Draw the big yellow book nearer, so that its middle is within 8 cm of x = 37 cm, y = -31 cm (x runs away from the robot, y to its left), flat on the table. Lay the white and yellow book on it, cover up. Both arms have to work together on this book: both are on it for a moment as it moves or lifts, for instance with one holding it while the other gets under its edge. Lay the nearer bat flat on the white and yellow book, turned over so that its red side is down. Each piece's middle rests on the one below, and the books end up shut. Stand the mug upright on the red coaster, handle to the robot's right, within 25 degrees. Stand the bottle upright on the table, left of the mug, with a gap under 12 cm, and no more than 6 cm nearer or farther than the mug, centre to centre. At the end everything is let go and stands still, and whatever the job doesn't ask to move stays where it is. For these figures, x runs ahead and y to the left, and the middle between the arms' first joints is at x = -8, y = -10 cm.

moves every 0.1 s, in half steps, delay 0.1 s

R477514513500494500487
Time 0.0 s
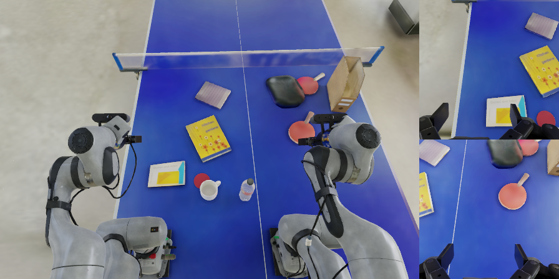C560 R601720369498590544600500503090e585671221 L409712371498586550600502501090e424672219

R452526527500488500487
R435534536500486500487
R421540544501482502500
R414542548501482504500
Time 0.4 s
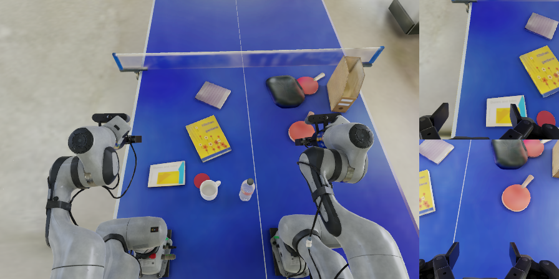C560 R595724372497590544600499509077e588669223 L409712371498586550600502501090e424672219

R413542551501482504500
R410544549499482504500
R408544550499482504500
R408544550499482504500
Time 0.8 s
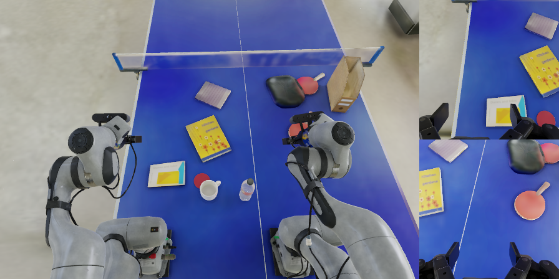C560 R583730379493589544598499518077e592663230 L409712371498586550600502501090e424672219

R411544551499482504500
R411544551499482504500
R411544551499482504500
R411542551499480504500
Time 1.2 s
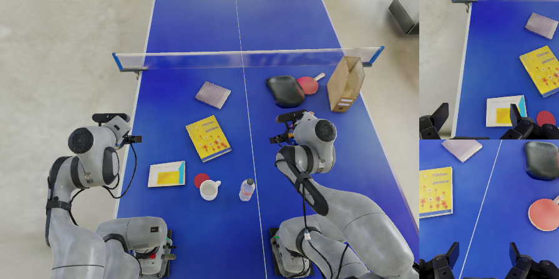C560 R571737385488589544597500526077e595656240 L409712371498586550600502501090e424672219

R409540554499480504500
R410536556499480504500
R409536558499480502500
R407536559499480502500
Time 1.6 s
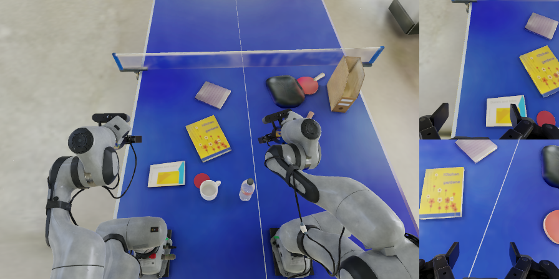C560 R560744390484589543594500535077e595650253 L409712371498586550600502501090e424672219

R407538560499480502500
R407538560499480502500
R407540560501480502500
R409540560501480504500
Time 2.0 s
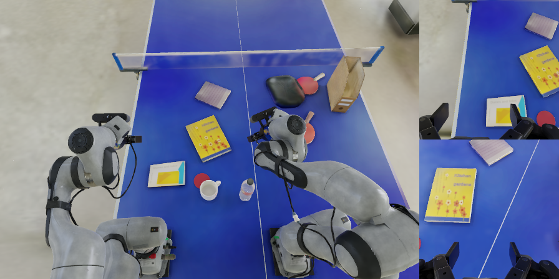C560 R548750397480589541590500544077e593646267 L409712371498586550600502501090e424672219

R409540560501480504500
R409540560499480504500
R412540561499482502500
R412540563501482502500
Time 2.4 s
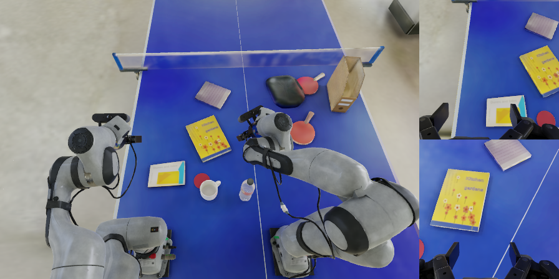C560 R535757402475589539585501553077e588645282 L409712371498586550600502501090e424672219

R413540565501482502500
R413542565501482504500
R413542565501482504500
R413542565502482501500
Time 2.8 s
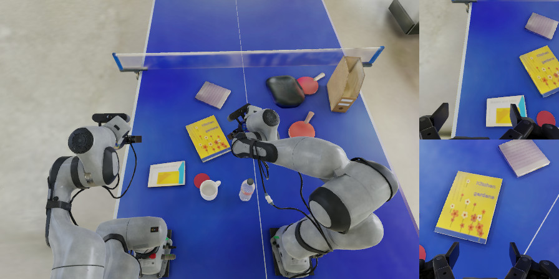C560 R523763409471589536579501561077e581646295 L409712371498586550600502501090e424672219

R413542565502482501500
R410542564502482501500
R408542564503482503500
R406542563503482503500
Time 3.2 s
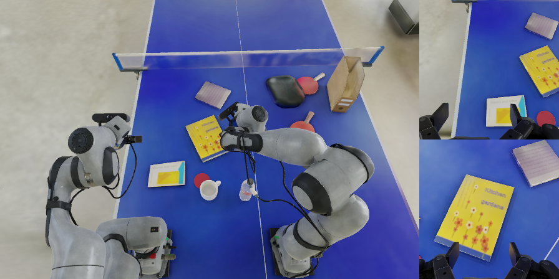C560 R512769415468589533573501568077e574650306 L409712371498586550600502501090e424672219

R406542563503482503500
R406542563503482503500
R408542562501482504500
R408542562502482506500
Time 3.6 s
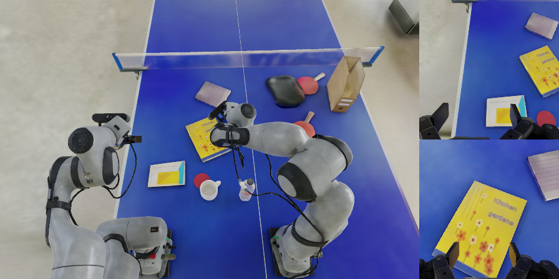C560 R500776422465588531566500575077e567656316 L409712371498586550600502501090e424672219

R408542562502482506500
R408542562500482506500
R408542562499482504500
R407542560499480504500
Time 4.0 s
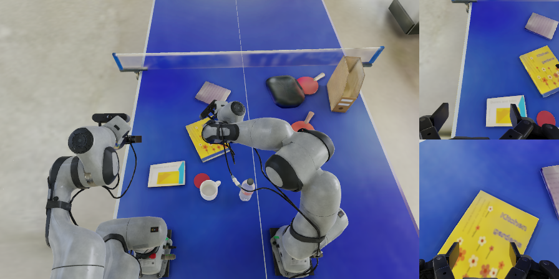C560 R488782428462588529560499580077e561663325 L409712371498586550600502501090e424672219

R407542560499480504500
R409542560499478504500
R409544560501478502500
R410544562501478502500
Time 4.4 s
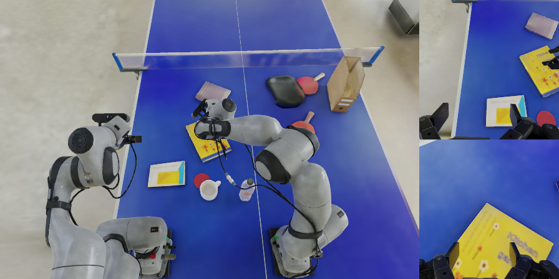C560 R476789434458587525552500585077e555673334 L409712371498586550600502501090e424672219

R414544561501478502500
R418542555501480502500
R427538550502482501500
R436532546502484501500
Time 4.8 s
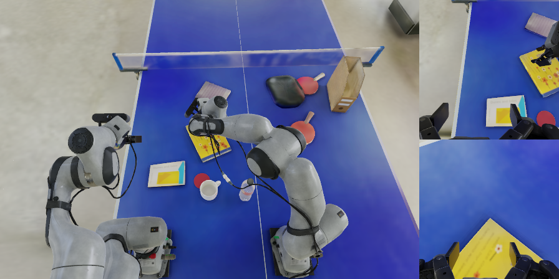C560 R466795441456587521545501589077e551683340 L409712371498586550600502501090e424672219

R446524537502488501500
R455518530501488502500
R462512526500490500500
R467510522500490500500
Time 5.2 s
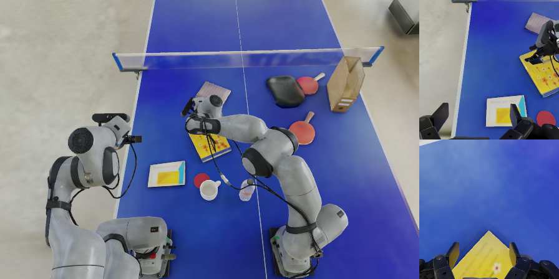C560 R461799444455587520541501591077e548691344 L409712371498586550600502501090e424672219

R468508520502492499500
R470508519502492499500
R472510517502492499500
R473510516502492499500
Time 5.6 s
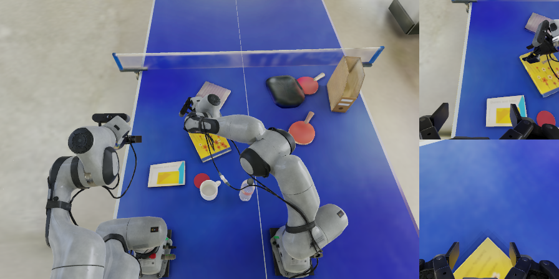C560 R458801446454587519539501592077e547694345 L409712371498586550600502501090e424672219

R477508515502492499500
R482504511500494500500
R486502508
R488498508
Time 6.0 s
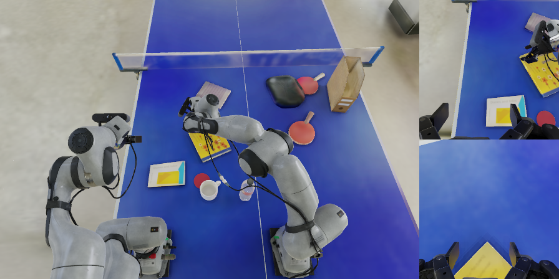C560 R457802447454587518538501593077e547697346 L409712371498586550600502501090e424672219

R490498507
R489498505
R491498505
R493500504
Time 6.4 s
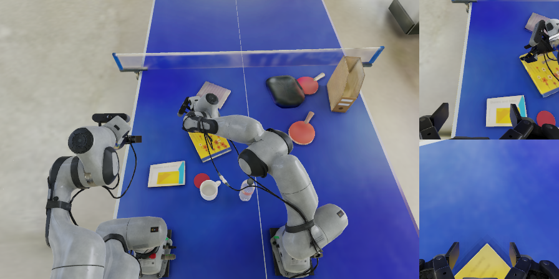C560 R456801447454587518536500593077e546698346 L409712371498586550600502501090e424672219

R497502503
hold
hold
hold
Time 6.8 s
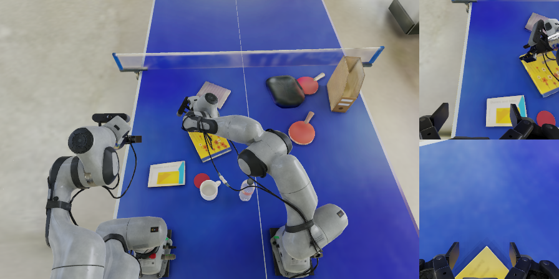C560 R455802447454587518536500593077e546699346 L409712371498586550600502501090e424672219

hold
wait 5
R505498494496500487500 L507524508495502497500
R508500491491500476500 L511546518491502492500
R508516493490502474500 L519572528486504487500
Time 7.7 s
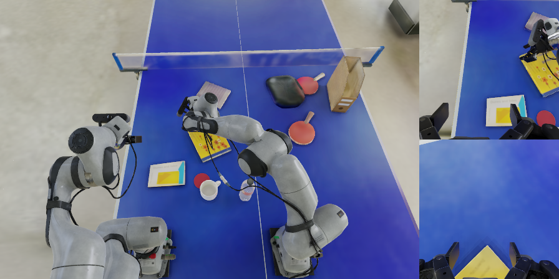C560 R456802446457589514535502594077e546699346 L409714371498587549600501501090e424671221

R502532499495502476500 L524586539485504484500
R497552505498502480500 L527592544484506482500
R496560507500502485500 L530594545484506482500
R495554512502502491500 L532592545484508482500
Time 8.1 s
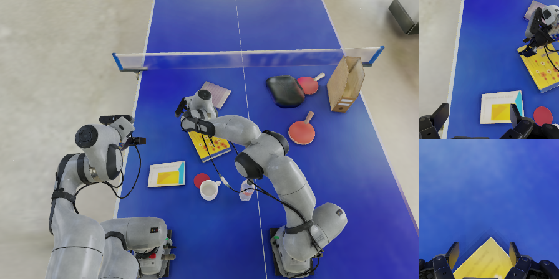C560 R457806444467594510535502594077e543702346 L412727374505591542600495501090e421665228

R493542512 L531590543484508482500
R495526512 L524592526484508482500
R495514512 L516594512482508482500
R495506510 L509592502484508482500
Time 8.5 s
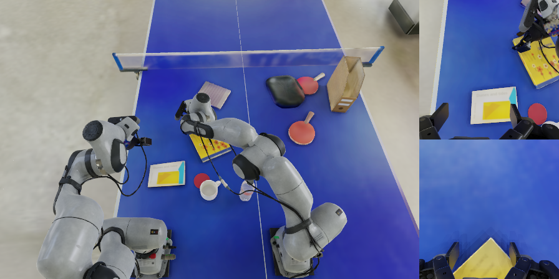C560 R457812445467594510534502594077e542707346 L415742378513594533599487499090e417657238

R496502509 L505592494486508481500
R496502509 L504594493487508483500
R496502507 L504594491487506483500
R502502506 L504596491487506483500
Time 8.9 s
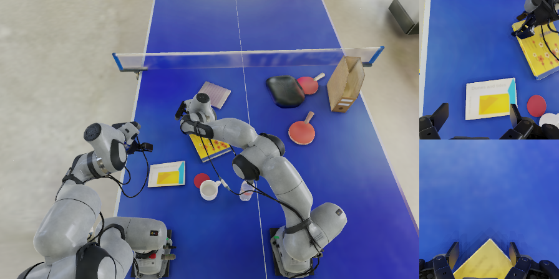C560 R457812445467594510534502594077e542708347 L415756375521595524598479498090e414652248

R507502504 L504598491485506484500
R513502500 L502598491485506484500
R521502494 L500600494485506484500
R532502487 L496600495485506486500
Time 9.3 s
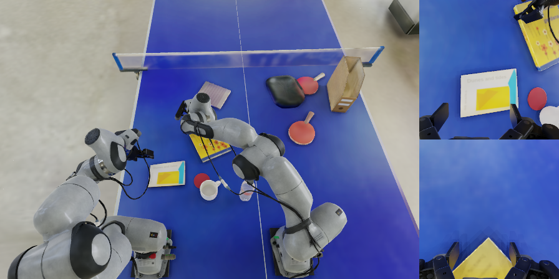C560 R458812446468594510535501594077e542708347 L415770372530594516595470498090e410649259

R541502482 L494600495485506486500
R558496471 L493600496484506488500
R573490458 L489600497484506488500
R588488445 L485598500485508490500
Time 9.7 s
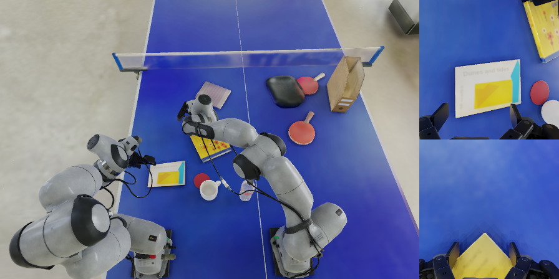C560 R461814446468594513536499593077e543704346 L415784368539592508592461499090e410646275

R603490432 L488600503485508492500
R615492425 L495602504486506496500
R605494425 L499588504489506497500
R608496420 L502568506492506500500
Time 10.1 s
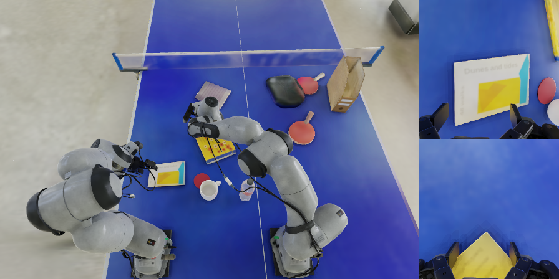C560 R472813442469594514536498593077e548695345 L416797367544590503590456500090e414646294

R609496418 L502546508494506502500
R600498423 L503526512
R606498419 L508510512
R613500417 L507502510
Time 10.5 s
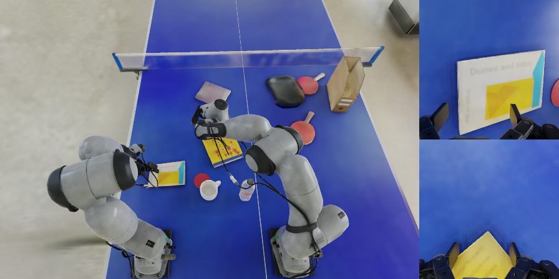C560 R482812437468594513535498594077e553687344 L415804367542591499591458500090e419648305

R604500422 L509498510
R610498420 L509498508
R613498417 L509498508
R604498422 L509498508
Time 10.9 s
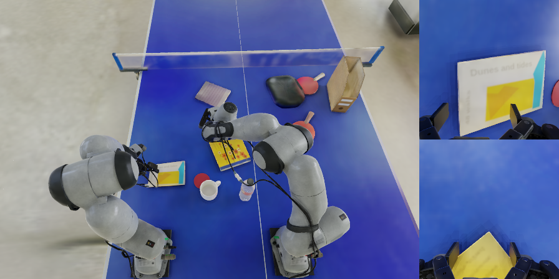C560 R493813431468594513535499594077e559680343 L415804367542591499591458500090e420648306

R610498420 L506498507
R613498417 L504500505
R606498421
R612498419
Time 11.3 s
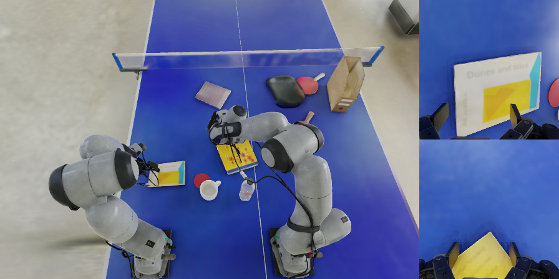C560 R504812426467594512535500594077e566675341 L416803368543590500590457499090e420648306

R617498416 L499504498
R608500420
R604498422
R601500425
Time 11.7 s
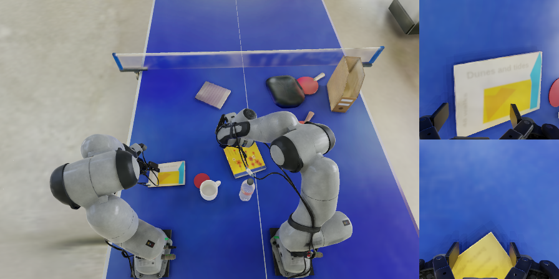C560 R514812420467594512535500594077e572671339 L416804368543590499590457499090e420649306

R590498430
R583500434
R566498441
R552496449
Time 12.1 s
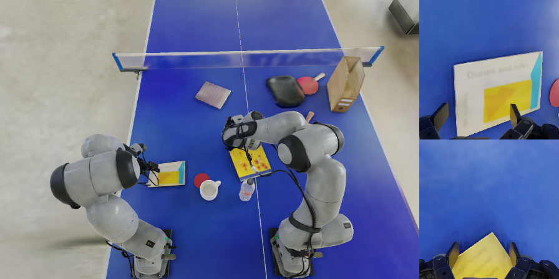C560 R521812417467594512534501594077e576668338 L416804368543590499590457499090e420649307

R530496460
R512492469
R500466473499504498500
R486438475499506498500
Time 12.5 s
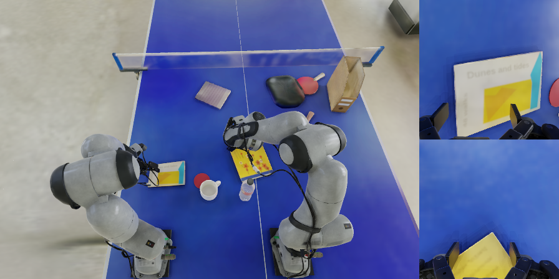C560 R522812416467594512534501594077e576667337 L416804368543590499590457499090e420649307

R489438476499506498500
R477442463493516498513
R466454449487524500513
R454470436484532501513
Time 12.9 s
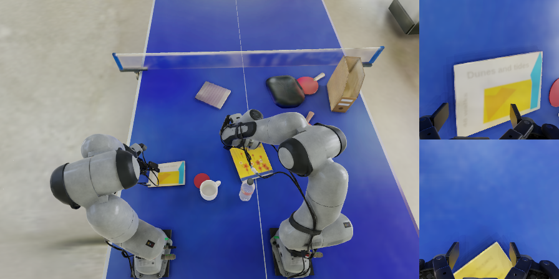C560 R515805415466594511539503592088e573664333 L416804368543590499590457499090e420649307

R446478428482536501500
R445484426482538501500
R447484426480538502500
R448484428480538504500
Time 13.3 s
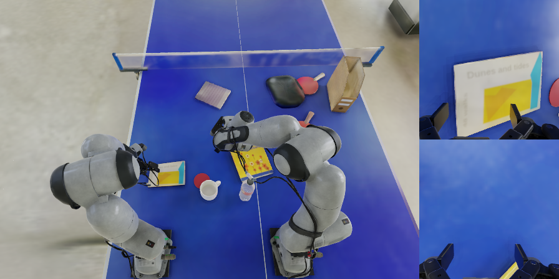C560 R503804407466594508553512584090e568663330 L416804368543590499590457499090e420649307

R448480430480540504500
R447480432480540504500
R445478435480542504500
R444478435481542506500
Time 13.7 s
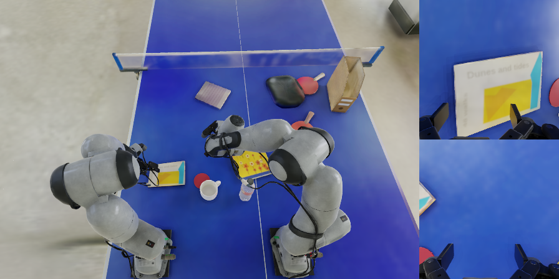C560 R491803398466594504567521571090e564663327 L416804368543590499590457499090e420649307

R441478440479542506500
R441478442479540506500
R440480445479540506500
R438480445479540508500
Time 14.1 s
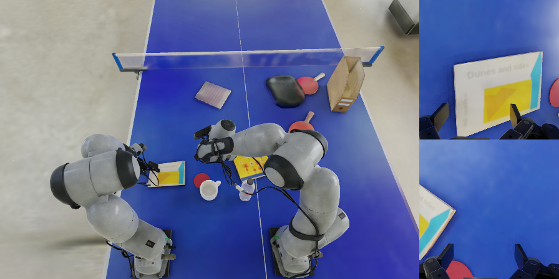C560 R479801390464593501578529556090e559663324 L416804368543590499590457499090e420649307

R436482446481542508500
R436486446481542506500
R434488446481542506500
R433490449481542506500
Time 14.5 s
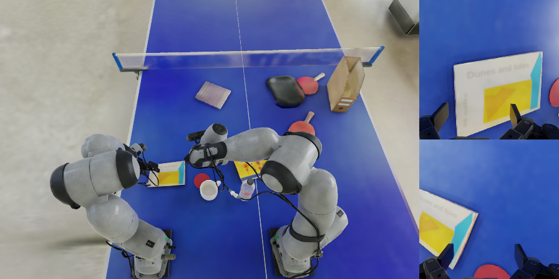C560 R468799381461592499585536537090e555663322 L416804368543590499590457499090e420649307

R432492453481542508500
R456498471487532506500
R460508478489528505500
R464516483488528503500
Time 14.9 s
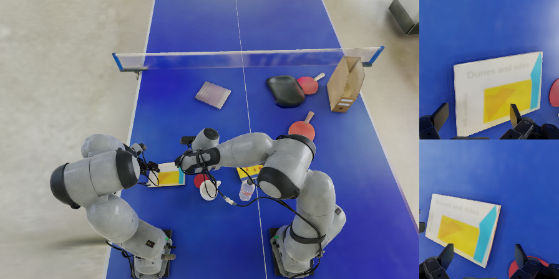C560 R458797374459591497589541522090e552663319 L416804368543590499590457499090e420649307

R463518486490528503500
R464518485491526505500
R470516490495522504500
R480520495497518503500
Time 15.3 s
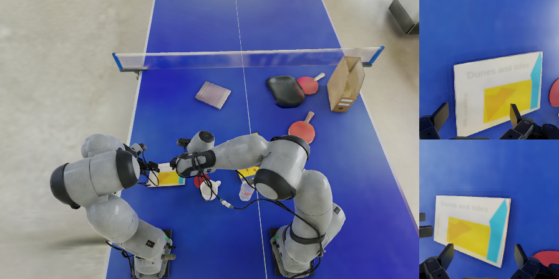C560 R452799371458591496590543511090e549665319 L416804368543590499590457499090e420649307

R488522501499514502500
R493522504499512502500
R495524506501510502500
R495524506501510502500
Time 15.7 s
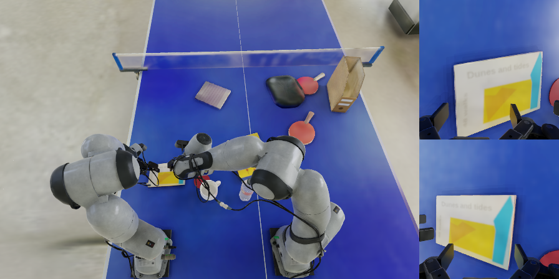C560 R449801370457590495590543508090e547667320 L416804368543590499590457499090e420649307

R493524504501510502500
R495518504501510502500
R497512503501510502500
R501508504501510502500
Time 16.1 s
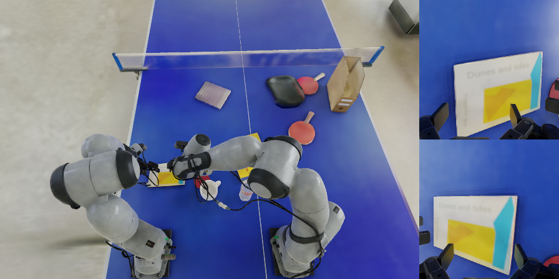C560 R448803370457590495590543508090e546669321 L416804368543590499590457499090e420649307

R503504503502508501500
R506504505502508501500
R505504503502508501500
R507506502502506501500
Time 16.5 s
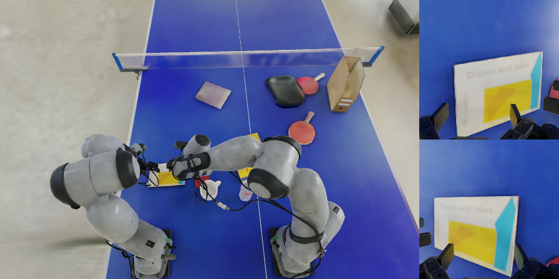C560 R448803370457590496590544506090e545669321 L416804368543590499590457499090e420649307

R509506502
R510504499
R510502499
R510500497
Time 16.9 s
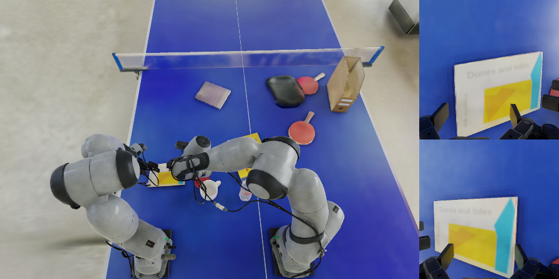C560 R448804371456590498590544504090e544669321 L416804368543590499590457499090e420649307

R508498498
R505496496
R503496497
R501494498
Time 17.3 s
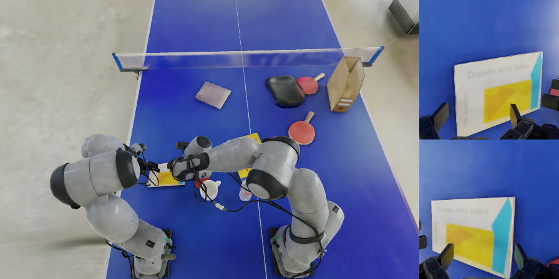C560 R449805371457590498590543505090e544669321 L416804368543590499590457499090e420649307

R501494498
R501504498 L499510498
R501514498498502501500 L499520498
R499524496 L499526496
R497530497 L497534490498502501500
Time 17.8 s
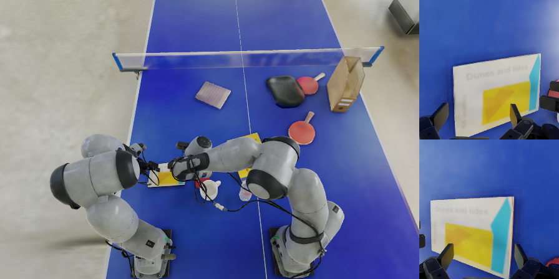C560 R449805370457590498590543504090e544670321 L417803369545589502589455500090e420649307

R495532497 L493540490
R492534500 L491544490495502504500
R490528501 L487542491493504506500
R490520503 L485536492493504506500
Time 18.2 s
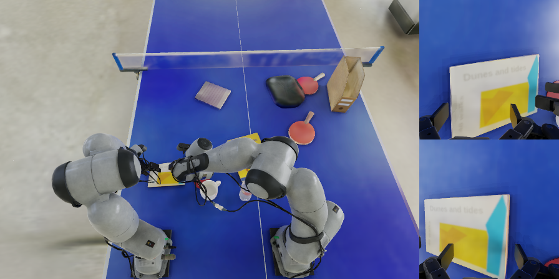C560 R450808370457590498590543504090e544670322 L418805368546589503589454500090e421649308

R488514503 L486530496493504506500
R487510504 L487526498495504504500
R487508504499502502475 L487524500495504504475
R487508504499502502475 L487524500495504504475
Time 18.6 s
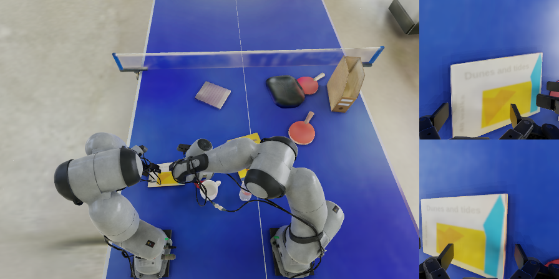C560 R450809370457590498590543504089e543671322 L417806368545589502589455500089e422650309

R487508506499502502475 L487522500495502504476
R489508505499502502491 L489520499495502504492
R490506507 L494512495e507506517
R492502507 L494510495
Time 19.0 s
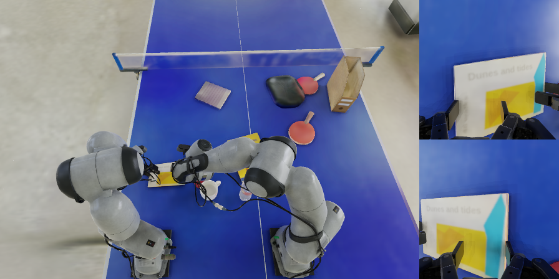C560 R449810370457590498590543503065e543672323 L416807368544590502590456500065e422650311

R493500504 L496510493
R494498500 L496510493
R495496497 L498510492
R495496497 L498508492
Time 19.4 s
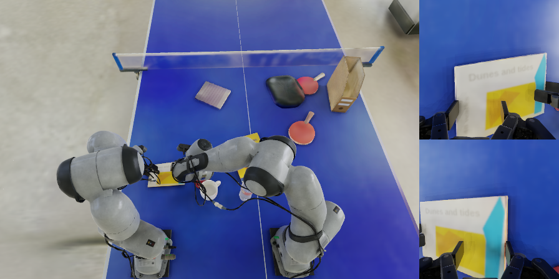C560 R449810371457590498590544503065e543673324 L416807368544590502590456500065e422650311

R495496497 L498508492
R495496497500498500494 L498508492496502501494
R495494497500500500494 L498508492496502501494
R495494497500500500488 L498506492496502501488
R493492496500498500493 L505506490496504499493
R489486499500498500494 L503498495496504499494
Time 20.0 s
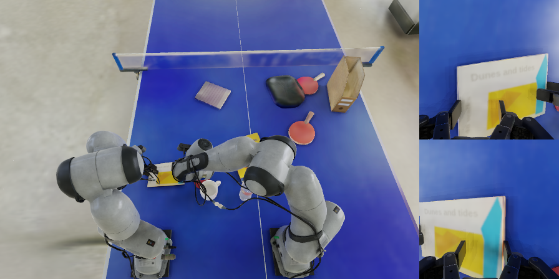C560 R450811371457590498590543503054e543673324 L414807369543590503590457501053e422650311

R484476503 L504490501496504499500
R476462511 L495476510496504499500
R471450521 L485462521
R480456516 L489464518
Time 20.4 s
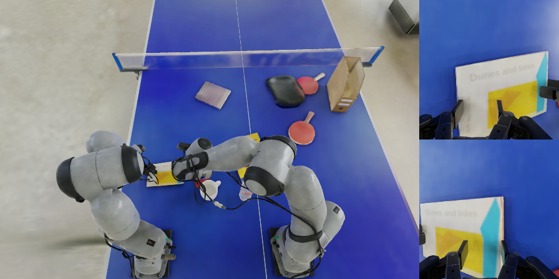C560 R447808373455589499589545503053e543673324 L413806370542591500591458498053e422650311

R496472509 L489468514
R517488501498500492500 L495476504
R528498496497500490500 L498480499
R530500495497500490500 L499480498
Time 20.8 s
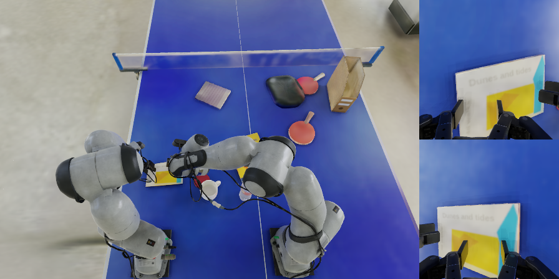C560 R443804375453588499588547504053e543673323 L412805372542591500591458498053e421650311

R528498496499500490500 L499480498
R526496495500500492500 L500482500
R519492492 L504482501
R516492491 L509484502
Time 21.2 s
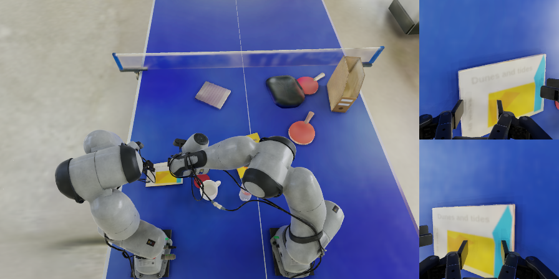C560 R445805375456590498590544504053e543672323 L411804371543590499590457500053e421650311

R514494492 L511488501
R511498495 L510492499
R506500498 L507498496
L504502493
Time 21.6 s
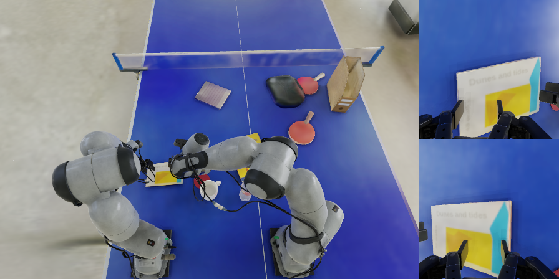C560 R447804374457590498590543504053e543671321 L412802372544590500590456500053e420649309

R499504502 L502504493
R497502503 L499504496
R497502503
R497502503 L496502501
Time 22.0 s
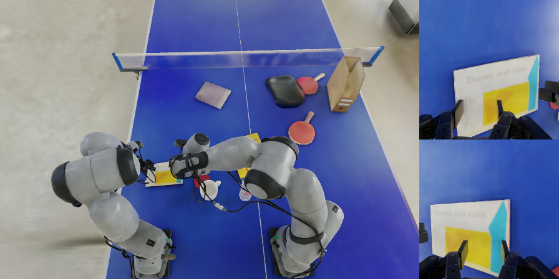C560 R447804374457590498590543504053e544670321 L412802371544590500590456500053e420649308

R497502503 L496502501
R497502503 L496502501
R497502503
R497502503
R497502503
R497502503
R497502503
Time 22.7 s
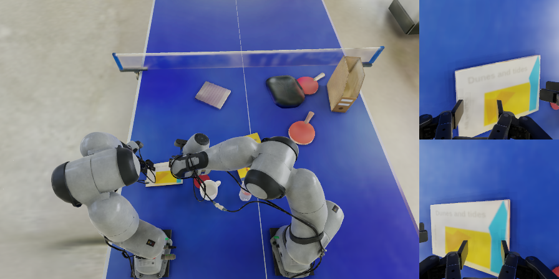C560 R447804374457590498590543504053e544670321 L412803371544590500590456500053e420649308

R497502503
R495504497501500502537 L501502496500500500537
R494506493501498502537 L501502489500498500537
R493510490501496502537 L502504485500496500537
R492516486501496502524 L503506482500496500524
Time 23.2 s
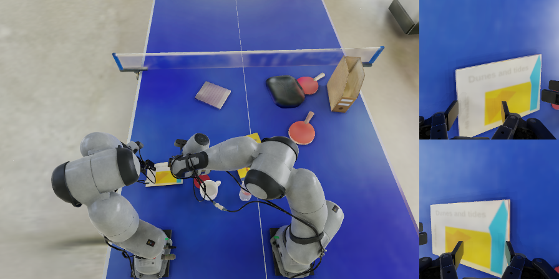C560 R446804373457590498590543504079e543671321 L412803370543590500590457500079e420649308

R492524488501496502511 L504510486501496498511
R496528493 L505514494
R498528499 L504516501
R496522501 L504516505
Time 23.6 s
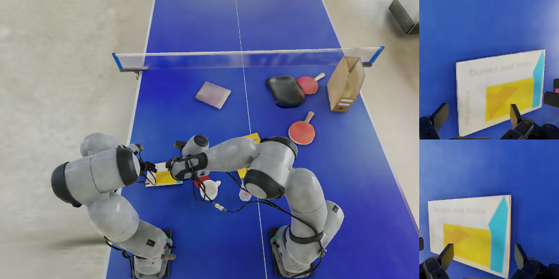C560 R446806372457590497590543504090e543671322 L412804368543590500590457502090e420649308

R494520502 L499520504
R492518502 L497526505
R490520503 L497532505
R490518503 L495532504
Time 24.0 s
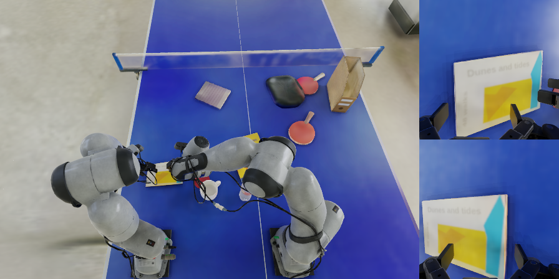C560 R447809372458591497590542504090e542672323 L413805368545589502589455502090e420649309

R488514503 L495532504
R488510503 L493528504
R487506504 L493526506
R487504504 L494522508
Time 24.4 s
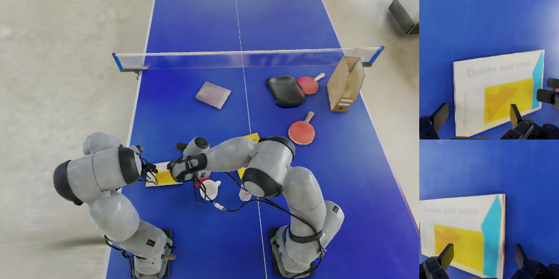C560 R447810371458591497591542504090e542673324 L413806367545589501589455502090e421650310

R487504506 L494522508
R489504505 L492520507
R492504502 L490516507
R494502502 L489510505
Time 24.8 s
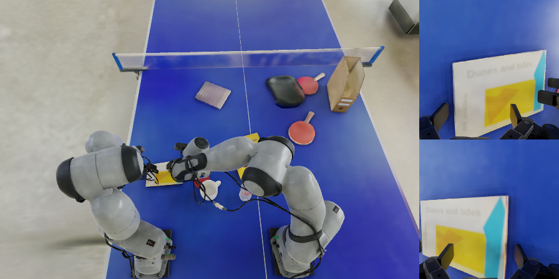C560 R446810372457590497590543506090e542674324 L413808368544590501590456501090e422651312

L493504504
hold
L504494501
L506492500
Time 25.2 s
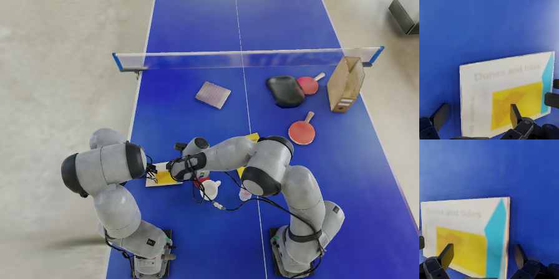C560 R445811372456590497590544505090e542675325 L411810368543590501590457502090e423652315

L508492500
L506492500
L506494500
L504494501
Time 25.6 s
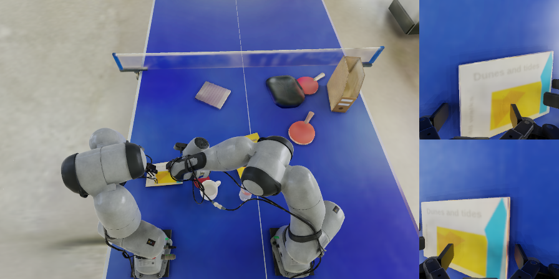C560 R445811372456590497590544505090e542675325 L412809368544590500590456502090e423652315

L504494501
L502494499
L502494499
L504498501
L506500500
L506500500
L506500498
L503500497
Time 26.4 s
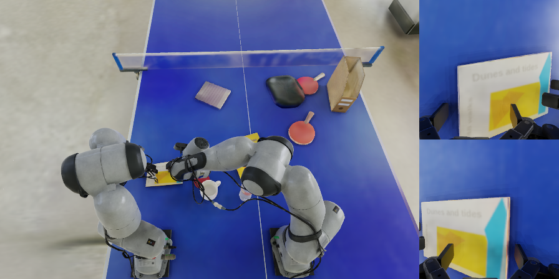C560 R445811372456590497590544505090e542675325 L412809369544590501590456502090e423652315

L503500497
R501498498499500498475 L503500497500500500475
R504498499499500498475 L503500497500500500475
R504498499499500498475 L503500497500500500476
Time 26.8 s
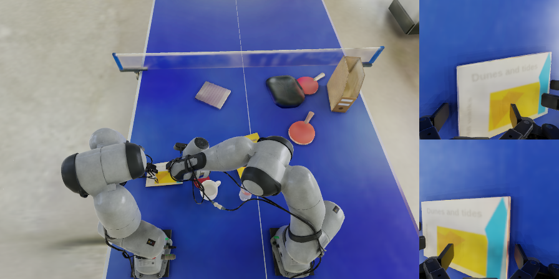C560 R445811372456590497590544506074e542674325 L412809369544590501590456502073e423652315

R504498501499500498491 L501500498500500500492
L507500496
L505500496
L505500496
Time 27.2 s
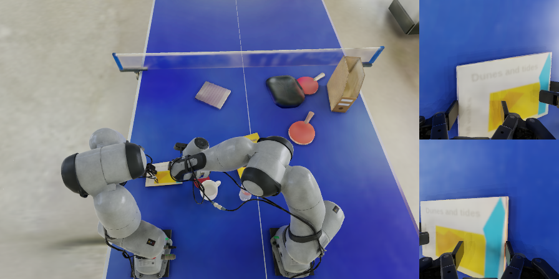C560 R446810372456590498590544506065e541674324 L412809369544590501590456502065e423652315

L505500496
L505500496
L505500496
L504500499
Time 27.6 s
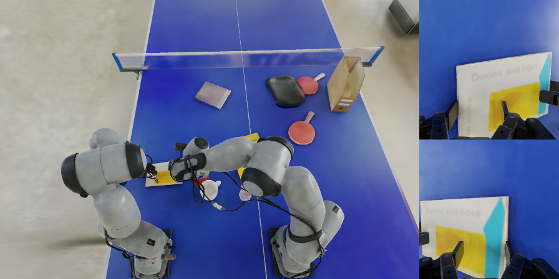C560 R446810372457590497590543506065e541674324 L412809369544590501590456502065e423652315

R498500501500500500494 L504498499500500500494
R498498499500500500494 L504498499500500500494
R498498499500500500488 L504496499500500500488
R493496498501500502493 L508496500499500498493
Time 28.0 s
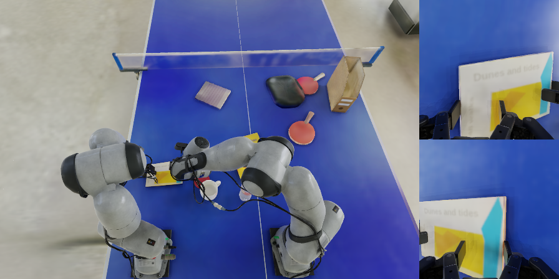C560 R447810372457590497590543505059e542674324 L412810368543590501590457502059e423652315

R487488504501500502494 L504488505500500500494
R477480507 L505480511
R468466518 L496466522
R460452528 L486452531
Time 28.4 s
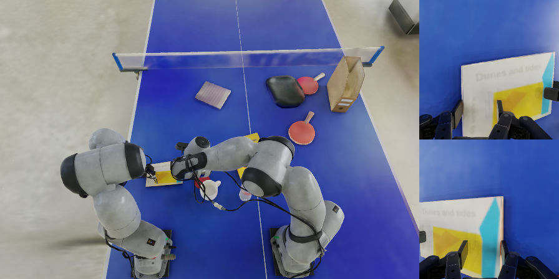C560 R447810373458590497590543504053e542673324 L411809369543590502590457502053e422652314

R462458526 L488456529
R468470520 L494464523
R476484509 L502476514
R478494504 L506486507495500497500
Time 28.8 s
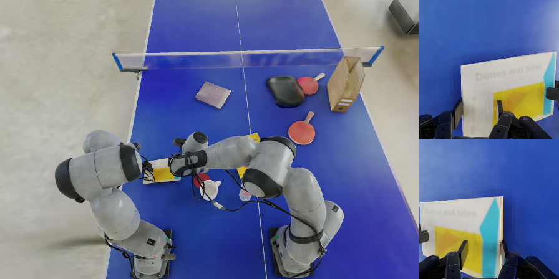C560 R445805376457590497590543504053e542672323 L408805372543590504590457501053e421650311

R480496502 L506488507493500498500
R480498502 L506488507493500498500
R480498504 L508490506
R482498503 L510490507
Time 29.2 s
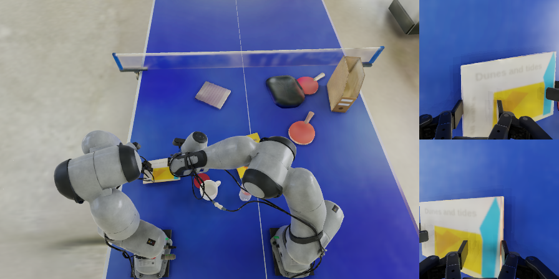C560 R445805376457590497590543505053e542672323 L408805372542591503591458501053e420650311

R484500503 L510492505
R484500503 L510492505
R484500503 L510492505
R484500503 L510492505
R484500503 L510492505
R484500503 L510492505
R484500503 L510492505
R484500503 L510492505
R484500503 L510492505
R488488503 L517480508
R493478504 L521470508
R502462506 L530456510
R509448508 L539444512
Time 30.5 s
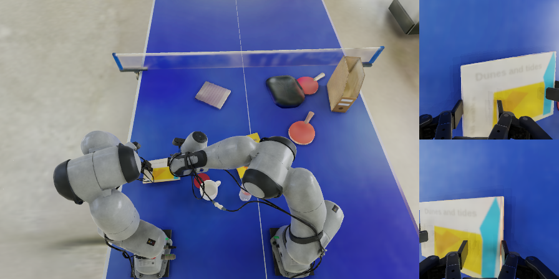C560 R445804376457590497590543505053e543671322 L408803372542591501591458502053e420649308

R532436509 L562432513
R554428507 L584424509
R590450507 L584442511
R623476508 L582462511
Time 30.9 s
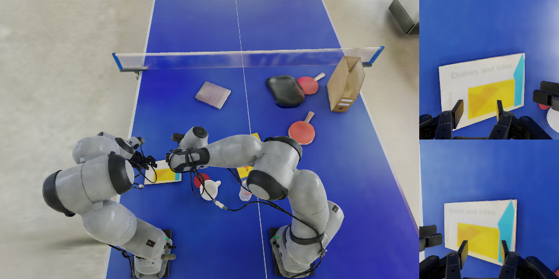C560 R445793378455589497589545505053e547667320 L420793374545589500589455502053e417647300

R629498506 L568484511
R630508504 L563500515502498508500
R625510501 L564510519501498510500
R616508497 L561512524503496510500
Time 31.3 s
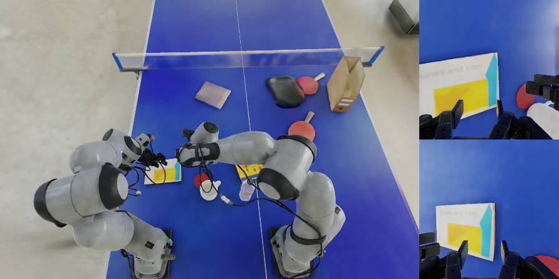C560 R460791381457590498590543505053e554662318 L433790374547588499588453500053e416646294

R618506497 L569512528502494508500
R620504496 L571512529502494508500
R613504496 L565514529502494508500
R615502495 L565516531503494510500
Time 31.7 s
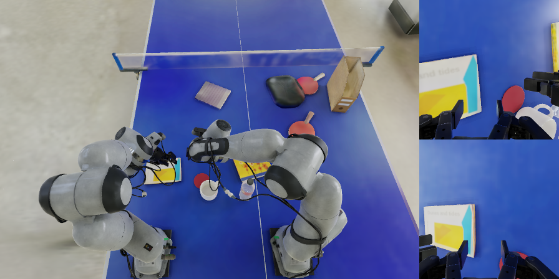C560 R474792384457590497590543505053e559658317 L447789376547588499588453499053e419646294

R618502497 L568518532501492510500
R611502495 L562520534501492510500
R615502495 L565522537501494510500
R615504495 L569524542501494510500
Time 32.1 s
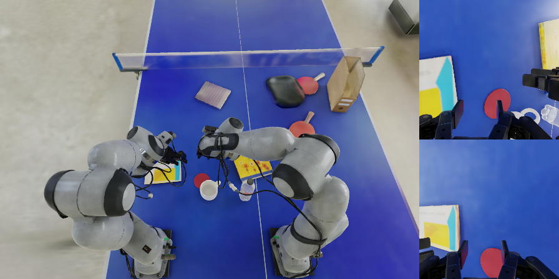C560 R487792386457590497590543505053e565656316 L460788376548588500588452500053e421646295

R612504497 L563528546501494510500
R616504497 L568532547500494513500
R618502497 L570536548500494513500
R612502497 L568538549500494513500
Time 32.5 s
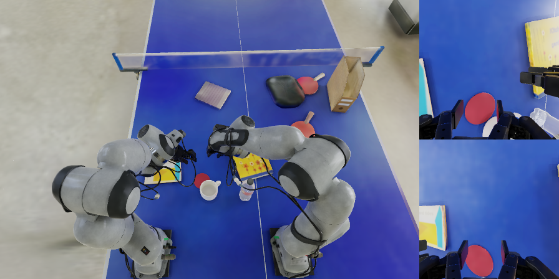C560 R500792388457590497590543505053e569654315 L473787378548588500588452500053e426646296

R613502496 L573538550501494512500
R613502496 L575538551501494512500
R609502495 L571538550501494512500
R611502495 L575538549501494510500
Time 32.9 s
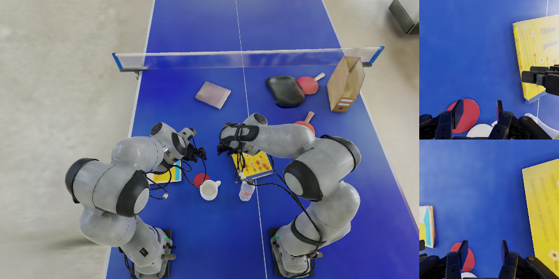C560 R514792390457590496590543505053e574652313 L485787380548588499588452500053e431647300

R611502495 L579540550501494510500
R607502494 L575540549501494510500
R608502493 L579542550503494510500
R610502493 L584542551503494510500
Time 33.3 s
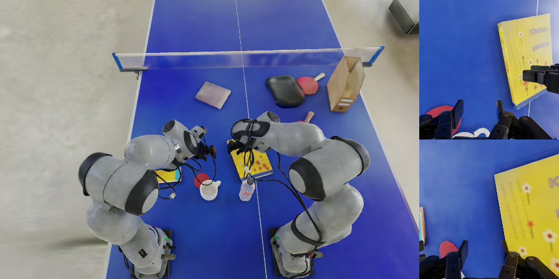C560 R527792392457590497590544504053e577651313 L498786382548588499588452500053e437649302

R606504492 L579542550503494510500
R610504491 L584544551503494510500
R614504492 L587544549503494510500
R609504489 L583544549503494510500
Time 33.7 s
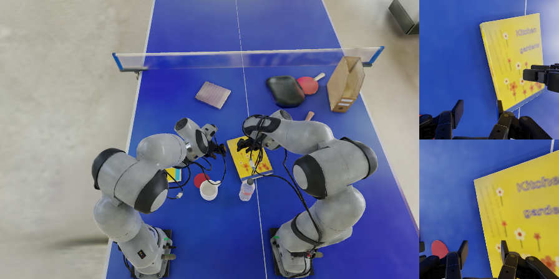C560 R540792395456590497590544503053e581651312 L511786384547588499588453500053e444651305

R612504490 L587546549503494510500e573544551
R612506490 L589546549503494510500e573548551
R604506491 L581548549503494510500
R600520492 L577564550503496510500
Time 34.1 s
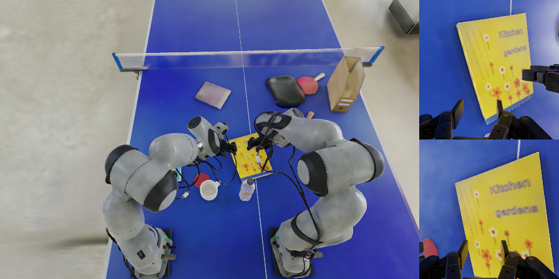C560 R554792396456590497590544503053e584651313 L525786386547588499588453501053e450654308

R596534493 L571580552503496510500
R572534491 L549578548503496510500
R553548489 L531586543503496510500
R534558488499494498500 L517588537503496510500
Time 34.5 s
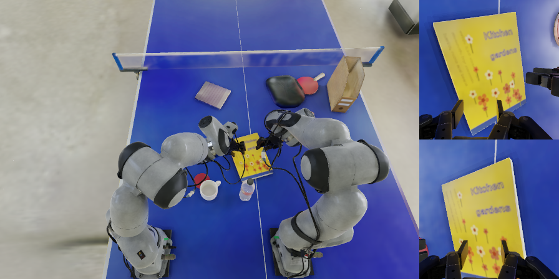C560 R564794397456590498590544503053e586651314 L534790388547588499588453500053e456658312

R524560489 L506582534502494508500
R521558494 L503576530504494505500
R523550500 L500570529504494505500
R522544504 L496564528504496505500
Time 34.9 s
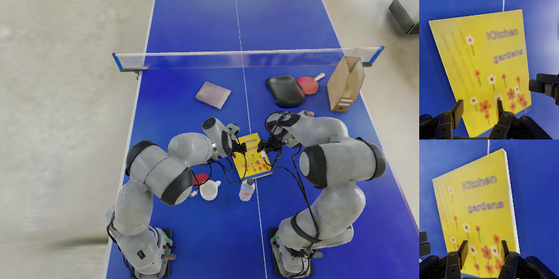C560 R565799395457590496590544504053e586652317 L535795389545589499589455502053e459661314

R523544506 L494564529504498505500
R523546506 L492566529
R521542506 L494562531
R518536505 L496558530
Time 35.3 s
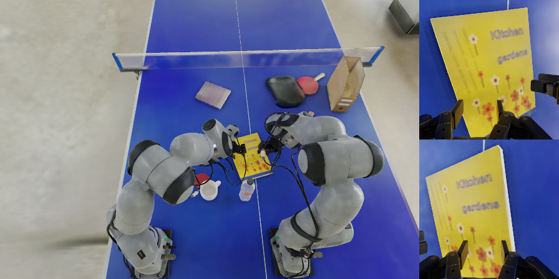C560 R566802395457590495590543505053e586654319 L534798389545589499589455502053e460662315

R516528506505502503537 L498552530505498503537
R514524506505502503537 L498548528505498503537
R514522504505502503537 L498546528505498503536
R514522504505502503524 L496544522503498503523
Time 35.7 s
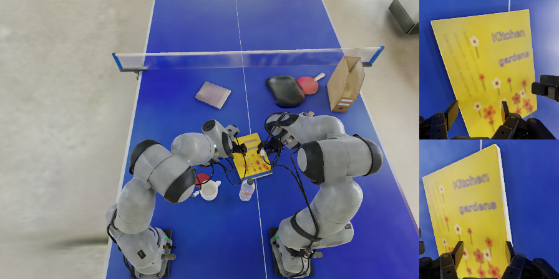C560 R567803396457590496590543505079e587654320 L534799391545589501589455502079e461663317

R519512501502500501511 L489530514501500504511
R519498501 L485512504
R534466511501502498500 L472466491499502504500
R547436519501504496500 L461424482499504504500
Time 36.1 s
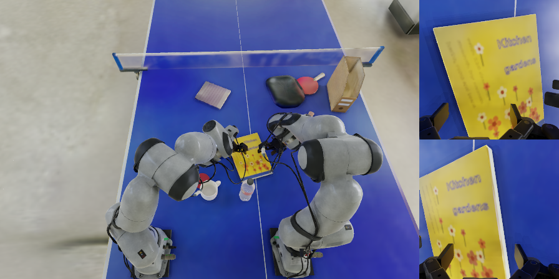C560 R570804396456590498590544504090e588655321 L534803393544590502590456502090e462665318

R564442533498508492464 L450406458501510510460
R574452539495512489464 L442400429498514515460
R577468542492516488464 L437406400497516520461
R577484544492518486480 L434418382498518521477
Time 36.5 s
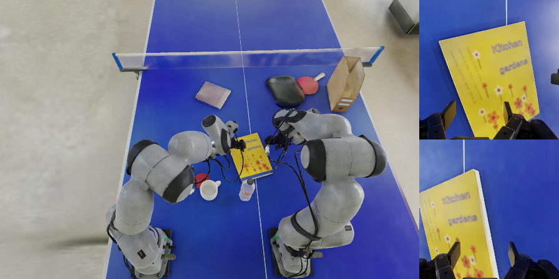C560 R580798404460592502592540499058e589654321 L530792393540592502592461494057e457660313

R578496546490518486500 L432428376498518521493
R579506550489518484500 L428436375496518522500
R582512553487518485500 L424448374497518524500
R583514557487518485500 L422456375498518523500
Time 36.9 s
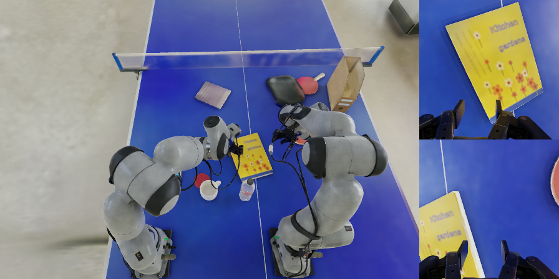C560 R591797413465594505593535488054e591656324 L525783380530595500594470483050e449652304

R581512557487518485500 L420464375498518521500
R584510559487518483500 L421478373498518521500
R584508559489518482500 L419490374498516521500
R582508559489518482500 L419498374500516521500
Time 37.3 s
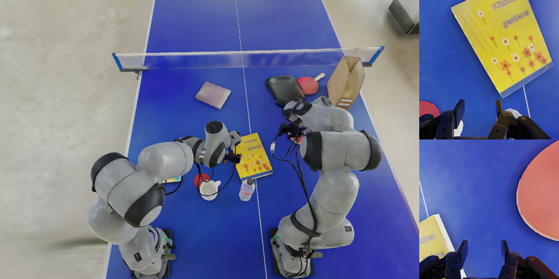C560 R602799422472596505593528477054e592661330 L518780368520598499594480473050e440648297

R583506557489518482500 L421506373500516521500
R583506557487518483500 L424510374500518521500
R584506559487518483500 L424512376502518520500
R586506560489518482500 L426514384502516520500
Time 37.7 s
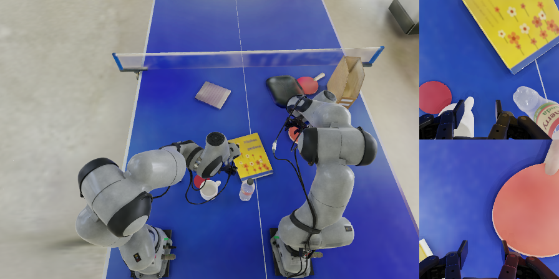C560 R613800431479598506592522467054e593666337 L511783354511599499592490463050e434646292

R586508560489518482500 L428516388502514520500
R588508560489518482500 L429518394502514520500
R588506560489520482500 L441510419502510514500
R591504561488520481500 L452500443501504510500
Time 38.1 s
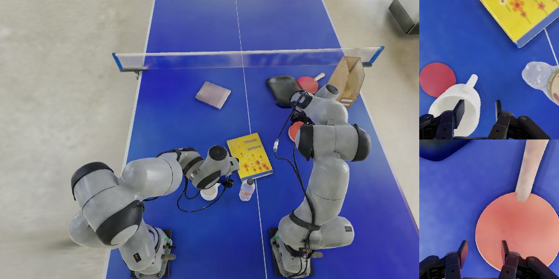C560 R624802441485599506589516458054e595673343 L505787342503600500590498456050e431645288

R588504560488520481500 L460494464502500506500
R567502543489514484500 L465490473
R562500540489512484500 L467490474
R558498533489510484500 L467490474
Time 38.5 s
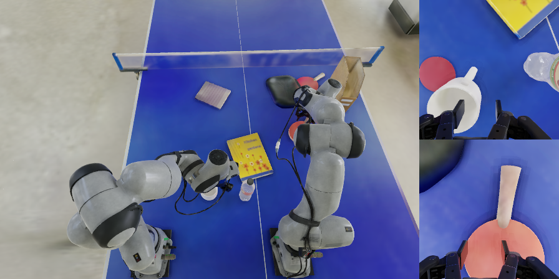C560 R633803449490599505586511450054e596680349 L504787341501600500589499455050e429645287

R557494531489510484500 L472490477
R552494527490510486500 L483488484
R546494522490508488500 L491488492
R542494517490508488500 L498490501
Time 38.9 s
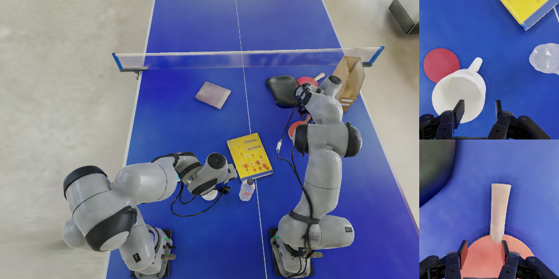C560 R639804453493600504584508446054e598686352 L500786337500600500589500455050e426645285

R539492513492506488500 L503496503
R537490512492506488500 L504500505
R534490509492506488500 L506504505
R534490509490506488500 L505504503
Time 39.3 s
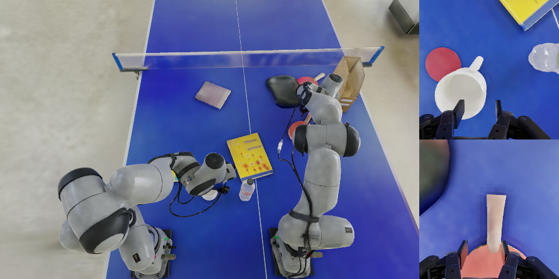C560 R642805456495600504583507444054e599689354 L500785337501600500590500456050e424645284

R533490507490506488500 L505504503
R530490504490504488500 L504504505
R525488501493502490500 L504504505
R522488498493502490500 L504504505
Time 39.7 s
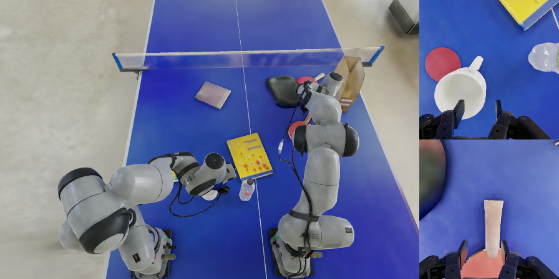C560 R643805457496600503582505443054e600691355 L500785337501600500590500455050e424645284

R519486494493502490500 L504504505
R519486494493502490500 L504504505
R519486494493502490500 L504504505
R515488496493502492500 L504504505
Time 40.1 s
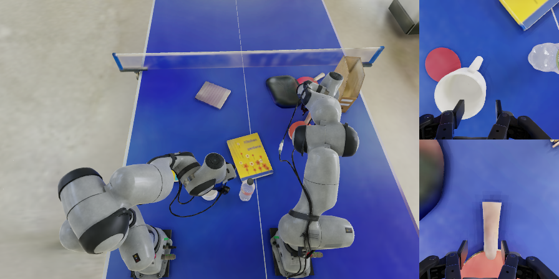C560 R645804457498600501582503442054e600692355 L500785337501600500590500456050e424645285

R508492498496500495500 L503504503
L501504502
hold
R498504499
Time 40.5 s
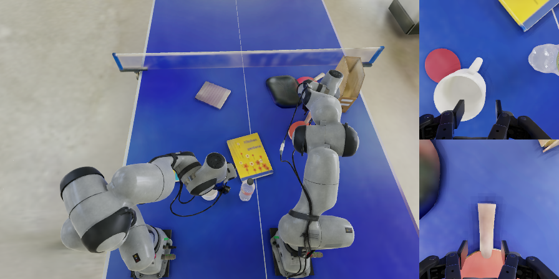C560 R646803457500600500581500442054e600692355 L500786338500600500590500456050e425645285

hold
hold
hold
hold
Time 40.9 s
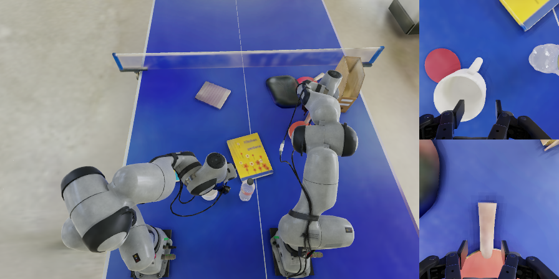C560 R646803457500600499582500442054e599692355 L500786338500600500590500456050e425645285

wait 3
R472498489501498502536 L478502519499496496540
R444496479501494504536 L455506538498492492540
R426496469502494506536 L441508548499490490539
R409494458502492508523 L427510557498490486526
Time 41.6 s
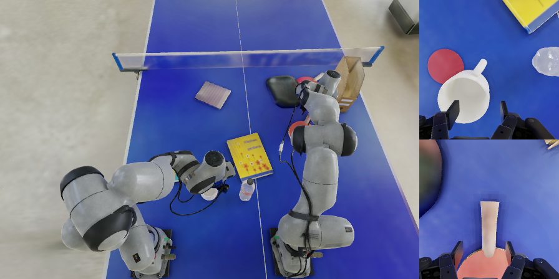C560 R642804457500600499582499443079e597691355 L497786342501600500591499459077e424645286

R399490448503492510510 L420512553497490484513
R395486441505492509500 L418510549497490482500
R392484438505490511500 L419508543496490480500
R392484436505490511500 L420506540498488480500
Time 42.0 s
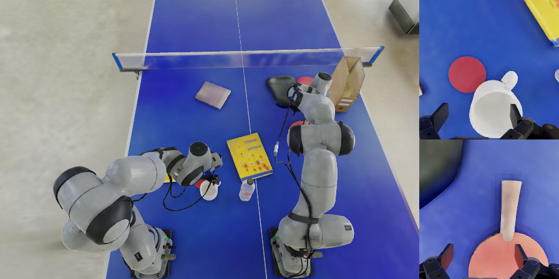C560 R629804453498600500585501447090e592685352 L484789352505600498593495464090e422645288

R391484434503490512500 L423504537498488480500
R394484435503490512500 L422502533498488480500
R394486435505490511500 L422502531498488480500
R396486437505490511500 L421502529500488477500
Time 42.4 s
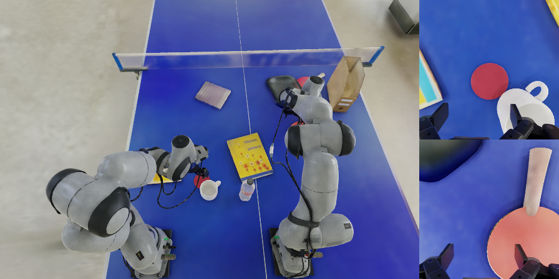C560 R615804447495600500587504450090e588678348 L472791360511599497595489471090e419645289

R394486435505488511500 L420502527500488477500
R394486435505490511500 L419502524500488479500
R394484435505490511500 L419504522500488479500
R394484435506490513500 L418504518500486479500
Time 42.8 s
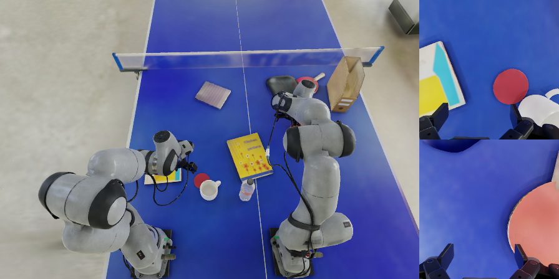C560 R602804442492600500589507455090e584673343 L458792366518598497596482477090e416645290

R394484437506490513500 L417504516500486479500
R394484437506492513500 L417506514501486481500
R394484437506492513500 L416506512501488481500
R394484437506492513500 L415506510499488482500
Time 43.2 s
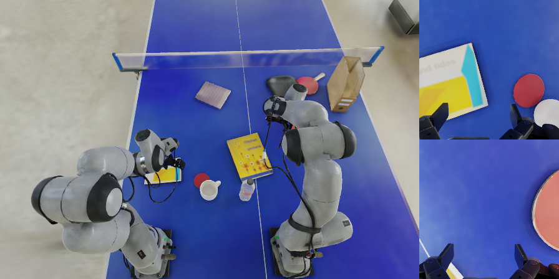C560 R588803436490599500591509460090e582669339 L444794370525597498595475485090e412646291

R394484437506494513500 L415508508499488482500
R394482437506494513500 L413508509497488482500
R394482437506494513500 L409510510497488484500
R396482437506494513500 L405512509498488486500
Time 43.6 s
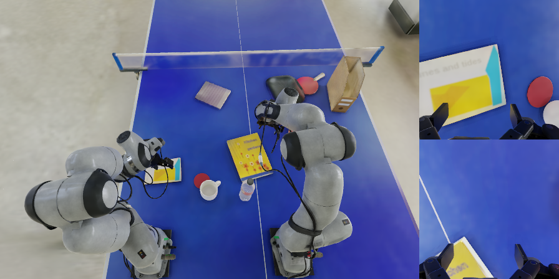C560 R574803430486599500593513465090e579665336 L431794371534594499594466491090e410646292

R396482437506496513500 L402514508497488488500
R398482436506496513500 L402516506497488488500
R400482437504496513500 L401516504497488488500
R400482437504496513500 L424532503498492492500
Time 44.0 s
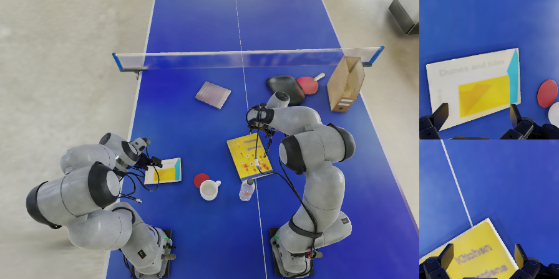C560 R560803425483598501594517470090e576663332 L417795371542591501591458499090e413647296

R400482437505496511500 L447548503497494497500
R403482439505496511500 L465564502
R402482437505494511500 L477558498495500506500
R404482436503494512500 L482544497495502506500
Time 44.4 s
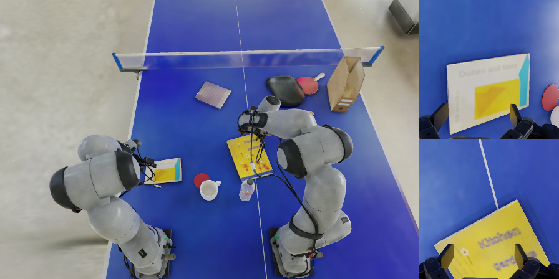C560 R545803419479598501594520474090e574662330 L412800372545589502589455502090e423649307

R407482438503496512500 L489524499
R407482438505496511500 L492510502
R407482438505496511500 L497502505505498496500
R409482437505496509500 L499500504505498494500
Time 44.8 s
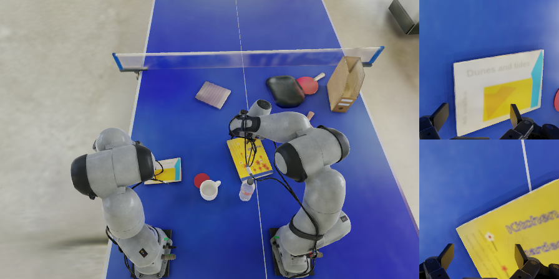C560 R531802414476597500595524479090e571661328 L410803372542591500591458502090e430651313

R411482437505496509500
R411482438503496510500
R413482438503496512500
R414482440503496510500
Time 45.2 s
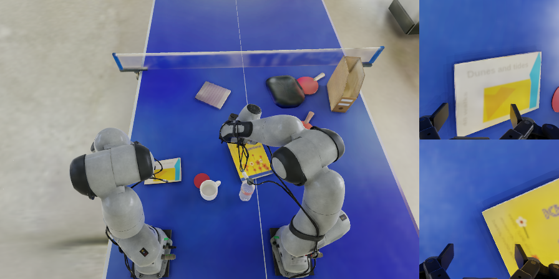C560 R517802408473596500595527483090e568661326 L410803372544590501590456502090e429651313

R416484439505496509500
R416484441505496509500
R414486440505494509500
R414488442503494510500
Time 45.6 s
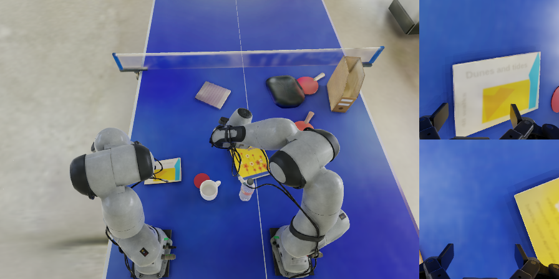C560 R503801402469595500595530488090e565661325 L411803372544590501590456502090e429652313

R417490443503496510500
R415492446503496510500
R413494451503496510500
R411496453503496510500
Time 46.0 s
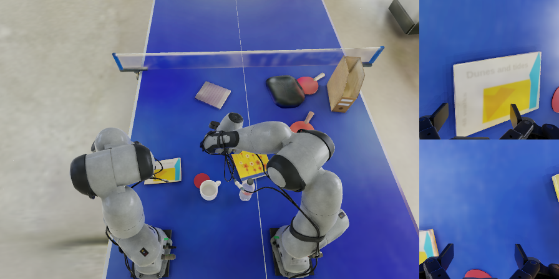C560 R490799394467594499594533493090e562661323 L410804372544590501590456502090e429652314

R408498456503496510500
R402500458503496510500
R401502460503496510500
R401502460503496510500
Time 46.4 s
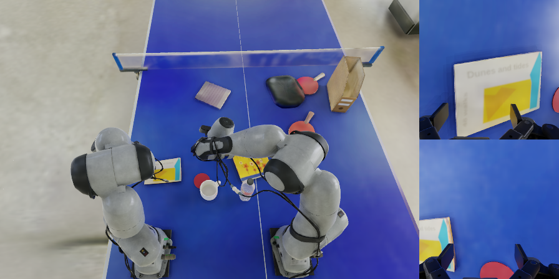C560 R477798388464593498593536497090e558662322 L410804372544590501590456502090e430652314

R401502462501496510500
R401502462501496510500
R401500462501496510500
R399500463503496510500
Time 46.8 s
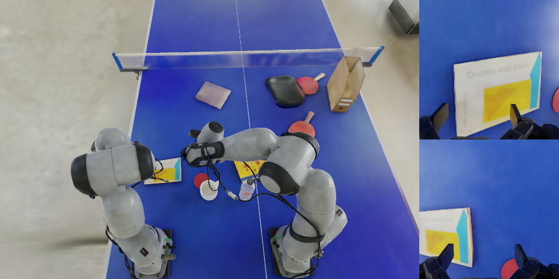C560 R464798382461592497592539501090e554664322 L410804372544590501590456502090e430652314

R401502462503494510500
R407514467503496510500
R417526472502496508500
R429534479502498506500
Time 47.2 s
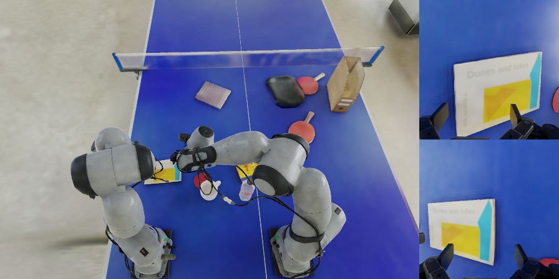C560 R451799377458591497591542505090e549668323 L410804372544590501590456502090e430652314

R449530488
R463532494 L500504500
R474530497 L500508500
R481524499 L500508500
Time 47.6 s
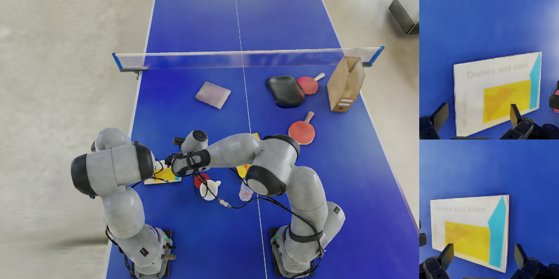C560 R445804376458590496590543506090e545672324 L410804372544590501590456503090e430652314

R485522498 L499516498e504508515
R487520498 L498520499
R488516495 L496522499
R490516495 L491522498
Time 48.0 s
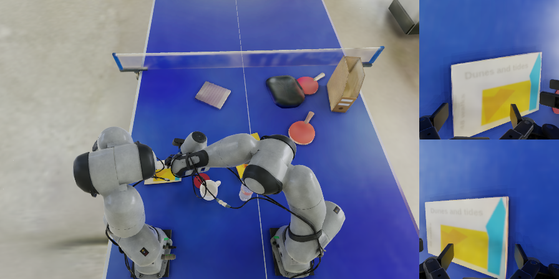C560 R444807376458591496590542505090e543674326 L412805372545590501589455503090e431653316

R490514495 L489522499
R490514495 L491520498
R490514495 L492520500
R490510495 L492514500
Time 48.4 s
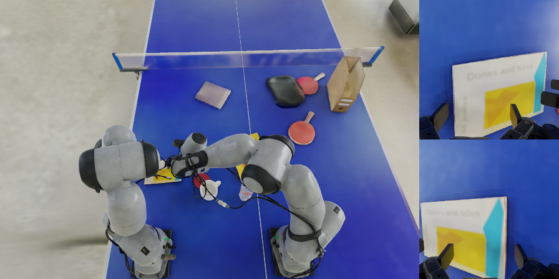C560 R444809376458591496591542504090e542675327 L411808372544590501590456503090e433654318

R490506495 L492510500
R490502495 L494506500
R491500496 L494504500
R493498496 L496502499
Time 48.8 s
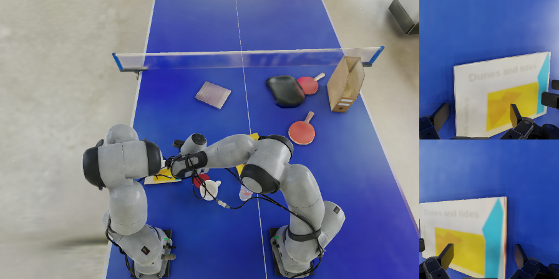C560 R443810376457590497590543504090e542676327 L411809372543590501590457503090e433655320

L496502499
L496502499
R504500501
R504500501
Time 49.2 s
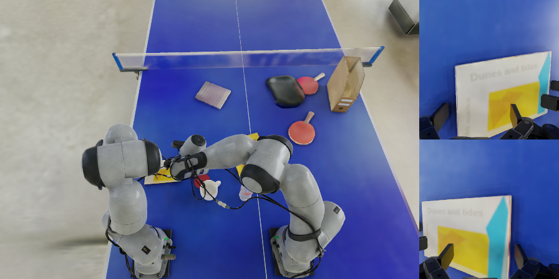C560 R443810375457590497590543506090e542676327 L410809372544590501590456502090e433655320

R504500499
hold
R501500496
R501500496
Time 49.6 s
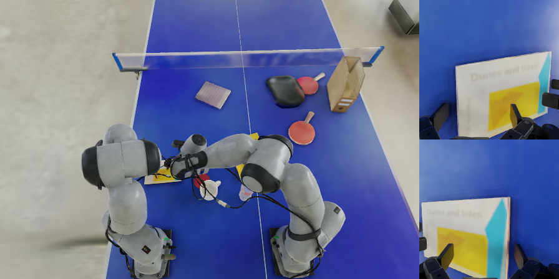C560 R443810376457590497590544506090e542677328 L410809372544590501590456502090e433655320

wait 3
R503504497 L500502500
R503506497 L501504498
R503506497 L501504498
R503504497 L501504498
L499504498
hold
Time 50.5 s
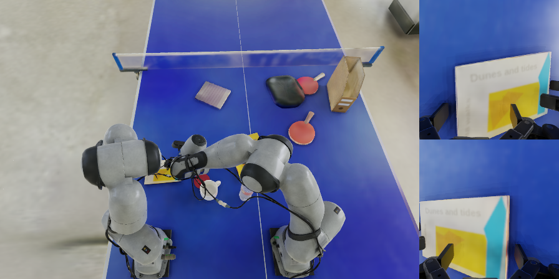C560 R443811375457590497590543506090e542677328 L411810372544590501590456502090e433656321

R502500499501500502475 L499502498501500502475
R502500499501500502475 L499502498501500502475
R502500499500500500475 L499500498501500502476
R502500499498500501491 L499500498501500502492
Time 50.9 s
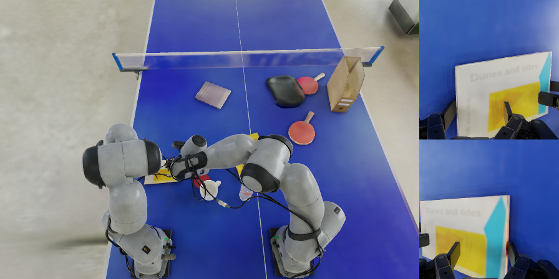C560 R444811375457590497590543506064e542677328 L410810372543590501590457502065e433656321

R496498499 L506500498
R496498499 L504500499
L504500499
L504500499
L504500499
L504500499
L504500499
R498498499500498500494 L504498499500500500494
R498496499500498500494 L504498499500500500494
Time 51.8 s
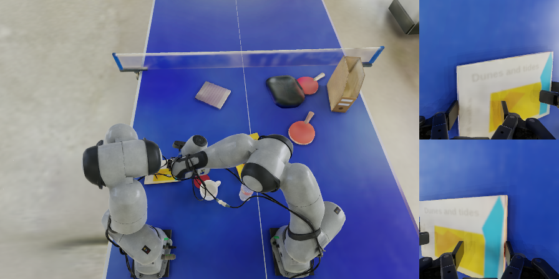C560 R444811375456590497590544506065e542677328 L410810372543590501590457502065e433656321

R498496499500500500488 L504496499500500500488
R495492497500500500493 L512494497499500496493
R490486501500500500494 L509488502499500496494
R482478503 L514480504498500494500
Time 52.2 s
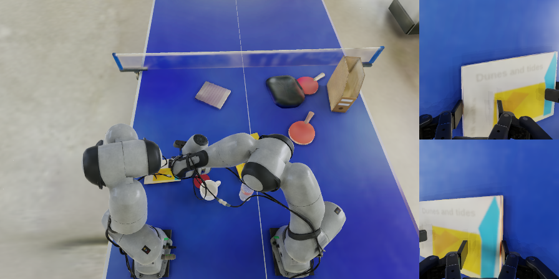C560 R445811376457590497590544505053e543677328 L408810372541591502591459502053e433656321

R478470509 L510472512498500494500
R473464514 L508464519498500492500
R474458524 L506458527498500492500
R475454530 L508452533498500492500
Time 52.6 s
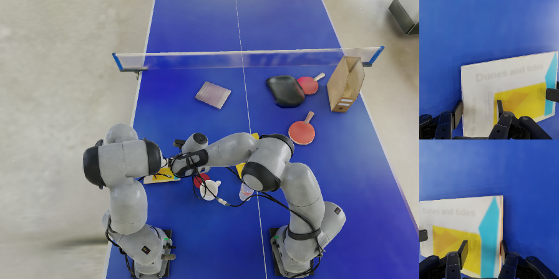C560 R444810377456590495590544505053e543677329 L407809374540592502592460502053e433656321

R482456537 L516452541498500492500
R487458541 L524454545497500490500
R496460545 L535456548497500490500
R503462547 L543458548497500490500
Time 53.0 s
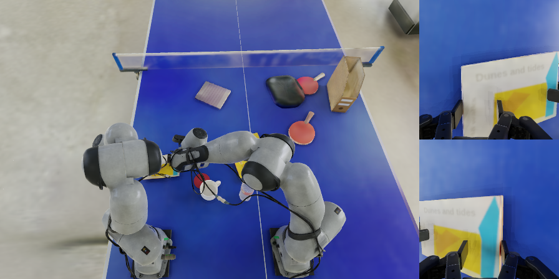C560 R443807383455589495589545504053e544677329 L407806379540592503592460501053e434656320

R515464544 L555460544497500490500
R526464540 L566462541495500491500
R546464537 L586464537495500491500
R563464531 L602464537495500489500
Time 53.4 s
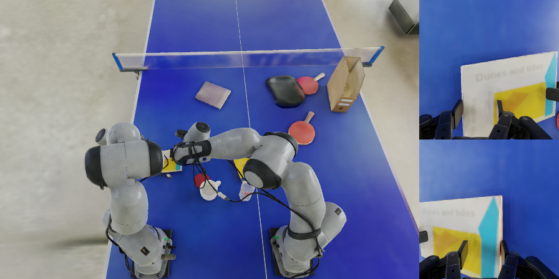C560 R448805390456589496589545504053e546676331 L411804386540592503592460502053e436656320

R551466518 L591468526495500489500
R559464508 L597466524497500490500e482480468
R562462499 L601464525499500490500e479478464
R552464491 L590460524501498489500
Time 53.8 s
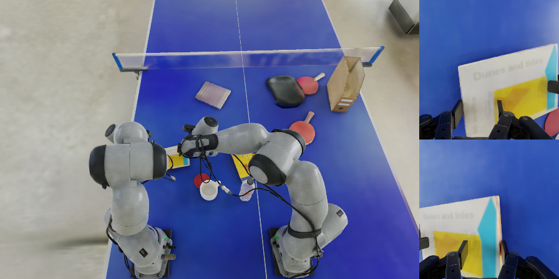C560 R459804396456590497590544505053e551673332 L422804388540592500592460502053e438655319

R561464488 L598454523501498489500
R569462488 L605452524502498491500
R560464485 L598452521502498491500
R570464482 L607452517502498491500
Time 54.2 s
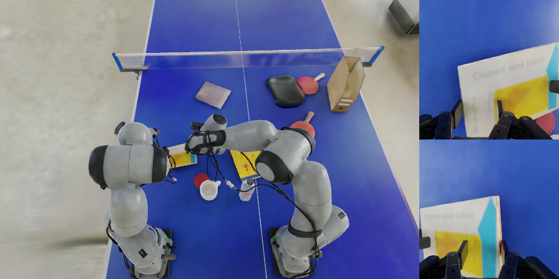C560 R470802398457590497590544506053e557669332 L433802390540592500592460502053e439655317

R573464479 L610452514502498491500
R566464477 L603454511501498489500
R572464475 L609454508501496489500
R576464474 L612452507503496489500
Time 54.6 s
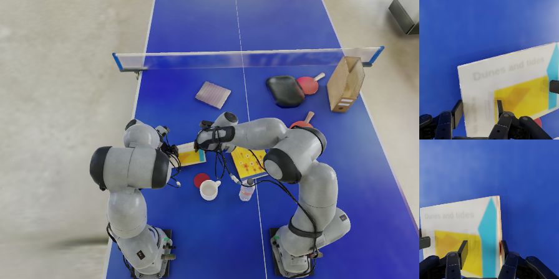C560 R482800399456590497590544506053e563665330 L445801391540592499592460501053e441654314

R569466473 L607454508504496491500
R574466474 L612454507503496489500
R578466473 L616454506503496489500
R569468473 L609456508503496489500
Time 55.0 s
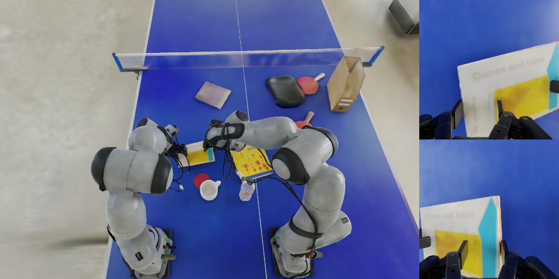C560 R495799399456590497590544506053e568661327 L458800391539592499592461501053e443653312

R574468474 L611454509503494489500
R576468476 L614454512503494489500
R570470475 L607454517503494489500
R574472474 L611454517502496491500
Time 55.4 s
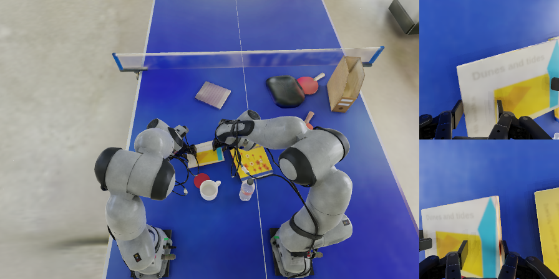C560 R507798399456590497590544506053e573658325 L471799390540592500592460501053e445653310

R578474475 L616456518502496491500
R571474473 L608458520502496491500e498496492
R576476474 L612462521504496491500e503500495
R578476473 L615464523504496491500
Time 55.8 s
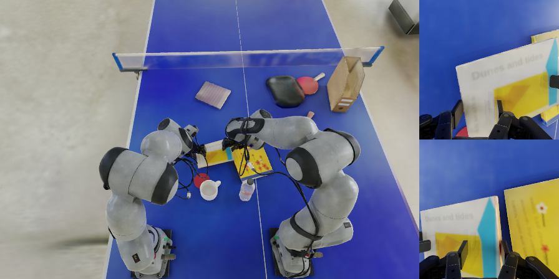C560 R520797399456590497590544506053e578656322 L484798389540592499592460501053e448653308

R567476474 L605464525502494491500
R569478473 L608466527502494493500
R573478472 L611470530502494493500
R566480470 L603476530503496495500
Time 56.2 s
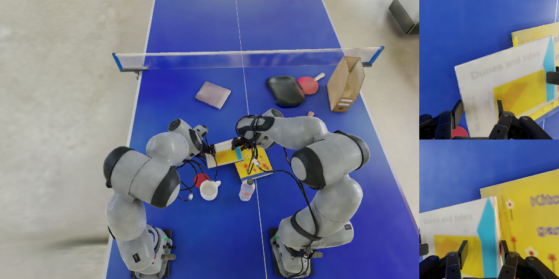C560 R533797399457590498590544506053e581654320 L497795388542591500591458501053e450654308

R572480469 L609482531
R576480469 L611486532
R568480470 L606488534
R573480470 L610488533501494498500
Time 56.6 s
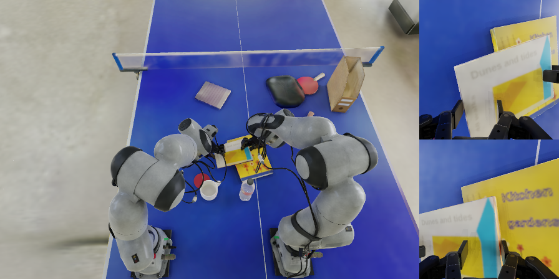C560 R546797399456590498590544506053e584653318 L510795388543590499590457500053e454656307

R576482469 L614490533501494498500
R568482470 L606488534503494497500
R571492467 L610496533503496497500
R573502466 L611506532503496497500
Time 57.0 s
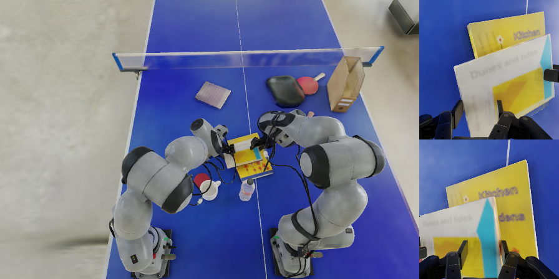C560 R558797399455589500589545505053e588653317 L522795387543590499590457501053e460659308

R554502465495496497500 L591504534503494497500
R535512465493496498500 L571514536504494499500e538534524
R518524468493496498500 L553522539504494499500e531534528
R503530468493494498500 L538520539503494497500
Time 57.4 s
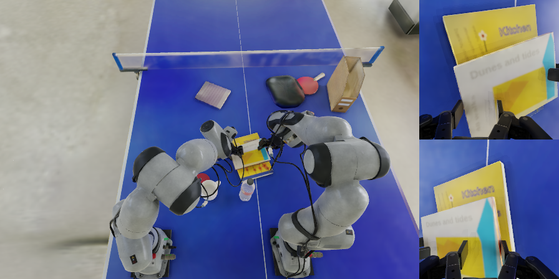C560 R567798399455589501589545506053e590653318 L531800387541591499591459500053e466662309

R498534471493496498500 L531516541503494495500
R495532474493496498500 L527506542502496493500
R496530480495498497500 L525500543504496493500
R497530484 L523500541504498493500
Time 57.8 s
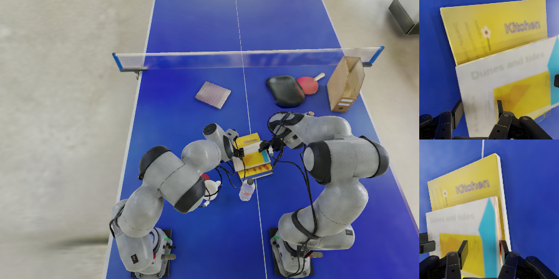C560 R568802397455589498589545507053e590654320 L531805387541591499591459502053e468665310

R499530488 L522502539504498493500
R497524488 L521502538505500494500
R495518491 L521502538505500494500
R494510493498502499537 L519500538503498497537
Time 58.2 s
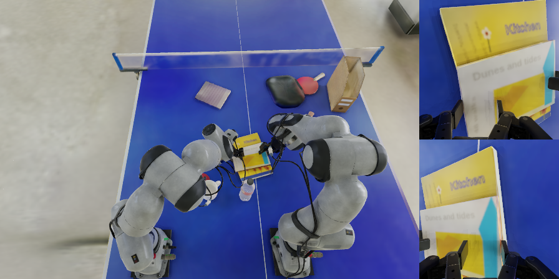C560 R568804396455589498589545507053e591655321 L532805387542591500591458502053e468665311

R494508493498502499537 L519498536503498497537
R494508493498502499537 L519498536503498497536
R498508494497502497524 L511500536503498497523
R512500497497502497511 L493496531502498499511
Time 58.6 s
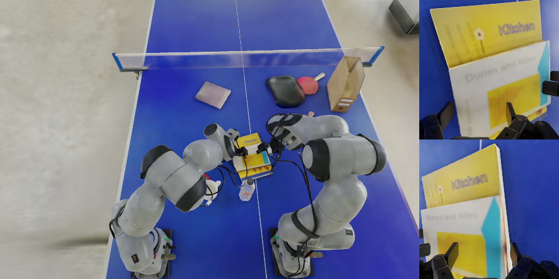C560 R566805395455589497589545508090e590655322 L535804389543590500590457502090e469666312

R521490500 L480490523
R534460503 L470460511
R545432504 L465432500
R538432501 L469434493
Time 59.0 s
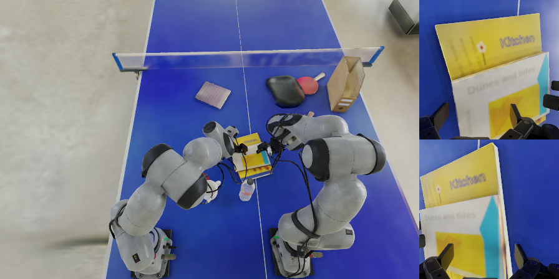C560 R568804396455589497589545506090e590655321 L533803393543590502590457502090e468666313

R530442495 L473440485
R522458489 L475458472
R518474484 L475474466494502502500
R520484482496498495500 L475482466492500502500
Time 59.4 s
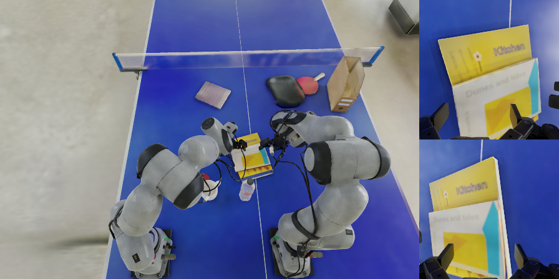C560 R569799398454589499589546506090e591653318 L532798395544589504590455501090e466664312

R520486482496498495500 L478482467494502502500
R518484482 L481480472
R514486485 L488480479
R509488489 L494484487
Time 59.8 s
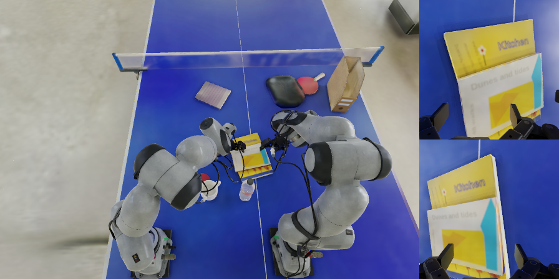C560 R572798396456590497589544506090e591652317 L530797392544590501590456502090e464662311

R504494493 L498492494
hold
R498504501 L502506506
R499506502 L502508508
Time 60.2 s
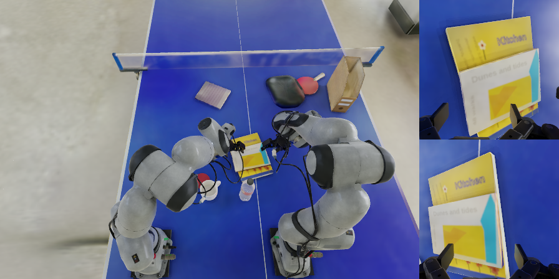C560 R572796395456590497590544506090e591651315 L529795390544590501590456502090e462661310

R499506504 L502508508
R499504504 L502508508
R499504504 L502508508
R499504504 L502508508
R499504504 L502508508
R499504504 L502508508
R499504504 L502506508
R499504504 L505504509
R499504504 L505502509
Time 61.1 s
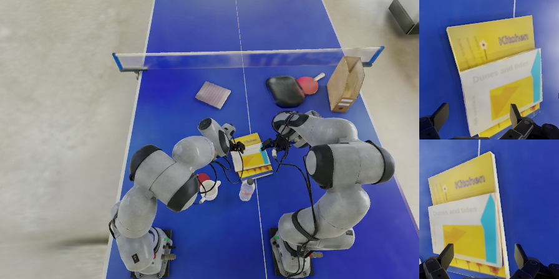C560 R572796395456590497590544506090e591651315 L529796391544590501590456502090e463661310

R499504504 L504500507
R499504504 L501500504
R499504504
R499504504
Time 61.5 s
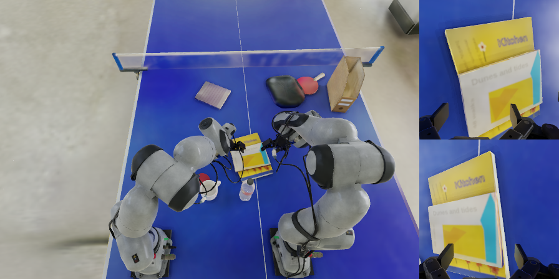C560 R572796395456590497590544506090e591652315 L530796391544590501590456502090e464662310

R498502507
R498502507
R499500504
hold
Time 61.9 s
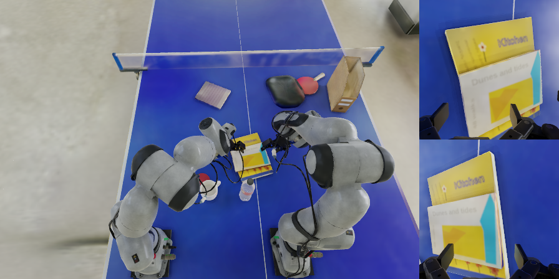C560 R572797395456590497590544506090e591652315 L529796391544590501590456502090e464662310

hold
hold
R523502520499506496464 L489478478500504506460
R545504539498512492464 L477460459501510512460
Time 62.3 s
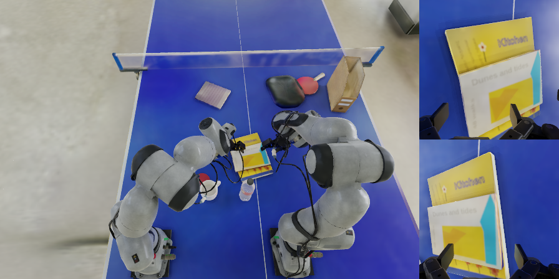C560 R572797396456590497590544506089e591652316 L529796391543590501590457501089e463661309

R558506550497516490464 L472446446502514514461
R571508556495520489480 L465432425502518514477
R578512561495520489500 L458424406502520514493
R581512562495522489500 L451424398501520516500
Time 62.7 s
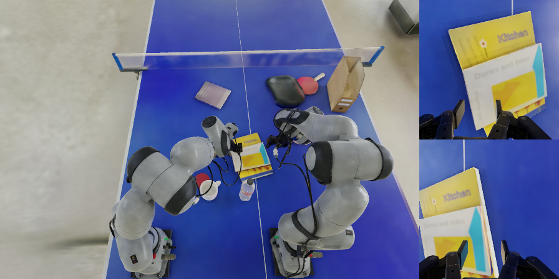C560 R581797403461592499592538498054e592654319 L526791387534594501594466493050e459657306

R581512564494522487500 L447430390501520516500
R582512566494522487500 L445438385500520515500
R579510564494522487500 L445446385500522515500
R579510564495522489500 L444462381500522515500
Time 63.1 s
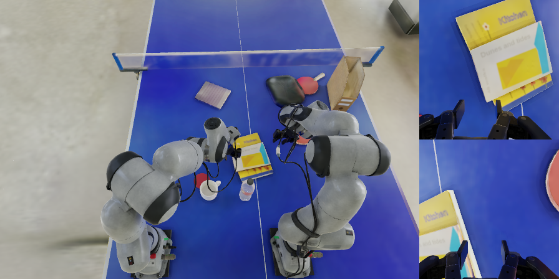C560 R592798413468595501594532488054e594657325 L520783376524597500596476482050e448651299

R579510564494522487500 L444474379498522515500
R579510562494522487500 L444484381498520513500
R579508564494522487500 L444494381498520515500
R577508565492522488500 L445500383500522515500
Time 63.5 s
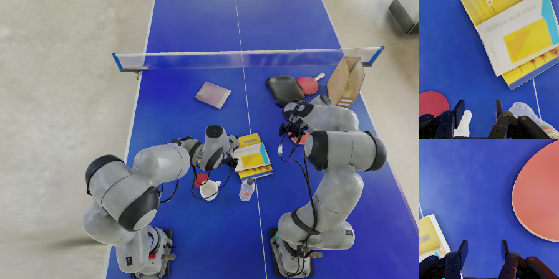C560 R604800422475597503594525478054e596661331 L513782363515599500595486473050e437647295

R577508563493520490500 L449502384500522515500
R574508562493520490500 L450506385500522515500
R577508563492520488500 L448508388502522514500
R574506562490520488500 L448510394502520514500
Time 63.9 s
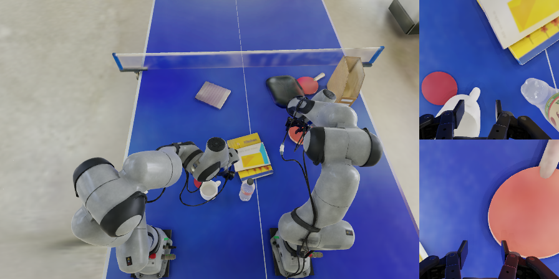C560 R615801432481598504593519468054e598667337 L506785349505600500593495463050e430646292

R574506562490520488500 L457504417501516510500
R577506563492522488500 L466498439500512506500
R577506563492520488500 L471492458501508504500
R579506562492520486500 L478488473
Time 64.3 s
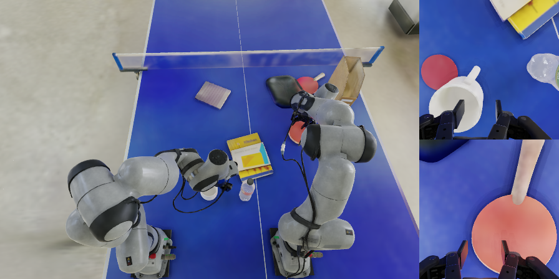C560 R626802441487599504590513458054e599673343 L503788340500600500590500457050e427645291

R576506561492520486500 L481486478
R571504558492520488500 L484486482
R556502548493516490500 L485486484
R549502540493512492500 L485484484
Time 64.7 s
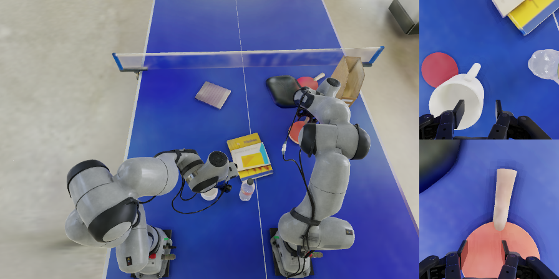C560 R636803449493600503586507450054e601681348 L502788340499600500590500456050e426645290

R543498531493510492500 L487484485
R539496526494510493500 L491486490
R533494521494510493500 L496490493
R530494518494508495500 L499496498
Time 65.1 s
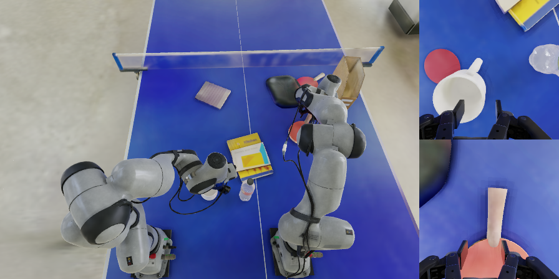C560 R641804454497600502584504446054e601686352 L500786338500600500589500455050e423645289

R527494515494506495500
R527494513494506495500 L503504503
R526494511494506495500 L503506503
R526494511494506495500 L503506503
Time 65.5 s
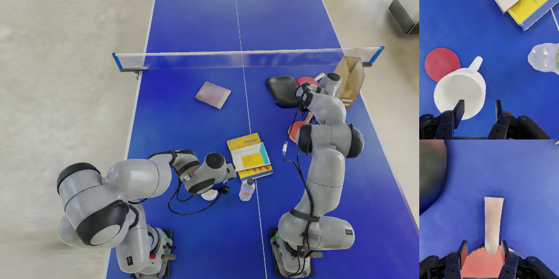C560 R643805456498600502583502444054e602689353 L500785337501600500589499455050e421645289

R523494506495506497500 L501506504
R518492503495504497500 L501506504
R515492500 L501506504
R512490499 L501506504
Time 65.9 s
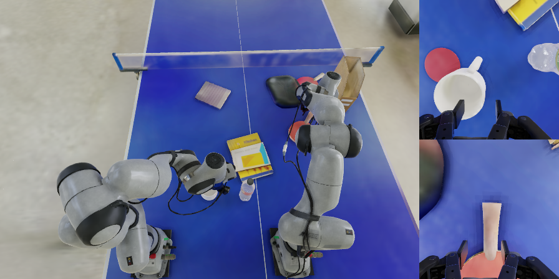C560 R644805458499600501582501443054e602691354 L500785337501600500589499455050e421645289

R512490497 L501506504
R511490495 L501506504
R512492497 L503504503
R508496498 L504504505
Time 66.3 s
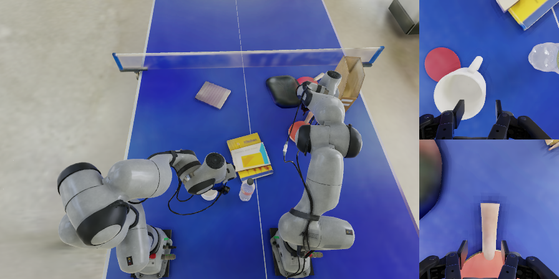C560 R645804457500600500582500442054e602692354 L500786337500600500589500455050e422645289

L506500505
L506498505
L506498505
L505498503
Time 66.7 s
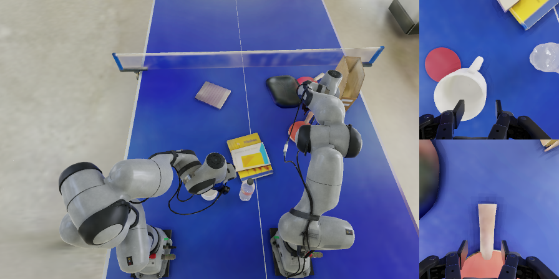C560 R646804457500600499581500442054e603692354 L500786338500600500590500455050e422645289

hold
hold
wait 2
R500526500 L501530496
R504554501500502500500 L500558494
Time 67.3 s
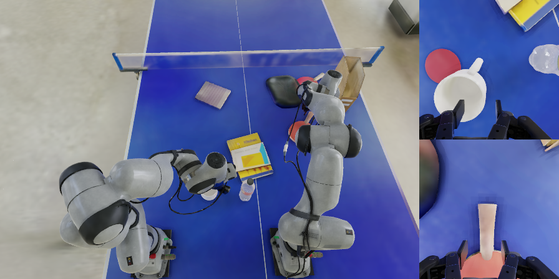C560 R646804457500600499582500442054e603693355 L500786338500600500590500455050e424645289

R504556501 L500560494
R506552505 L499558490
R505538511 L500546487
R504526513506502500500 L502534487
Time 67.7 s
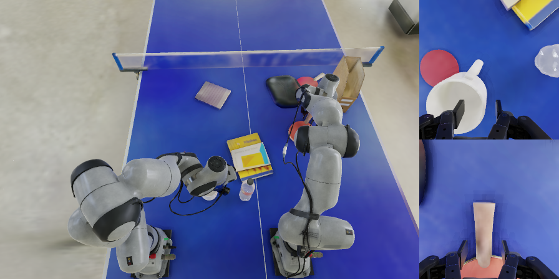C560 R646812456500600497581498442054e603696356 L500794338498600502590502456050e431645291

R502520514507502502500 L503524489
R501512512507502502500 L502514491496502495500
R499508511505502503500 L502508491496502495500
R499504511505502503500 L502504491496502495500
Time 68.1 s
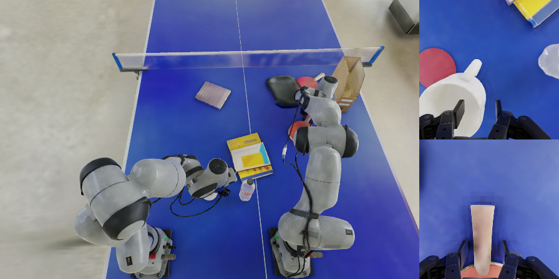C560 R647814456501600497581497442054e603697357 L500797338498600502590503456050e435646292

R497504511505502503500 L502502491496502495500
R497504511505502503460 L499502490494502495460
R498504509505500503460 L499502490495502497460
R498504509505500503460 L498502492497500497460
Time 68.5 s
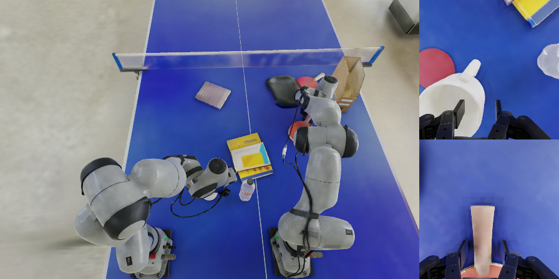C560 R647814456501600498581498441038e603698357 L501797338499600501589501455033e435646292

R498504507503500503463 L496502495499500498468
R497504503503500503472 L496500495499500498483
R497504503503500503471 L497500497499500498491
R497504503502500501471 L498498499500500500494
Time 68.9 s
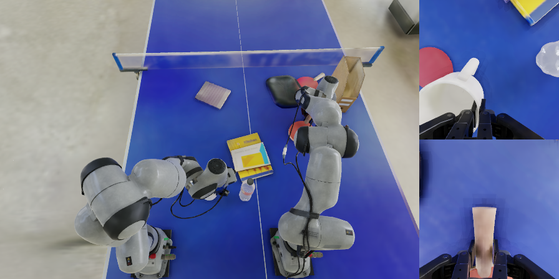C560 R647814457501600499581499441029e603698357 L501797337500600500589501455007e435646292

R497504503 L498498499500500500494
R496504501 L498498499500500500494
R496504501 L498498499
R496504501 L498498499
R496504501 L498498499
R496504501 L498498499
R496482501 L498478499
R496462501 L498458499
R498444499 L498440499
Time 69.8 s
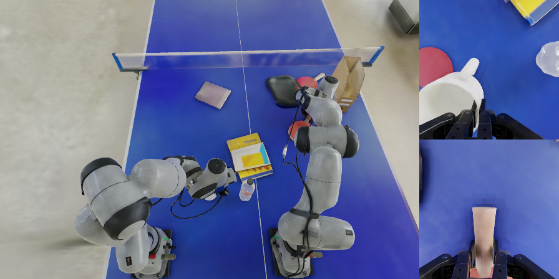C560 R647814458501600500581499441029e604697356 L501797337500600500589501455007e434646292

R496426495 L498422499
R495430491 L499426502
R494440487 L500438506
R492456479495500504490 L498452509
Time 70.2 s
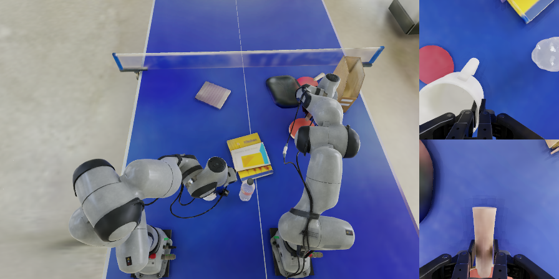C560 R647808460501600503581501441029e604696356 L501792336500600499589499454007e430645291

R493468475493500504490 L495466510
R492472473493500504490 L491472511
R492472473493500504490 L491474511
R494474479494500502490 L495474510
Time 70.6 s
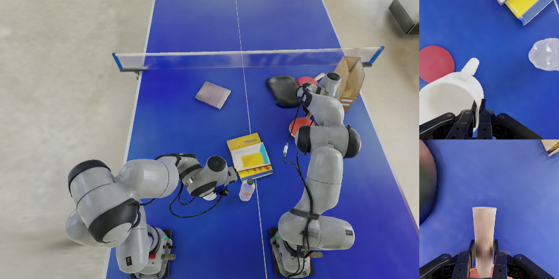C560 R647807459500600502581501441029e604695355 L500791336499600499589500454007e427645290

R495478483 L498476509
R498488486 L503484503
R499496490 L504492501
R500504494 L504502499
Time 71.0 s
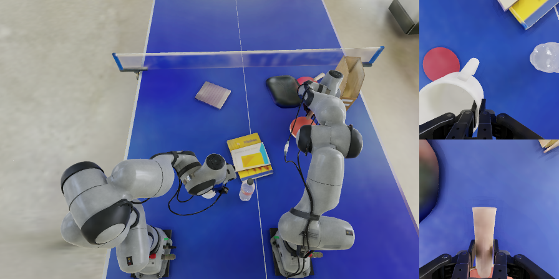C560 R646804457499600500580501441029e603692354 L500787337500600500590500455007e423645289

R499506498 L502506499
R501506502 L500508500
R502502506 L501508502
R504500507 L499508502
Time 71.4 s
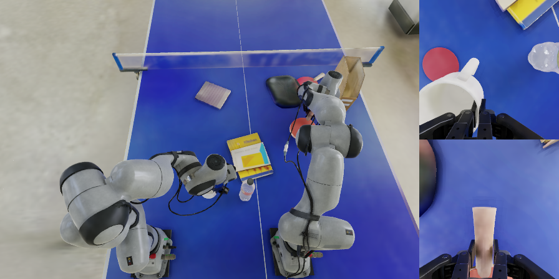C560 R646804456499600499581500441029e603692354 L500787337500600500589500455007e423645289

R506500507 L499508502
R506502507 L499508502
R504502507 L499508502
R504502507 L499508502
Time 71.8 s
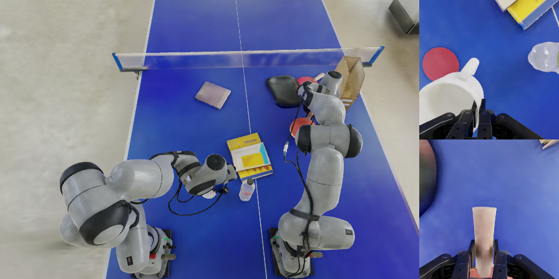C560 R646804457500600499581500441029e603692354 L500787337500600500589500455007e423645289

R502502506 L501506502
R501502504 L503504503
R501502504 L503502503
R501502504 L506498505
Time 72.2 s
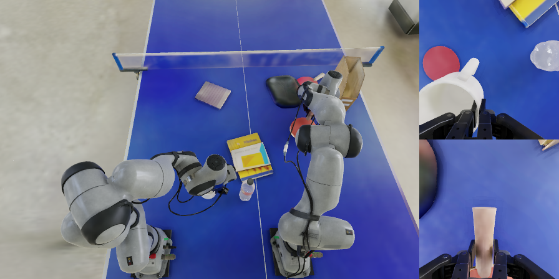C560 R646804457500600500581500441029e603692354 L499788337499600500589501455007e424645289

R501502504 L506498505
R501502502 L506498505
R501502504 L505498503
R501502504
R501502504
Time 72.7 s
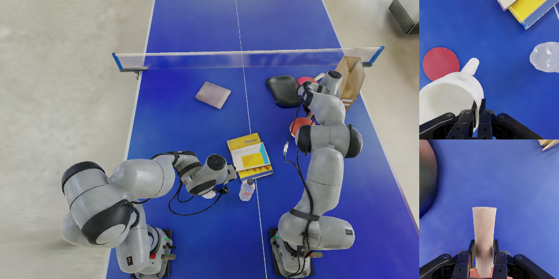C560 R646804457500600500581500441029e603692354 L500788337500600500589501455007e424645289

R501502504
R501502502
R481492491495502512490 L490502509500514500494
R460480478490504524490 L478500519500528500494
R439468464486506537490 L467500529500544500494
R425456457484508546490 L457500538498552499494
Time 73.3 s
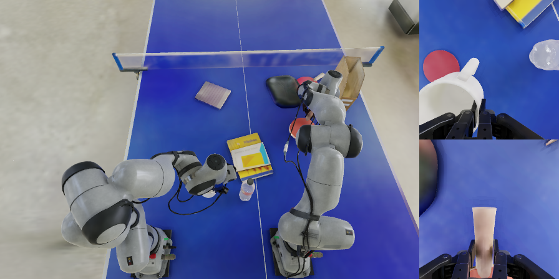C560 R643804455495600496580502441029e604692354 L499788339499600501584501446007e424645290

R418446453486510552490 L452500537498556499494
R413440452485510554490 L450498535498556499494
R408436450485510554490 L451496531499556498494
R404434451485510554490 L454494528499558498494
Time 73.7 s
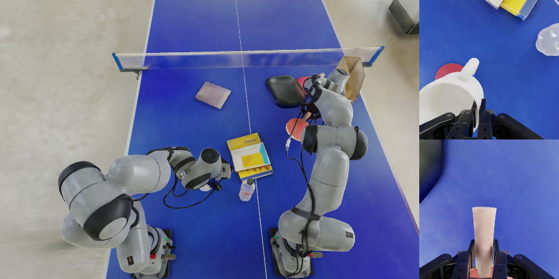C560 R633799448472595488576514436029e608691353 L492788346499600501567501425007e423645291

R402434451487510554490 L459510523497554497494
R402434451485510554490 L463524517497548497494
R404432451485510554490 L473534508499534496494
R404432451485510554490 L482542497499520498494
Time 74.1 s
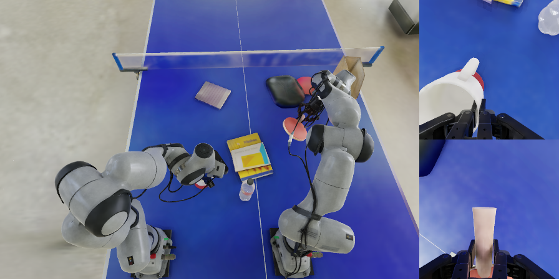C560 R621792441450585481569526432029e612691351 L487790351499600501547501412007e423645292

R405430453484512553490 L493540490498512499494
R405430453482512553490 L498534486498508499494
R404430449482514553490 L502526487
R401432448480514554490 L502520487
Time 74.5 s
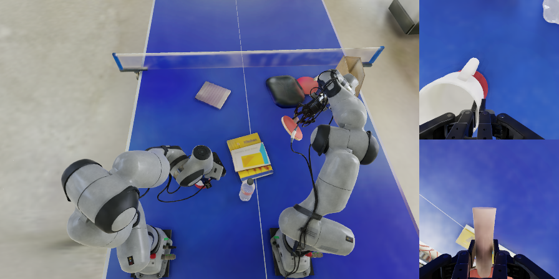C560 R610785435431569477560536428029e616691350 L485795352498600502543502410007e426646294

R413440452482514547490 L504512484
R423446458482512539490 L502508485
R421440457481512541490 L504504484496500495540
R411432451480514545490 L504502484496500495540
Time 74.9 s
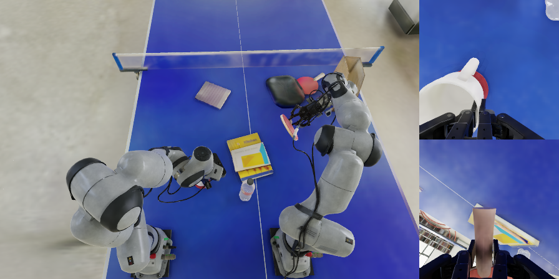C560 R601781430419553476550541424029e619691349 L485796352498600502543503410007e429646294

R405426446479514550490 L504502484494500495540
R404424443477514550490 L501502483495500497530
R405422440475514551490 L499478484495502497517
R405418440475514551490 L498452486498502499505
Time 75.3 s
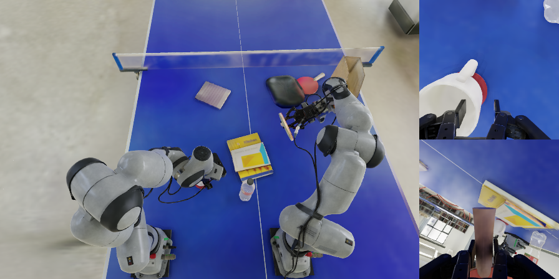C560 R590775424409532475538544419029e620690348 L486796352499600502543502410050e427646294

R402420443477514548490 L504428499491496496505
R400422444476514547490 L510406512486490494500
R403426447479512542490 L514400525483486492500
R421436457484510530490 L521416542474480489500
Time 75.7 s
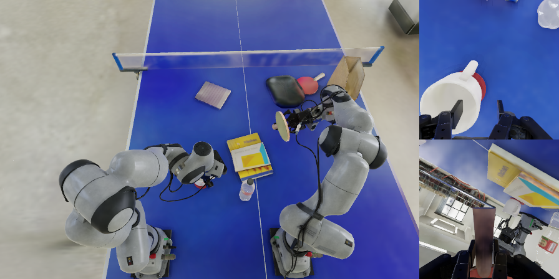C560 R578769418403509477525544414029e621689346 L488788353501600497547497412054e423645293

R438446466487508520490 L529440556465474487500
R460454476491508513490 L535458569461470488500
R472458483494508508490 L538474581460470493500
R480460487495508506490 L541486590460470497500
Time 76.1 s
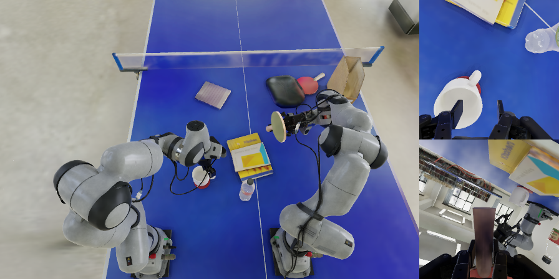C560 R572767415403502477522542412029e620687346 L492778360515596478558474423054e426646296

R482464489495508506490 L545494595460472499500
R483466490495508506490 L545498597461472501500
R483468490495508506490 L543502596460472499500
R484474488495506504490 L539502591458472498500
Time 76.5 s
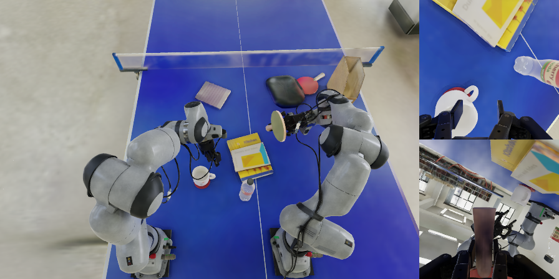C560 R572764416402501479520543412029e620685345 L500774372526589463568456441054e443651303

R487484485495504504490 L538502587457470494500
R490496486494502502490 L540500580458470491500
R491506492 L545500574458468491500
R495510497 L546500566457466490500
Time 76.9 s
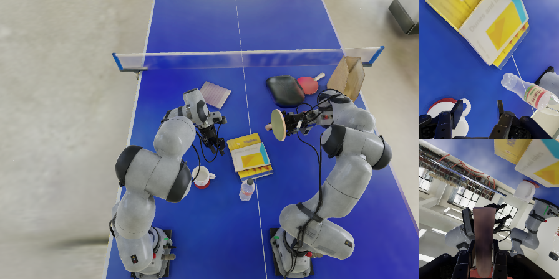C560 R570761413402500480518542411029e619682343 L507773383539578452572441463054e457660314

R499508502 L549498561455464490500
R502504506 L550498556455464490500
R502502508 L551498552455464490500
R504502507 L551500547455462490500
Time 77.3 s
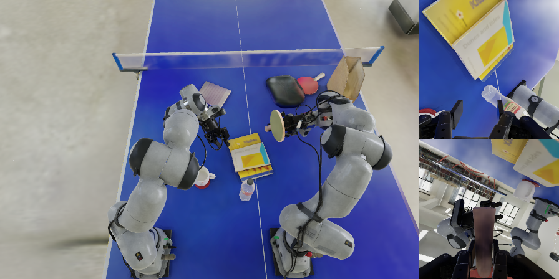C560 R570762413402500481517541410029e619682343 L515771392555565447571430489054e461669325

R504502505 L552500543457462488500e487550564
R504502505 L552502537457462488500e485542556
R504502505 L553498532456462486500
R502502506 L552496529456460484500
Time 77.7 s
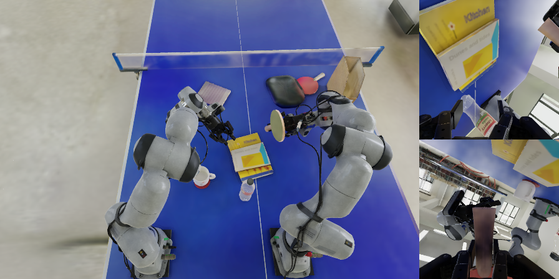C560 R570762413402500481517541410029e619682343 L524771398570551450565425515054e461675332

R502502506 L553498526458460483500
R501504504 L555500524458460485500
R501504502 L554502520458458485500
R499504498 L554504520458458485500
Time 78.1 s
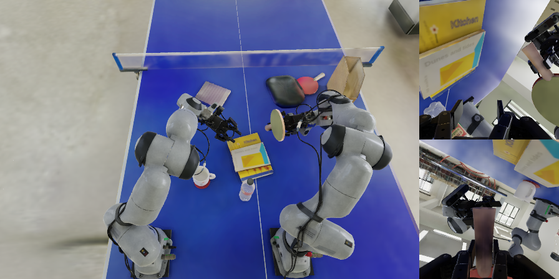C560 R570762414402500481517541410029e619682343 L533770403584535459552424540054e461678335

L551504518460456485500
L551504518460456483500
R501498496 L549504519460456483500
R501496498 L549504519458456483500
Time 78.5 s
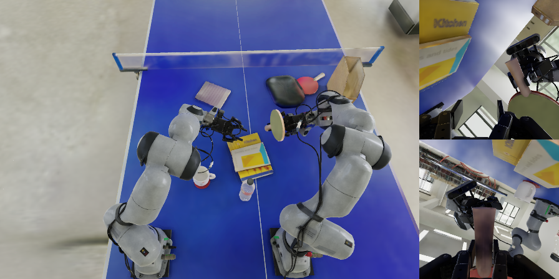C560 R570763414402500481517541410029e620683343 L544771408595520477530430564054e462679335

R501496498 L549504519458458483500
R501496496 L549502519458458483500
R501498496 L547502518460460483500
L530502510469470488500e488492501
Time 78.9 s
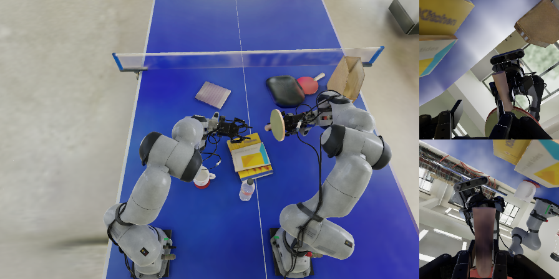C560 R570762414402499481517541410029e620683343 L552771412599510494511438578054e463679335

L525500507472474489500e488492501
L522496510472476489500
L520490511474476489500
L516490506476480490500
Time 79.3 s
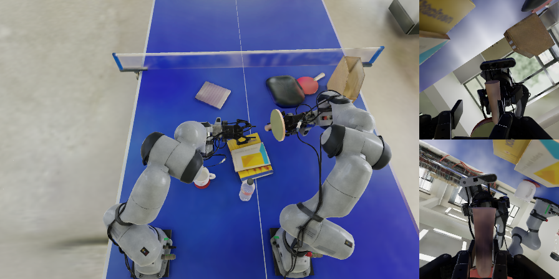C560 R570762414402499480517541410029e620683343 L557772414600505506498446584054e464680334

L513492502479484492500
L511490501479486492500
L511490501479486492500
L511492501481486491500
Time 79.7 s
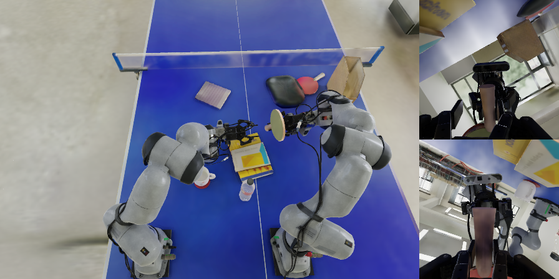C560 R570762414402499480517541410029e620683343 L560772416599502514489451587054e465680334

L512492499481486493500
L507494496484490494500
L502494493486494496500
L498492492489498497500
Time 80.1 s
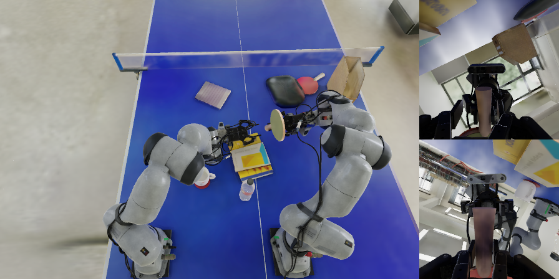C560 R570762414402499480517541410029e620683343 L562772417598501519483455588054e465680333

L496492493489498497500
L496492493491498496500
L496492493491498496500
L496492493493498498500
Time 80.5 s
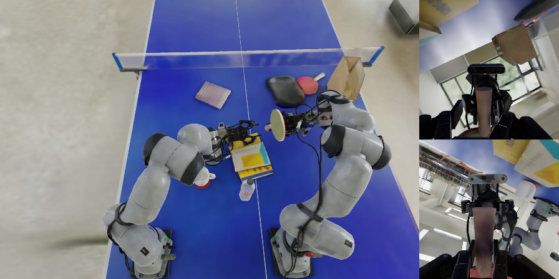C560 R570762414402499481517541410029e620683343 L562772417598500519483457589054e465680333

L494490495
L495490497
L496490499
L498496499
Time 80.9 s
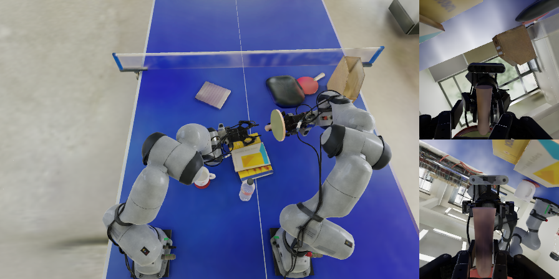C560 R570762414402499480518541410029e620683343 L561771416598500520482459589054e464679333

hold
hold
L502504501
L502504501
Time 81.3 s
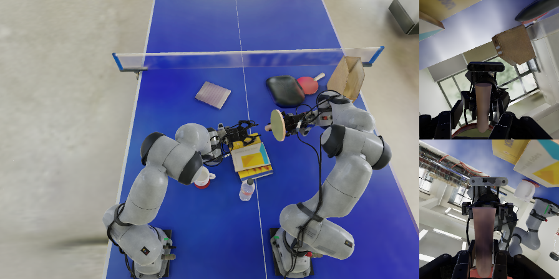C560 R570762414402499480518541410029e620683343 L561771416598500520482459589054e464678333

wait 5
L531500507
L560496514
L560496514
L561498516
L553506516
L545512518
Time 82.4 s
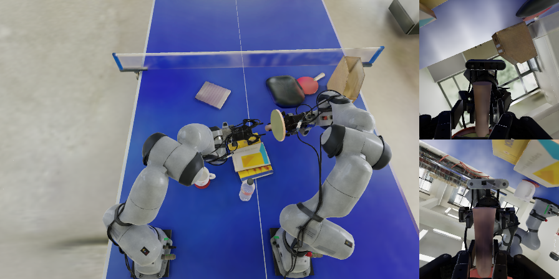C560 R570762414402499480518541411029e620683343 L568768416598500520482458589054e465679332

L542514517
L534514515
L525514514
L518512511
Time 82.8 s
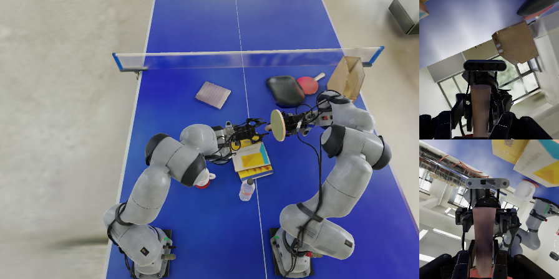C560 R570762414402499480518541410029e620683343 L572769417598500520482458589054e467681333

L515512510
L513510509498502499460
L512510507498502501460
L510508505500502500460
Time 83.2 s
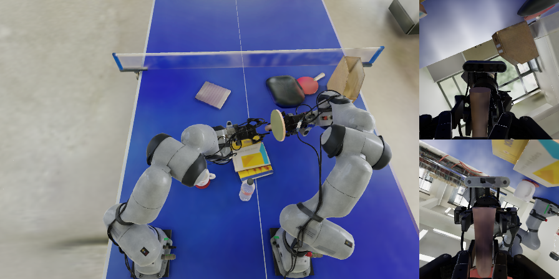C560 R570762414402499480518541410029e620683343 L573769418598500520482459590037e467682333

L506506505500500500463
L501502504500500500469
R494498500 L499502502500500500469
R494498500 L497500503500500500469
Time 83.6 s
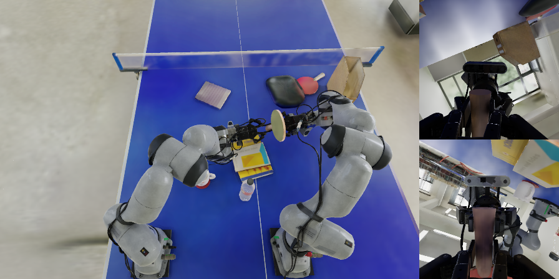C560 R571763414402500481518541410029e620683343 L574770418598500519482459590032e468683333

R494498500 L497500503
R494498500 L497500503
R494498500
R494498500
R496496499501500502539
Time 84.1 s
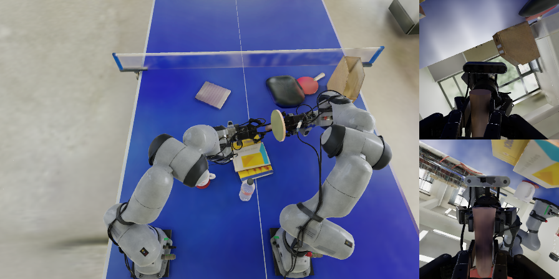C560 R571763414402500481518541410029e620683343 L574770418598500519482459590032e468683333

R496496499501500502539
R498496499501500502539
R500500500500500500530
R536506510499502498517 L503492497
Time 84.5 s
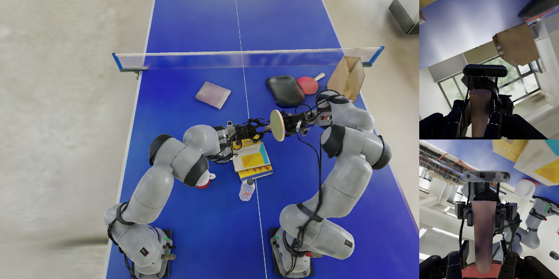C560 R569761413402499479519541411063e620682343 L573772419598501520482459590032e469684334

R572508517 L503488495
R589508520 L502488493
R607502510 L502490493
R613502502 L500492494
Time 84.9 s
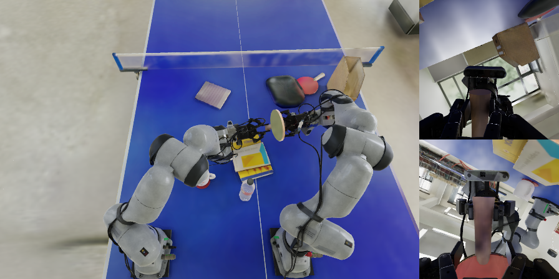C560 R576760413402500481518542411067e621682342 L574771419598500519483459590032e469684334

R612504497 L498492494
R607502488 L482500487496498514490
R603500480 L463508482491494528490
R581504485 L462508478490494530490
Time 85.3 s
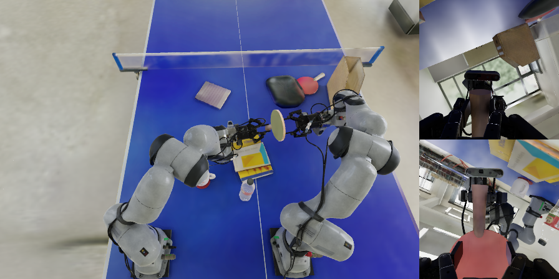C560 R590757410402500481517542411067e626683340 L573772420598504521482460590032e469682333

R580504483 L448510463488496539490
R584502480 L435514455484498544490
R583500478 L423520452482496551490
R583500478 L417522451482494553490
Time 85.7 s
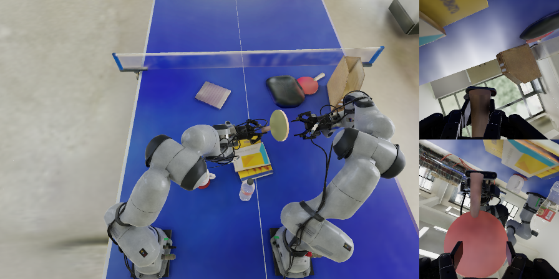C560 R600754406402499481517542411067e629683337 L568775417594526523487464592032e467676327

R563506488 L417520451483494555490
R545512497 L419522451483494555490
R528516504 L419522453482494553490
R519518507 L420524455482494553490
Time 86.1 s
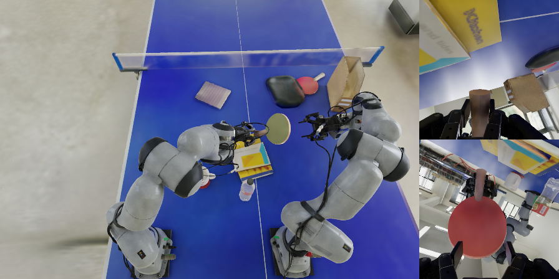C560 R605752403402499482516542411067e631683336 L558779412582553524491471595032e465668320

R518518505 L419524457482496553490
R518520505 L417524460482496553490
R517518508 L418524461484494553490
R515512510 L418522461484494553490
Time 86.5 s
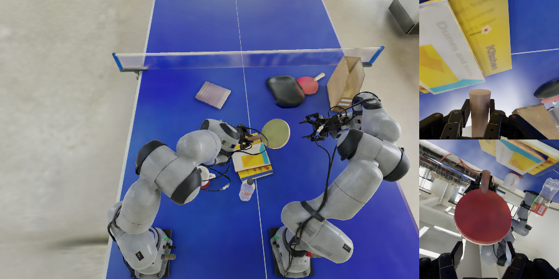C560 R606754403402499480518541411067e632684336 L548784407563575519495480598032e465665315

R513506509 L417522460484494553490e489476464
R508502506 L417522458484494553490e494478464
R505498503 L415520460484494551490
R500496500 L415520458482494551490
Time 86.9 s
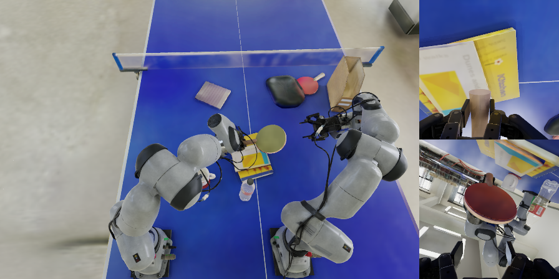C560 R608755404402499480518541411067e633687338 L539788403539591514494487599032e466663311

R498494499 L414520456480494552490
R497496497 L415520458480494554490
R497496497 L418528463482496553490
R497496497 L428534473485496550490
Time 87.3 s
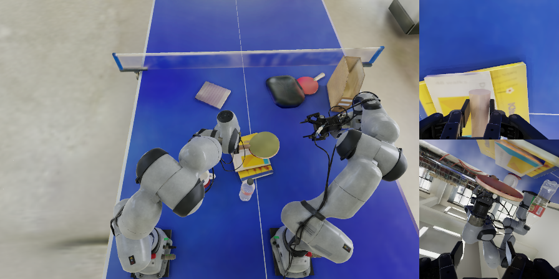C560 R608755404402499480518541411067e633687338 L528791396515599505492497600032e468663307

R497496497 L447530490490498536490
R497496497 L462538505496500528490
R497496497 L470542513498502521490
R497496497 L472542512499504519490
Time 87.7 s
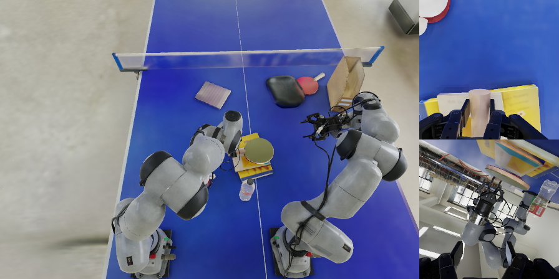C560 R608755404402499480518541411067e633687338 L523795392503600500489501599032e471665305

R497496497 L477538513499504517490
R497498497 L481532514500504515490
R497498497 L485522513500504513490
R497500497 L487520512501504510490
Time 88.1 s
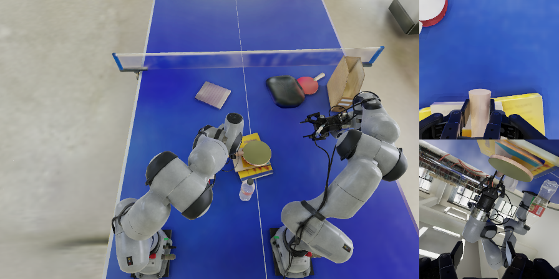C560 R608755404402500480518541411067e633687337 L522800393499600499489501599032e474667306

R497502497 L488520510500504508490
L488520510500504508490
L490522509500504506490
L493520510500504506490
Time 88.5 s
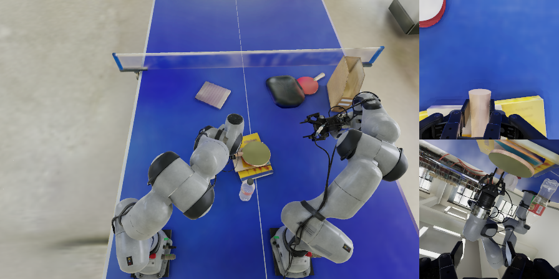C560 R607754404402499480518541410067e633686337 L521801393498600499489501599032e475668307

L493516510502504506490
R501502504 L495512512501504504523
R501502504 L495510512501504504523
R501502504 L495508512501504504523
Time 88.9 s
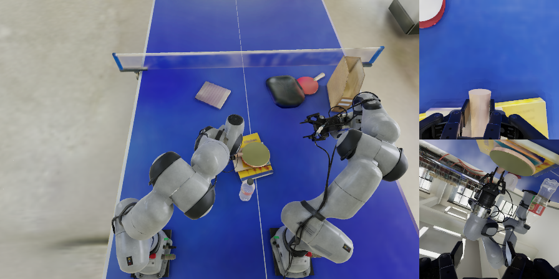C560 R608754404402499480518541410067e633686337 L521802393497600499489501599039e475669307

L493510512501504504515
L491512511
L490512509
L492508509
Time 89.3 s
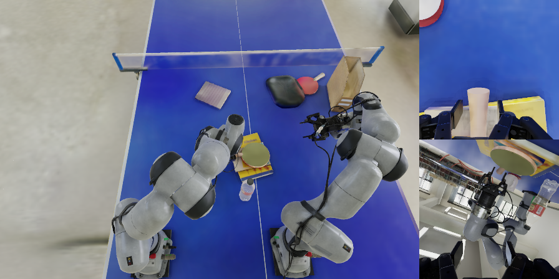C560 R608755404402500480518541410067e633686337 L521803393497600499489500599054e476669307

L493504506
L495500504
L496496501
L498496499
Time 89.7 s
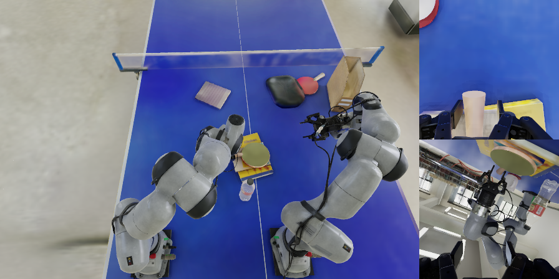C560 R608755404402500480518541410067e633686337 L520804395495600500491500600054e477670307

L499496496
L501496496
L501496496
L501496496
L500496494
L500496494
L500496494
L500466494
L501436496
L501418496
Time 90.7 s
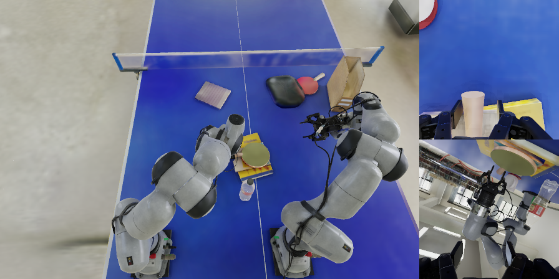C560 R608755404402500480518541411067e633686337 L520802395495600500492500600054e475669307

L502402485499502498500
L504398470499508498500
L507402458499512498500
L513418438499522498513
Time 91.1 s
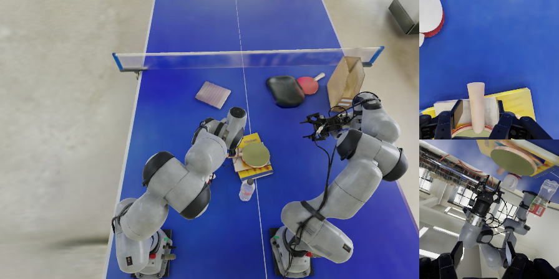C560 R608755404402500480518541411067e633686337 L522788394495600500498500600054e470664304

L514432421499532498513
L509456424499528498513
L509460418497534497500
L509460416497540497500
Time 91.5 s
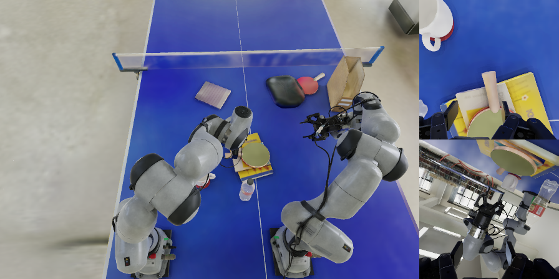C560 R608755404402500480518541411067e633686337 L525779386495600501513500599068e463658300

L506464429497534497500
L511458422497536497500
L513454415497540497500
L510462426497534497500
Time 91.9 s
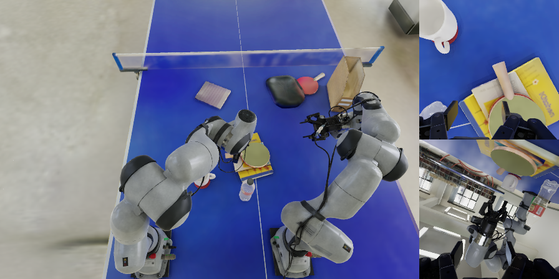C560 R608755404402500480518541411067e633686337 L528773378495600501532500595068e458654297

L514460419496538495500
L515458414496542495500
L511464424496536495500
L514460419496538495500
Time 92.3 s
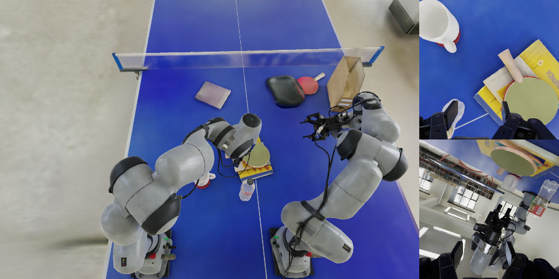C560 R608755404402500480518541411067e633686337 L531767368496600502550501587068e451651294

L515456414496540495500
L512464426496534495500
L516460418496538495500
L515458414496542495500
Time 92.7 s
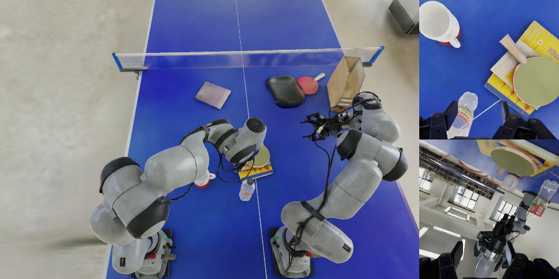C560 R608755404402500480518541411067e633686337 L534761360497600502565501576068e445649293

L512466426497536497500
L514464425497536497500
L511468430497534497500
L509470433497532497500
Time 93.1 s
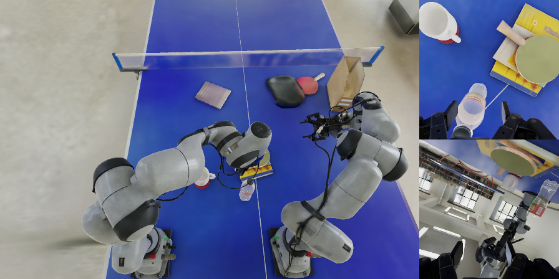C560 R608755404402500480518541411067e633686337 L537755351498600502578501562068e441647291

L508476441497526497500
L506480448497522497500
L504484455497520497500
L502488458497516497500
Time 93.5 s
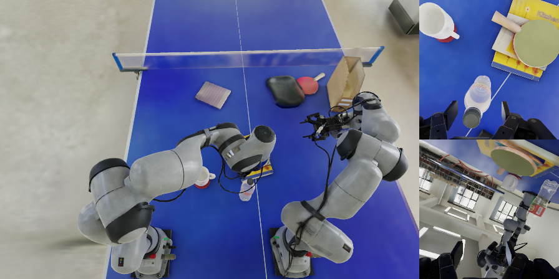C560 R608755404402500480518541411067e633686337 L539751345498600501585501553068e438646291

L501490462497514497500
L501490462498514499500
L500490465498514499500
L502490464498512499500
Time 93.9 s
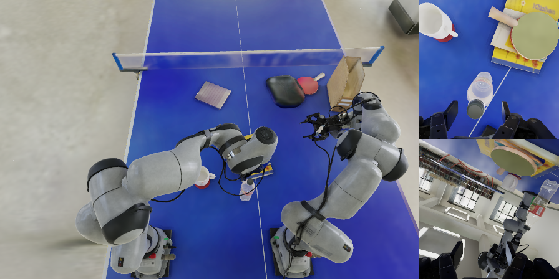C560 R608755404402500480518541411067e633686337 L539749342499600501588501547068e437646290

L501490466497510497500
L500492473497508497500
L500496477498506499500
L498498480
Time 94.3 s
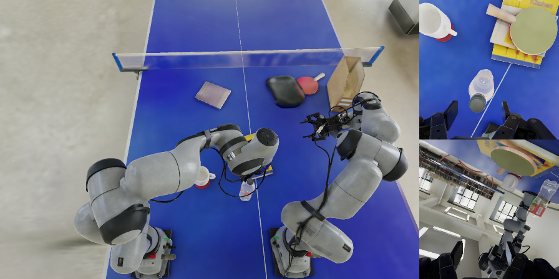C560 R608755404402500480518541411067e633686337 L540748341499600501590501544068e436646290

L498500480
L499500482
L499500484
L497500488
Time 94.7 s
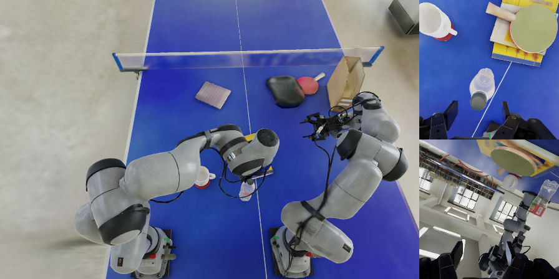C560 R608755404402500480518541411067e633686337 L540748339499600500590501543068e436646290

L496500493
L497500497
hold
hold
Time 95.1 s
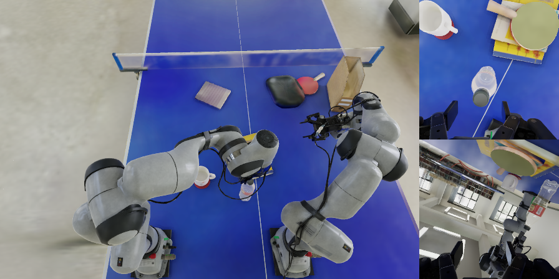C560 R608755404402500480518541411067e633686337 L539748338499600499591501542068e435646290

hold
L503502503
L503502503
L503502503
L502502501
L502502501
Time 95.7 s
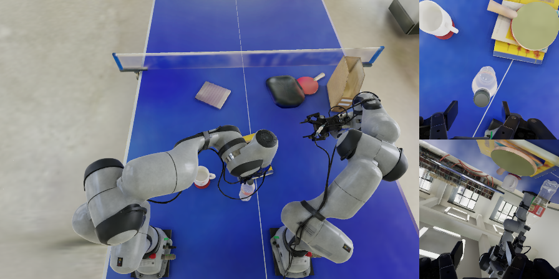C560 R608755404402500480518541411067e633686337 L539748338499600499591501542068e435646290

L502502501
L502522501
L504542499
L504554499
L504558499
L507554502
L509548504
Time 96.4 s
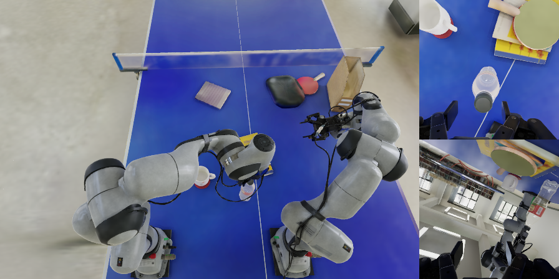C560 R608755404402500480518541411067e633686337 L538754337500600500591500542068e435646290

L512534505
L514524504
L514514504499498498460
L514512504499498498460
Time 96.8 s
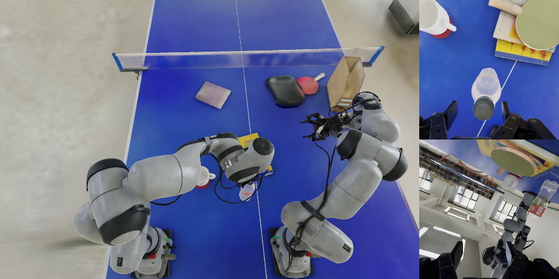C560 R608755404402500480518541411067e633686337 L538757337499600501591500542067e436646290

L514512504499498498460
L511512503498498501460
L509510504498498501466
L507510502498498501470
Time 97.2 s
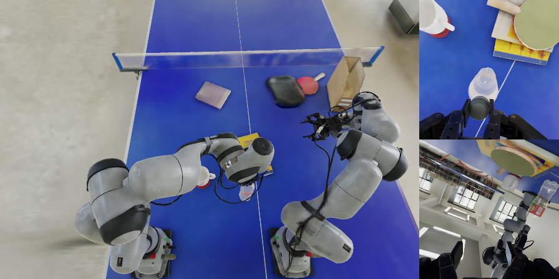C560 R608755404402500480518541411067e633686337 L539757337500600500590500543030e437646290

L507510504498500501470
L507510502501500502470
L505510503
L503510503
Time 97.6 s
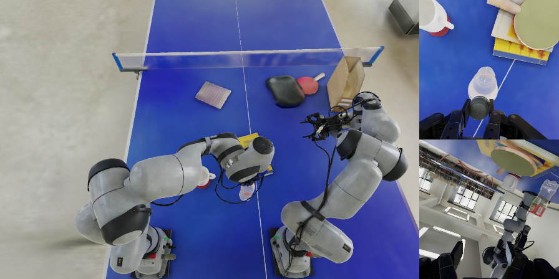C560 R608755404402500480518541411067e633686337 L539758338501600500590499544030e437646290

L501510502
L501510502
L501496502
L501486502
L500478500
L500472500
L500466500
L498460501
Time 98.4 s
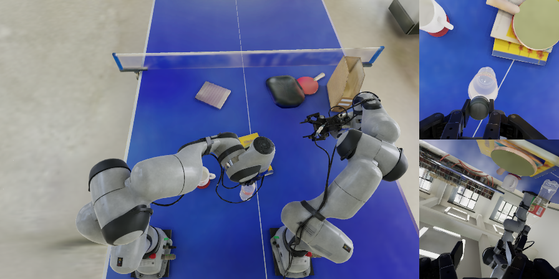C560 R608755404402500480518541411067e633686337 L540757338501600500590499544030e438646290

L498456499
L496454499
L495458497
L493462496
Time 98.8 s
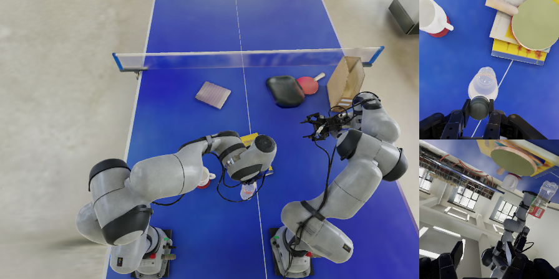C560 R608755404402500480518541411067e633686337 L540755338500600500590500544030e438646290

L493466496
L490470495
L490470495
L490470495
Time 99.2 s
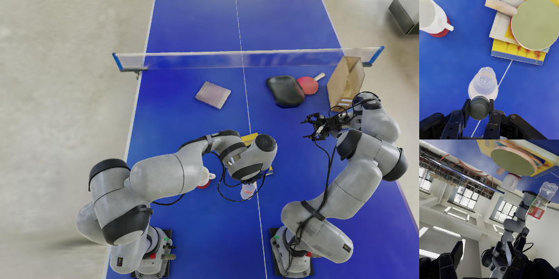C560 R608755404402500480518541411067e633686337 L540754338500600500590500543030e438646290

L493472496
L491476498
L490484501
L488490501
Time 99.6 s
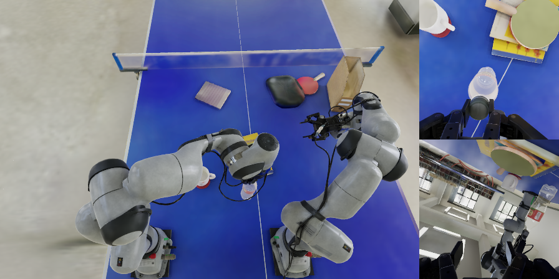C560 R608755404402500480518541411067e633686337 L541751338499600500591501543030e437646290

L490498501
L492504500
L496508499
L498508499
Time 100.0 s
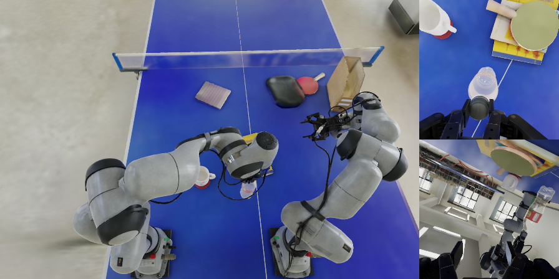C560 R608755404402500480518541411067e633686337 L539750338499600500590500543030e435646290

L499506498
hold
hold
L505500503
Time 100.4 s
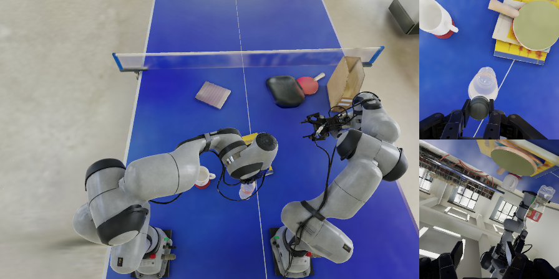C560 R608755404402500480518541411067e633686337 L539751337499600500590501543030e435646290

L505500503
hold
hold
hold
hold
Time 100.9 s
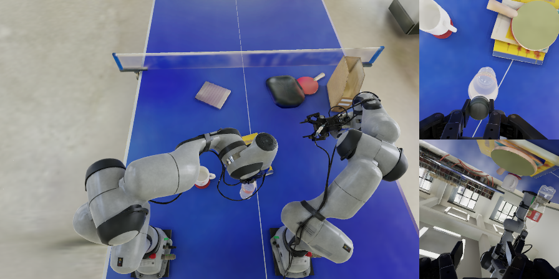C560 R608755404402500480518541411067e633686337 L539751338500600501590500543030e434646290

hold
L469472507
L439446514
L406422519
L382406518
L381414512
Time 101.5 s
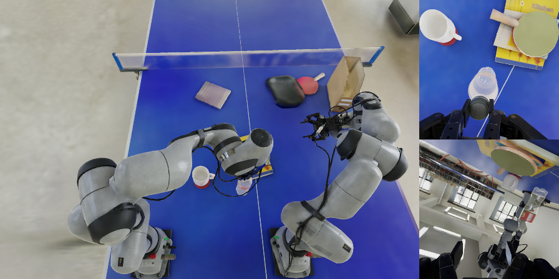C560 R608755404402500480518541411067e633686337 L528741343499600502590500543030e423646291

L388428508
L399446503
L405460503
L408466506
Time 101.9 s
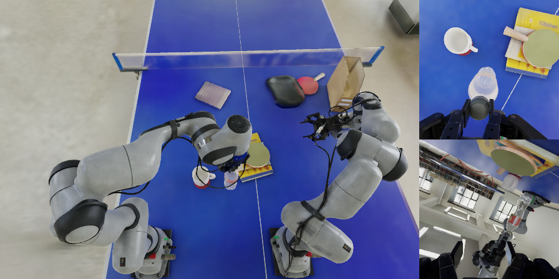C560 R608755404402500480518541411067e633686337 L515732345501600502589499545030e408646290

L409468508496504501490
L405472511496506501490
L401476510496506501490
L401478510496506501490e430522468
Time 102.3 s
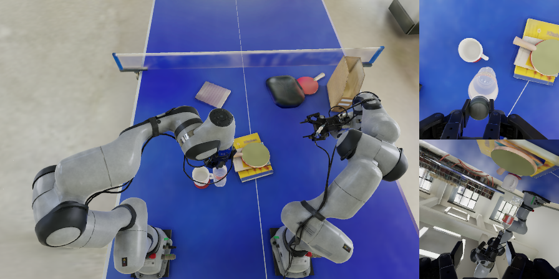C560 R608755404402500480518541411067e633686337 L502728348500600501589499545030e397649288

L399484511496506501490e431524464
L399488511498506501490
L399490511498506501490
L400494508496508501490
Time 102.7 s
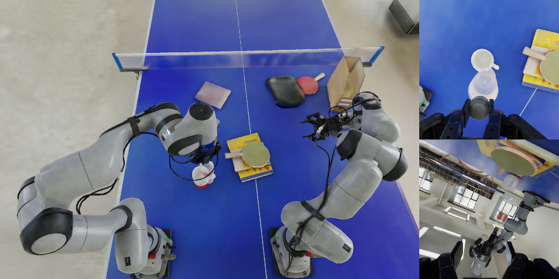C560 R608755404402500480518541411067e633686337 L487726352500600502589499546030e388653283

L400498508496508499490
L403500510496508499490
L403510512496506499490e449534461
L403516510496506499490e453532460
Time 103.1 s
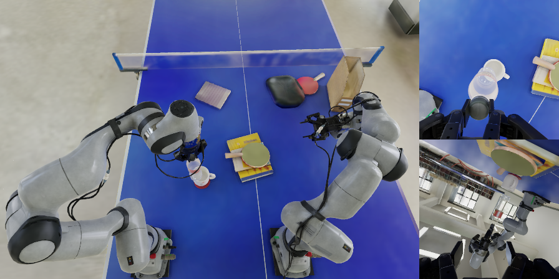C560 R608755404402500480518541411067e633686337 L473726355499600502589500545030e380657277

L403520510496506499490
L407534510496506499490
L413544509495508497490
L419552507493508498490
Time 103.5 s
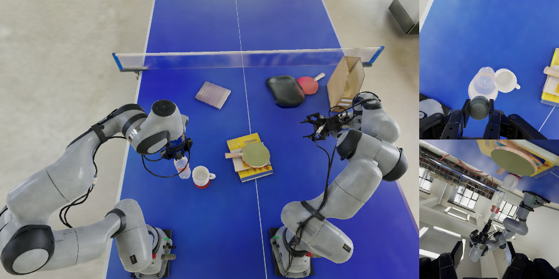C560 R608755404402500480518541411067e633686337 L458730358498600502589500546030e375661272

L437566504494508495490
L451576504494506495490e484518475
L461582503496506495490e491512478
L473590502497506497490
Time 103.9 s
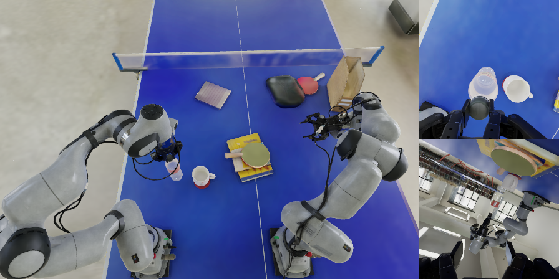C560 R608755404402500480518541411067e633686337 L449741359499600501589501545030e371664268

L482594501497506497490
L492574500497506497490
L496556501497506497490
L497540503498506499490
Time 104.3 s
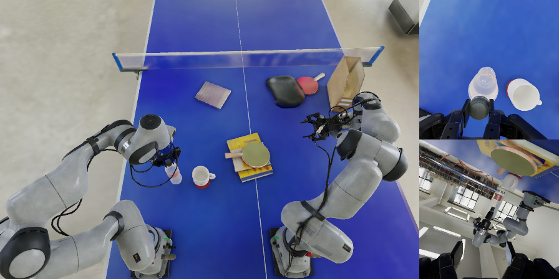C560 R608755404402500480518541411067e633686337 L447753358500600501589499545030e371665267

L496528507
L494524508
L492524509
L490524509
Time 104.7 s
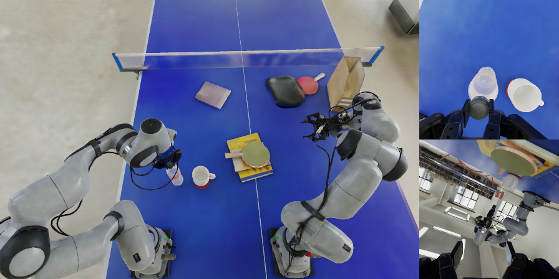C560 R608755404402500480518541411067e633686337 L448756358501600502590498544030e371665267

L490520509
L491516511
L491510511497502503538
L491510511495502504538
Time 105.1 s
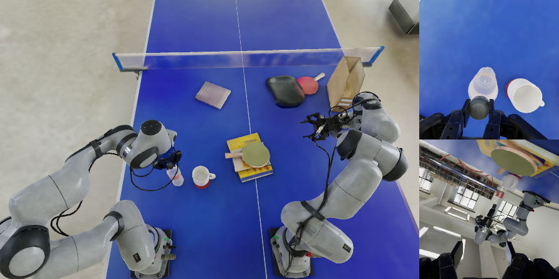C560 R608755404402500480518541411067e633686337 L448757358501600502590498544030e371665267

L491510511495502504538
L490510509495502504528
L491484511495502504515
L493454510
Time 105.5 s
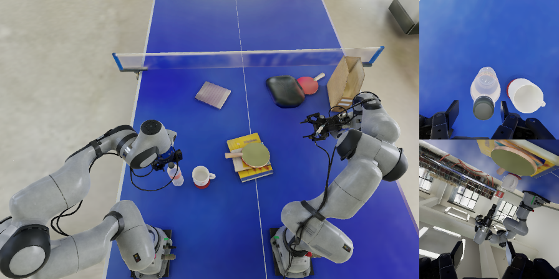C560 R608755404402500480518541411067e633686337 L447758358501600501590499543068e371665267

L496430507
L498414501
L504432493
L507452488
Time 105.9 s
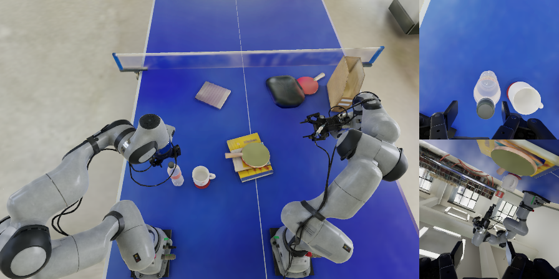C560 R608755404402500480518541411067e633686337 L445750361499600502590500544068e372664267

L509472481495502497500
L508482479493502496500
L510484478493502496500
L510484478493502496500
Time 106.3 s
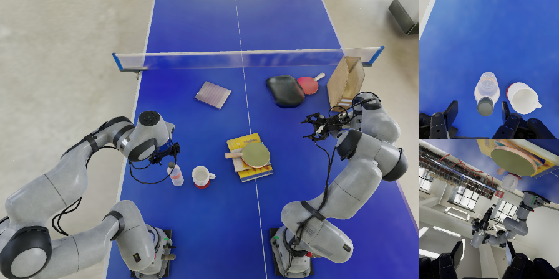C560 R608755404402500480518541411067e633686337 L446749361499600502590500543068e372664267

L508484483
L507486490
L506490492
L505496494
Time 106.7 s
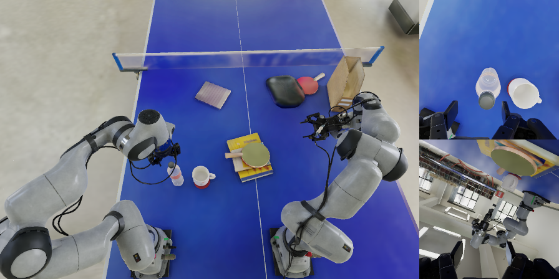C560 R608755404402500480518541411067e633686337 L446747360499600499590501543068e372664267

L503498497
hold
hold
L499504498
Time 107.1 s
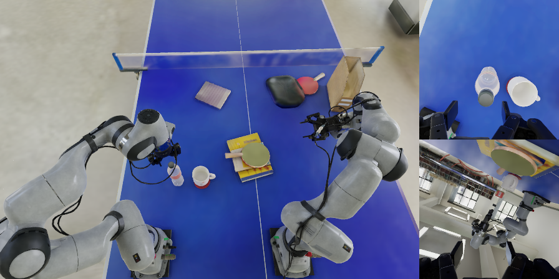C560 R608755404402500480518541411067e633686337 L447746359500600500591500542068e371664267

L499506498
L499506498
L500506500
L500506500
L500504500
hold
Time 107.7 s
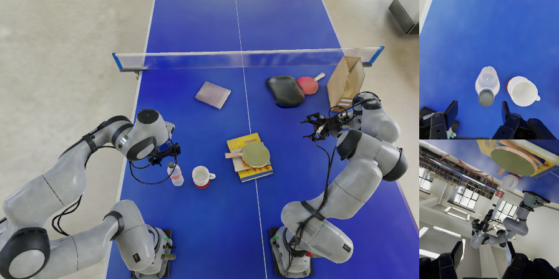C560 R608755404402500480518541411067e633686337 L446746359500600499591500543068e371665267

hold
hold
hold
hold
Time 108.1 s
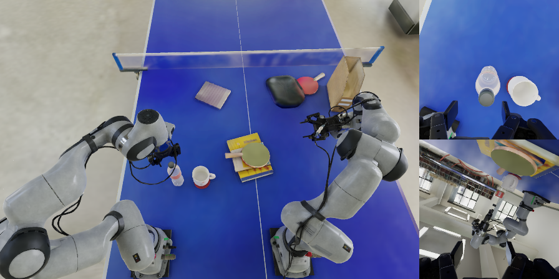C560 R608755404402500480518541411067e633686337 L446746359500600499591500542068e371665267

hold
hold
hold
hold
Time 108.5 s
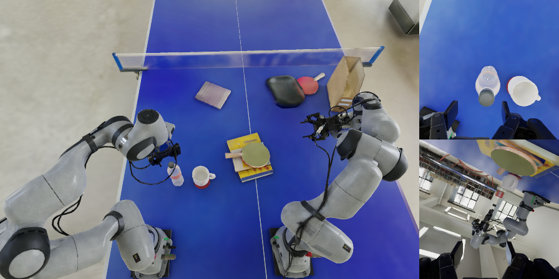C560 R608755404402500480518541411067e633686337 L446746359500600499591500542068e371665267

hold
hold
hold
hold
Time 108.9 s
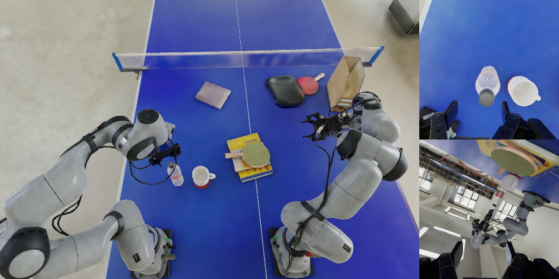C560 R608755404402499480518541411067e633686337 L447746359500600499590500543068e371665267

done
